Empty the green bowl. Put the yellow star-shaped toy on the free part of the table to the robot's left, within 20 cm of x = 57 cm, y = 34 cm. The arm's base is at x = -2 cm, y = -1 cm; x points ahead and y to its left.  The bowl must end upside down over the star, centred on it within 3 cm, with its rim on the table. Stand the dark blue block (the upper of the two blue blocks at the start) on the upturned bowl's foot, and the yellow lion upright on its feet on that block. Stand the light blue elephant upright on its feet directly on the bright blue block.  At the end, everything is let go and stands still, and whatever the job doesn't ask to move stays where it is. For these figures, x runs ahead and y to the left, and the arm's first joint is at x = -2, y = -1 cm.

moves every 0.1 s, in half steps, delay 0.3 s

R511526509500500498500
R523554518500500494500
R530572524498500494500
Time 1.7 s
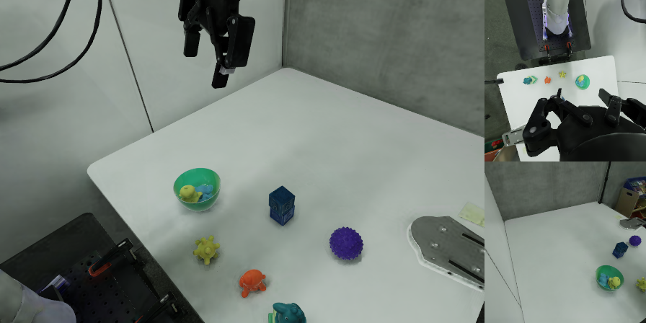C542 R486547351469595502446481582088e406474285

R532586527498498494500
R536588529499498492500
R536584527499496492500
R536584527499496490500
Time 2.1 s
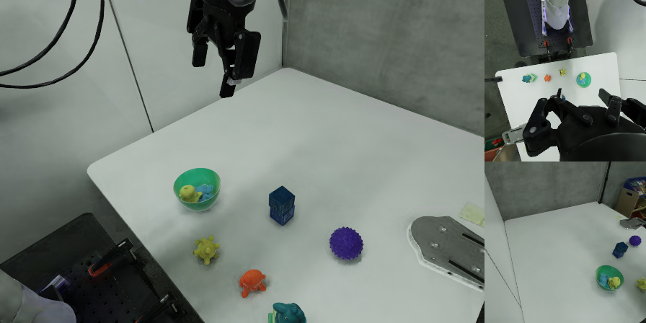C542 R488554353472596503447482583088e408474286

R536582525499496490500
R536580523499496490500
R536582523499494490494
R538584523497494490494
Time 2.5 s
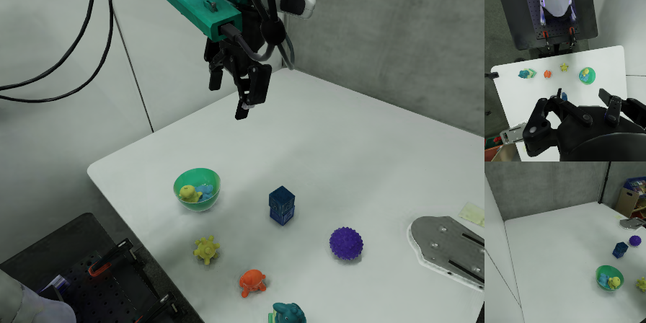C542 R493567358475597503447484583088e413475291

R536580523497494490500
R538582523497494492500
R540584525499494490500
R540582523499494490500
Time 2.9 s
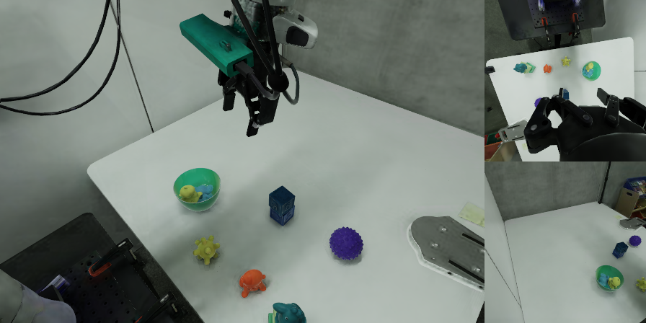C542 R498579362479598502446486583082e418476296

R540584525499494490500
R538584525499496492500
R538580525499496492500
R540582527499496492500
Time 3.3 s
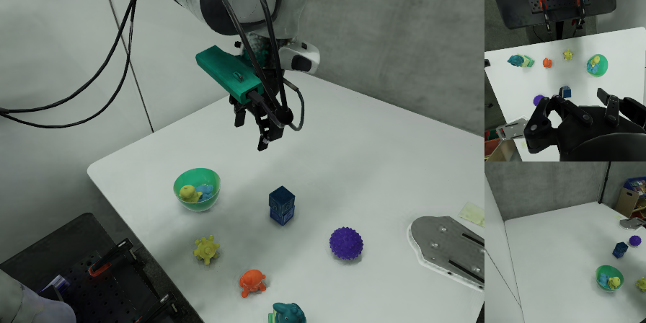C542 R504592366483599502445489583082e424479302

R542582529499494490500
R544580532499494492500
R545580534499494492500
R547582534499496492500
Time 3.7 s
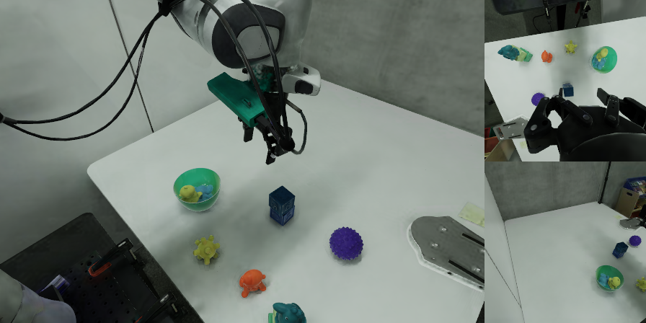C542 R508604369487599502445492583082e430482308

R547580534499496492500
R547582536499496492500
R547582536499496490500
R545578536499496492500
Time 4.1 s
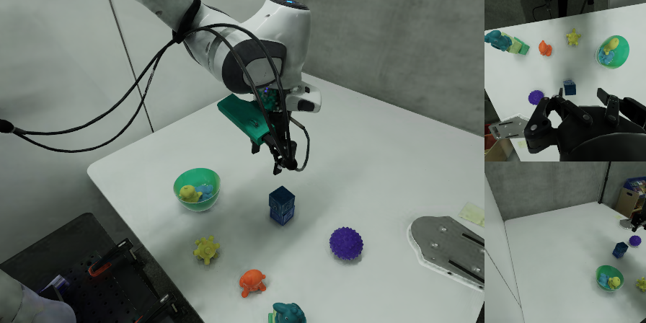C542 R513617373491600501444494583082e436487315

R536558527498496494500
R534548525498498494500
R532538523498498494500
R528534520498498494500
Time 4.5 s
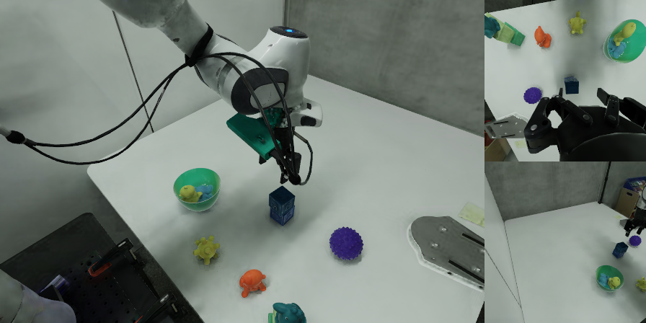C542 R518629377495600501443497582082e442493321

R527530518
R523528516
R521524514
R521520514498500496500
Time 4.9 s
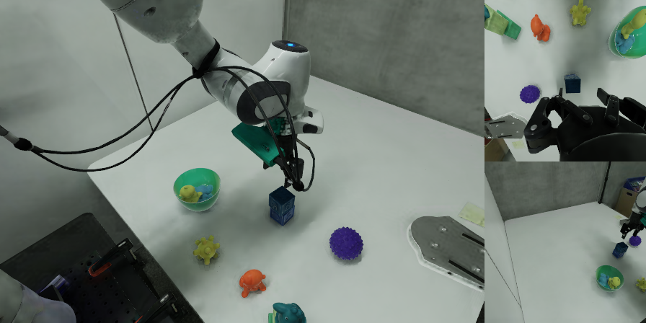C542 R521635379497600501442498582082e445498325

R519518514
R519518514
R517516511
R515510509
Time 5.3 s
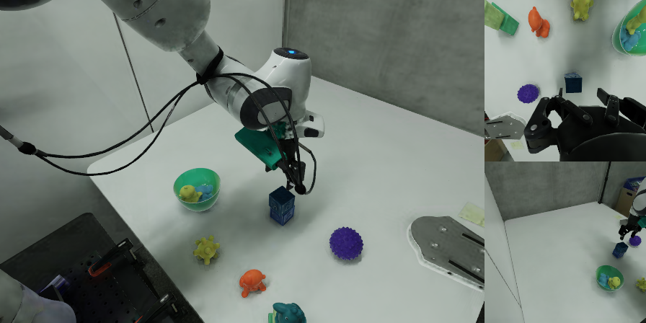C542 R522639380498600500442499581082e447501327

R513506507
R511502507
R510500505
R508500505
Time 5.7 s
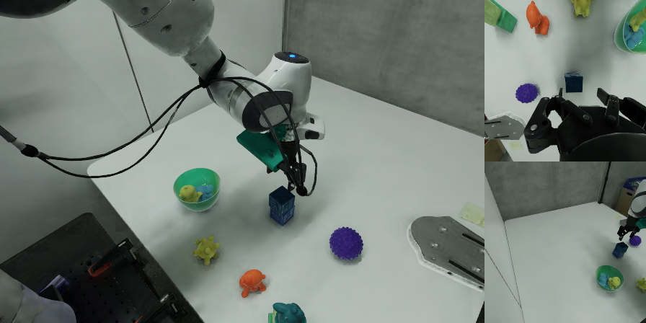C542 R523641381498600500442499581082e448502328

R504502502
hold
hold
hold
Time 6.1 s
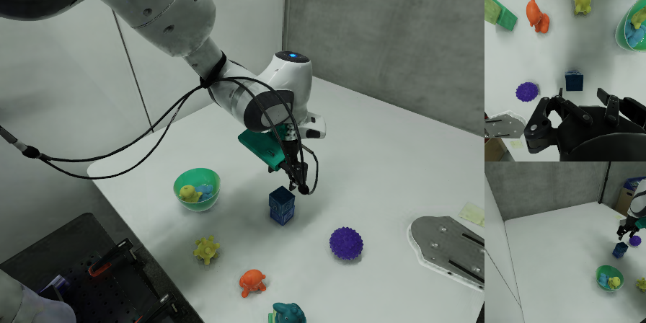C542 R524641382499600500442500581082e448503328

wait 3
R502518496500498498500
R504538494500496498500
R507558493
R507570491500494500500
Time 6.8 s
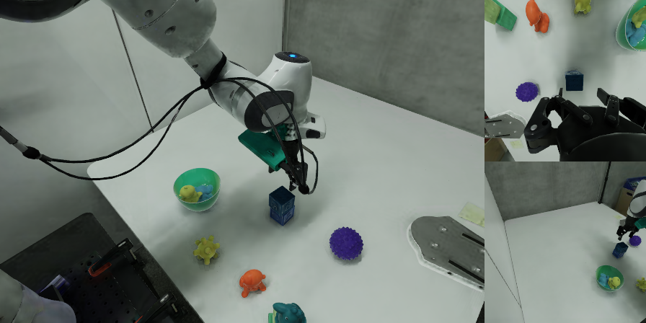C542 R525641382499600500442500581082e449504329

R507566493500494500500
R508558497502494500500
R508546501502494500500
R506538500502494500500
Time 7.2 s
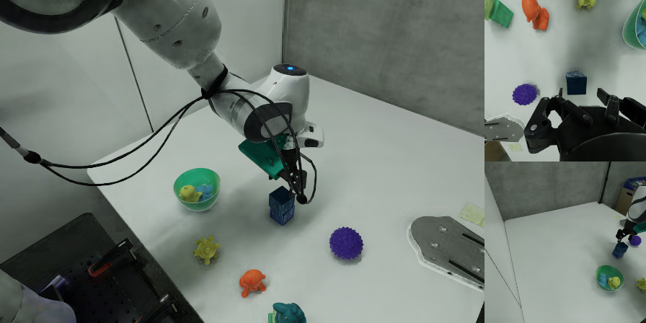C542 R525650381500600499442501581082e451508331

R506528500502494502500
R504524500502494502500
R506516500502494502500
R506512500502494500500
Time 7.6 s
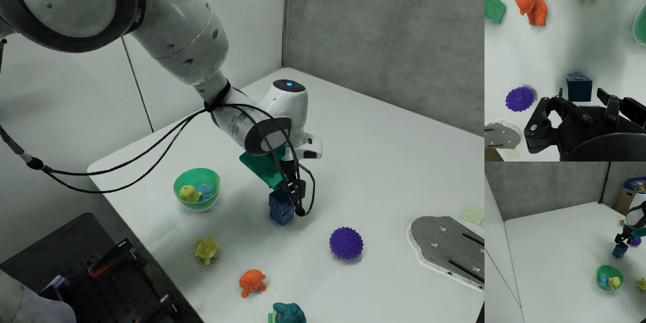C542 R525656381501600499442501581082e454512332

R504508500502494500500
R504504500502494500500
R502502500502494500500
R502500500502494500500
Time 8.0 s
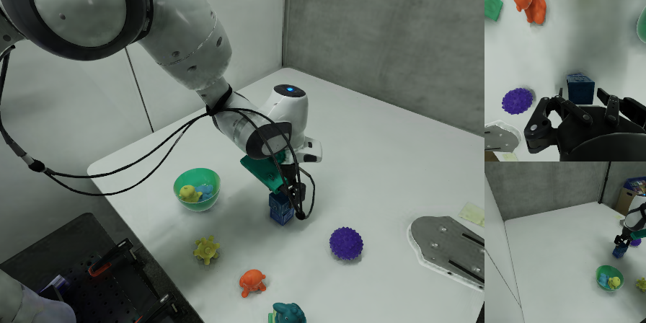C542 R525659381500600499442501581082e455514333

R502500498502496502460
R500502498502498502460
R500502500502498502460
R498502502502500502460
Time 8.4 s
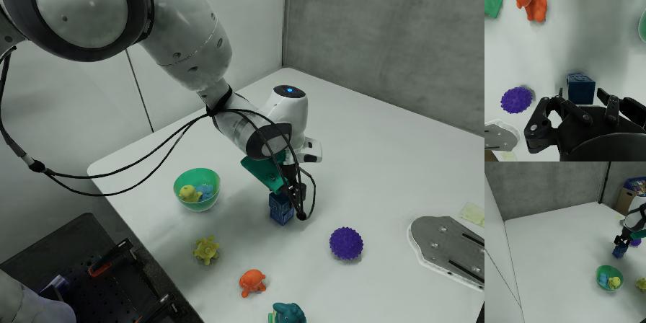C542 R526659381501600499440501580080e455514333

R498500504502500500460
R498500502500502500460
R498500500500502500460
R498500500500500500460
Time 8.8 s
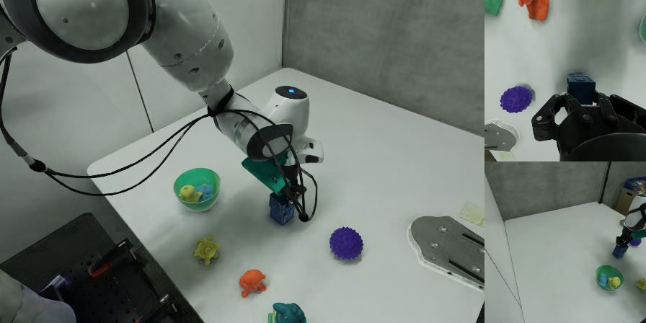C542 R526659381500600500439500579049e455514332

hold
hold
hold
hold
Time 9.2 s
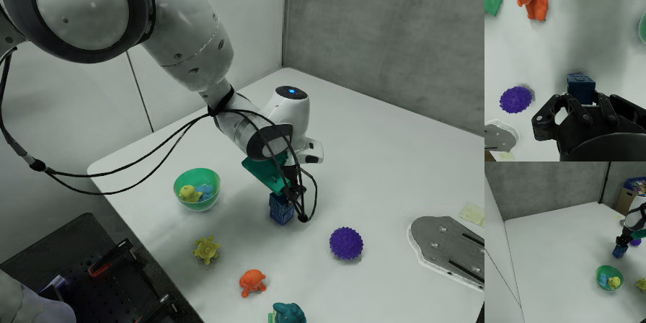C542 R526659381500600500439500579048e455513332

R498484500
R498466500
R498428500
R498392498
R494402494
R489424487
R486456479
R484478477494500502490
R486488477494500502490
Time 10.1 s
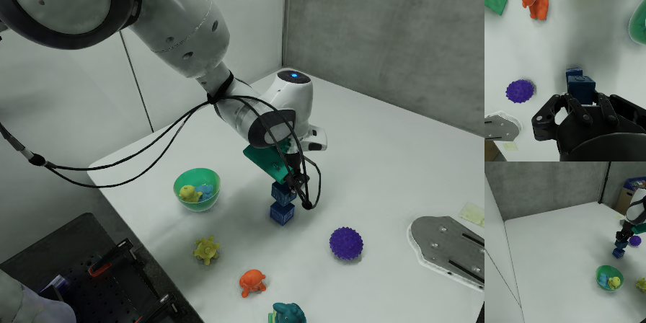C542 R528649384501600502439499579048e453510331

R488488479494500502490
R491484483
R495484488
R497488492
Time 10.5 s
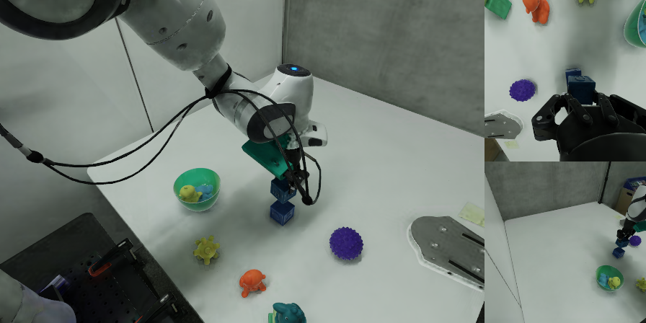C542 R526647382500600501439499579048e451507330

R498494496
hold
R502504500
R502504500
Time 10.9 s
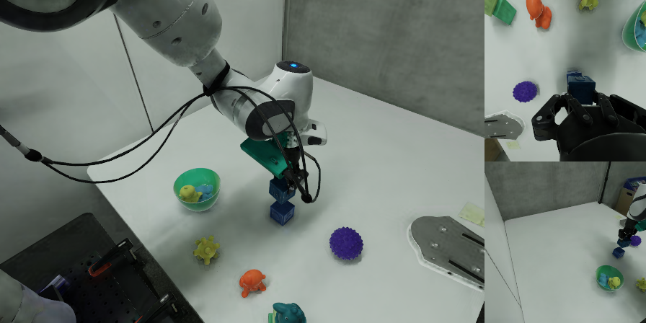C542 R525645381500600500439500579048e450506329

R504504502
R504504502
R504504502
R504504502
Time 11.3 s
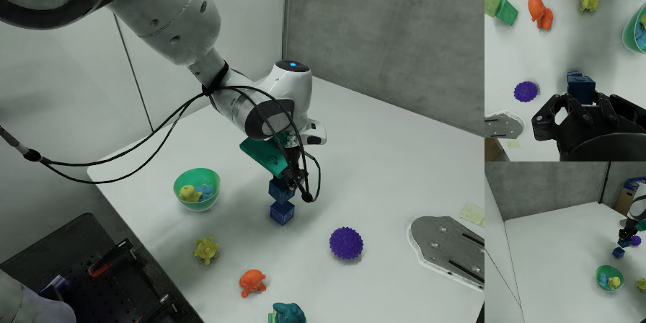C542 R525645380500600500438500579048e450505329

R504504502
R504504502
R504504502
R486510527500502500490
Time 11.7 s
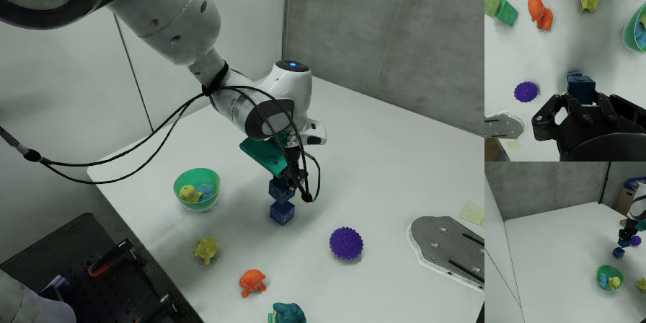C542 R525645380500600500439500579048e450505329

R470516552500504500490
R456520573500506500490
R451524586
R451524588502506500490
R455524587502506498490
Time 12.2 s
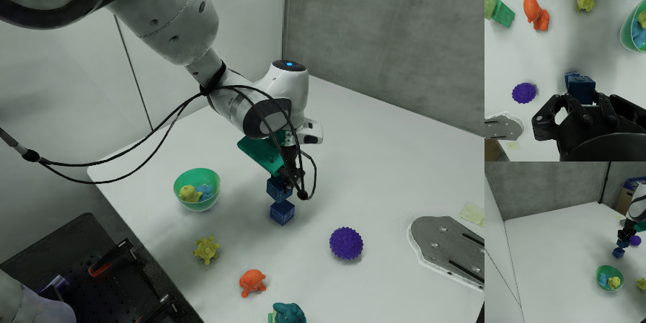C542 R523646383500600499440501580048e449506330

R457526585502506498490
R457526587502506498490
R459526587502506500490
R459528587502506500490
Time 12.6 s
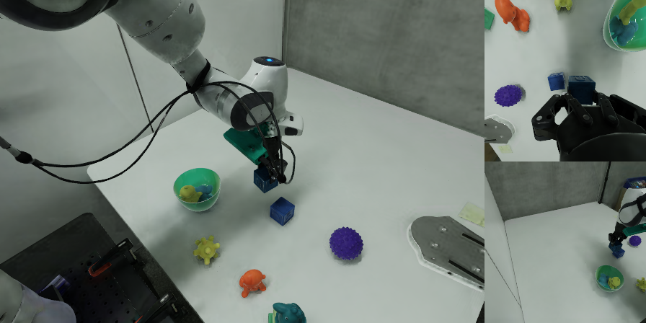C542 R514648395500600499442501582048e446508336

R457530587502506500490
R455530585502508500490
R453534585502508502490
R453534587502508502490
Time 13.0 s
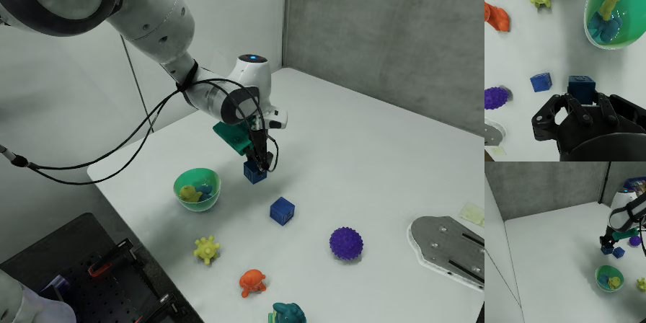C542 R506651407501600499445501583048e443512342

R455536585502506502490
R455542585502506502490
R457548581502506504490
R462550573502506504490
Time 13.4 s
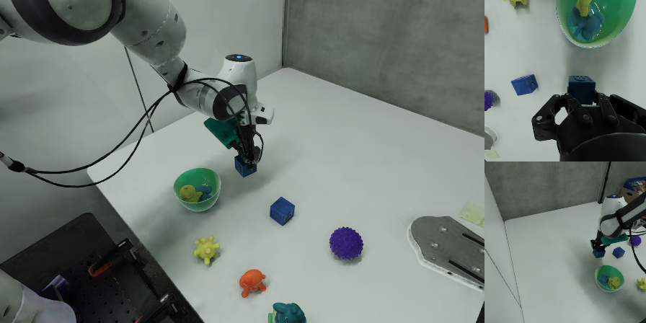C542 R499655418502600499447502585048e440517347

R471542560502506504490
R485546541502506504490
R494544526
R499540516
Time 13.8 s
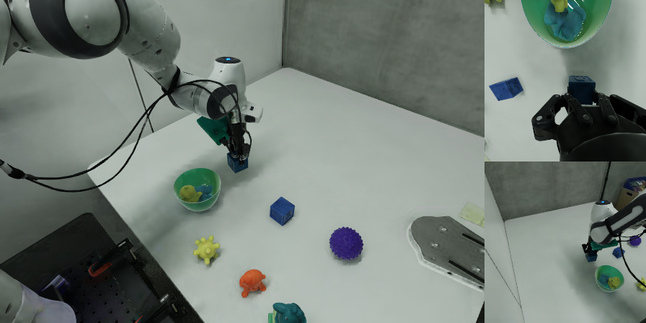C542 R492661428502600499449502586048e437523352

R499536512
R499532514
R501528514
R501522514
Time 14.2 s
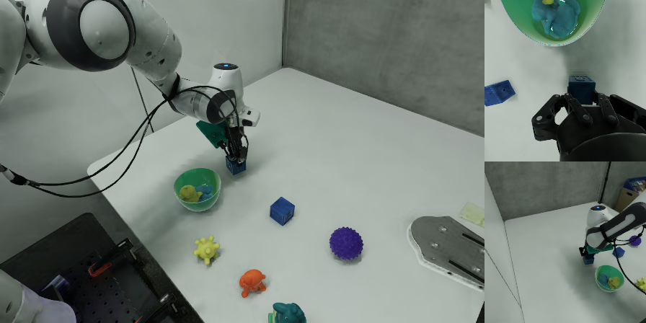C542 R490667431502600498450503587048e437529355

R501522514
R501522514504502504490
R499520514506502504490
R499518512506502504490
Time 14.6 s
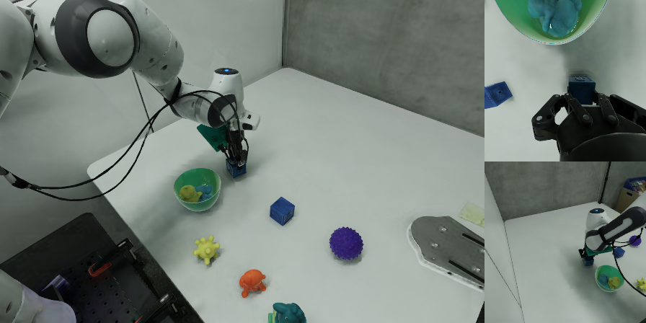C542 R490670431502600498450503587048e438531356

R499516512506502502490
R499512514506502502490
R501510514506502502490
R501510514506502502490
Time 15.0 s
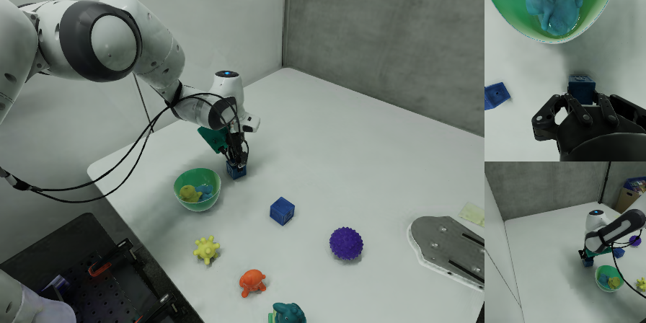C542 R490672431502600497450503587048e438533356

R499512514506502502490
R499512514506502502490
R499510514506502502490
R499510512506502502490
R499510512
R499510510
R497510510
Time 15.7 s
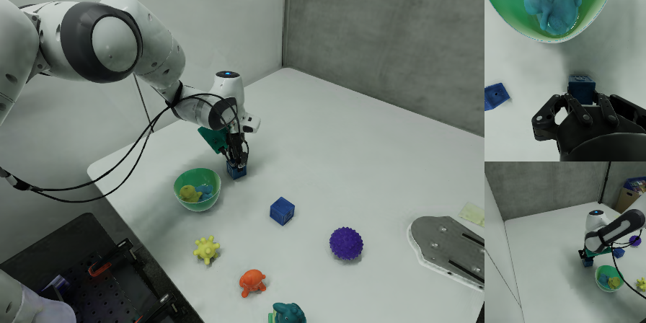C542 R491672431501600498451503587048e438533356

R497510510
R497510510
R497510510
R497510510
R497510510
R497510510
R497510508
R497510508502498500529
R497510508502498500529
R497510508502498500529
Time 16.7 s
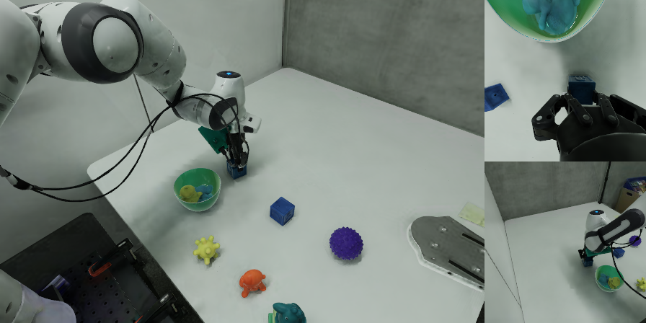C542 R491672431501600498452502588048e438534356

R498508504502498502520
R500500500500498502511
R500492498
R500490498
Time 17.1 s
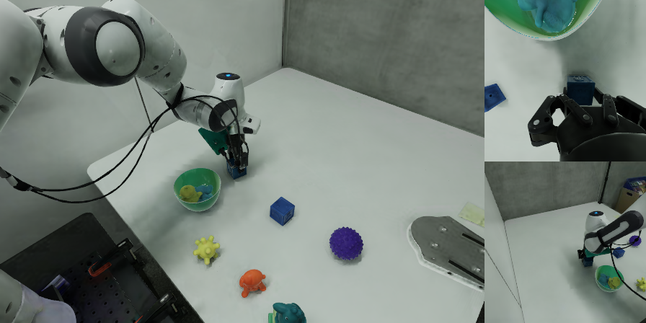C542 R490674433501600499452501588070e438535356

R498490496
R496492494
R494494494
R494494494
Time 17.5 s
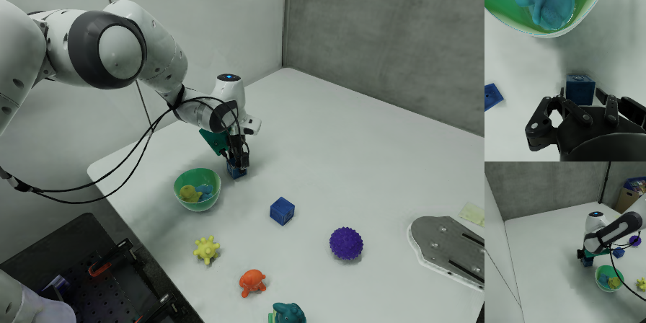C542 R491674433501600500452500588077e439536356

R494494494
R496492494
R496468496
R496446496
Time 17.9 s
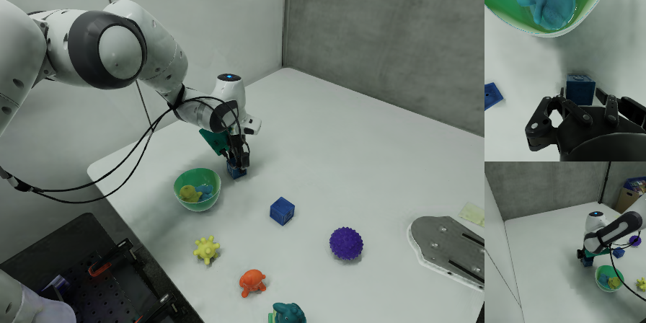C542 R491674433501600500451501587077e439536356

R493410491
R487382483
R467394459494504498489
R449416436490506495489
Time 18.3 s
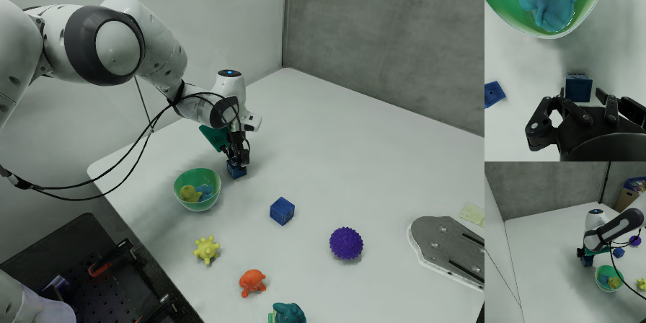C542 R491669434500600500451500587077e438531355

R438446423487508493492
R435462413485512491490
R435466411485514489490
R445466413485514487494
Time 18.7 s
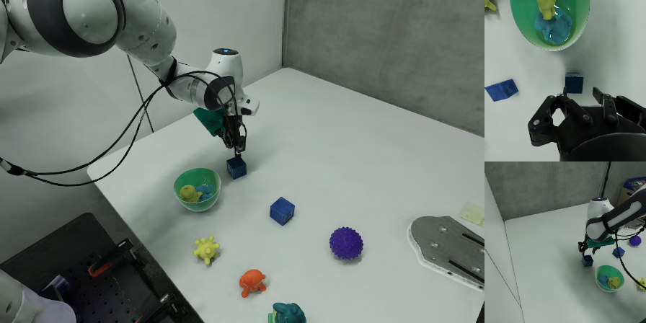C542 R487655432499600499451500587065e435521352

R447462415487514487496
R449460416487514485500
R452462420489512485500
R450464418489512485500
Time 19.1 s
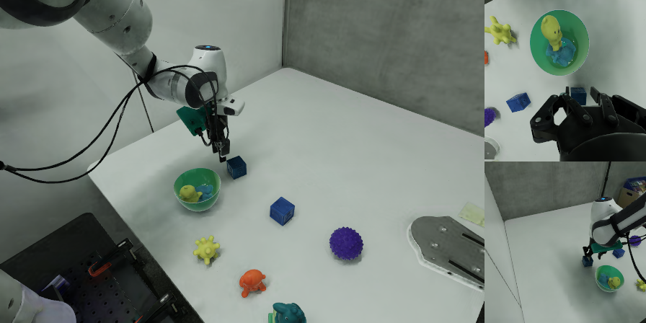C542 R476651421499600492455507589055e428511349

R450466420489512485500
R454470426489512485500
R468476443493510485500
R476484452495510486500
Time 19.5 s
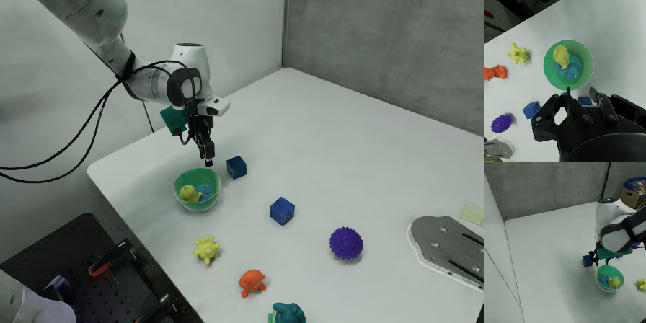C542 R467647411501599485459514590051e421503345

R483490457495508486500
R487496461495508486500
R490498469497508488500
R494498475499506488500
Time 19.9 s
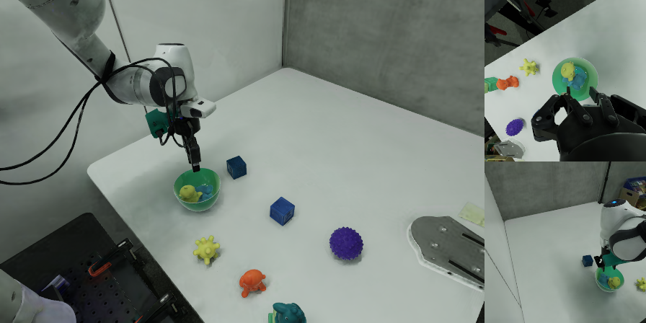C542 R459645403503598481462519591051e416498342

R499496482499506488500
R503496484501506488500
R503496486501504488500
R503496486501504488500
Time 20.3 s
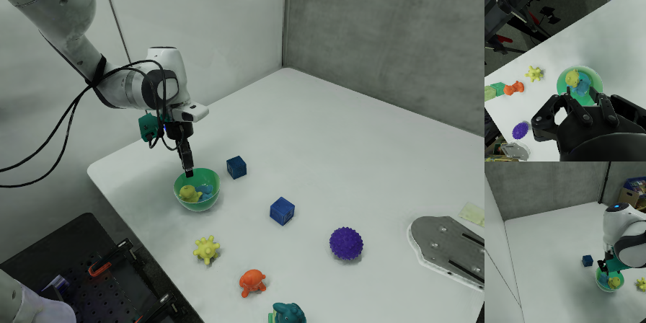C542 R456645398503597477464522591051e414496340

R505496490501504488500
R508494495503504488500
R512494499503504488500
R514494501503504488500
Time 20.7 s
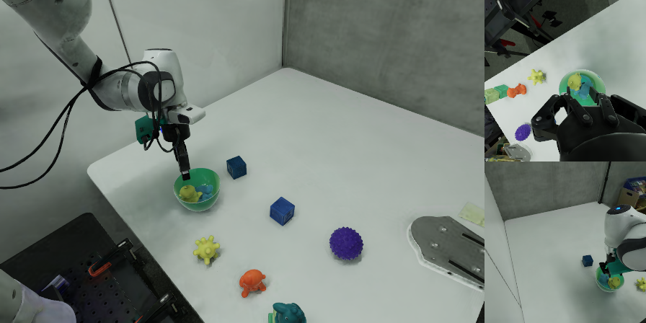C542 R454645395503597476465524591051e414495340

R516494503503502488500
R516496503503502488500
R512496503503502490500
R506498500502502494500
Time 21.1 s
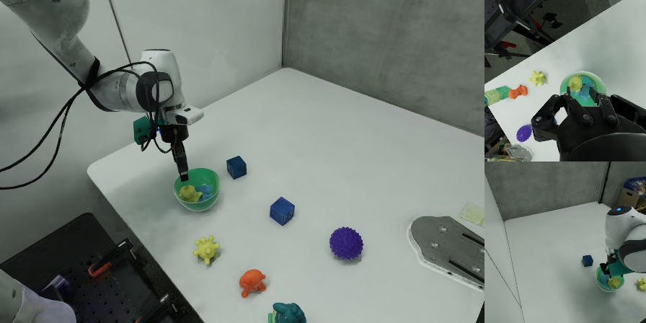C542 R453645394504597476466524591051e413495339

hold
hold
hold
hold
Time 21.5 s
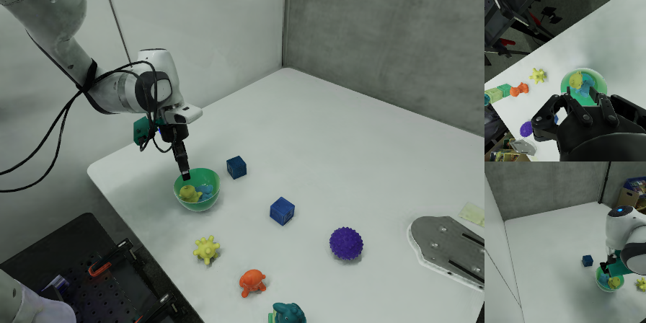C542 R455645395508597477468525591051e412495339

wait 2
R500510498500512500500
R500518494500526500500
R501526492500536500500
R499534490500542502500
R499542492500544504500
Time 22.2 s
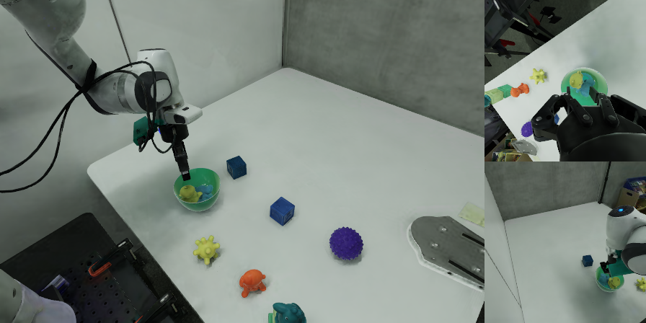C542 R455645394508597477471525592051e412494339

R499546492500546504500
R500552494500532504500
R502556498500520502500
R500556502500512502500
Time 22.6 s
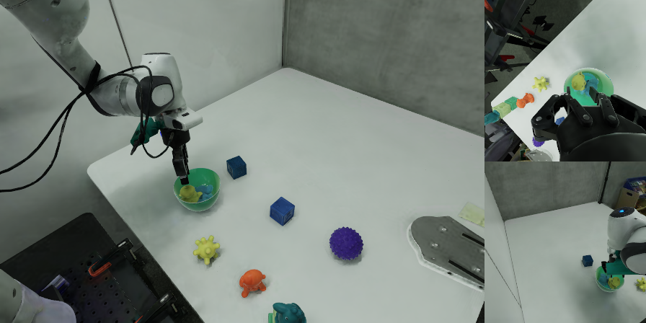C542 R455647392504597476489524596051e412495340

R498554504500508502500
R498548506502506504500
R495544510502504504500
R495536512502504504500
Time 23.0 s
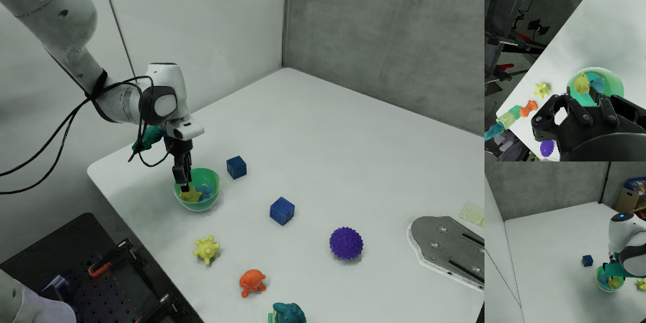C542 R455652390503597475498525597051e413498343

R495532512502504506500
R493528511502504506500
R495526512502504506500
R495524512502502506500
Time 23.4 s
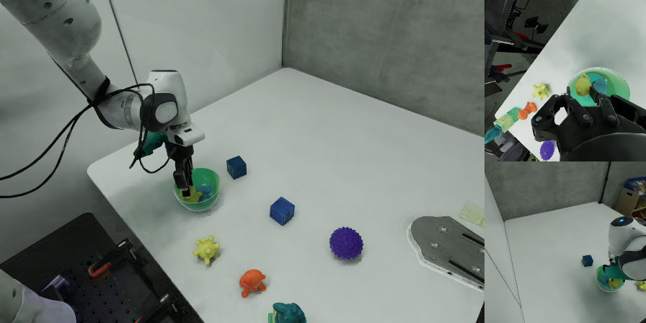C542 R455656389503597475499525597051e413500345

R495524512
R495524512500502506460
R495524512500502506460
R495522510500502504460
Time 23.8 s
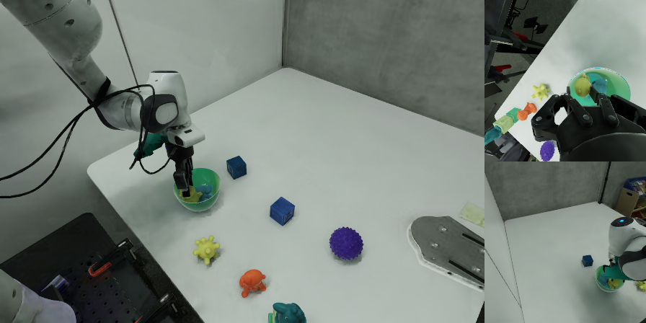C542 R455656389503597475499525597051e414500345

R500516506500500504463
R498510502500498502467
R496508500500498502467
R496508500498498502467
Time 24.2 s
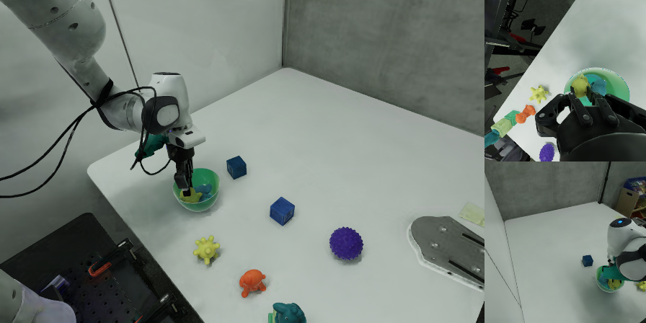C542 R455658390501597476501524597034e414501346

R496508500
R496506500
R496506500
R496506500
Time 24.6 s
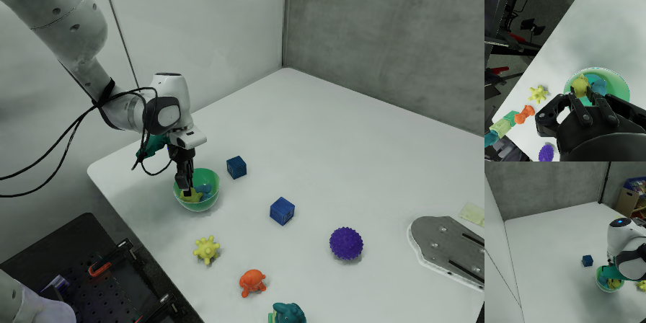C542 R455658390501597476501524597034e415502346

R496494500
R496480500
R496448500
R496418500
R496386498
R497364492
R499384486
R498416480
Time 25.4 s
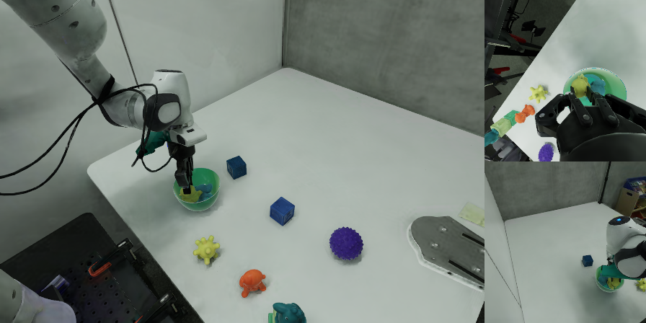C542 R455655392500597476500524597034e415500345

R496448472
R496470470
R498476470496498496490
R498478478
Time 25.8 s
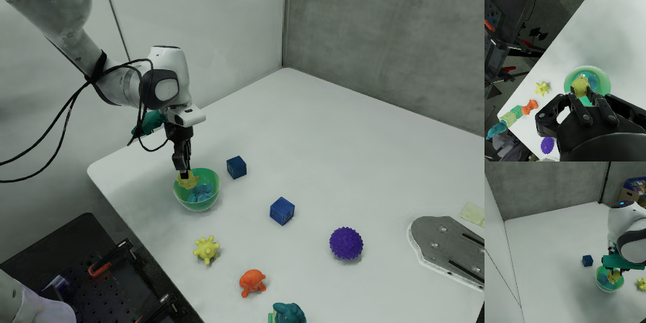C542 R455643394498597477500523597034e413494338

R497480488
R498484496
R500490500
hold
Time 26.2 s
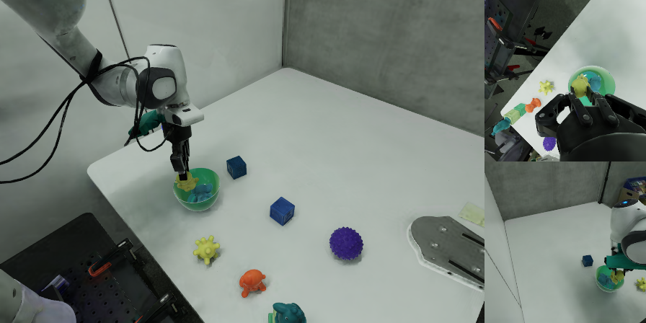C542 R455641391500597475499525597034e413492336

R502504502
R502506502
R502506502
R502506504
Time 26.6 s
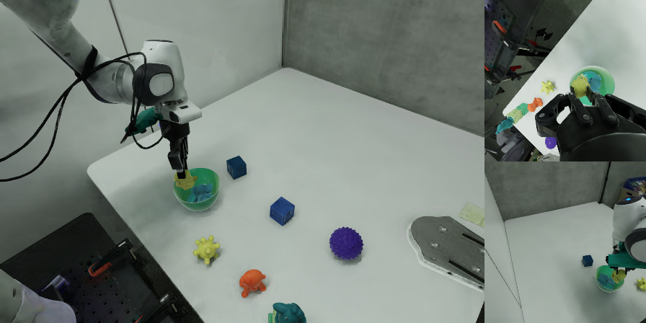C542 R454639390500597476499524597034e412490334

R502506504
R502506504
R502506504
R502506504
R502504504
R502504506
R502502506
R502502506
R502500504
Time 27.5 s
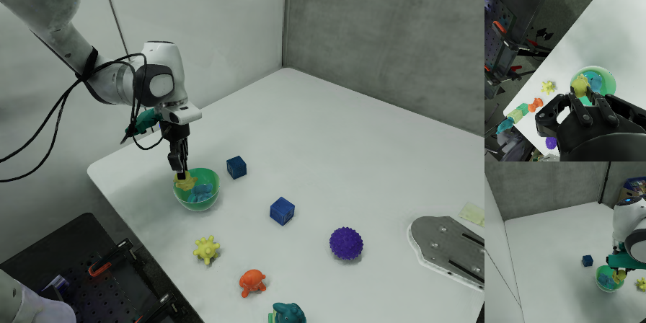C542 R454639390500597475500525597033e412491334

hold
hold
hold
hold
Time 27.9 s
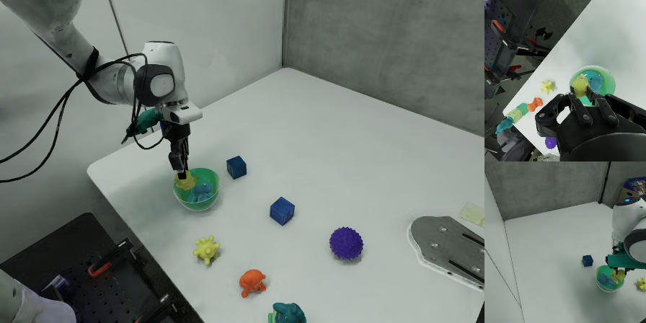C542 R455640390500597475500525597033e412491335

R472494500495496510490
R444486500490490519490
R420488500486486529490
R407492503485482535490
R407504503487482539490
R412518501487482539490
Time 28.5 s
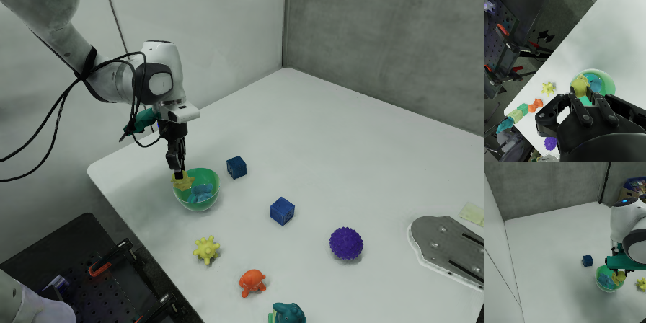C542 R451639390498596472497528596033e412491335

R418536499487482541490
R422548502487484541490
R432560503487484543490
R439570505489484543490
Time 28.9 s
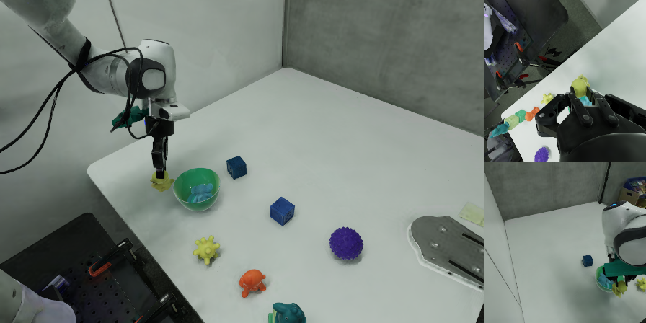C542 R437639390486592465484533593033e412493337

R451578506491484543490
R463578507493486542490
R473562508493490534490
R483552511496496524490
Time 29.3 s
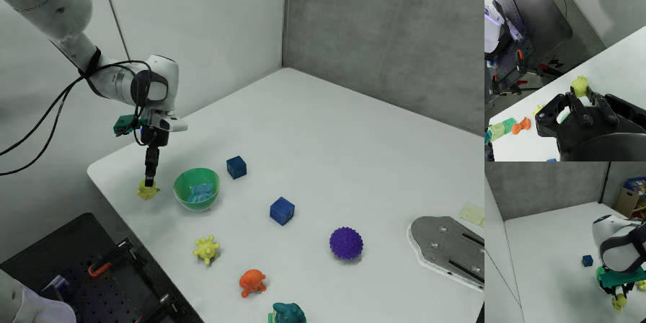C542 R427648389473586457471536589033e414500345

R489542511499498516490
R491530511501500512490
R491526509501500510490
R491522507503500510490
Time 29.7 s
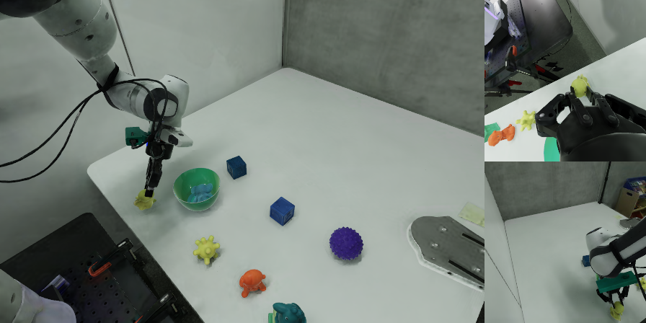C542 R424659389465580451462535586033e418511352

R492520505503500510490
R494514506503500508490
R494516506503502508490
R495516508504502506490
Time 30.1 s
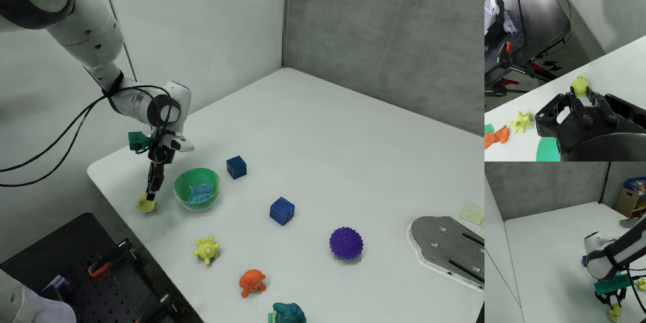C542 R423662389465580451461535585033e419514354

R495514508504502506490
R495514508506500506490
R495514508506500506490
R495514508506502506490
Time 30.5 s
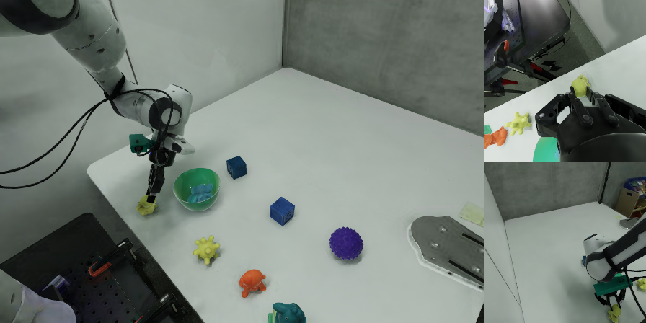C542 R423664389464579450461536585033e420516355

R493514507506502506490
R493514507506502506490
R493514507506502506490
R493514507506502506490
R493514507504502506490
R493514507504502504490
R493514507
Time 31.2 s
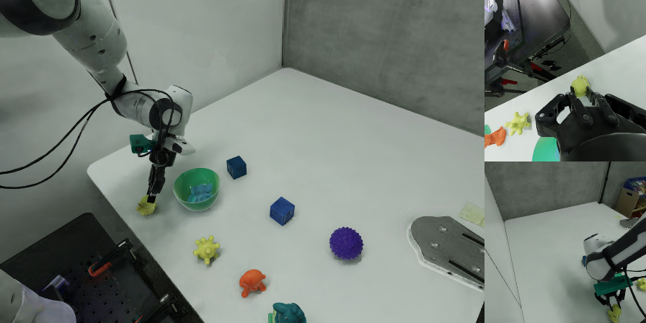C542 R423665389464579450461535585033e420516355

R493514507
R493514507
R493512507
R493512507
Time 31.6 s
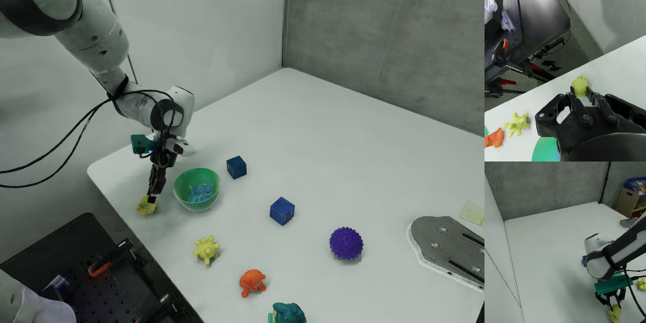C542 R423665389462579451461534585033e421516355

R493512507
R493512507504500502534
R493512507504500502534
R491512507504500502534
R494510506502500502525
R498502502500500500515
R502496502500500500506
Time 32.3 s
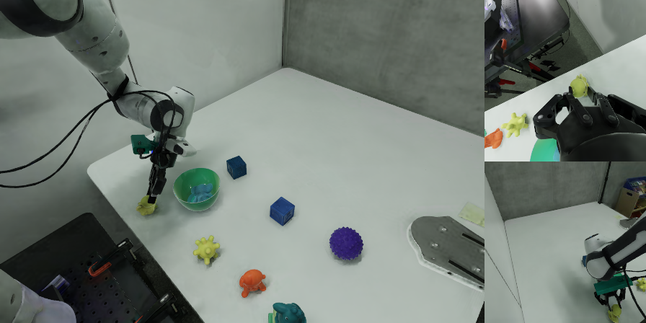C542 R423666390462579452461533586051e421517356

R504492500
R504490498
R502492496
R502492496
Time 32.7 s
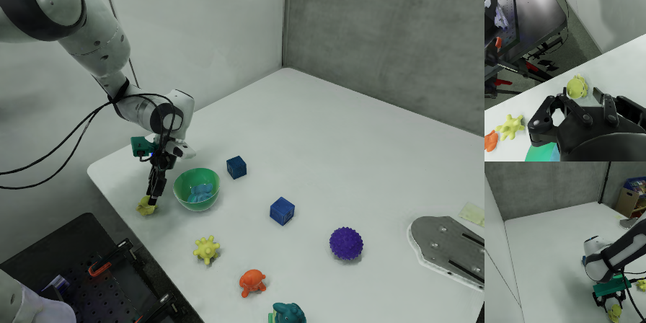C542 R422668390461579452460533586066e421518356

R502492496
R500492496
R500492496
R498468500
R496446506
R493410513498502498500
R490382521496504494500
R499390514493516481500
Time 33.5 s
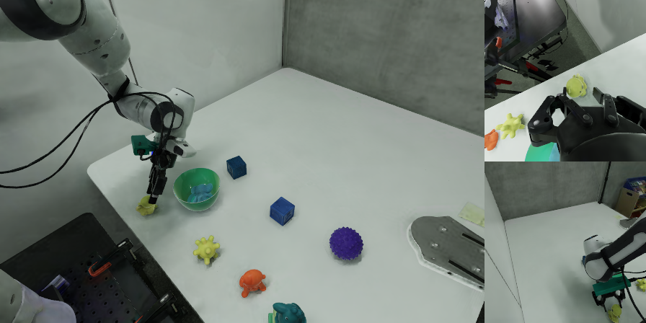C542 R422665392461579453460532586066e420516355

R508410503490526471500
R517438487487534463495
R524456478485536461495
R532470476485538459493
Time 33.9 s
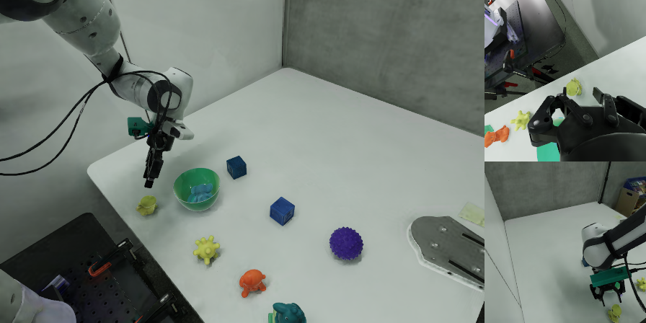C542 R422652396461580455464532588066e419510351

R540476479487538457500
R545482484490538455500
R547484486492540455500
R547486486492540455500
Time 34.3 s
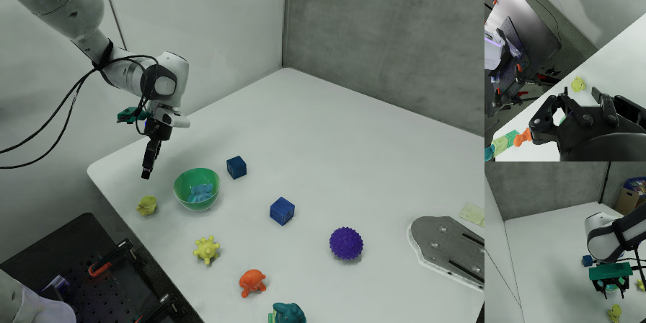C542 R425644396465583457486541590060e415503347

R547488488493540457500
R549490488493540457493
R549492488495540457493
R551496488497542458494
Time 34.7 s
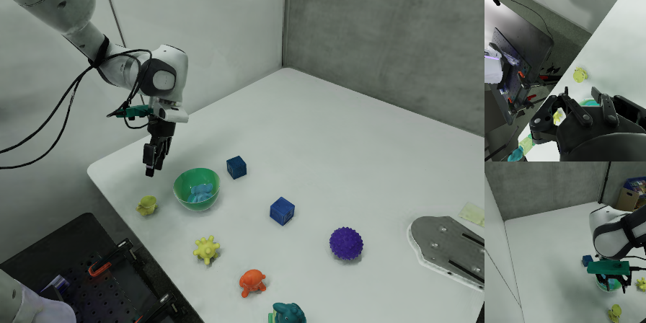C542 R432641395472587459513545588059e413499344

R551498490497542460500
R549500490497542460500
R549502490499542460500
R549506492501542460500
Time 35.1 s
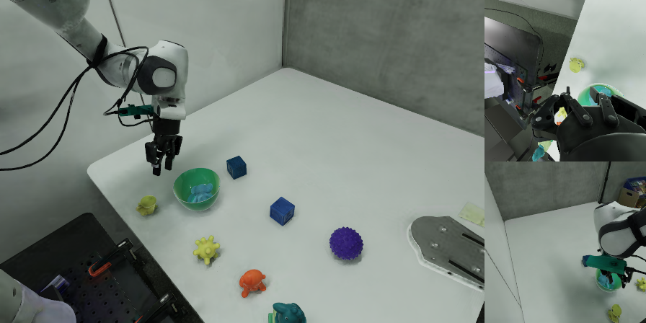C542 R439640394479590463539543582052e411497342

R549508492501542462500
R547510492503544462500
R549512492503544464500
R547516492503544464500
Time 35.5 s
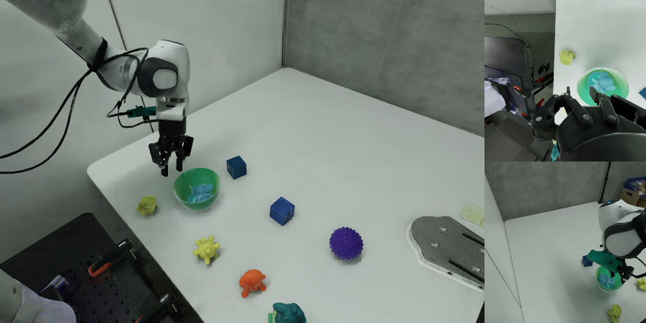C542 R447641393487593467565533569051e409496342

R547520494505544464500
R544526496505544464500
R542532497505544464500
R530528498504530472500
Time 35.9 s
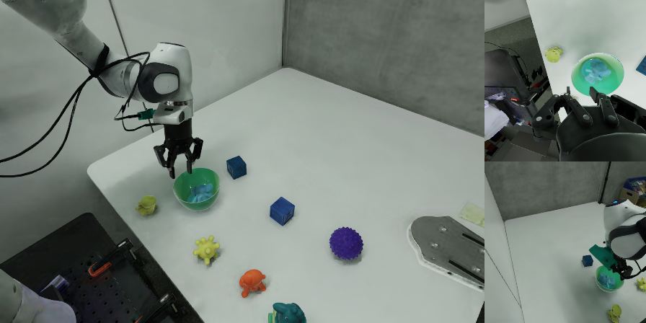C542 R453642392493595470581523554051e408496342

R526532502504528474500
R524532504506528476500
R524532504506528478500
R518526505505520482500
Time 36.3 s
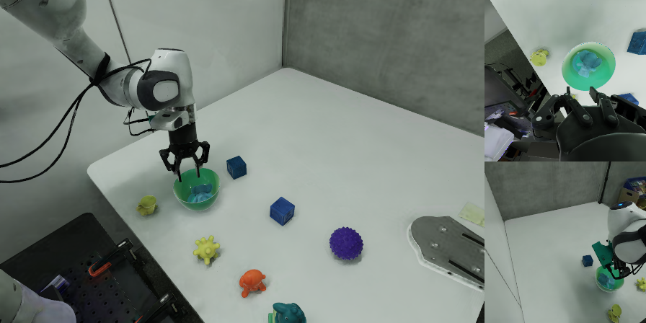C542 R458645391500596473592511538051e406497343

R514524505505518484500
R511522507505518484500
R511524507505520484500
R511526507505520484500
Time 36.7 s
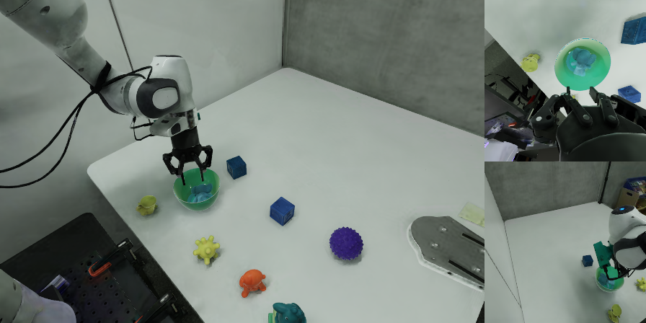C542 R461648390504597475596503527051e405499344

R511526507505520484500
R509522507503514486500
R507516507503508490500
R506510506503504492500
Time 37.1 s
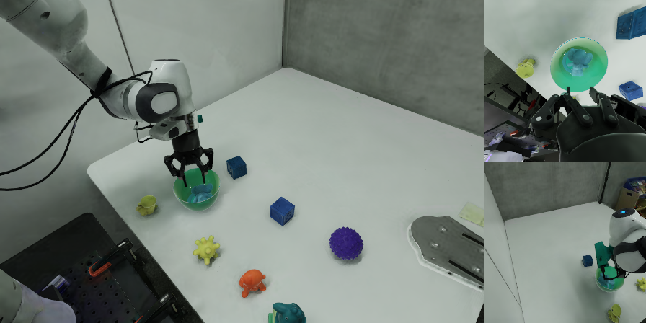C542 R462650391507597477598498518051e404500346

R505508508502504494500
R505506508502504494500
R503508508502502494500
R504508506
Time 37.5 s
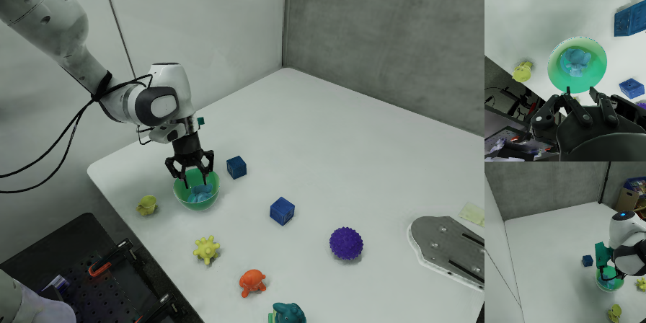C542 R462651390508597477599495515051e403501347

R502506504
R502504500
hold
hold
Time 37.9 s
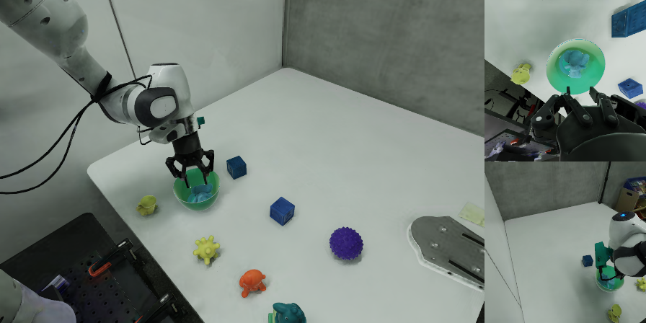C542 R463652391510597478599493514051e403502347

hold
hold
hold
hold
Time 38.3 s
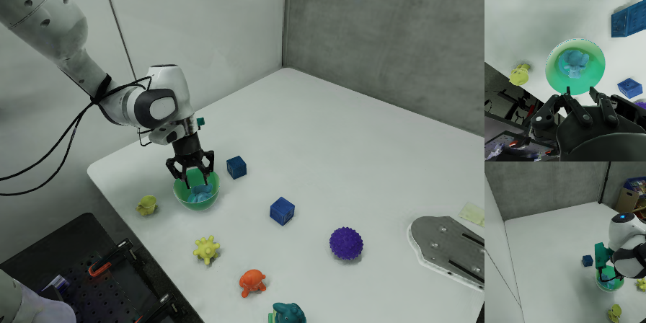C542 R463652391511597478599492513051e402503348

R500526504
R502552506502502500500
R501578508
R503590510502500500500
R505576510
R509568513
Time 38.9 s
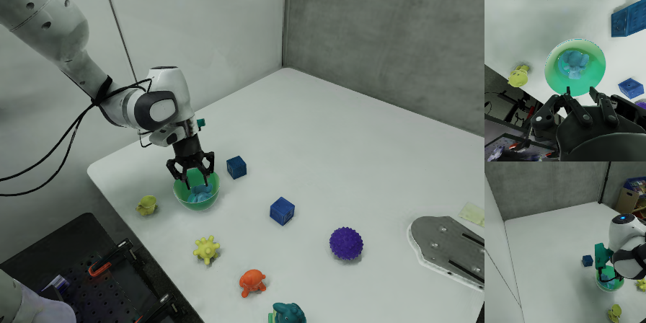C542 R463655391511597478599491512051e402504349

R507558513
R505546514
R503542512
R503538512502496504500
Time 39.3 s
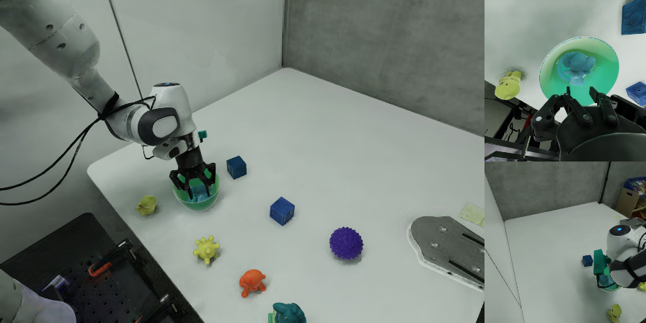C542 R463666391512597478599490511051e403511355

R501534512502496504500
R501528512502496504500
R499528510502494504500
R499528510502494504500
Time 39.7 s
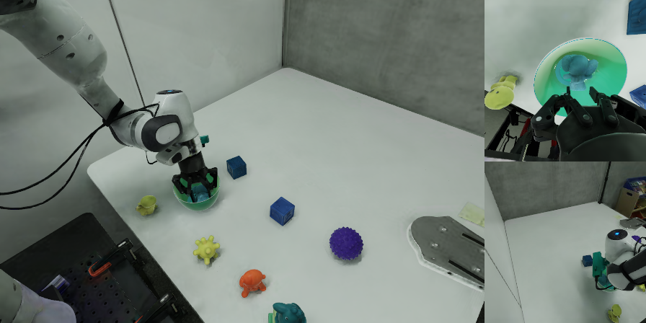C542 R464670391513597478599489510051e404515357

R499526510502496504500
R499524508502496506500
R499522510502496506500
R499518510502496506500
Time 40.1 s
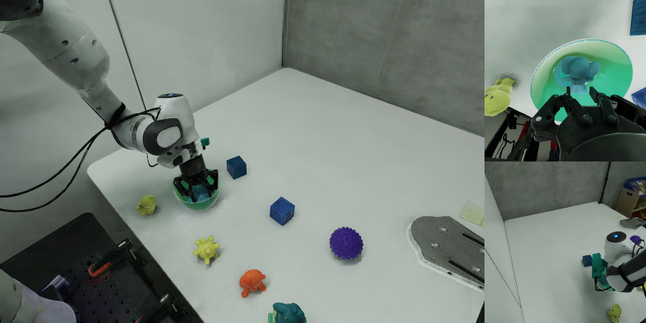C542 R464672392513597479599489510051e405517358

R499516510502496504500
R497512508502494504500
R497512508502494504500
R498512506500496506500
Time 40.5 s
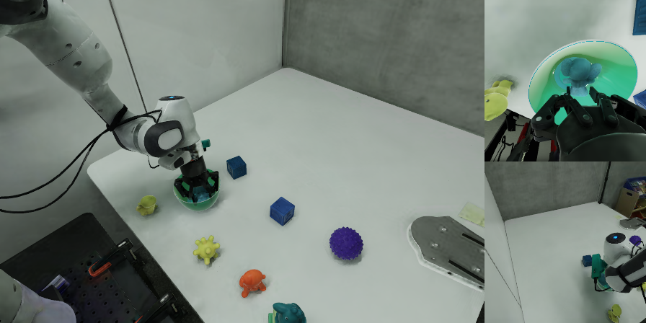C542 R465674392513597479599489510051e405518359

R498510506500496506500
R498510504
R498506504
R498504502
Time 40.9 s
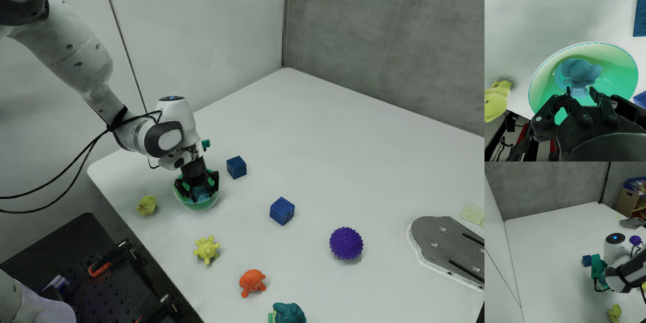C542 R465674392513597479599489511051e405519359

hold
hold
R496500498
R496500498
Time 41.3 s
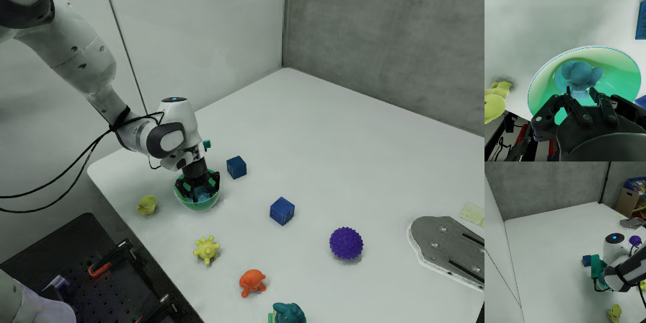C542 R465676393511597480599491512051e407519359

hold
hold
hold
R500498500500500498460
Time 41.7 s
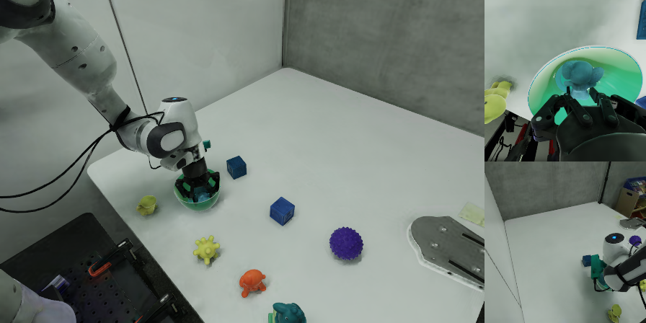C542 R464676393511597479599491512051e407520359

R500498500500500498460
R500498500500500498460
R500498500500500498463
R500498500500500498463
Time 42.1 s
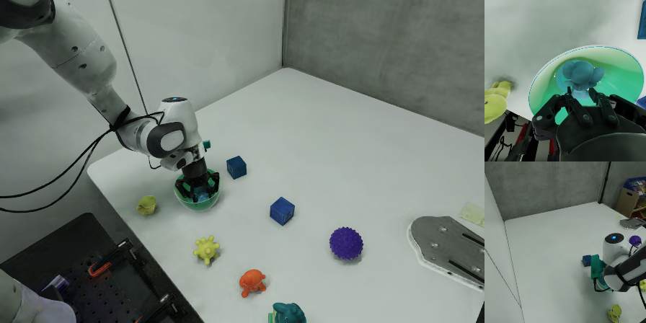C542 R464676393511597479599492512043e407520359

R500498500500500498463
hold
hold
hold
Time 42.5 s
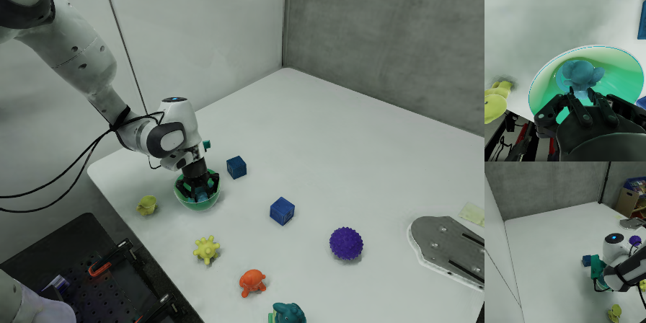C542 R464676393511597479599492512038e407520359

R504498496
R504478496
R504458496
R502418496
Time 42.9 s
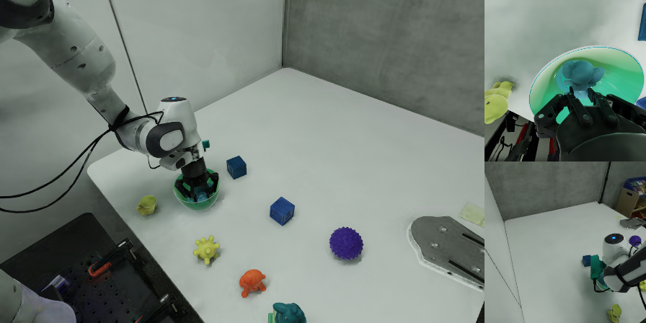C542 R464676393511597479599492513038e406519359

R494384496
R487356493
R483344489
R481382482500502506490
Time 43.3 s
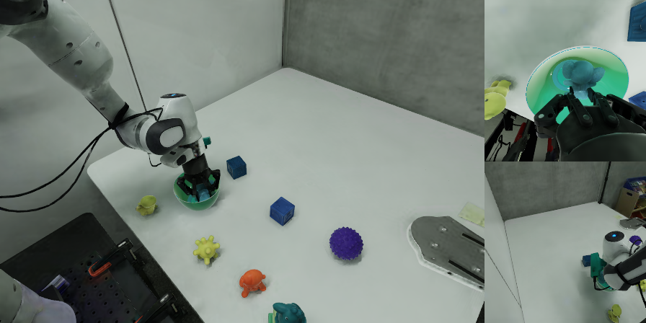C542 R466671394514597479599489513038e404517358

R482424478500502506490
R484464477
R490484477
R493492481
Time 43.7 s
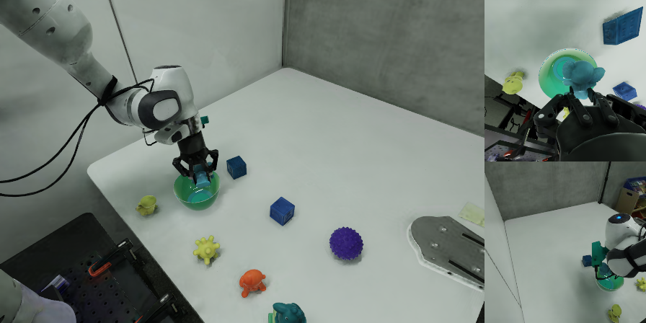C542 R466653396513597481599489512038e401506351

R495492486
R495490492
R494490496
R496490500
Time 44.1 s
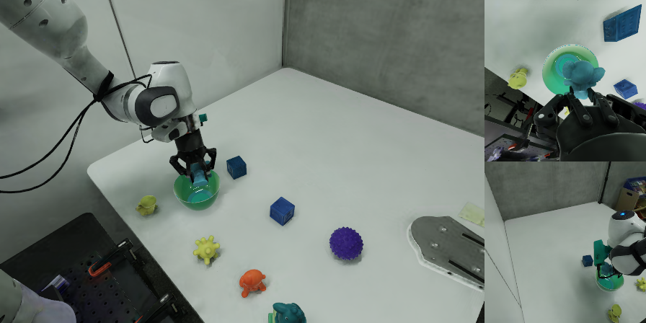C542 R465651394512597480599490512038e401503348

R498494500
hold
hold
R504504500
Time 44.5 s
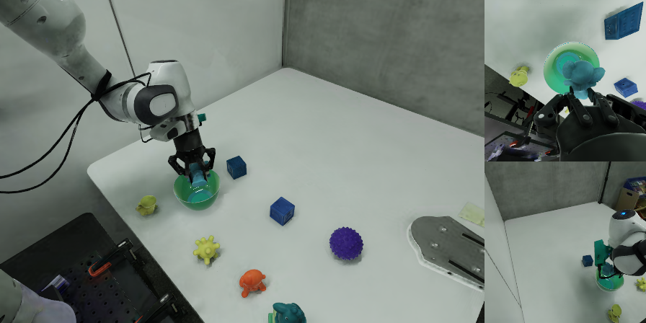C542 R464650393512597479599491512038e401502347

R504504500
R502504500
R502504502
R500504502
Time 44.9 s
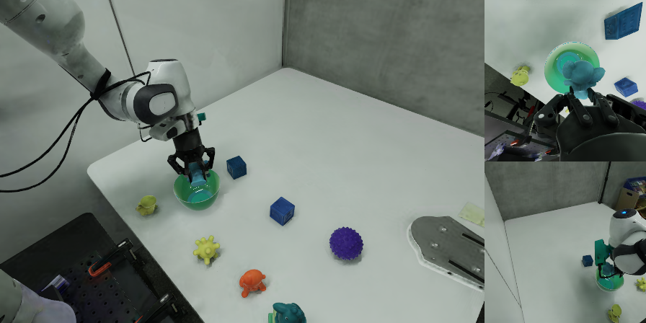C542 R464649393511597479599491512038e401501347

R500504502
R500504502
R500504502
R524502498513496507490
R546502496525492514490
R569498491539490519490
R577490486546490524490
R577482486550488522490
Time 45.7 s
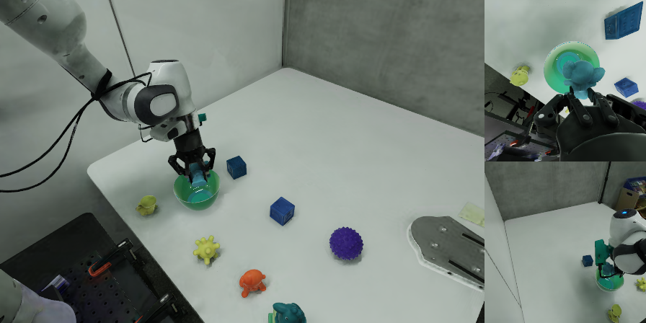C542 R465650393510598481599492512038e404501346

R571476488553488520490
R567476489551488518490
R565480489551486516490
R567484489549486514490
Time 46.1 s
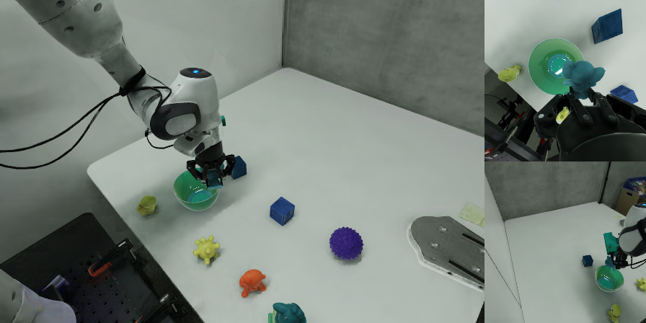C542 R479651391498600505599502516038e423499340

R571490492549488514490
R569494493549488516490
R570498498551490516490
R572506500551490516490
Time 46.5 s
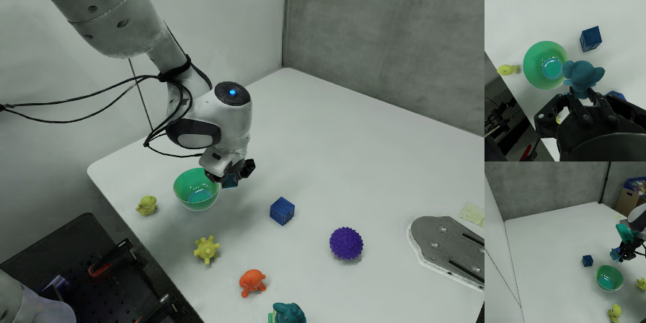C542 R488648388489596526597505522038e438497330

R574516500551490514490
R574522502551492514490
R576528502551492514490
R576530504551494512490
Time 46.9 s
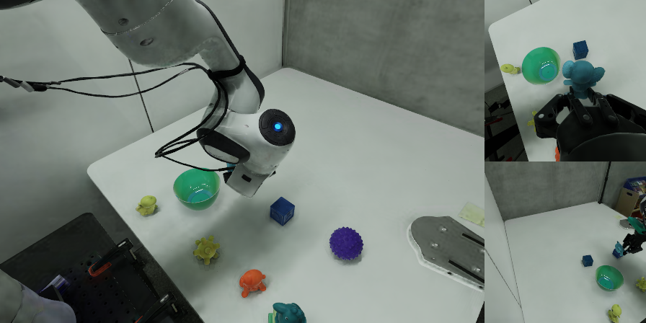C542 R499645386479585547595507529038e450498320

R578534504551496512490
R557534511537498509490
R553536512536498507490
R547536516534498507490
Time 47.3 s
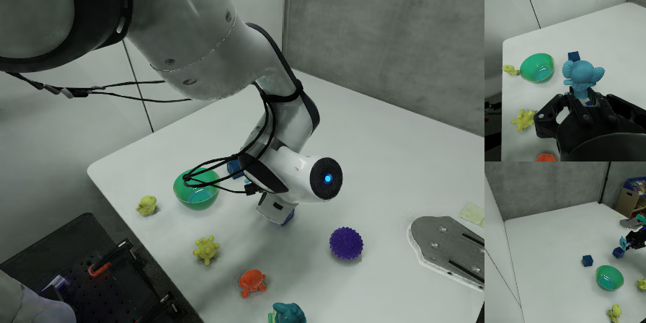C542 R511644383469567567593506536038e462507312

R545534516532500507490
R535534513524502506490
R531536511522502506490
R525534510520502504490
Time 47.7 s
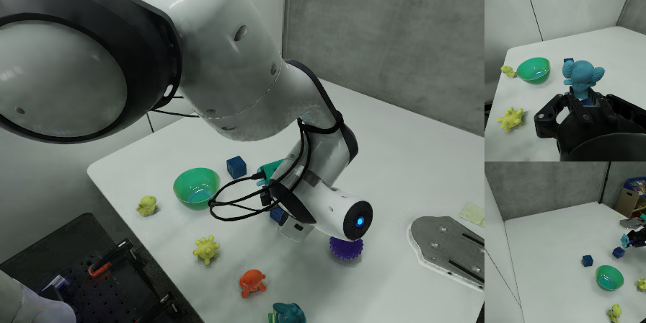C542 R517645382465556575592504539038e470515307

R523534512520502504490
R521534510518502503490
R521534510518502503490
R521534508518502503490
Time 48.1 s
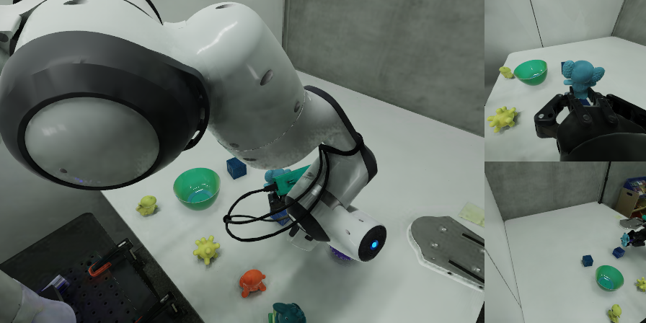C542 R521647382464547580592503540038e475522304

R519534508518502503490
R513532507514502503490
R507530509508502503490
R503528510
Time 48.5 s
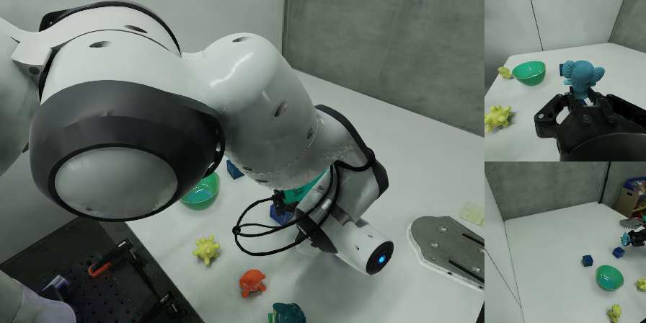C542 R524648382462541583591501541038e477528302

R499526512
R497524512
R495524510
R495524508
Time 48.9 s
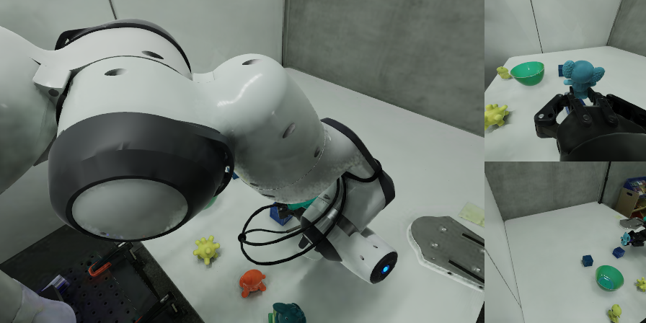C542 R526649382462538585591500541038e479531301

R498518506
R500510504
R502502500
R504498498
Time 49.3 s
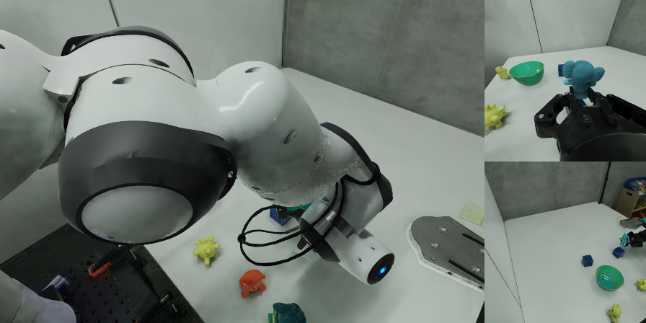C542 R525651383462537585592501540038e479533302

R502496496
R500498496
R498498496
R496498498
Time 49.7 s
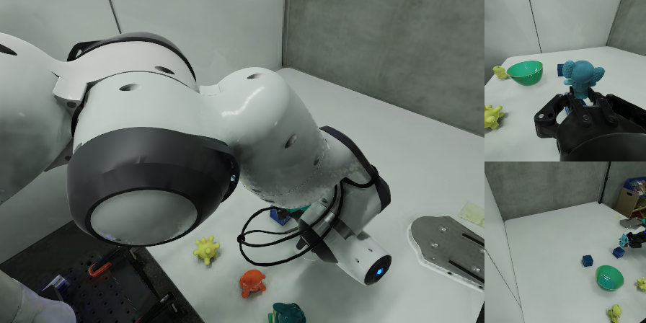C542 R526652384463536585592500540038e480534302

R496496498
R498496498
R498496498
R498496498
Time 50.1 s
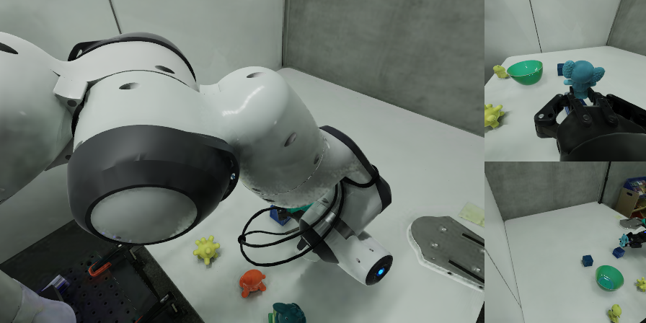C542 R526653383463537585592500540038e480535302

R498514498
R498532498
R498534498
R498544500
R502548502
R506546504
R508544505
R510540505
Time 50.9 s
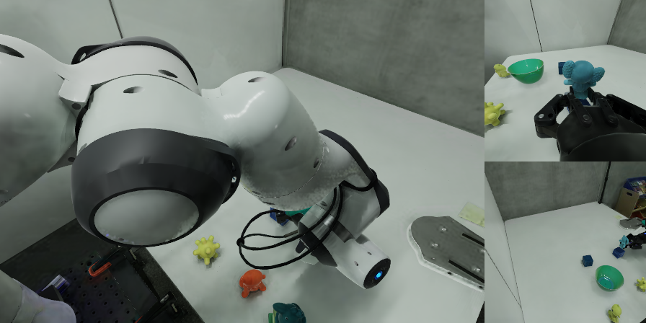C542 R525655382462537585592501540037e480536303

R512538505
R512532505
R510532505
R510534505
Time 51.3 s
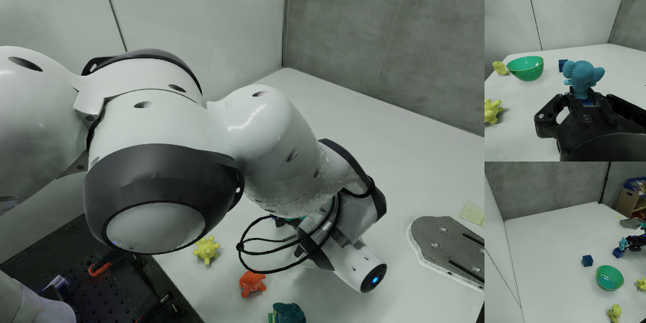C542 R524659382462537585592501540037e481539303

R508532505
R508532505
R508526505
R510522505
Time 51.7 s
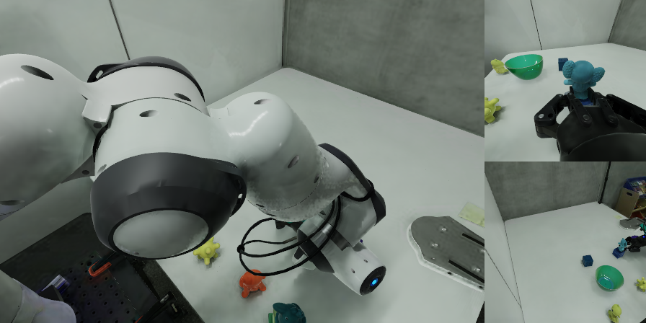C542 R525661382462537585592501540037e481541303

R510520505
R508518505
R508518505
R506518502
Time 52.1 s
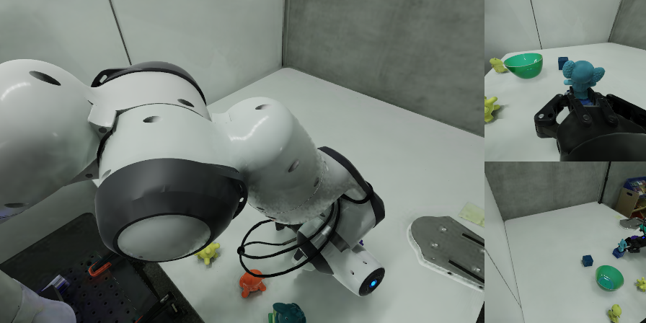C542 R525662382462536585592501540037e481542303

R506514502
R504510502
R504508500
R502510500
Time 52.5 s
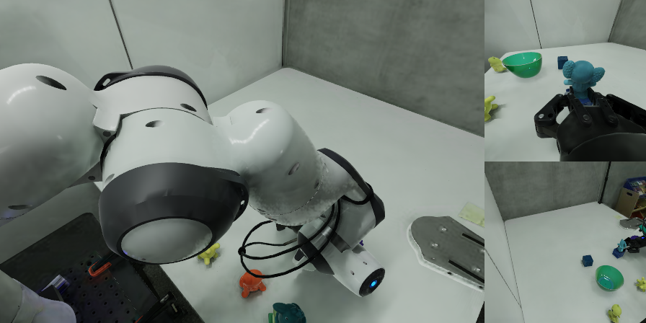C542 R525663383462536585592501540037e481544303

R502510500
R502510500
R502510500
R502510500
R502510500
R502510500
R502510500
R502510500
R502502500
R502496500
R502496500
R502496500
R502496500498500498516
R502496500498500498516
R502496500498500498516
R500496500500500500509
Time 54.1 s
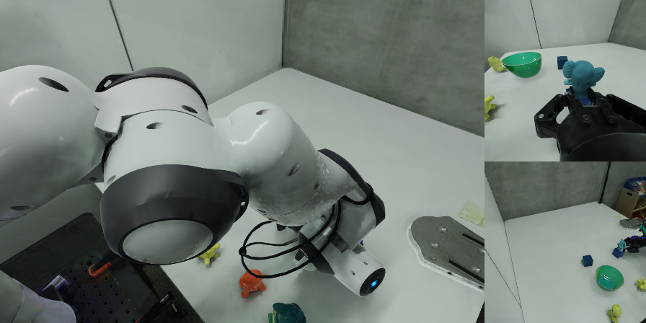C542 R526663383462536585591501540037e481544303

R496494500
R496494500
R496494500
R496494500
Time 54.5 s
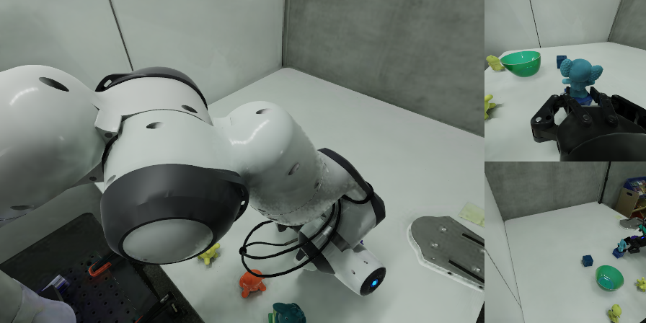C542 R526664383463537585592500540053e481544303

R496494500
R496494500
R496494498
R503490484
R508486471
R514478455
R516472445
R517444439
R515418437
R503396440492492501500
R487384441484488503500
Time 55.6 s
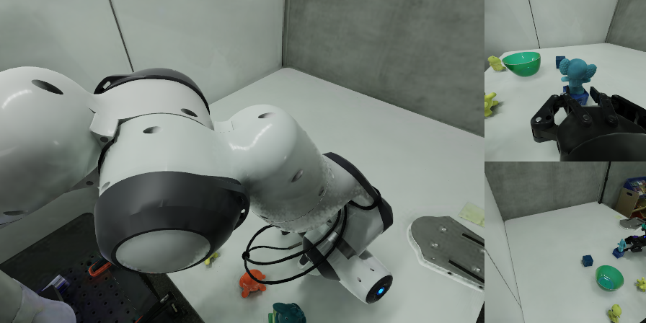C542 R530661378464536586592499539053e482542300

R456396450469482506510
R431410460459478507510
R409434465451478508514
R396450468447478506506
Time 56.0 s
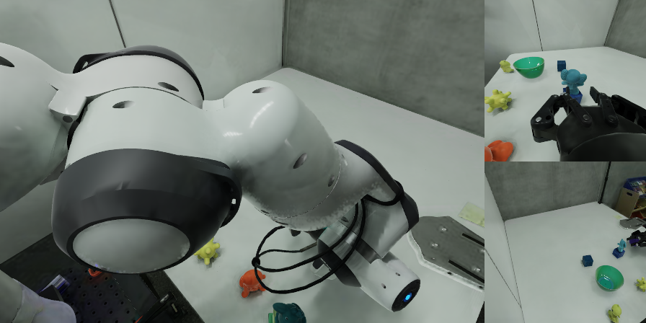C542 R532649371462538585591499541055e480534298

R394466466446482502511
R397476462444484498506
R397482458444488494513
R399486454445490490508
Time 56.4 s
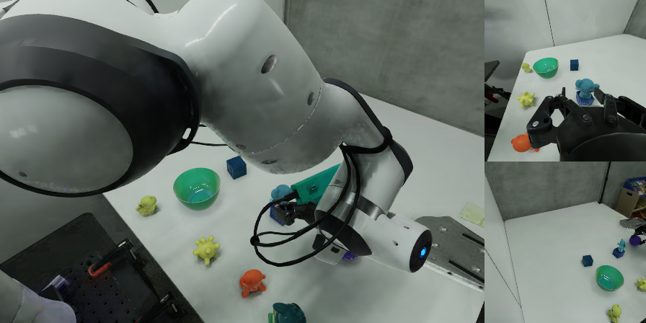C542 R522639367452552570585510551070e473518302

R399490454445494486511
R399492454447496482500
R401496454450500478500
R401500454452502474500
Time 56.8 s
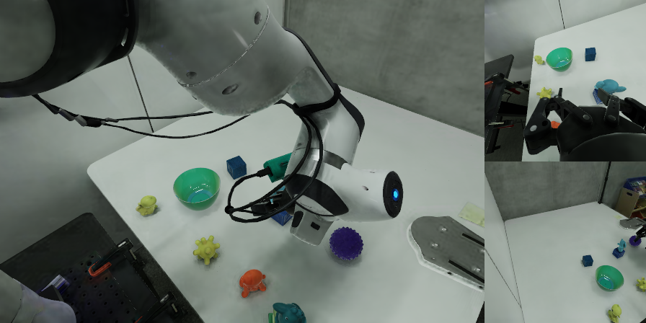C542 R506638363449571548581522554085e461504309

R405504454454506470500
R407508454457508466500
R411514457461510465500
R415520459465510461500
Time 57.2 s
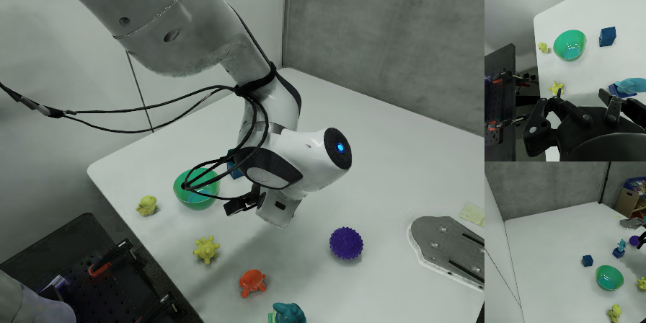C542 R495640359456584531583525551088e450495313

R440510467476508472500
R452514470480508472500
R466516473484510473500
R472520476484510473500
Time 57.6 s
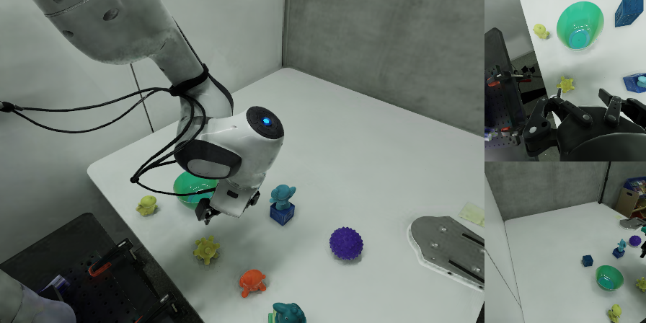C542 R482645355472595515588519544088e439489316

R477512484487506481500
R483512491489506483500
R491512493491506483500
R497516492493506483500
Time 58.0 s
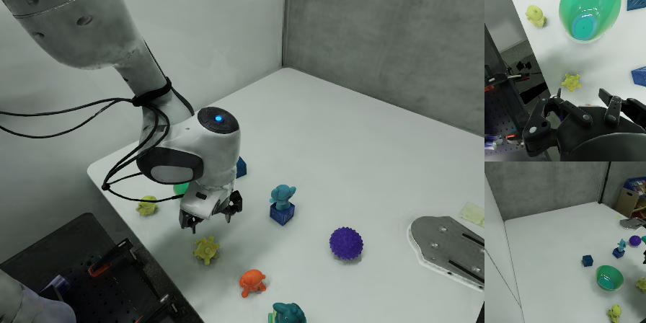C542 R475649352484599507591512539088e434487318

R497518492493506485500
R496520494493506487500
R498520498493506489500
R498520500495504490500
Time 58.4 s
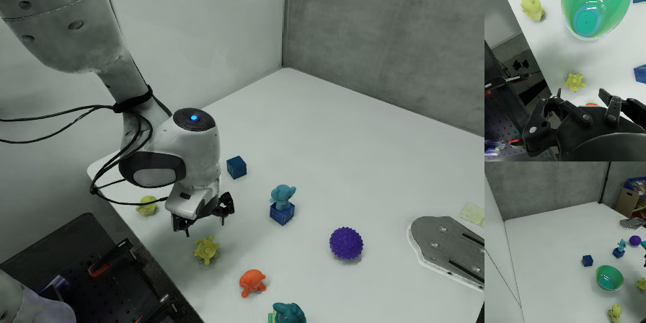C542 R472651351492600504592506538088e431488321

R500518498495504490500
R504514498497504492500
R504508498496504494500
R506504500498504496500
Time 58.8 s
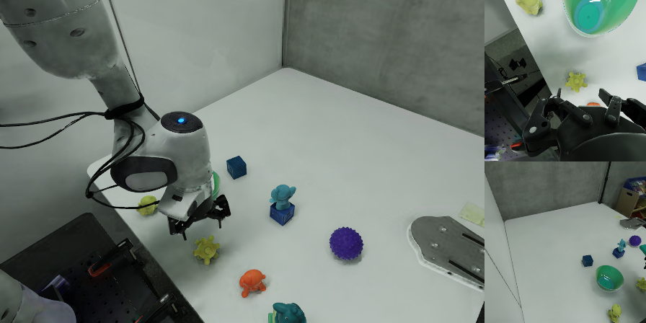C542 R471654350497600501593503537088e431489324

R508502503498504496500
R510500501
R510500501
R508502501
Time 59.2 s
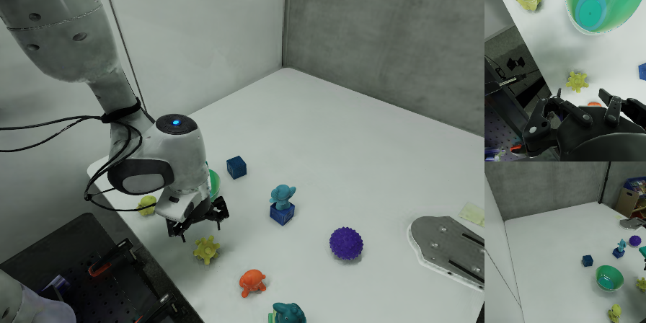C542 R470655350498600500593502536088e430490326

R504502500
R504502500
hold
hold
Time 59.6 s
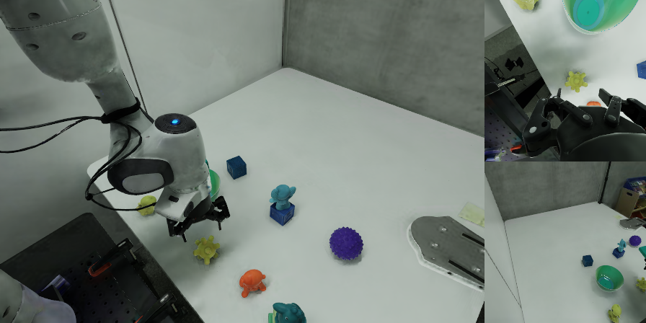C542 R471655350500600499594500535088e430490326

hold
hold
hold
hold
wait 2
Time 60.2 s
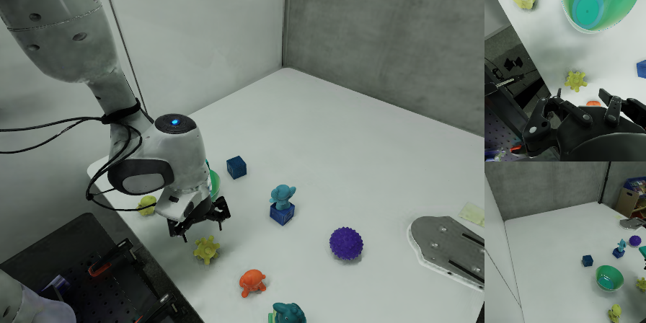C542 R471655350500600499594500535088e430491327

hold
R498518500
R498534500
R500550500
R500562498
R502568498
R502572500
R502568502
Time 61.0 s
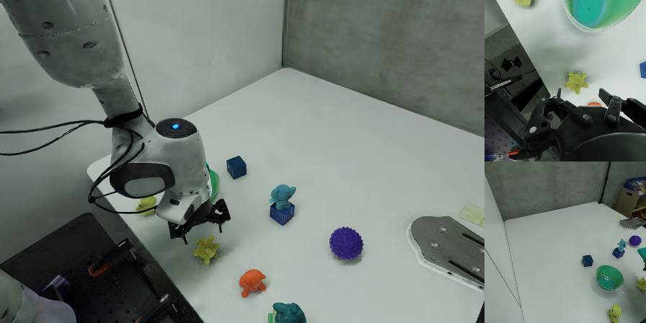C542 R471659350500600499594500535088e433493329

R502562504
R502550504
R502540506
R502528506
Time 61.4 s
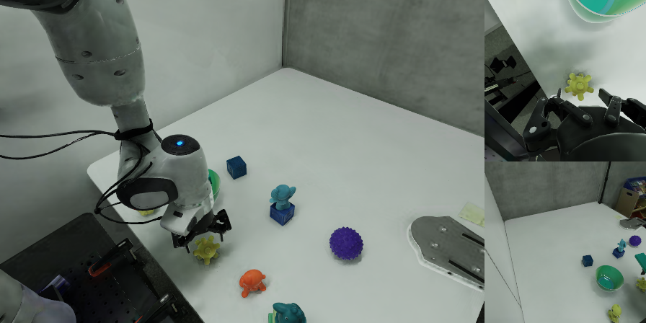C542 R471668349500600498594500534088e441501332

R502520506
R500510504
R500504504
hold
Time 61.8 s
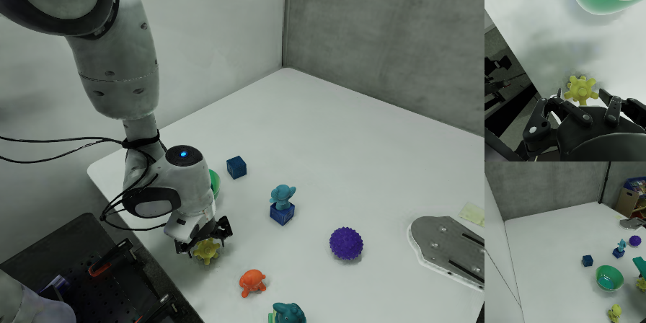C542 R471674349500600498594501534088e446506334

R500498504
R500498502504498500460
R498498502504498500460
R498498500502498500460
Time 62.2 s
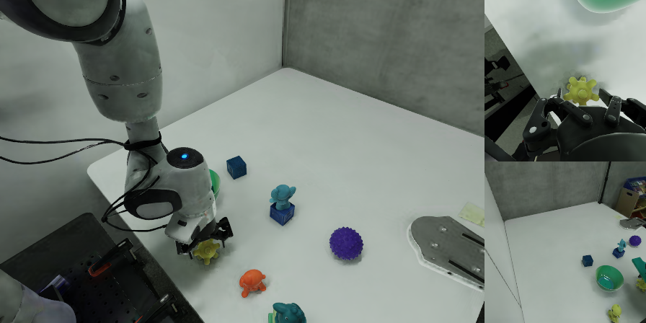C542 R471676349500600498594501534088e448508334

R500498498502498500460
R500500500500498500460
R500500500500500500460
R498500500500500500460
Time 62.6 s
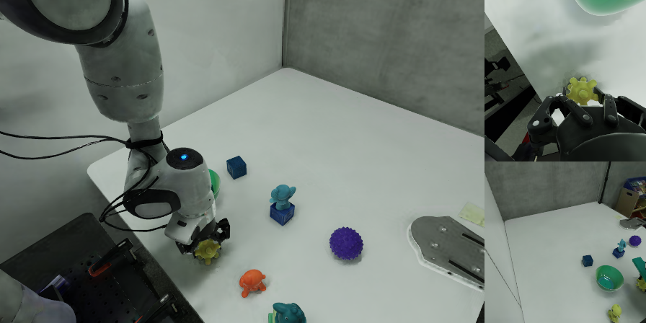C542 R471675350500600500594500534068e449508333

R498500500500500500460
R498502498
R498502500
hold
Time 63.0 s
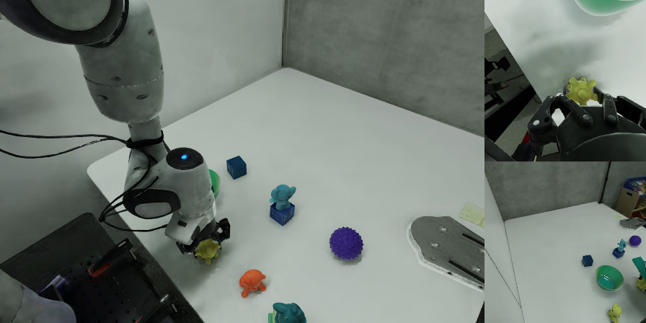C542 R471675350500600500594500534067e448507333

hold
R498484500
R498466500
R498430500
R498394498
R494400498
R486418499
R480444496
R481468490
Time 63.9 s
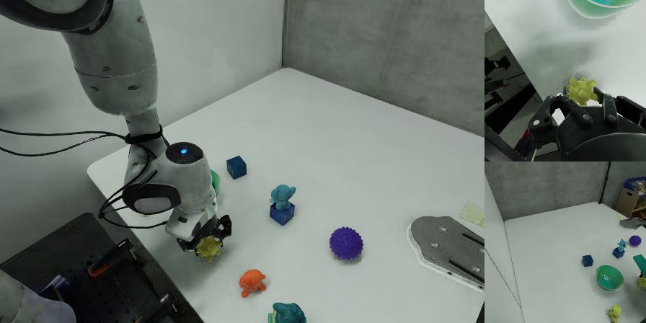C542 R473670350501600499594499535067e445504332

R485480489
R489484491
R492484497
R494484502
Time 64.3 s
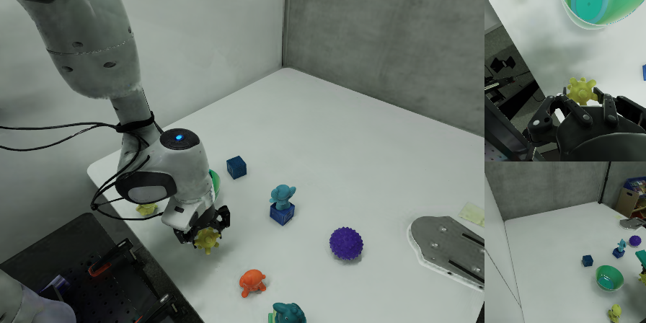C542 R472664350501600500593499536067e438497330

R496488504
R498494502
hold
R502504498
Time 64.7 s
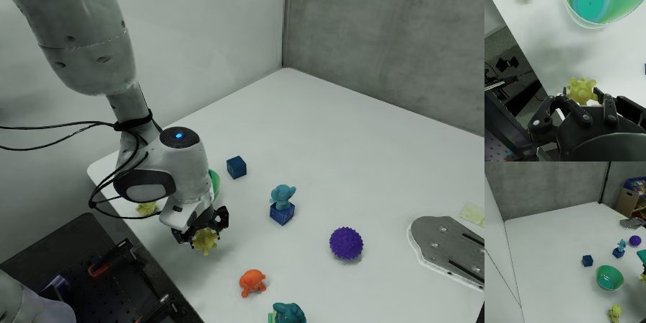C542 R471662349500600500594500535067e437496330

R502506498
R502506498
R502506500
R502506500
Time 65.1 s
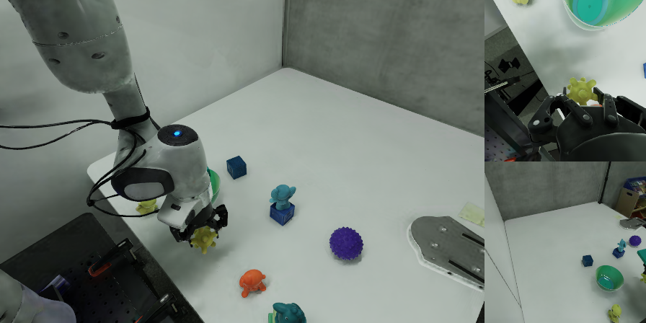C542 R471661350500600500594500534067e435495329

R502506500
R502506500
R502506500
R485484509500482500490
R466462519500466500490
R449442530500454500490
R437426539500448500490
R432418549502444500490
R430420553502444500490
R433428559502444502490
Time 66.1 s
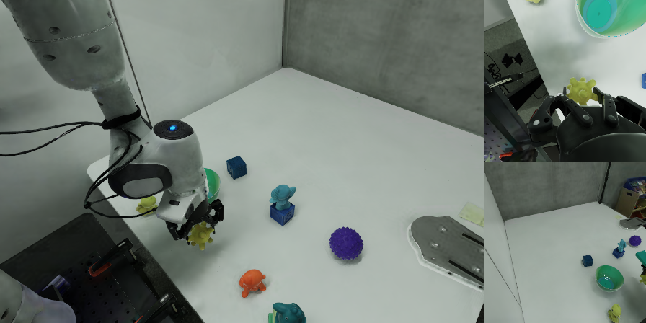C542 R468659352500600499588501547067e432493329

R435436561502446502490
R440446567502446502490
R444454572502446502490
R448462578502446502490
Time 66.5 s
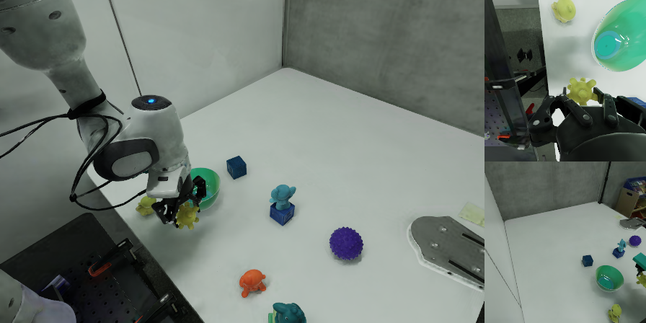C542 R459650361501600499571501570067e420487326

R453468585502444502490
R459474589502444502490
R460480593502442502490
R460488597500442502490
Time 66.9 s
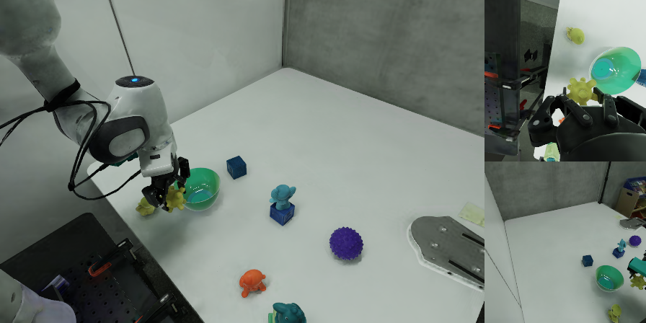C542 R450645372501600499550501586067e415484323

R462496599500442502490
R464508601498440500490
R468516604498440500490
R471524606498440500490
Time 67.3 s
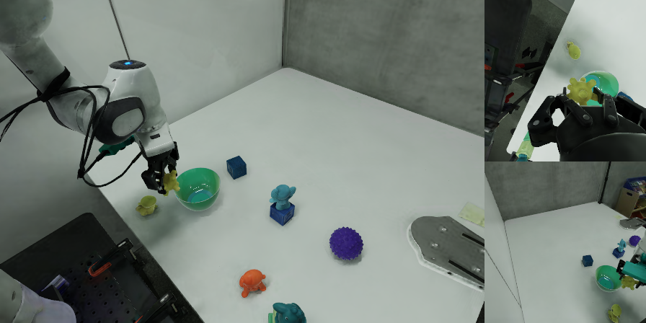C542 R444641384500600500525500597067e412484325

R473530606498440502490
R477536607498442502490
R481540607498442502490
R486548605498442502490
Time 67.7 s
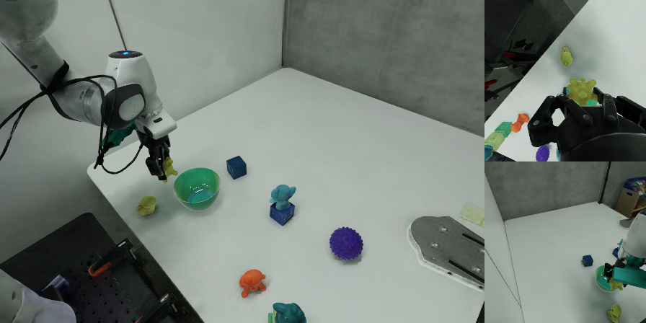C542 R440642398501600500498500600067e412488330

R490552604498440502490
R494560600500440502490
R496564598500440504490
R503572594500442504490
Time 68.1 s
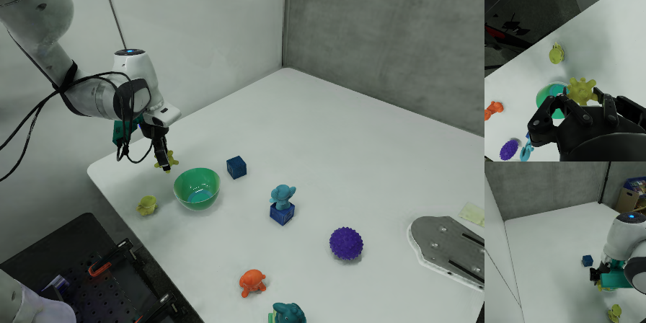C542 R437646411501600500471500596067e413494339

R507576591498442504490
R509580585500442504490
R510578577500446504490
R505564563500456504490
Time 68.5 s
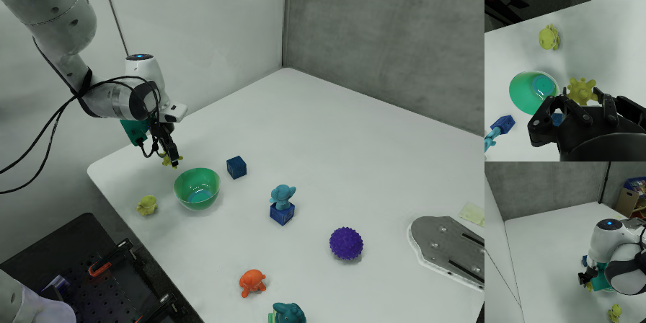C542 R438654423501600500445501584067e416504347

R500558546500470504490
R493550534500482504490
R488542525500488502490
R486536521502492502490
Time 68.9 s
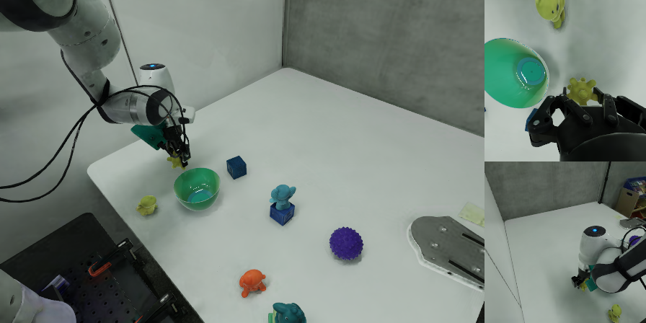C542 R441664431501600500428501569067e421514354

R486530519502492502490
R486526519502494502490
R486520521504494502490
R486520521504494502490
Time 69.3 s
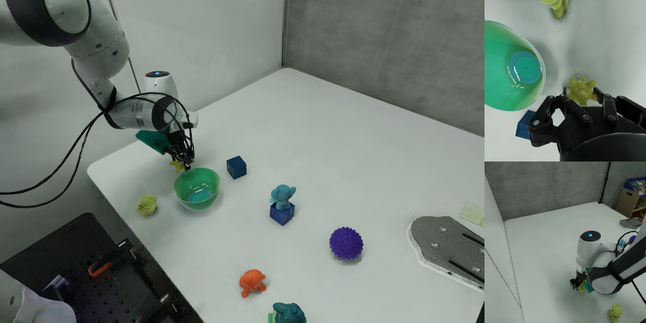C542 R441670432501600499425502567067e422520357

R486522521504494502490
R486520521504494502490
R486518521504494502490
R486516521504494502490
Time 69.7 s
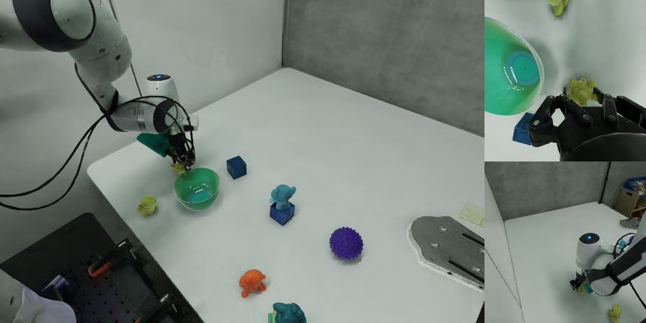C542 R441673432501600498425502567067e422522358

R486512521506494502490
R486510519506494502490
R486510519506494502490
R486510519506494502490
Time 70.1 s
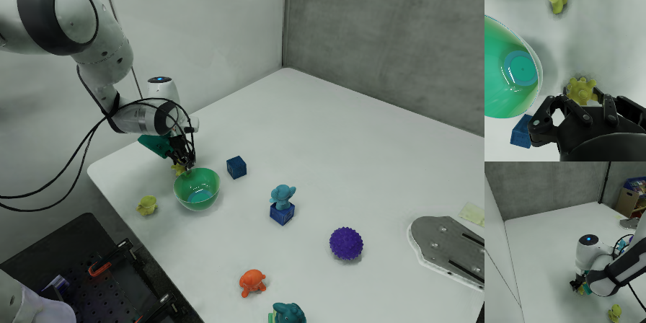C542 R441675432501600498425502567067e422523358

R486510519506494502490
R486510519506494502490
R486510519504494502490
R487510517
R487510515
R489510513
R491510507
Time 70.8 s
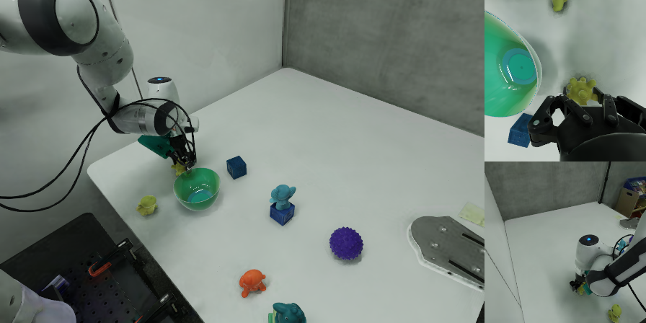C542 R441675433501600499424501565066e423523358

R491508507
R491508507
R489508507
R489508507
R489508507
R489510507
R492510505
R492508505
R490508505
R490508505502500500522
R490508505502500500522
R490508505502500500522
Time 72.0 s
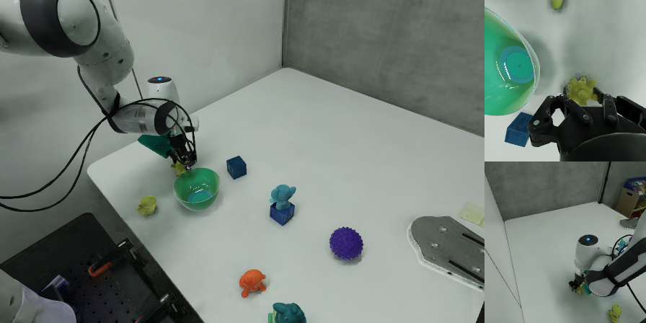C542 R441675434500600499423501564066e423524358

R494506500500502500514
R506498494498502500505
R511490493
R511486493
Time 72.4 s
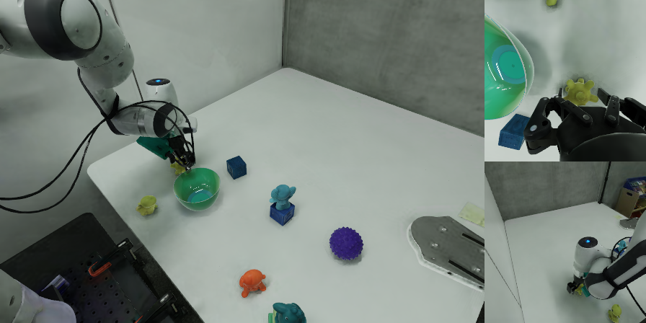C542 R438677435500600501423499563086e423525359

R509488491
R507488491
R503488490
R499490490
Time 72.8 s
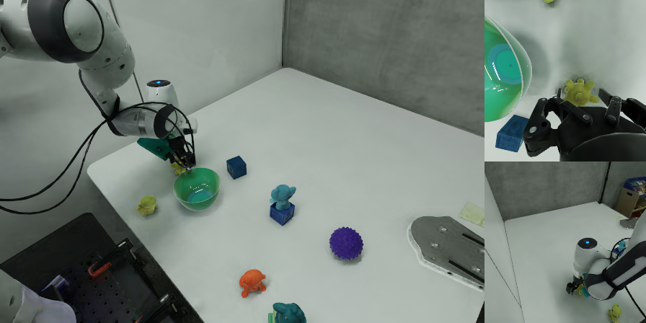C542 R439677436500600501423499564088e423526359

R497492490
R497468490
R497442492
R498406494500494504500
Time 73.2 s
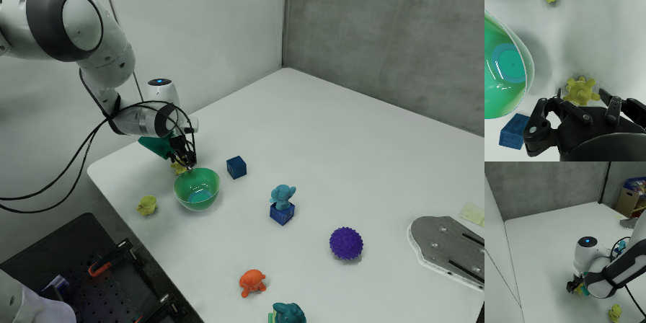C542 R440676436500600501423499564088e423525359

R498378494502488506500
R499390490505474514491
R497412486506462523491
R499440482508456527487
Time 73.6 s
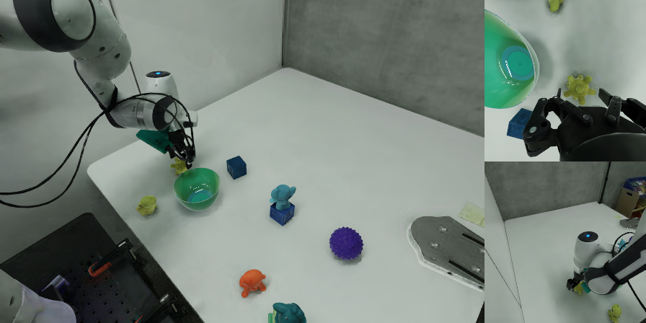C542 R440669436500600500423500564088e423520356

R503458484512452529494
R505466488514452529490
R505466492516452527494
R504464494520452528489
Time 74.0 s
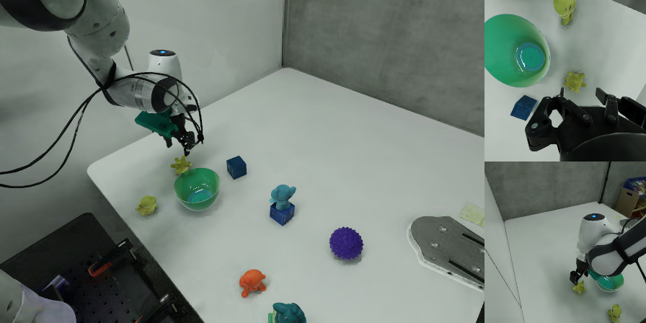C542 R441655434490599502414491550075e428511349

R506462494522452528493
R508462495524452526489
R512462495524454526494
R514466495526454526490
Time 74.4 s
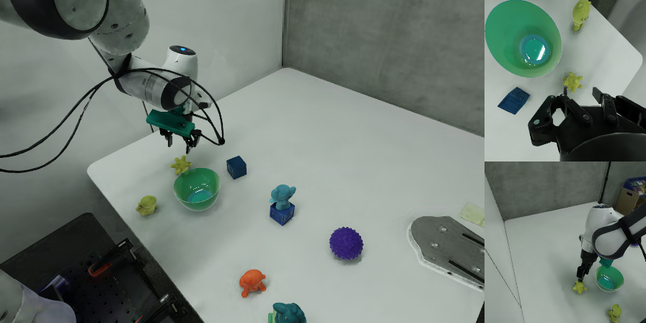C542 R442650432475597504407475527062e438509343

R516470495528456526494
R522474498532458525488
R524480500534458527494
R528484502536460527492
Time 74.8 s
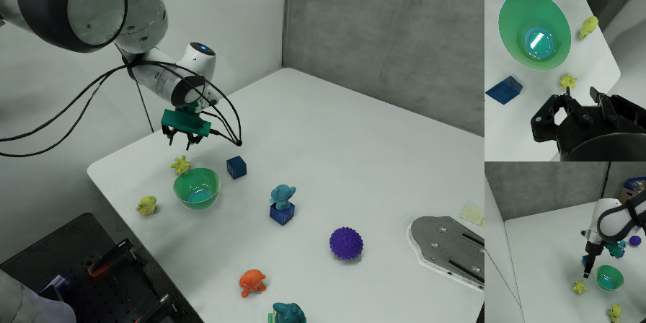C542 R444644429462592506408462502050e447509335

R530488504536460527500
R533490509538462527500
R535494511540464527500
R537498511542466525500
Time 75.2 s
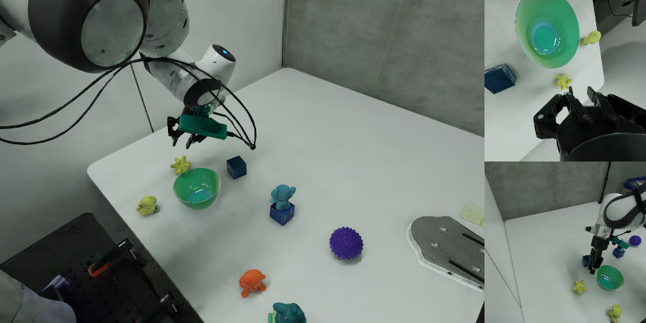C542 R447640424450586508415452476039e455510329

R539500511544468526500
R541506509546468526500
R543508509546470526500
R543516511548472526500
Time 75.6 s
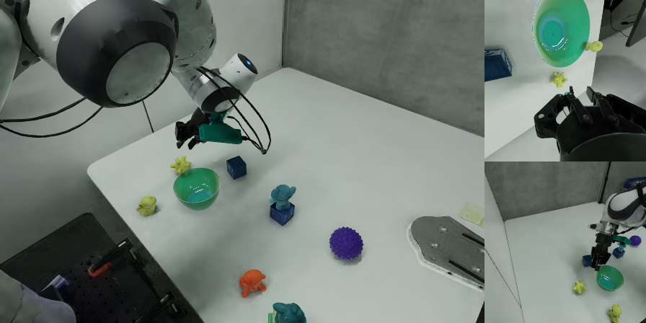C542 R450638421438578509429449452038e463515323

R543520511548472524500
R541526511550474524500
R541532511550474522500
R541536513549478520500
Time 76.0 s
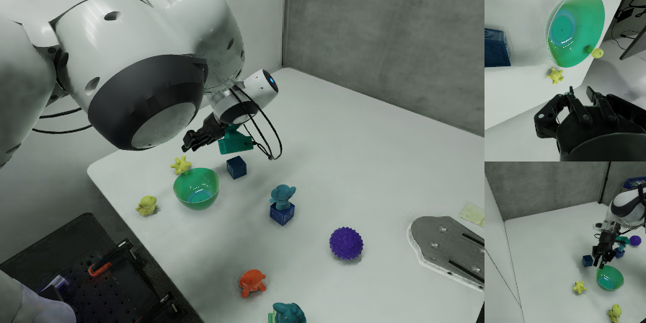C542 R454638417426566512447453429038e471525317

R539538515545482518500
R535538515539486515500
R531530516527492508500
R529530516524492506500
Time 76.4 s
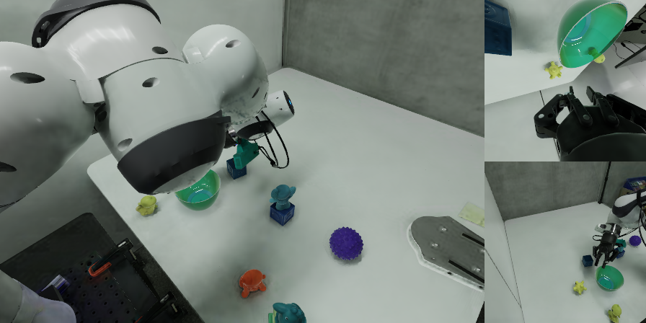C542 R457640416418555515461464415038e476534315

R529528514524492506500
R529530510526492506500
R529534508528492506500
R527534508522494504500
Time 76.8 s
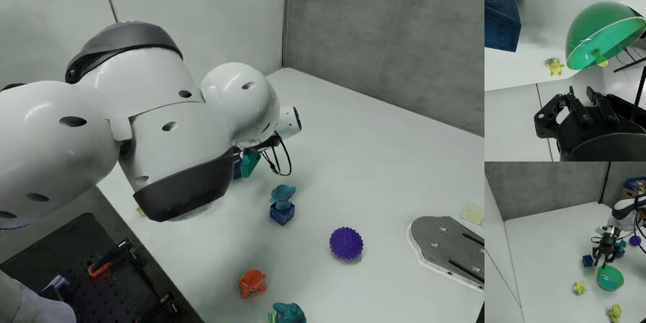C542 R458643416413547516469473409038e478543314

R525528510514498501500
R525524512508500499500
R523520510506502498500
R523518510504502496500
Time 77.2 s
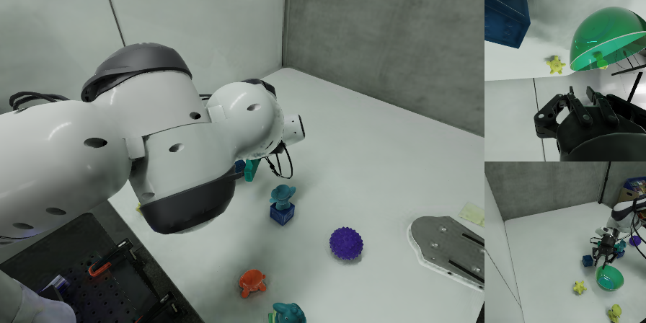C542 R459645416410542516474481405038e479548314

R521518508
R518516505
R512512505
R506508502
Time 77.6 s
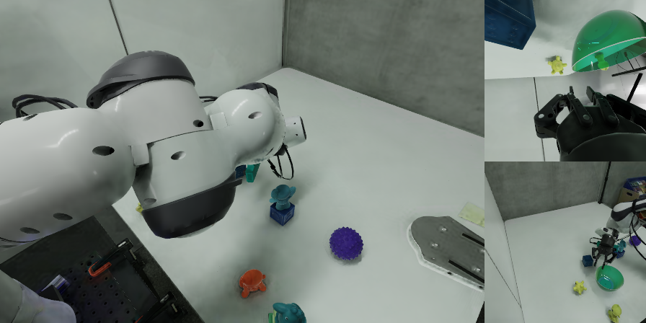C542 R460645417410541517474483405038e479551314

R502504502
hold
hold
hold
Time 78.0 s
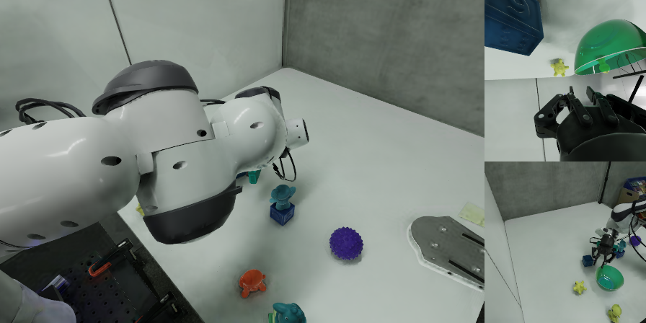C542 R462647417411541518473484405038e479553314

hold
hold
hold
R494520502
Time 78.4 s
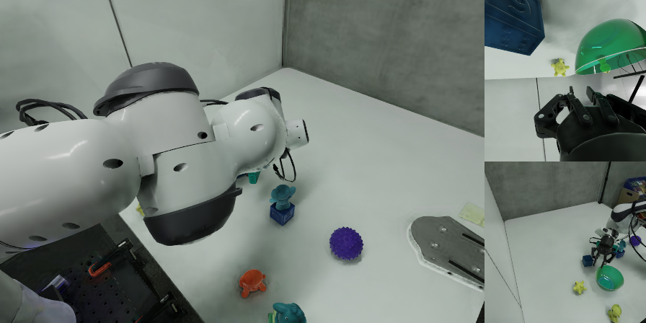C542 R462647418411541518473485405038e479554314

R488540505
R488552505
R491558507
R497556508
R503550508
R505542508
R506536506
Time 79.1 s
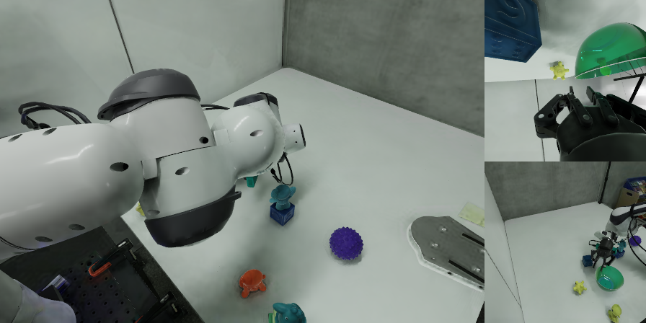C542 R460652417410541518474484405038e479556315

R506530506e488504527
R504526506e488500527
R503518508
R501510510
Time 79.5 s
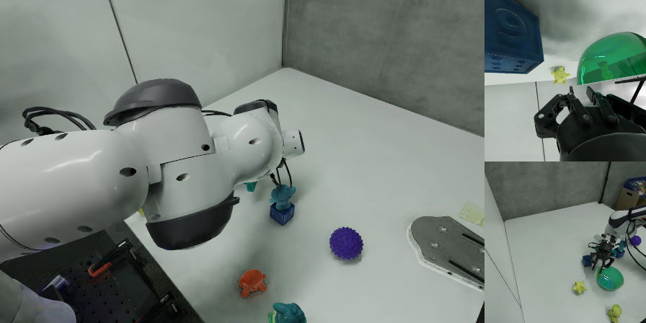C542 R460657417410541518474484405038e478560316

R503504508
R504502506
R504502506500502500463
R502502504500502500463
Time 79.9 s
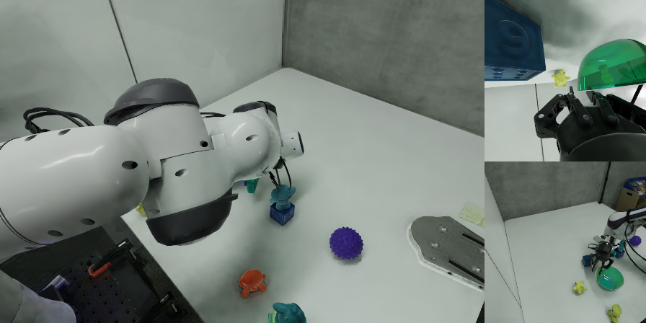C542 R460659417411542517474484405038e478560318

R500500502500500500466
R500498500500500498476
R500498498500500498486
R500498498500500500495
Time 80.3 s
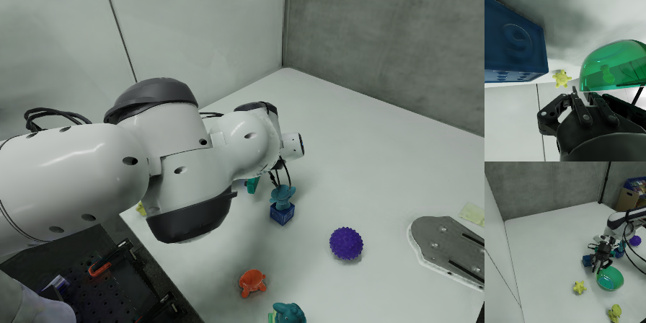C542 R460659418411541518473485405020e477560319

R498498498500500500495
hold
R496500498
R496500498
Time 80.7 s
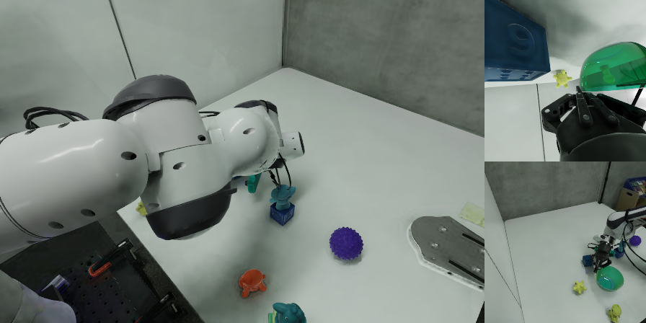C542 R460659418411542518473485405005e477560320

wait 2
R500486498
R500472498
R502440498
R502414498
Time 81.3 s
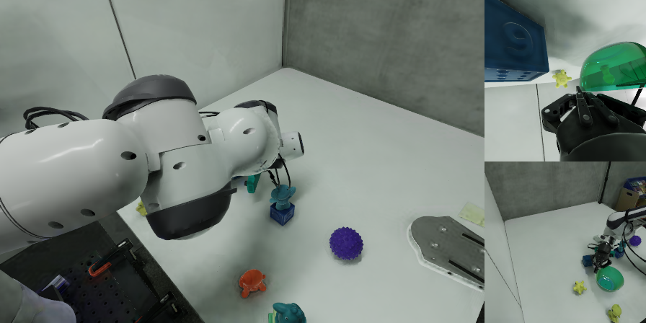C542 R460659418411542518474485405005e477559319

R500426498
R498446498
R496472498
R494486500496502504496
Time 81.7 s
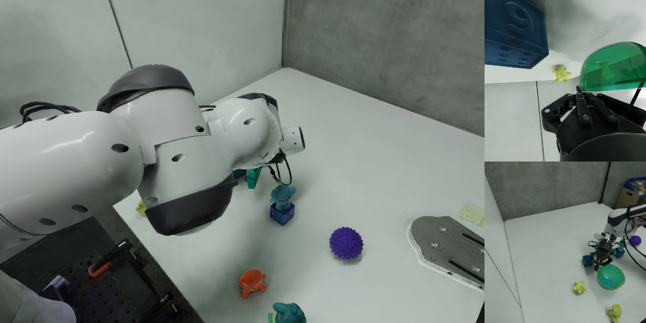C542 R460653418411542518474486404005e477555318

R494492504496504504496
R496494504496504504496
R498492506
R502492506
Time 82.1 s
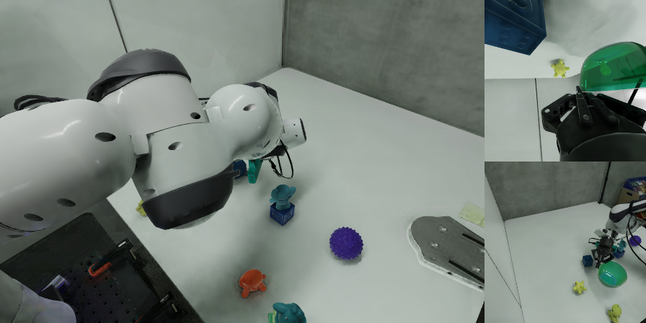C542 R460649418411543517475486404005e478551317

R502496504
hold
R500504502
R500506502
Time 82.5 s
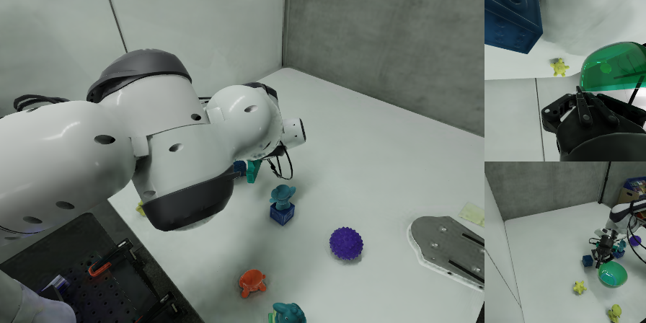C542 R460647418411542518474484405005e478550317

R500506502
R500506502
R500504500
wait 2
R504502500
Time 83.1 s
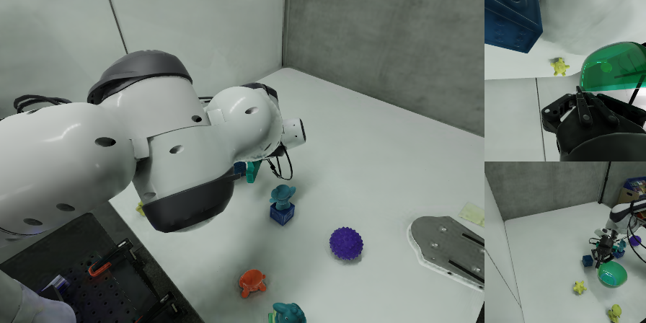C542 R460647418411541518473484405005e478551316

hold
hold
hold
hold
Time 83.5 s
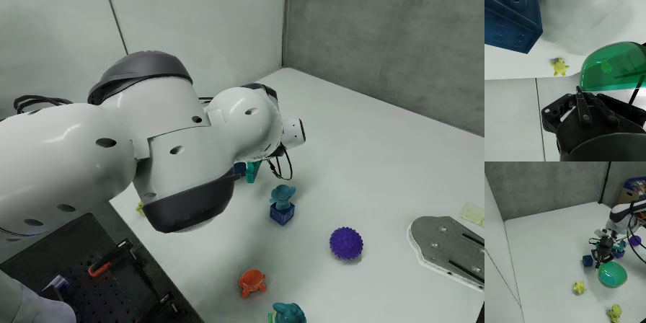C542 R460648418411542518473484405005e478551316

hold
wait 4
R496490502495496486496
R494482506490490471496
R491474509487488457496
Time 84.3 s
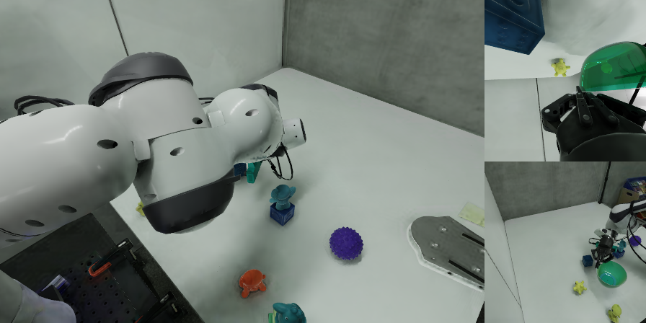C542 R460648418411542518473485405005e478551317

R487466507484484449496
R484462503482484444496
R484464497481484442496
R487470493481486440496
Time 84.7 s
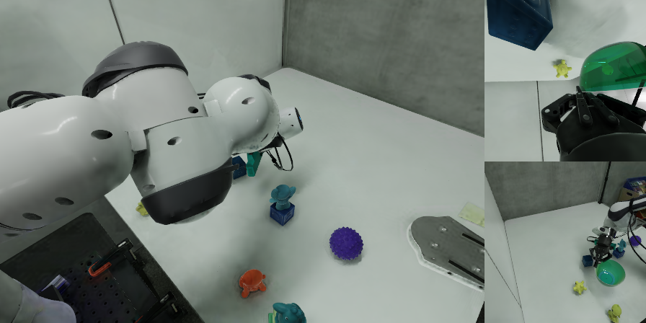C542 R460647421415551515474485405005e477547318

R491476489481486440496
R493482487483488440496
R497484488483490440496
R497484490485490439496
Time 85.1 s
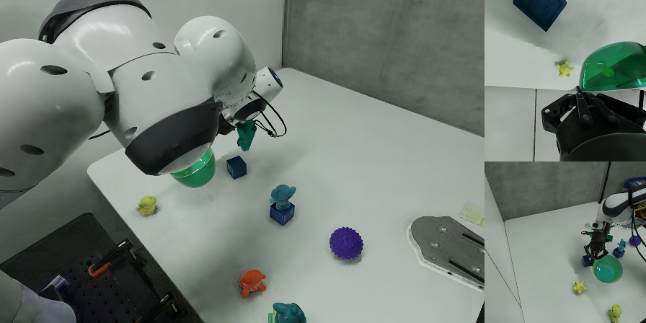C542 R457641426430571505477484404005e471533324

R499484492487490439496
R498482496491492439496
R500482498493494439496
R502482498495494439496
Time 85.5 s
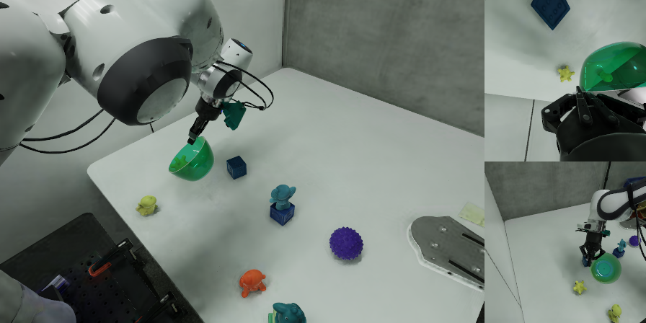C542 R454639429451587496479483404005e462522330

R502482498499494440496
R502482502501496440496
R500482502505496440496
R500480504509496443496
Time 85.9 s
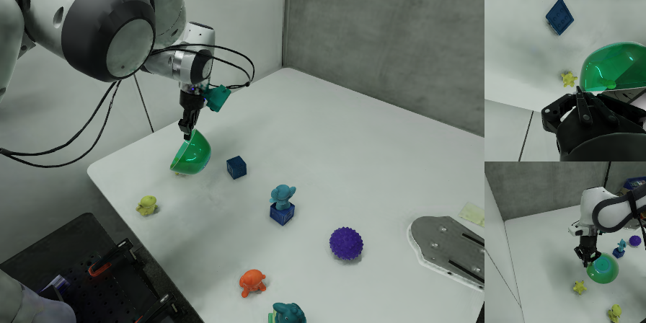C542 R451638433477597491479486403005e451514336

R500480504511496443496
R502480504512496445496
R500480506514496445496
R499482508516496447496
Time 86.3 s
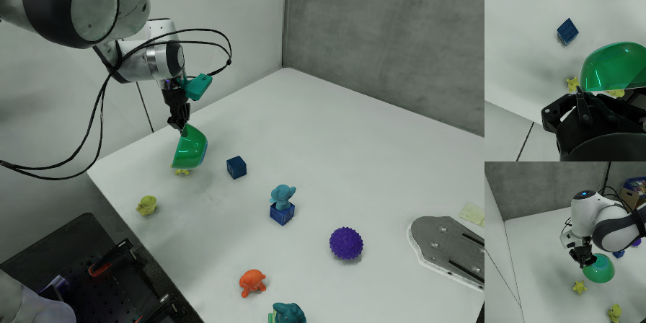C542 R448638437506600493479494402005e440508341

R497482510518494449496
R495484512518494449496
R495486512520494451496
R495486512520494451496
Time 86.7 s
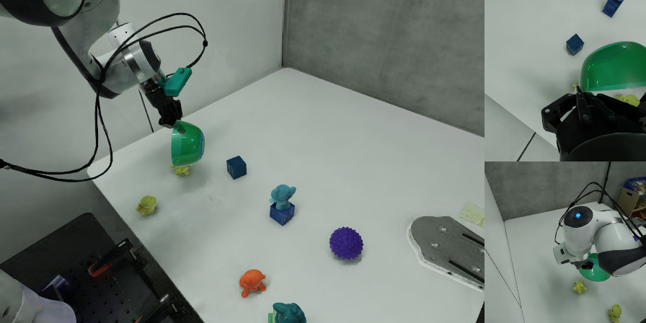C542 R446638441533594499482506402005e428506345

R497488510520494451496
R499492510518494449496
R499498512518494451496
R497506514520494451496
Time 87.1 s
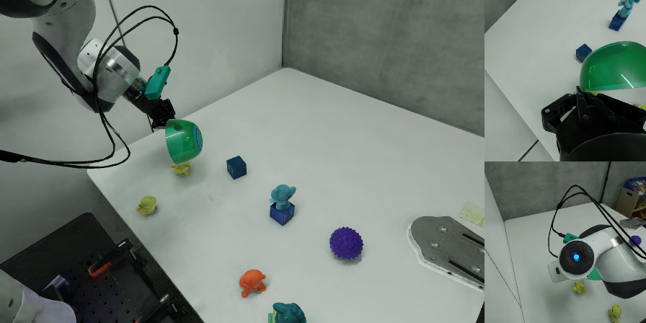C542 R443637445556582511490520403005e418507349

R498508520520494451496
R500510524520492451496
R500512526520492451496
R502516526520492451496e423572538
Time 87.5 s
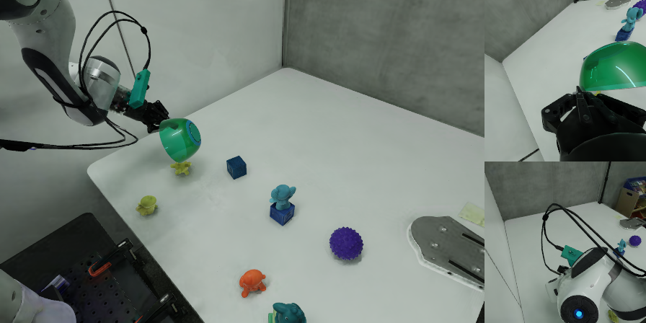C542 R440637448573565521500531405005e408510353

R502518526520492449496e423582536
R504518524520492451496
R504518522517492457496
R509516519515494463496
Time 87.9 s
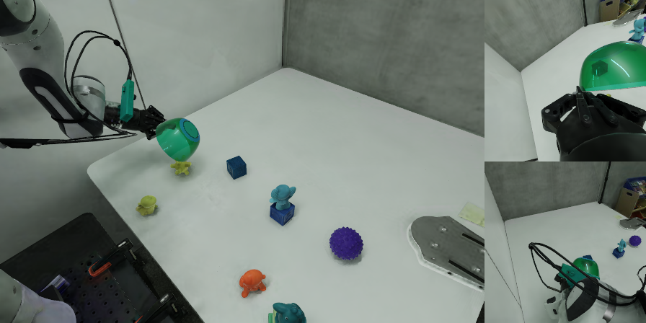C542 R437639451585543531514539409005e398518358

R515510513510498475496
R515506511510498477496
R515504511510498477496
R513504509510496475496
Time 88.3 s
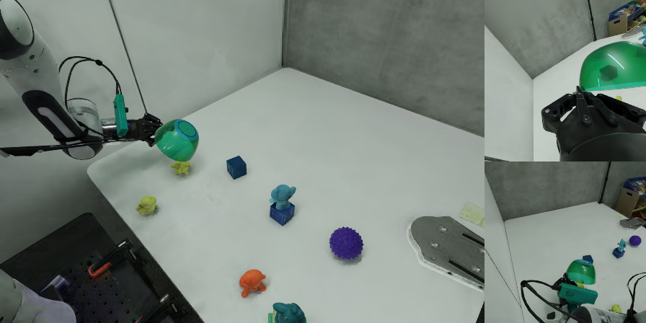C542 R435642454590522538526544414005e389529362

R511508507508496475496
R512506505506498480496
R514502503503500486496
R518496503501502492496
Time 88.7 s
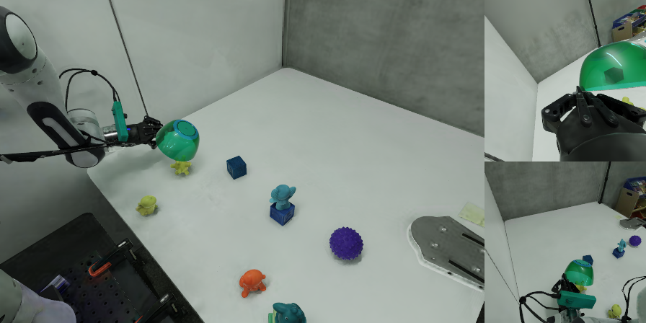C542 R435643456590511541533545417005e386536363

R520492502500502494496
R520490500
R518492495
R514494495
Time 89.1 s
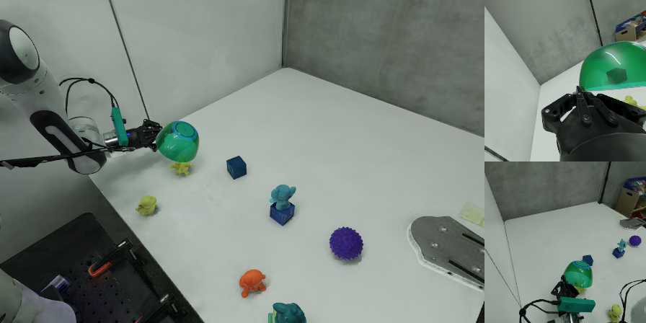C542 R434645457590505543536545418005e384541364

R508498495
R502498494
R500500496
R498500496
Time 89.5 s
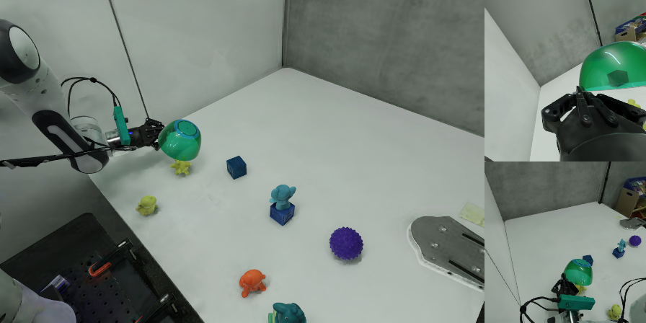C542 R436644457591503542536545418005e384541364

hold
hold
R502500496
R502500496
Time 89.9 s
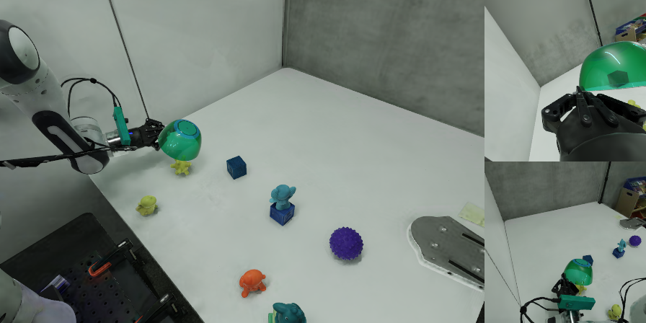C542 R437644456591503542537544418005e384542364

R502500496
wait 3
R500528496
R501556492
R499582490
R496602494
R496594500
R496580506506502502496
R495562510508502503496
R495548512508502503496
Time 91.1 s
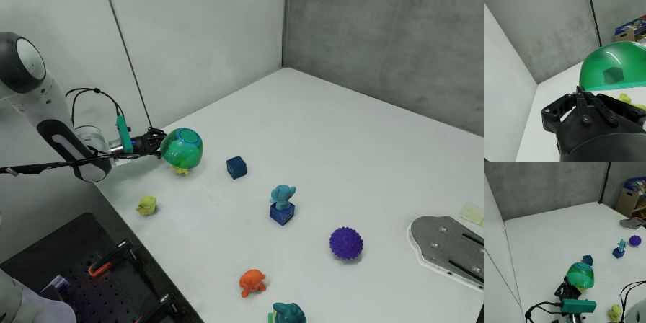C542 R437653454591503542537541417005e384547365

R495536512508502503496
R497530508508502503496
R497526508508502503496
R498522506508502503496
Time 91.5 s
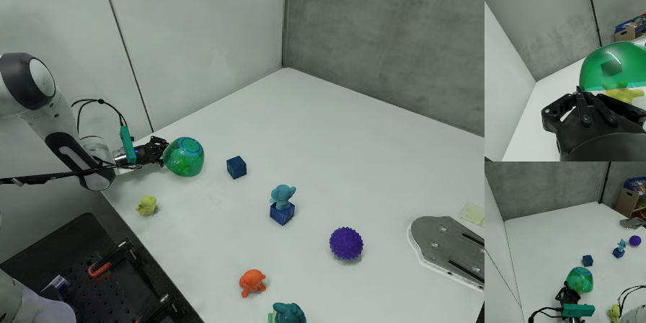C542 R437662454590503543538541417005e383556365

R498516504508502503496
R498514504508502503496
R498510504506502504496
R498510504506502504496
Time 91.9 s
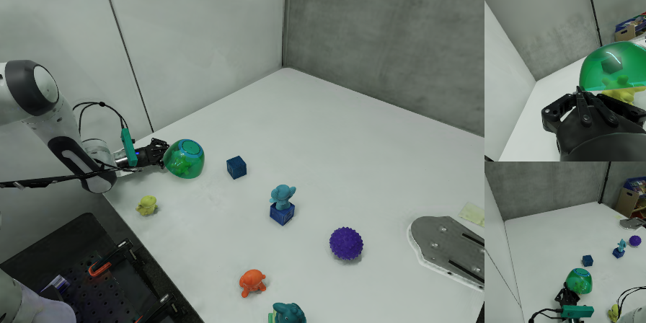C542 R437664454590503543538541417005e383559365

R490520497499502512514
R481530488490502521505
R475538484482500529513
R474538480475500534500
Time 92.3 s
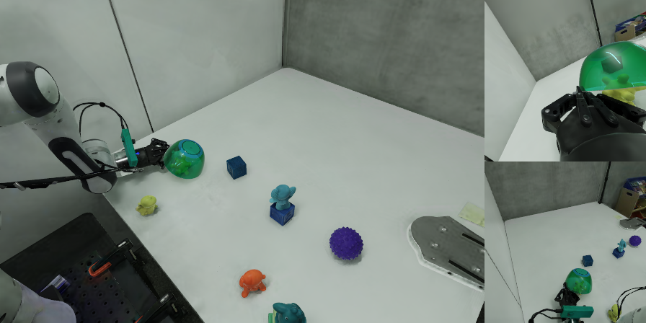C542 R436665454590503543538542417006e384559365

R474530476471498536516
R472524472469498536509
R468518469469498534512
R465516467470498530505
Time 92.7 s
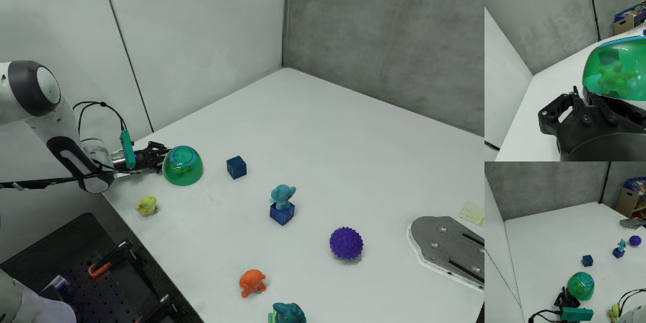C542 R433671453589515542533541415021e385557366

R459510467472496524505
R455506466474494520500
R454502468477494516500
R456500468479494514500
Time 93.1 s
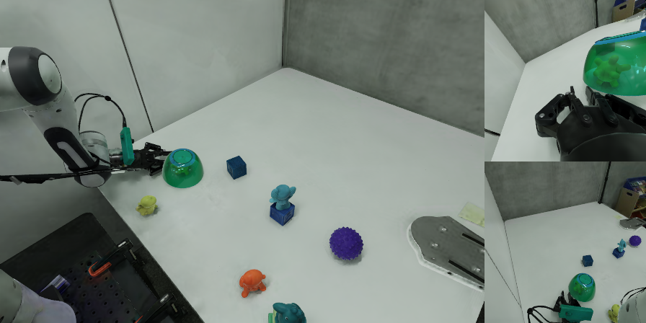C542 R428675451586532540528535411034e388551366

R462500471481496513500
R476500476485496511500
R479500480487496509500
R481500482487496509500
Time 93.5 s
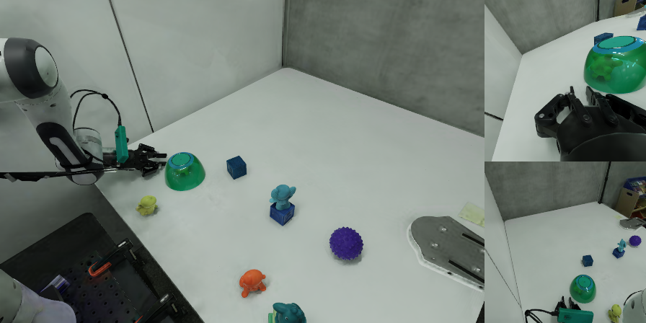C542 R422675448584539539528530409035e388547366

R479500482487496509500
R478500480487496509500
R478500480487496509500
R481500482489498509500
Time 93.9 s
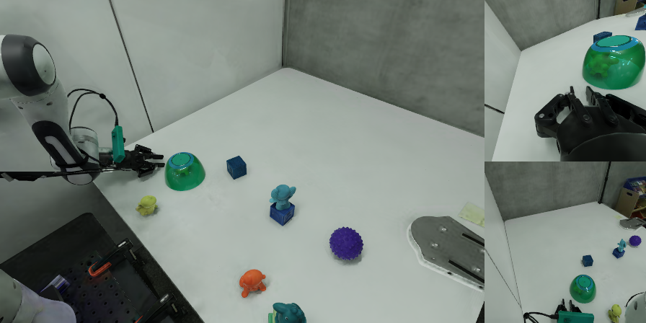C542 R419675447583541538529527408035e388545366

R487498485491498509500
R491498485491498507500
R495498488491498507500
R495498488491498507500
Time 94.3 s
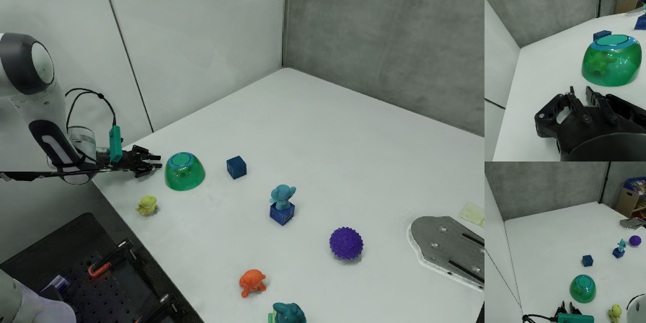C542 R417676446582543537529526408035e388544365

R495498488491498507500
R497498490494498506500
R499498492
R498498496
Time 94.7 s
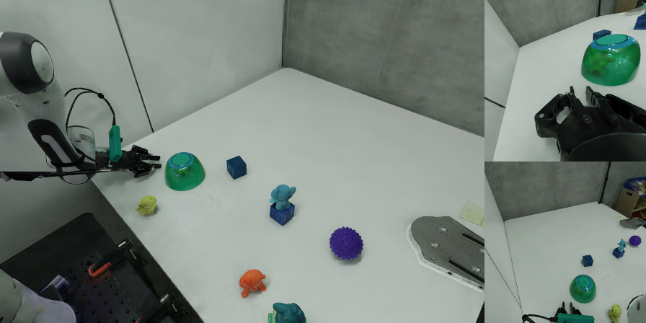C542 R417676446581545537529525407035e388544365

hold
hold
hold
hold
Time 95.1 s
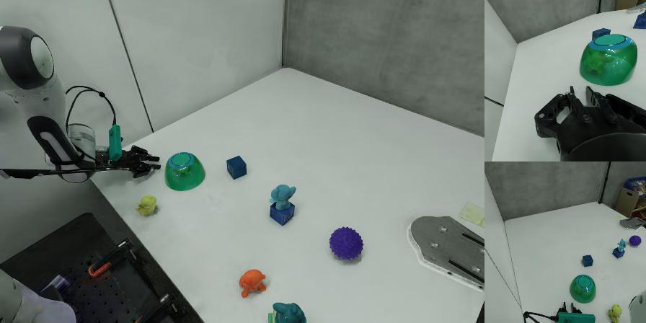C542 R416675444580548536529523407035e389541365

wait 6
R496470504491496511500
R490440505480494522500
R494406502475494536500
R500378494474498544500
R522370482486508547512
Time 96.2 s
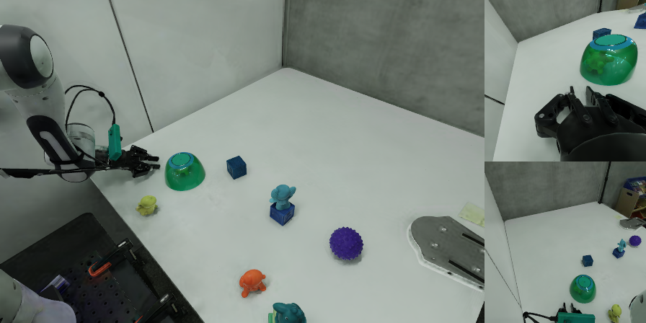C542 R415675445579550536529522407035e390539365

R539372469498518546512
R549394460505524541515
R554414454507526537506
R558432454507526535512
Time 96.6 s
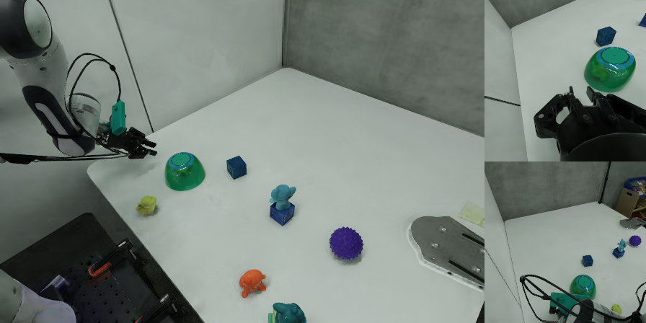C542 R416660449567567531524519405043e400523361

R559440459509528533506
R565448461507528533513
R569452465507530533508
R573458466507530533512
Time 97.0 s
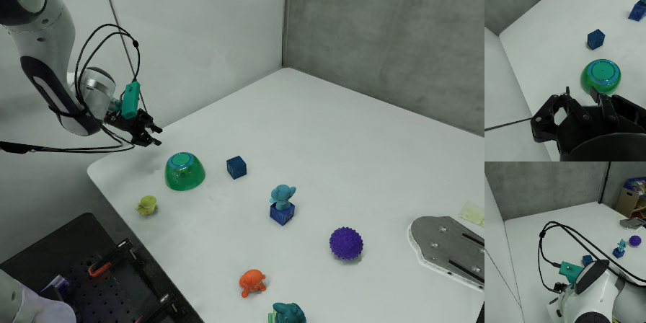C542 R426646446557578526507527404056e410510353

R577464468507530533506
R579472468506530531510
R579478470506530531506
R576486472504532530506
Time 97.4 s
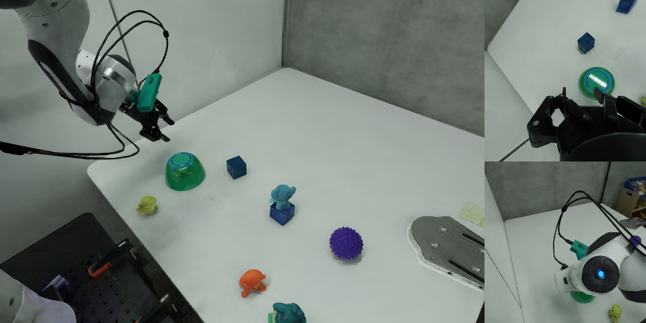C542 R438639443548585521487531406071e418503347

R576492472504532530500
R576498474504532528500
R578502478504532528500
R580510484502532528500
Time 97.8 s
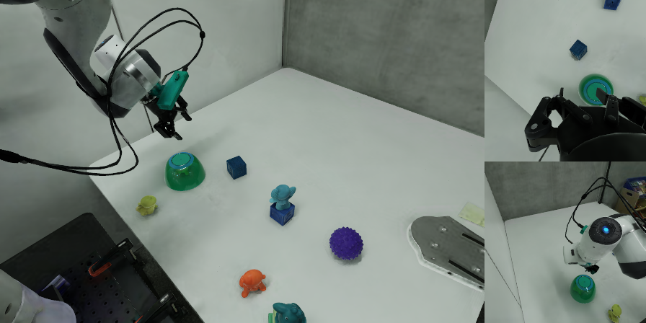C542 R453636439537592516464530411081e428501341

R579518488502532528500
R579530494500534528500
R579542494498534528500
R575554496496536528500
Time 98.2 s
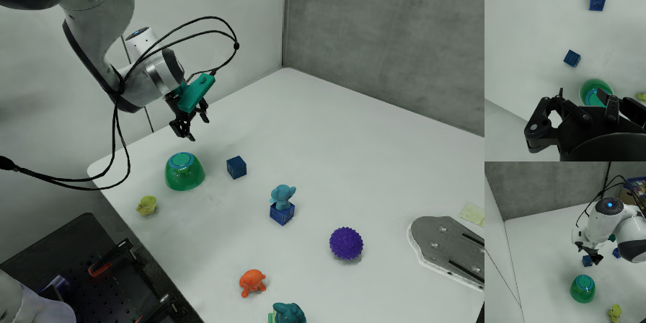C542 R465636435528595512448526418081e435501338

R572560498494536528500
R562566501494534526500
R552566504494530524500
R540562507494526520500
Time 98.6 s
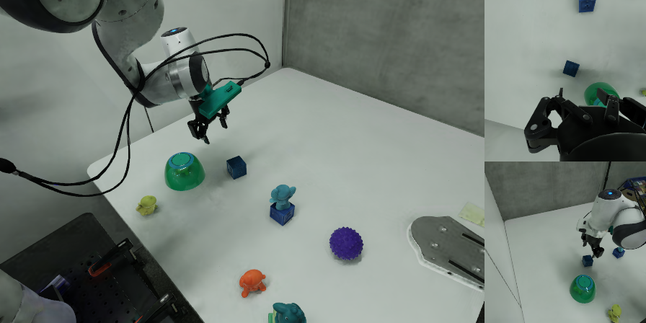C542 R478639432518598508431518430081e443506336

R523546508495516514500
R517540509495514512500
R511534507495512512500
R512532505495512512500
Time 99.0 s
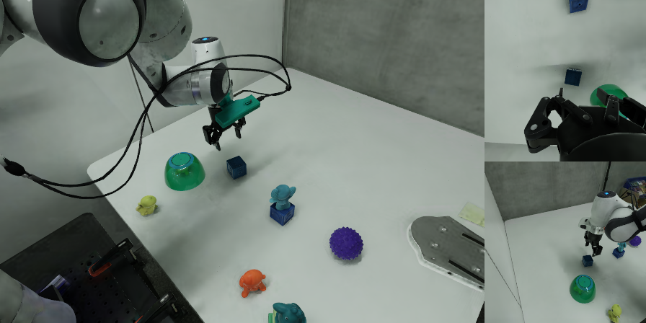C542 R486647431509599504420510441081e450513337

R512530503495512510500
R510530501495510510500
R508528501495510510500
R508528501495510510500
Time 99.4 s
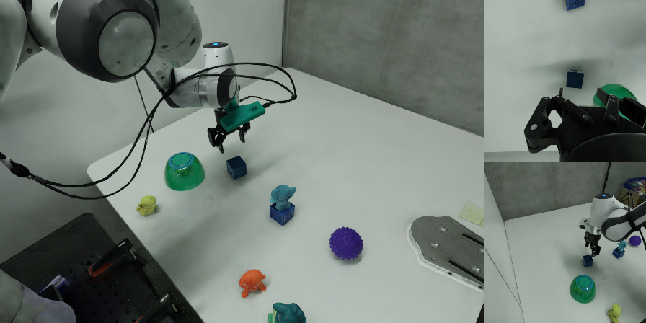C542 R489651432505600503416506445081e453518338

R508528501495510510500
R506522502495508508500
R502518502496504506500
R500514502498502506500
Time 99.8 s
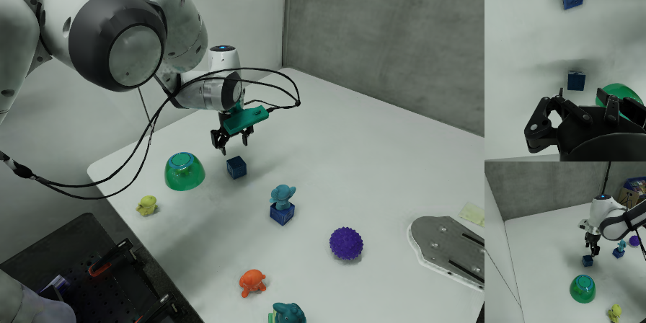C542 R490653431503600502414503449081e454521339

R498510502
R498510500
R498510500
R498508500
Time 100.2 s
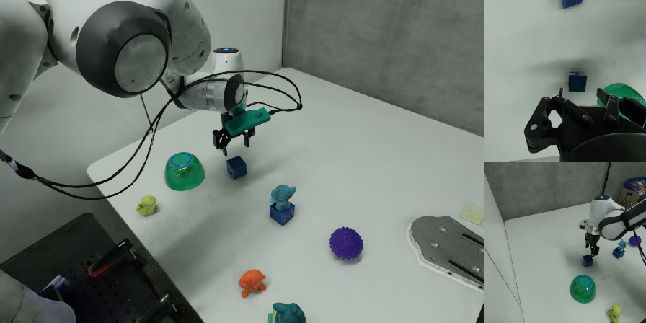C542 R491655432502600501413502450081e455523339

R498508500
R500504500
hold
hold
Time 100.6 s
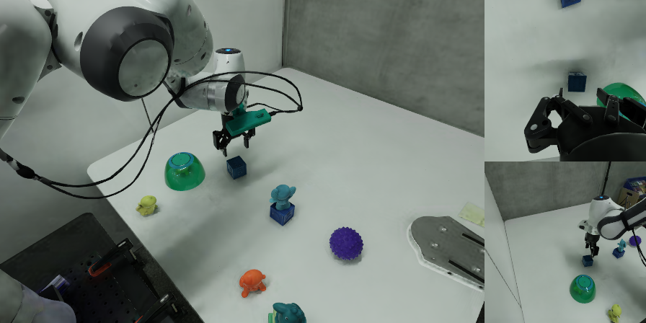C542 R491655432500600500413500451081e456524339

hold
hold
hold
R498516500498502498500
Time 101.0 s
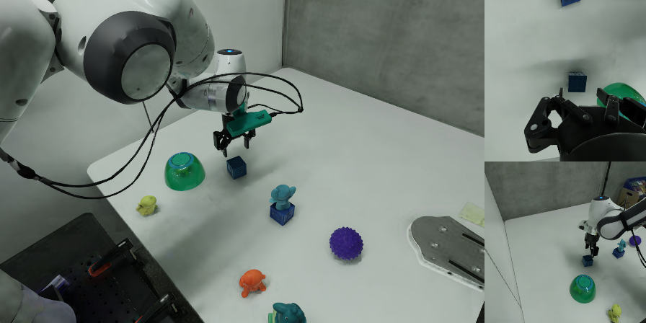C542 R491656432499600500413500451081e456525339

R496532500
R496548502500504498500
R498560506
R503562508500504496500
R509560511502504494500
R513552513503504492500
R513546513503504492500
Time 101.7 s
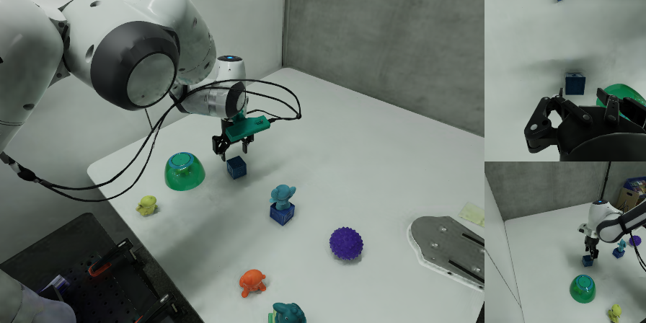C542 R489661431497600499413497451081e457528340

R513536511503502490500
R515530511503502490500
R515524509501502490500
R515518509501502490500
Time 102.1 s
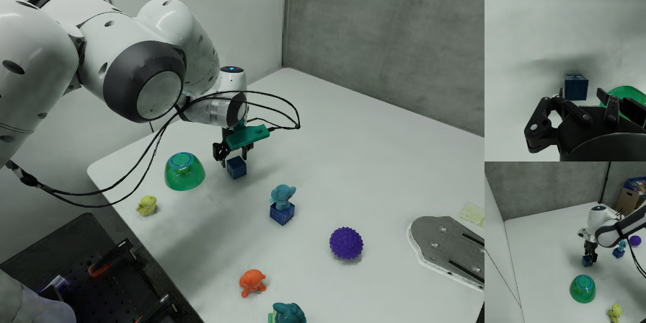C542 R488668431496600499412496452081e458533342

R515514509501502490500
R513510507501502490500
R514508505501502490500
R514508505501502490500
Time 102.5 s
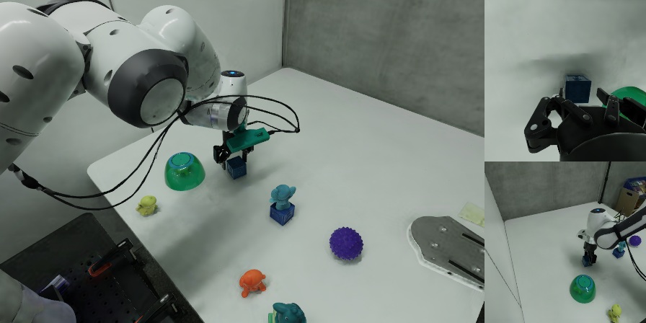C542 R488671431495600499412496452081e458535343

R514506503501502490460
R510506505501502490460
R506504502500502494460
R502502502500500496460
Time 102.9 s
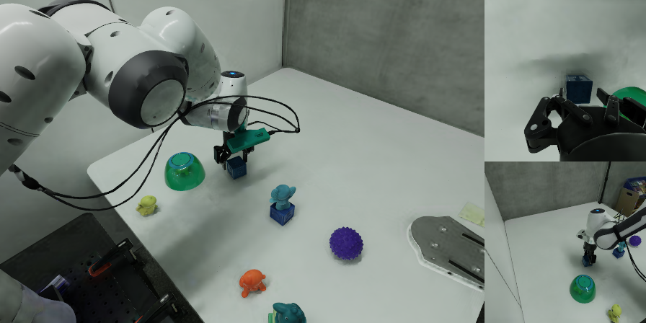C542 R489672432496600499412497452079e458536343

R502500500500500498460
R502500498500500500460
R502500498502500500460
R502500498502500500460
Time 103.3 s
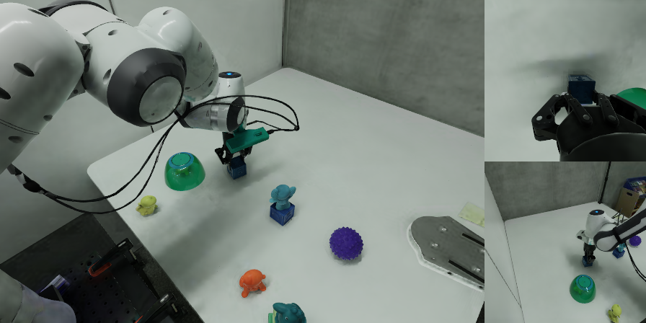C542 R490672432500600500412500453048e457536344

hold
hold
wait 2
R500484496
R498466496
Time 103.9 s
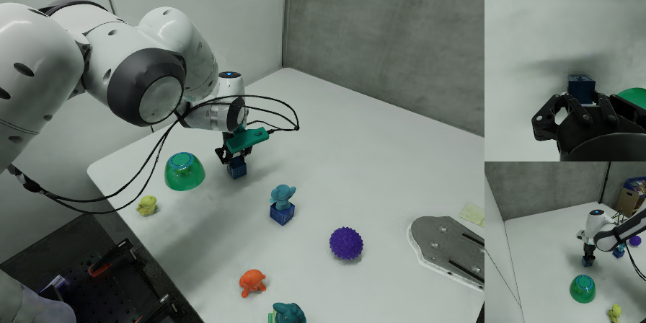C542 R490672433500600500412500453048e457536344

R496430496
R494394494
R489402491
R483424485494498504490
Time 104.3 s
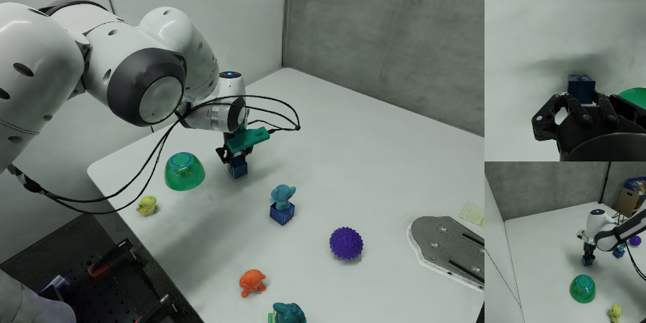C542 R491671433501600501412501453048e457535343

R478454478492498505490
R474476480492500505490
R473486482494500506490
R477486484494500506490
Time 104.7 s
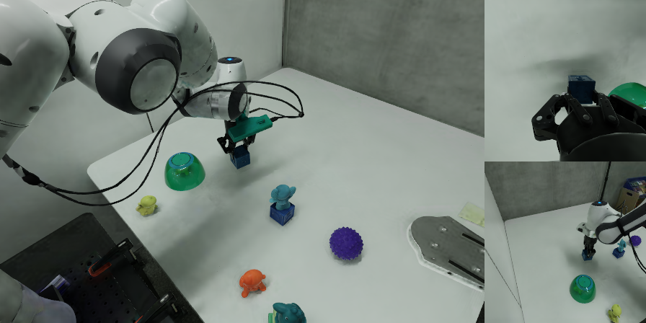C542 R493661435503600503412504453048e456529341

R481482488496500506490
R489482493
R494486496
R496494498
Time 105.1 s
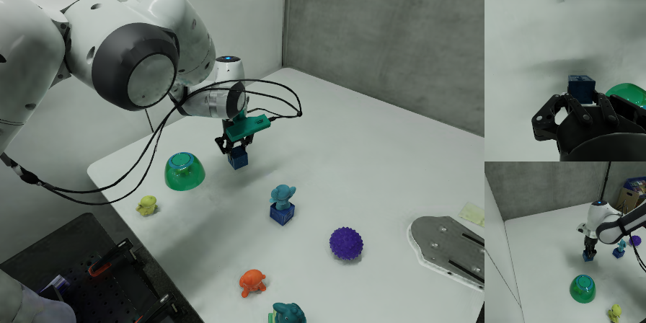C542 R491661433501600501412502452048e456528341

hold
R498506502
R500506502
R502504504
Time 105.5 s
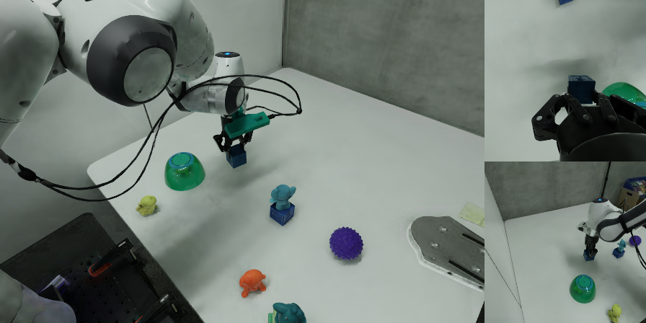C542 R490658432500600500412500453048e456526340

R504504504
R504504504
R504504504
R504504504
R504504504
R492476503500514500490
R482450505500528500490
R466426503500542498490
R450410498498548498490
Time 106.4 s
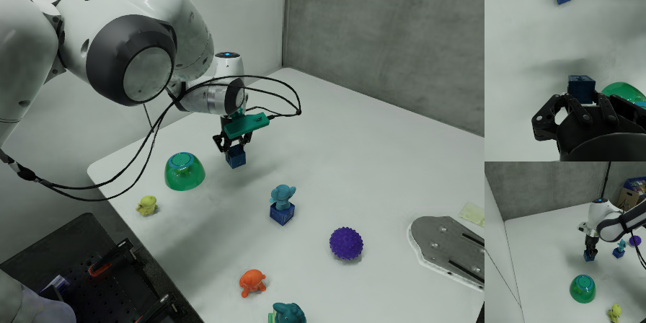C542 R490658432499600500412499453048e456525340

R433410489496552498490
R421414480494554498490
R414426473492554497490
R410436471492554495490
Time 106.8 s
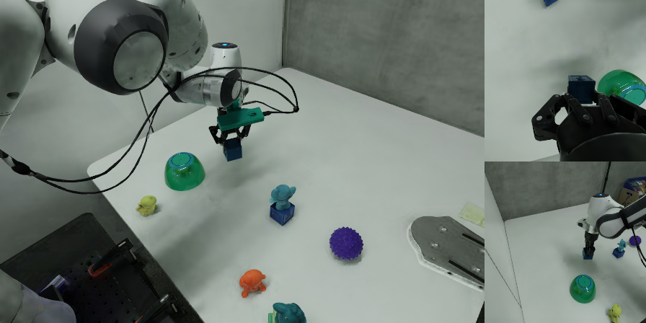C542 R486651435498600502405499469048e453521339

R408446469494554496490
R408454469494556496490
R410462471494556496490
R412468473496556494490
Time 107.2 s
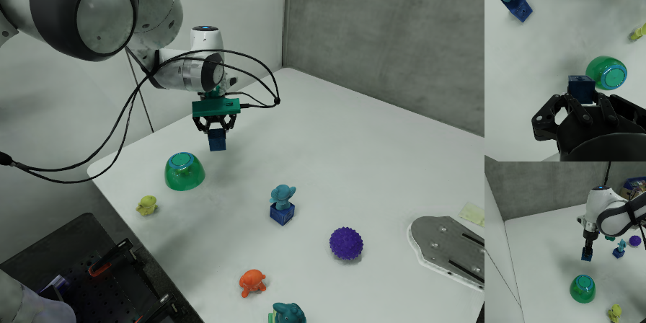C542 R472640435498600501400498497048e445510338

R442476477498540494490
R445484480498538494490
R453490482500536494490
R455494484500536494490
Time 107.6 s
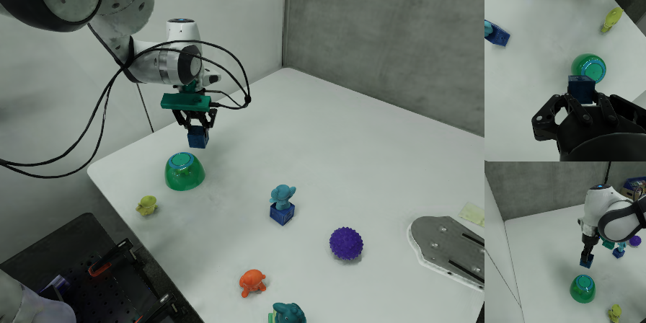C542 R459636433497600499402498519048e439505338

R465494485500528494490
R471496488500524494490
R477498488500522494490
R479500488500522494490
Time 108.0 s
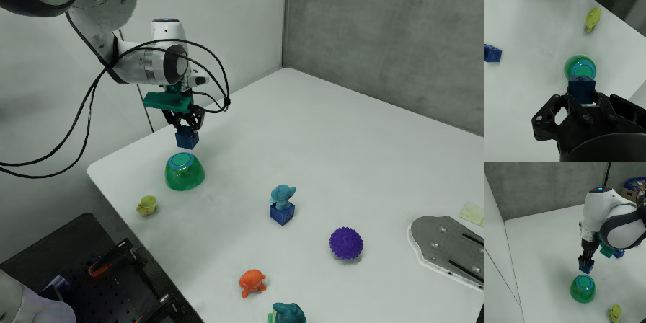C542 R451636432498600499406498533048e435502338

R481500490500520494490
R483500491500518496490
R485498493500518496490
R485498493502518496490
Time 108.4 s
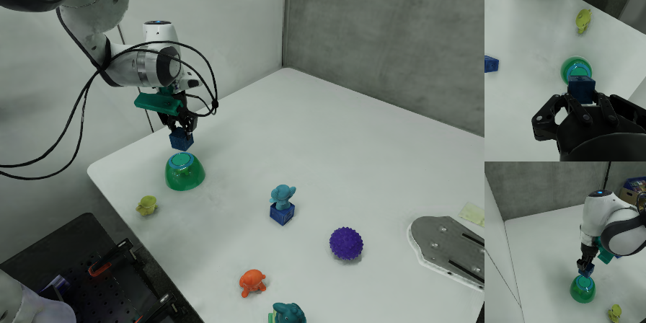C542 R447637431498600499409499541048e433501339

R487498493502516494490
R491496491500512494490
R495494492500510494490
R501492492500508494490
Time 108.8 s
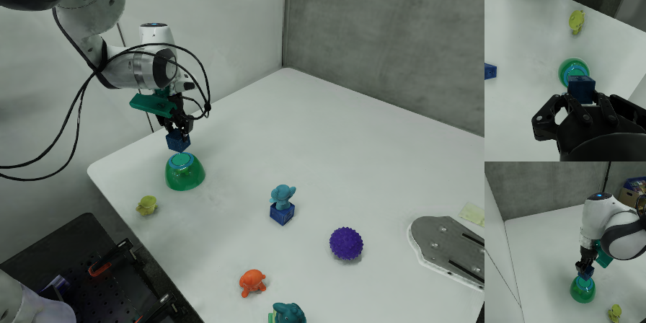C542 R444638431498600499412499547048e432501339

R503490492500506496490
R503490492500506496490
R503490492500506496490
R500492494502504496490
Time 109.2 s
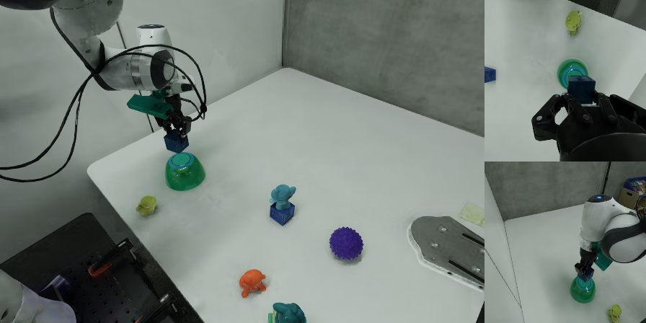C542 R443639431498600499413499549048e431501340

R498494496
R498496496
hold
hold
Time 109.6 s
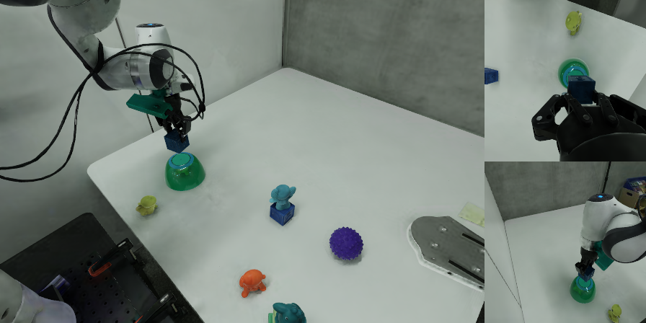C542 R443638431499600499414500551048e430500339

R502502502
R502504502
R502504504
R502504502
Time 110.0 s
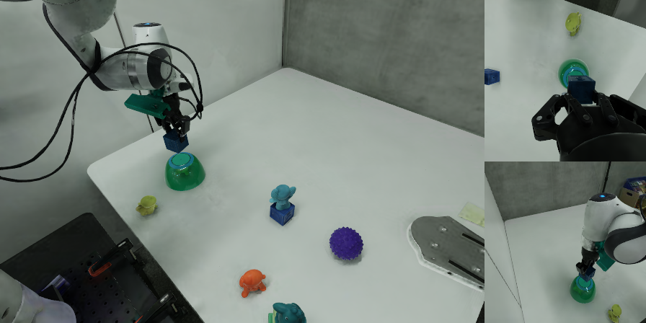C542 R443637430500600500414500551048e429499339

R502504502
R502504502
R500504502
R502526506
R501546508
R503552510
R503556510
R503550512
R505538514
R505532514
R505526514
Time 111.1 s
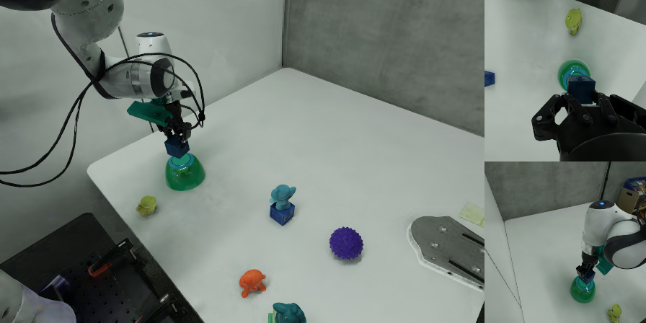C542 R443644429499600500414499551048e431502341

R503524512
R503524508
R502524506
R504520506
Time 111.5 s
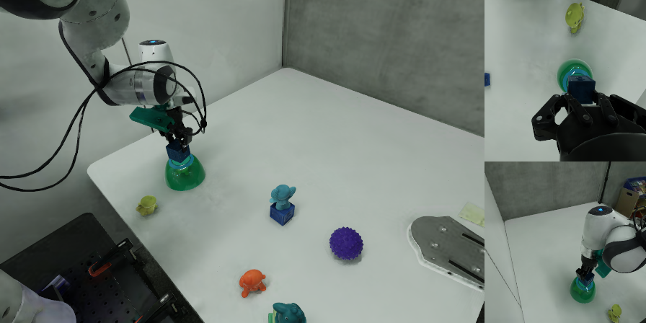C542 R443648429499600500414499551048e431505343

R502518506
R502514504
R502512504
R504508506
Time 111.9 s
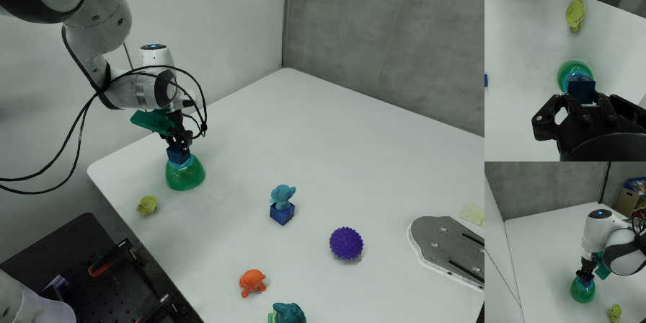C542 R443650429499600500414499551048e432506344

R504508506
R504506506
R502506506
R502506506
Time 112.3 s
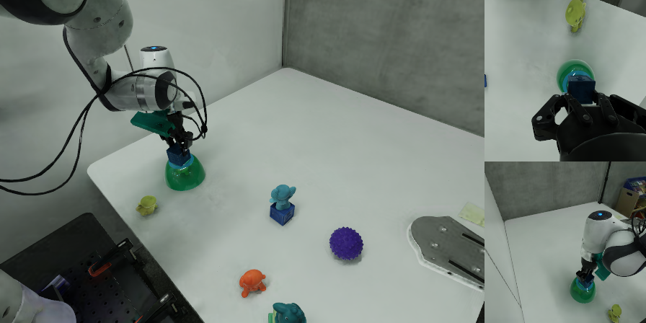C542 R443651429499600500414499551048e432506344

R502506506
R502506504
R502506502
R500506500
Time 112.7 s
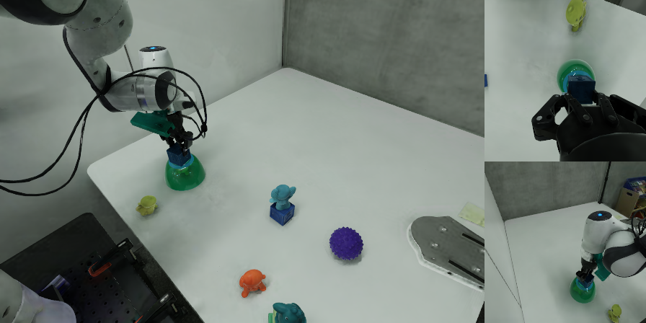C542 R443651429500600500414500551048e432507344

R500506500
R500504498
R500504498
R500504498
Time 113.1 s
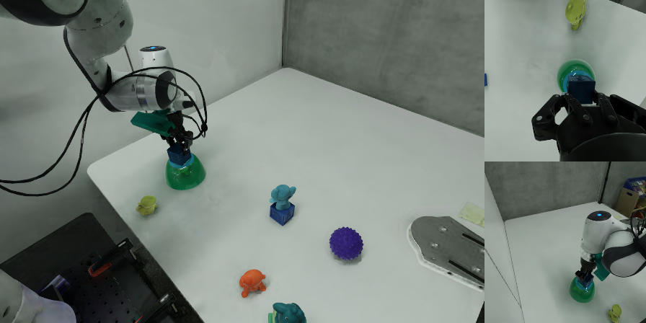C542 R443651430500600500414500551048e432507344

R500504498
R500504498
R500504498
R500504498
R500504498498500500529
R500504498498500500529
R500504498498500500529
R498500500498500500520
R500490502500500500511
R500484502
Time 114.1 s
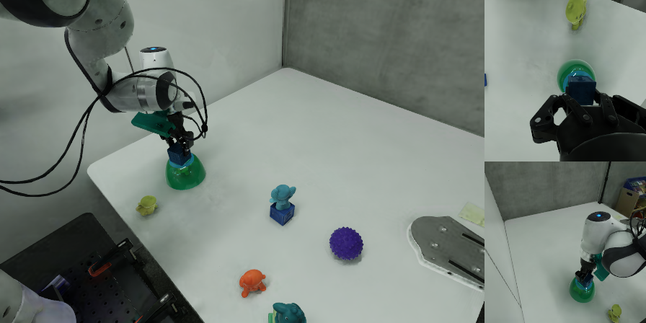C542 R443653429500600500414500551061e432507345

R500484500
R498486496
R498488494
R497490492
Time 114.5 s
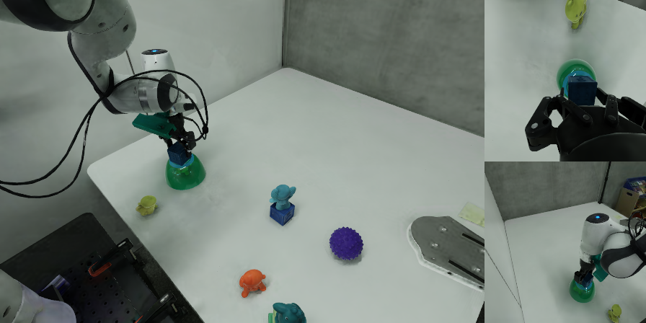C542 R443654430500600500414500551077e432509346

R497492492
R497496492
R495498492
R494472494
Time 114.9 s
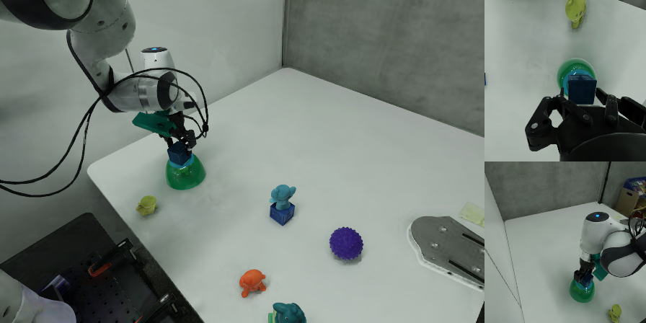C542 R443652431500600500414500551077e432508345

R496444496
R495410492500504502500
R491386483500510502500
R479406456502522502500
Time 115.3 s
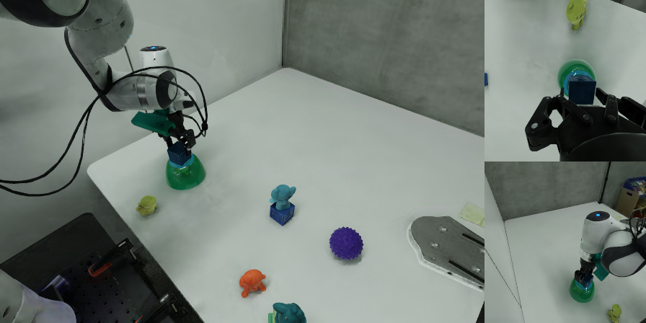C542 R443651430501600499414501550077e431506344

R467434433502532502500
R457470412502538502494
R453490406502540504494
R453502410504542502493
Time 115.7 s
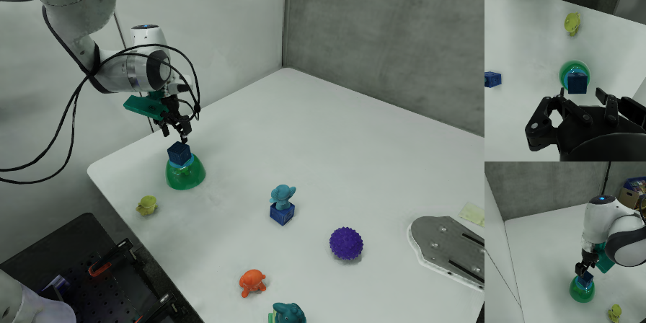C542 R442637428502600499417502555077e428498338

R455506416506542502500
R454510420506544500500
R458514422508544501500
R462522427508544501500
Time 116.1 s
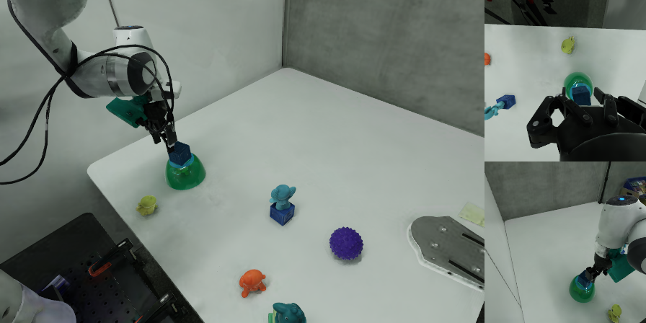C542 R436635414501600497429503570069e424491331

R466528429508544501500
R478520454506532500500
R481524464506530500500
R486526475506528500500
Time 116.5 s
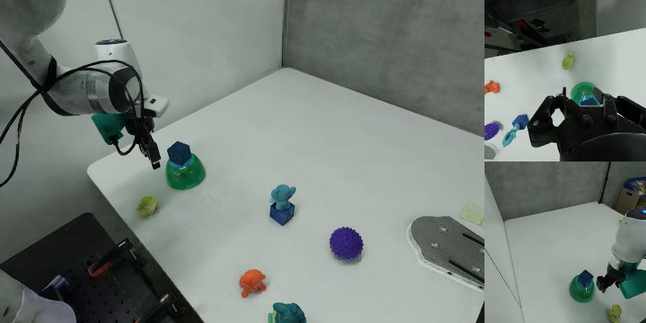C542 R429639401500600497445503584068e420487327

R486528477506528500500
R491522487506520500500
R492524495506516500500
R496526502506516500500
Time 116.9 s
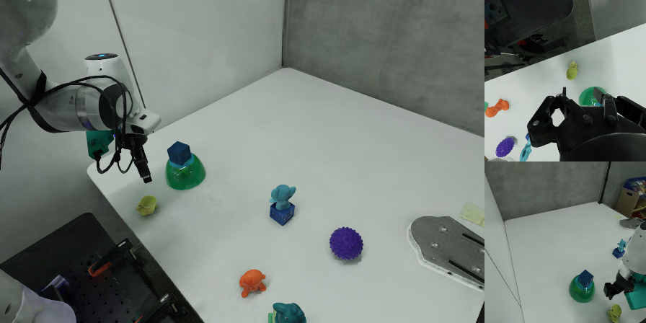C542 R425643393500600497459503591068e418486326

R498528504506514500500
R498530506506512500500
R499532508506512500500
R499530508506510500500
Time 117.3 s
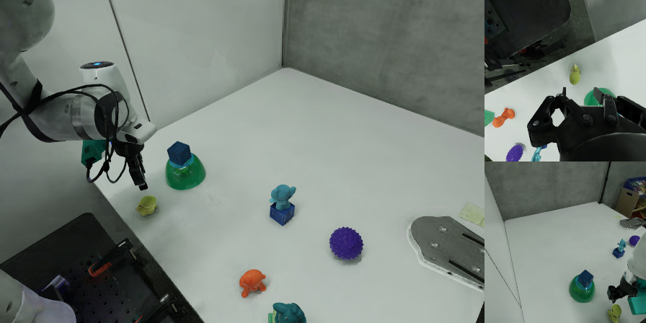C542 R424646390500600497467503594068e417487327

R499530508506510500500
R499530510504510500500
R501524512504506500500
R503518514504504500500
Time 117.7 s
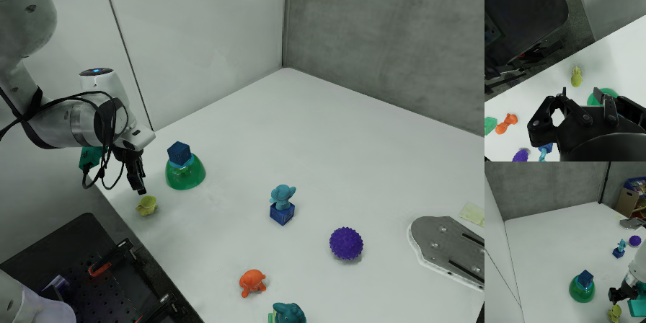C542 R423648388500600498472502596068e417488329

R505514516
R505512518506502498500
R505512518506500498500
R503512518
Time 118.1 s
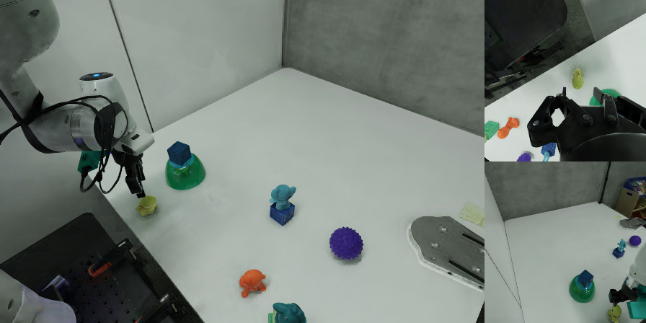C542 R422650387500600497475503597068e416489330

R503512514
R503510510
R505506508
R503502508
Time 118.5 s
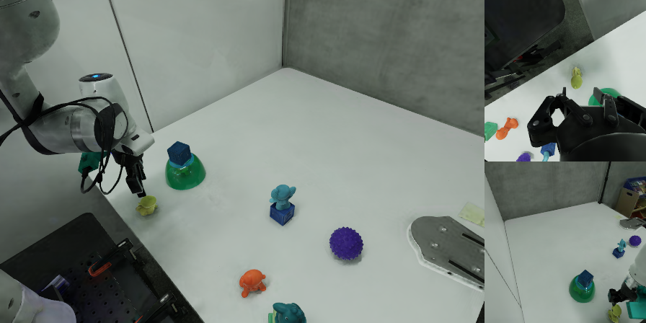C542 R422651388500600499475501597068e416489331

R502500506
hold
hold
hold
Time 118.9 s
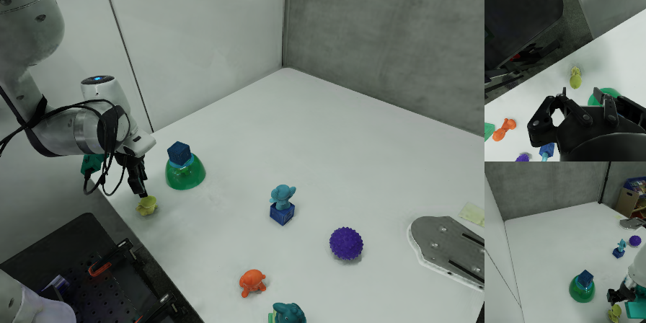C542 R423652389500600500475500597068e417490332

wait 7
R498516494
R499534492
R497550492
R496560494500502502500
R498562500
R500560506
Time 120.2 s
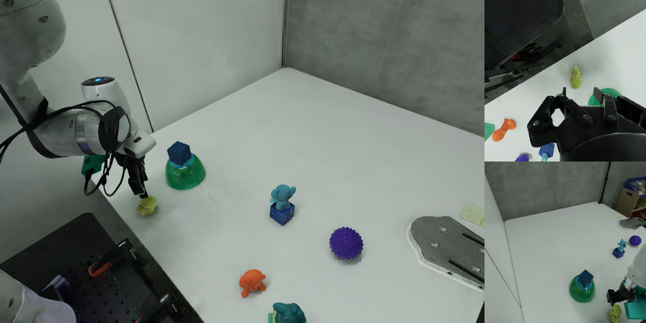C542 R423653389501600499475501597068e417491334

R501554510
R501548510
R501538510
R501532510
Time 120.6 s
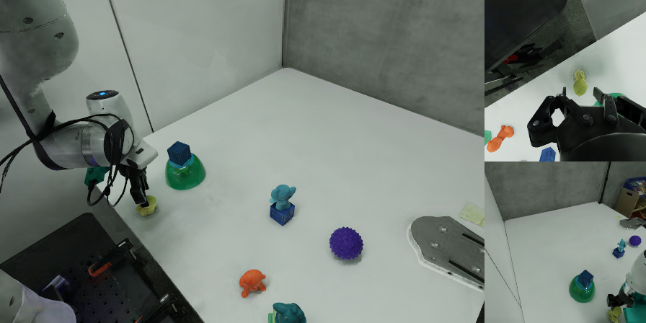C542 R422661387500600498476502597068e417496340

R503524510
R503518510
R501512510
R501508508
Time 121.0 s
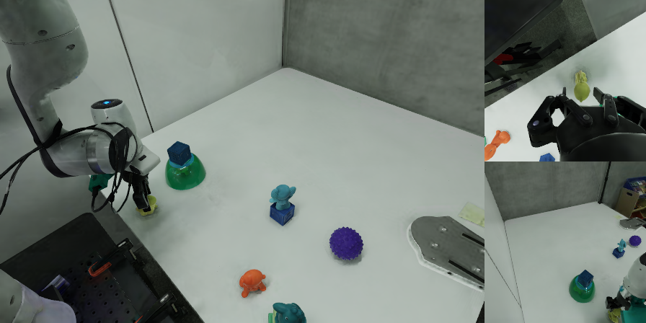C542 R422666387500600498476502597068e418500344

R501506508
R501504508
R501504508504500500460
R502504506502500500460
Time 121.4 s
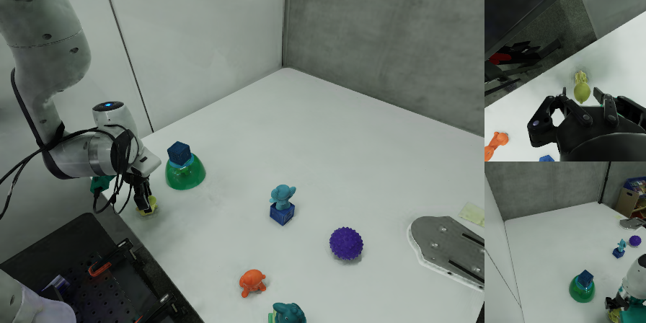C542 R422668387500600498476502597068e418502345

R500504502502500500460
R500502502500500500460
R500500500500500500460
R500500498500500500466
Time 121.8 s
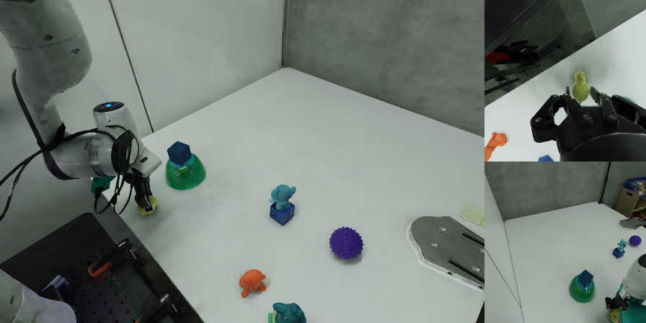C542 R423668388500600499476501597049e418502345

R500500498500500500467
R498500498500500500467
R498500498500500500467
hold
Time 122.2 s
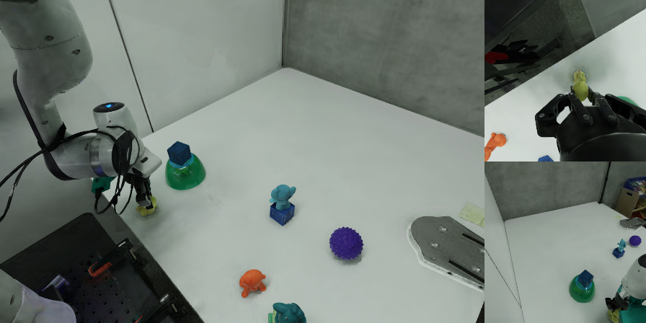C542 R423668388500600500476500597034e418502345

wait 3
R498482498
R498466498
R500428498
R498392498
R498398494
R501418488
R501448482
R500470480
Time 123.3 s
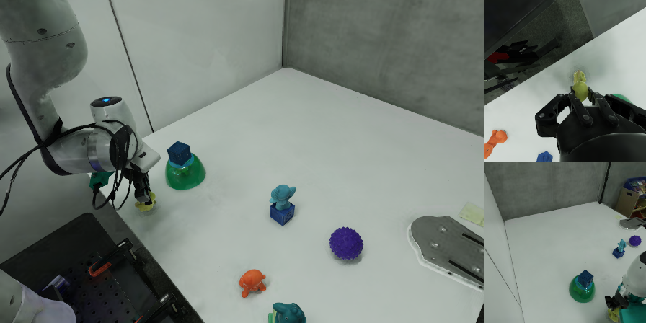C542 R422663390500600501476499597034e418499343

R499482482
R501486488
R502488494
R502490498
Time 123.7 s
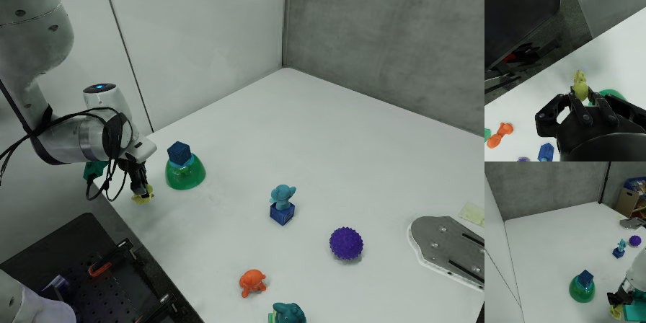C542 R422656389500600501476499597034e417493336

R500494502
hold
hold
hold
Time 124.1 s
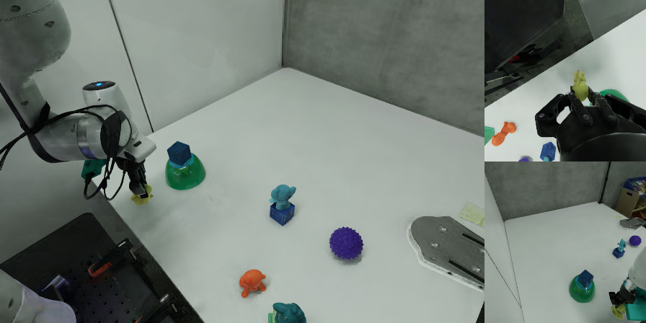C542 R423655388500600500476500597034e418492334

R500504500
R500504500
R500504500
R500504502
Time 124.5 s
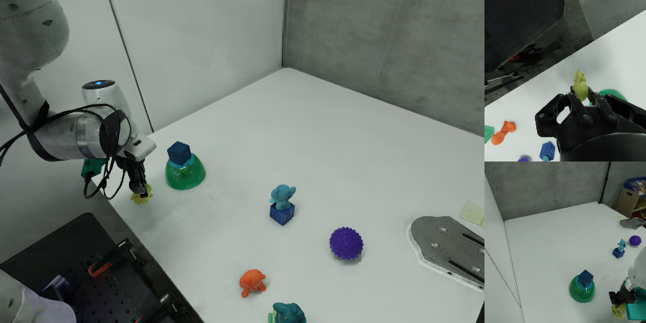C542 R423654388500600500476500597034e417491334

R500504502
R500504502
R510484521500512500490
R521466540500522500490
R530448557500532500490
R535434567500536498490
R537426569500540498490
R535426567500542500490
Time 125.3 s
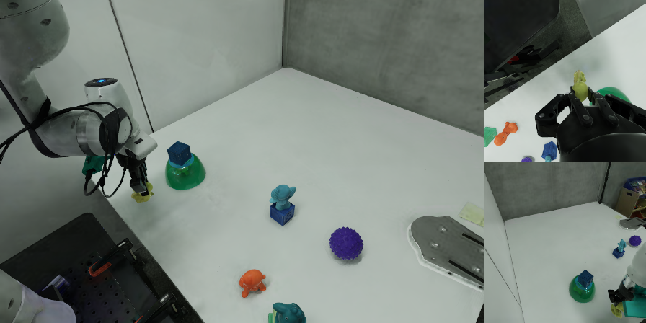C542 R424653390500600500481500598034e417491333

R533428565500544500490
R535430565498544500490
R537434565498544500490
R539434567498544500490
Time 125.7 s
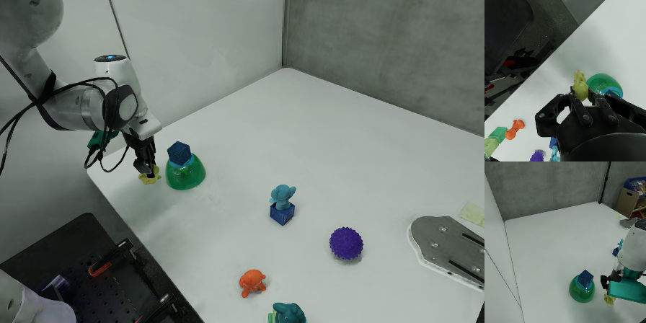C542 R429643400500600500498500600034e416488330

R543438568498544498490
R547440568498544498490
R549444570498544498490
R548446574498544498490
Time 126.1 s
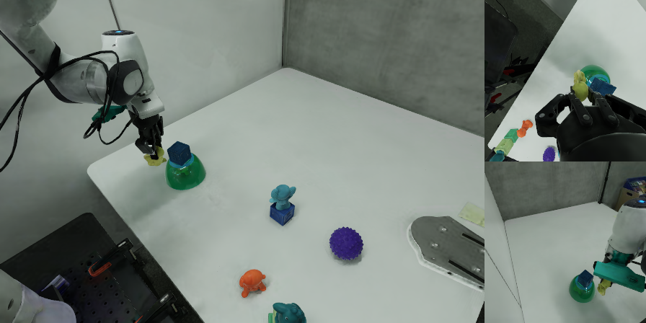C542 R434632410499600499520501598034e416487328

R541464565498538498490
R534484555498530498490
R527502544498524498490
R523512536498520498490
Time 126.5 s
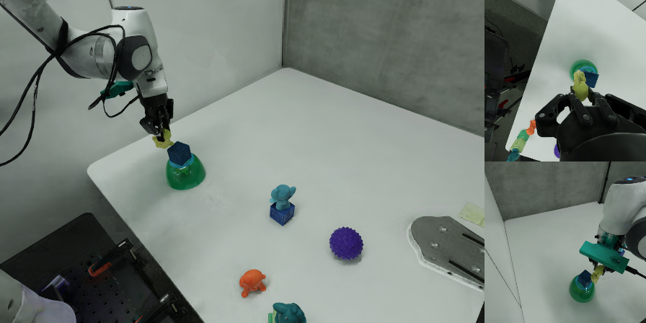C542 R439624418499600500536501593034e416487328

R522512532498518498490
R522510530496518498490
R522506530496518498490
R520504528498516498490
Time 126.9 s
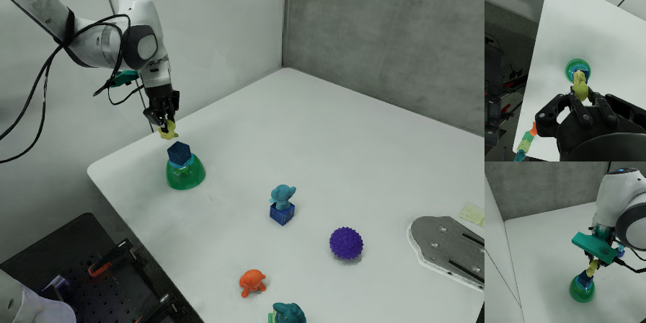C542 R442622423499600500544500590034e417488330

R518506524498514498490
R515508517498510498490
R513508513498510498490
R513508511498508498490
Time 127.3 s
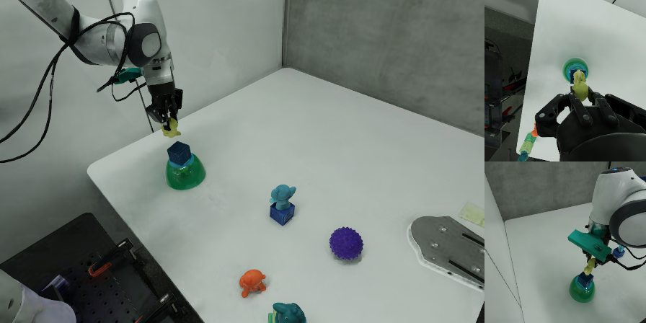C542 R443622426498600500548501588034e417489331

R513508511498508498490
R513506509498508498490
R511506509498506498490
R507506507
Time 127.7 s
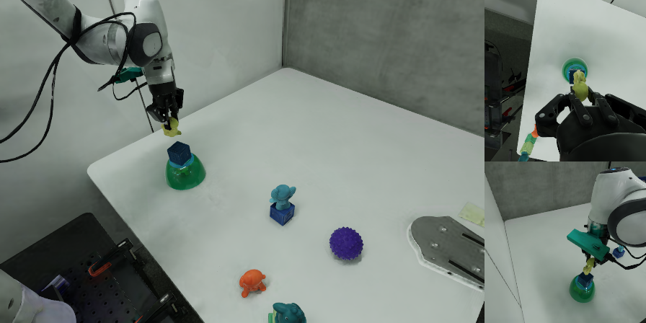C542 R443622427498600500549501587034e418490332

R504504504
hold
hold
R502498498
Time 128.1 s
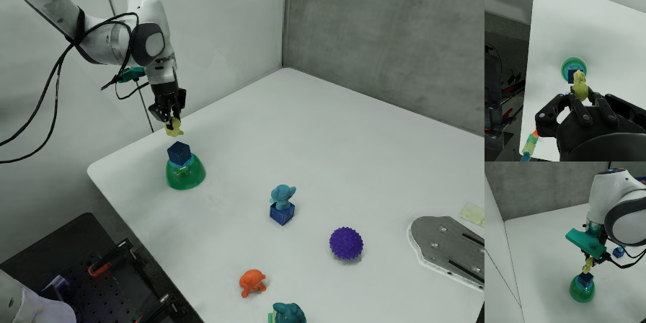C542 R444622428499600499552501586034e418491333

R502496496
R502498496
R500498496
R500498496
R500498496
R500498496
R500498496
R502516500
R504532504500500496490
R504534504
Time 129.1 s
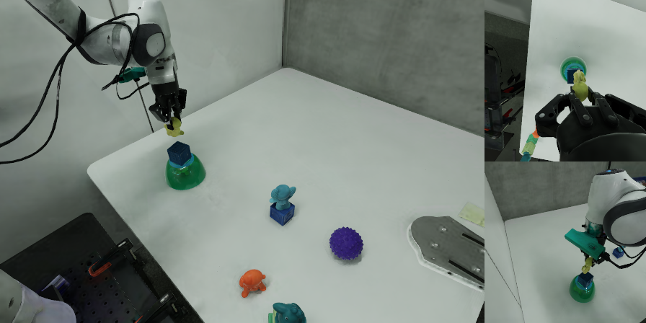C542 R445623428499600499552501585034e418492334

R504544506
R503546510
R503540512
R503536510
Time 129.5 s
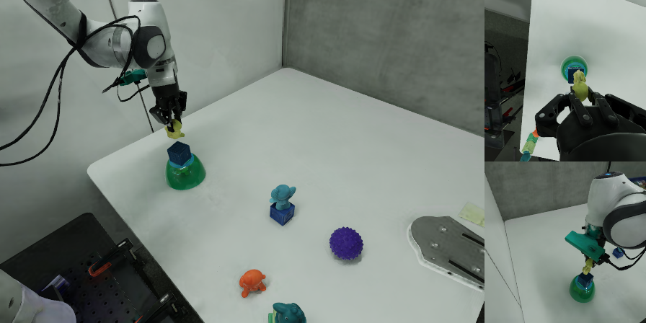C542 R445625427500600497551502586034e418492335

R503532510
R503530510
R501528508
R502528506
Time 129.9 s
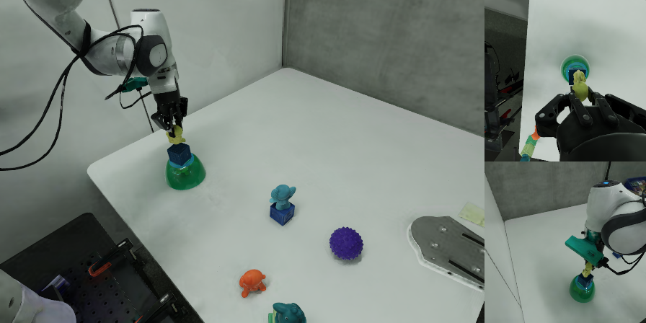C542 R445630427500600497551503586034e419494337

R502524506
R502520504
R500518502
R500516502
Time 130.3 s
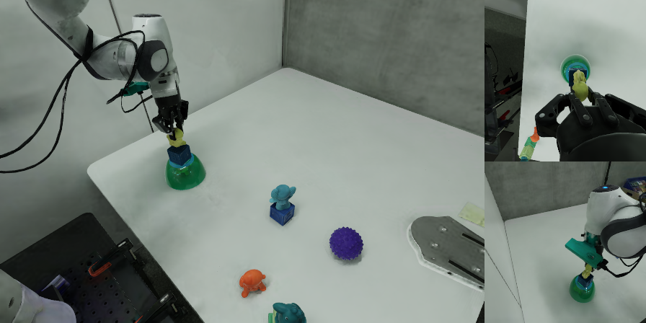C542 R445632427500600497551503586034e419495338

R500512502
R502512504
R502510504
R502510506
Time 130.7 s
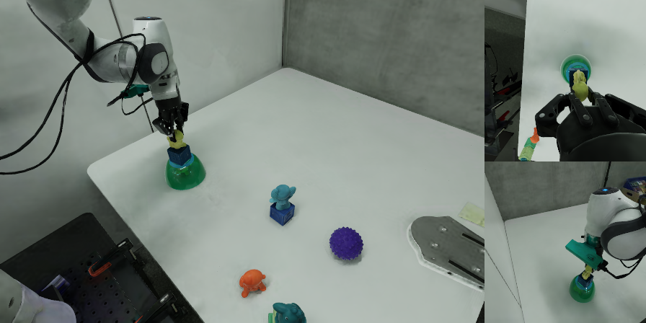C542 R445634427500600497551503586034e419496339

R502510506
R500510504
R500508502
R500504502
hold
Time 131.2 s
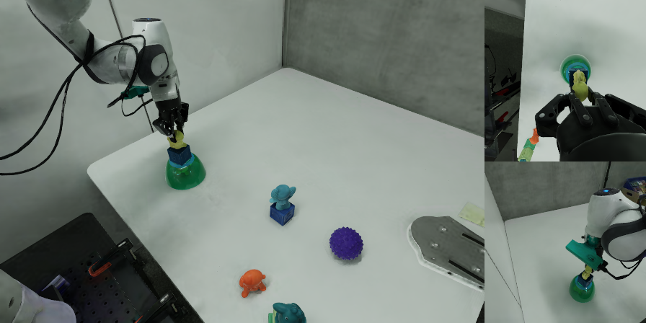C542 R445634427501600498552501586034e419496339

hold
R500504500500500500533
R500504500500500500533
R500502500500500500533
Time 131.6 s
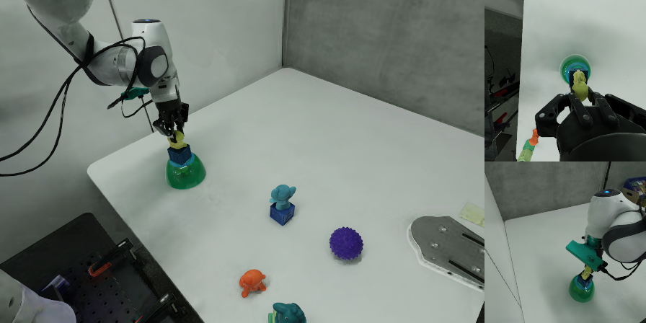C542 R445635427501600499552500586034e419496339

R500500500498500500524
R500496500500500500515
R502494502500500500506
R502494502
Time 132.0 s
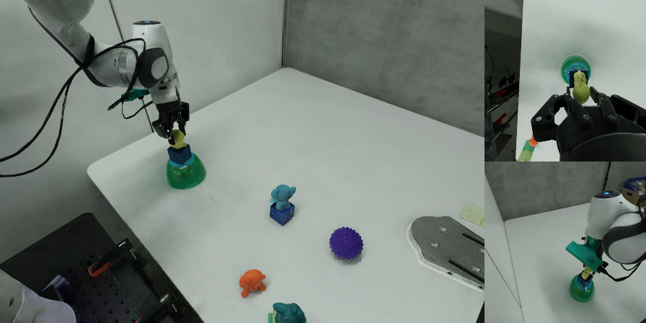C542 R445636427501600499552500585056e419496339

R502494502
R500494502
R500494500
R500494500
R500496498
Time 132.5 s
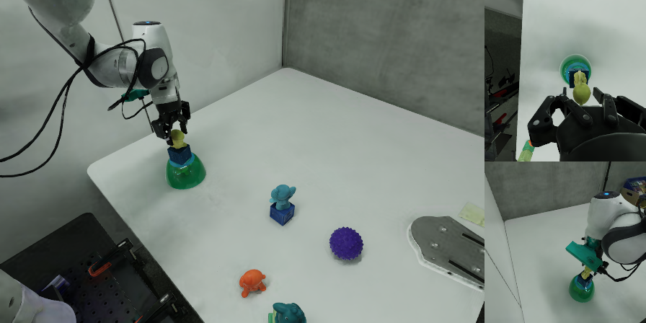C542 R445636427501600499552500585066e419496340

R498496498
R498466496
R498436496
R498392496
R498360494
R497342492
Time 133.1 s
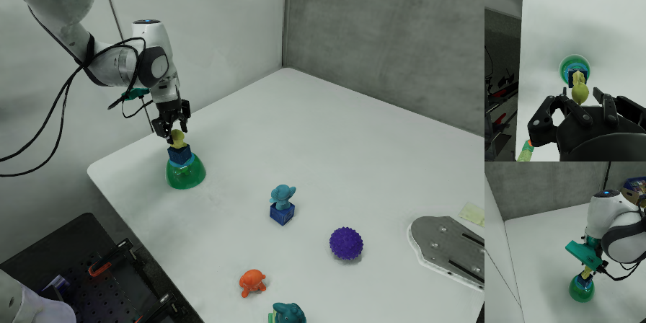C542 R445634428501600500552500585066e419495338

R493336489
R491386487
R491438489
R489484491
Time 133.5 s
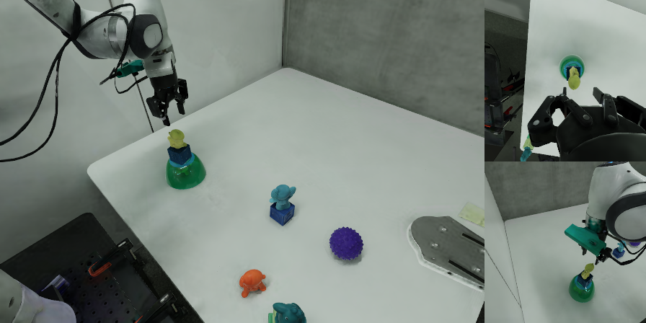C542 R446615429502600500552499585066e416489331

R489510493498500506500
R490516495498500506500
R490514495
R490510499
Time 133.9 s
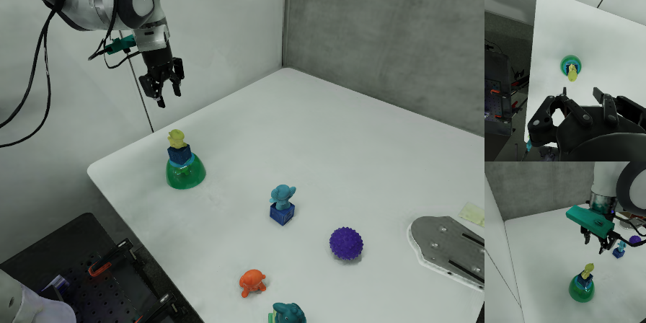C542 R446602428503600500552498585066e414485324

R492506501
R494502502
R496500502
hold
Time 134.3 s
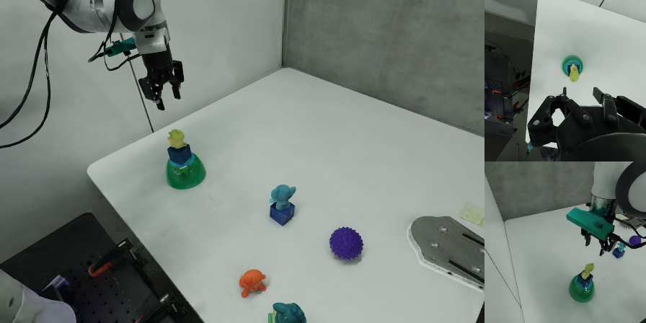C542 R445604427501600499553500585066e414485325

hold
hold
hold
hold
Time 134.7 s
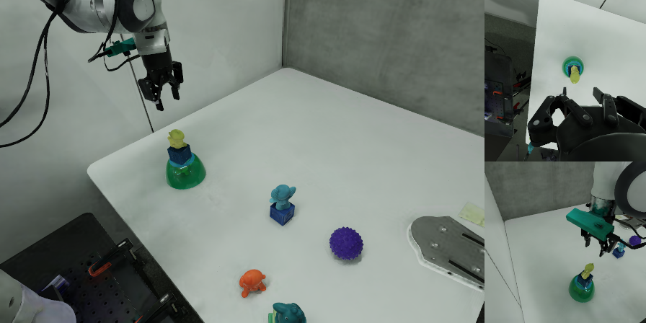C542 R445604427500600499553501585066e414485325

hold
hold
hold
hold
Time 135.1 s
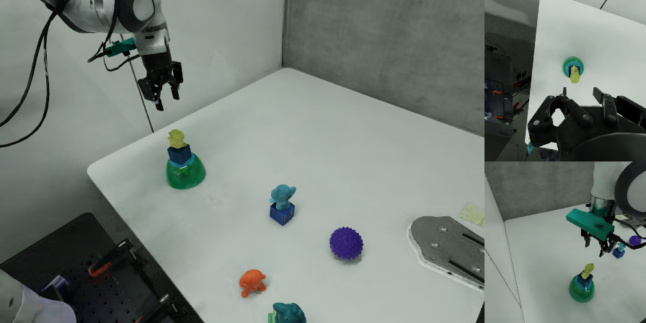C542 R444604427500600499552501585066e414485325

hold
hold
hold
hold
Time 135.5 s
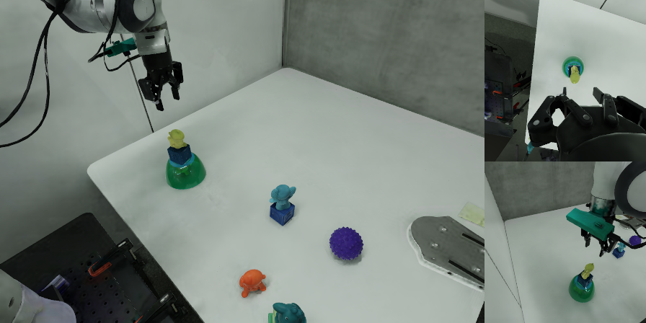C542 R445604427500600499552501585066e414485325

hold
hold
hold
hold
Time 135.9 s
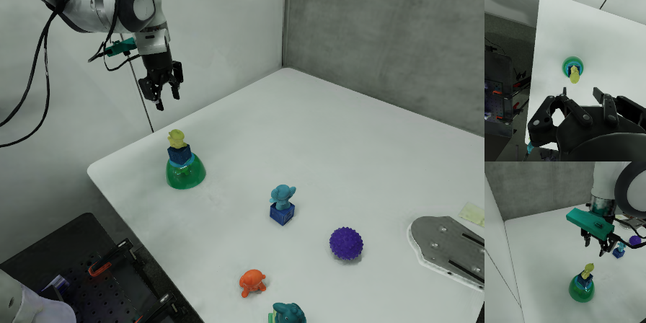C542 R445604427500600499552501585066e414485325

done
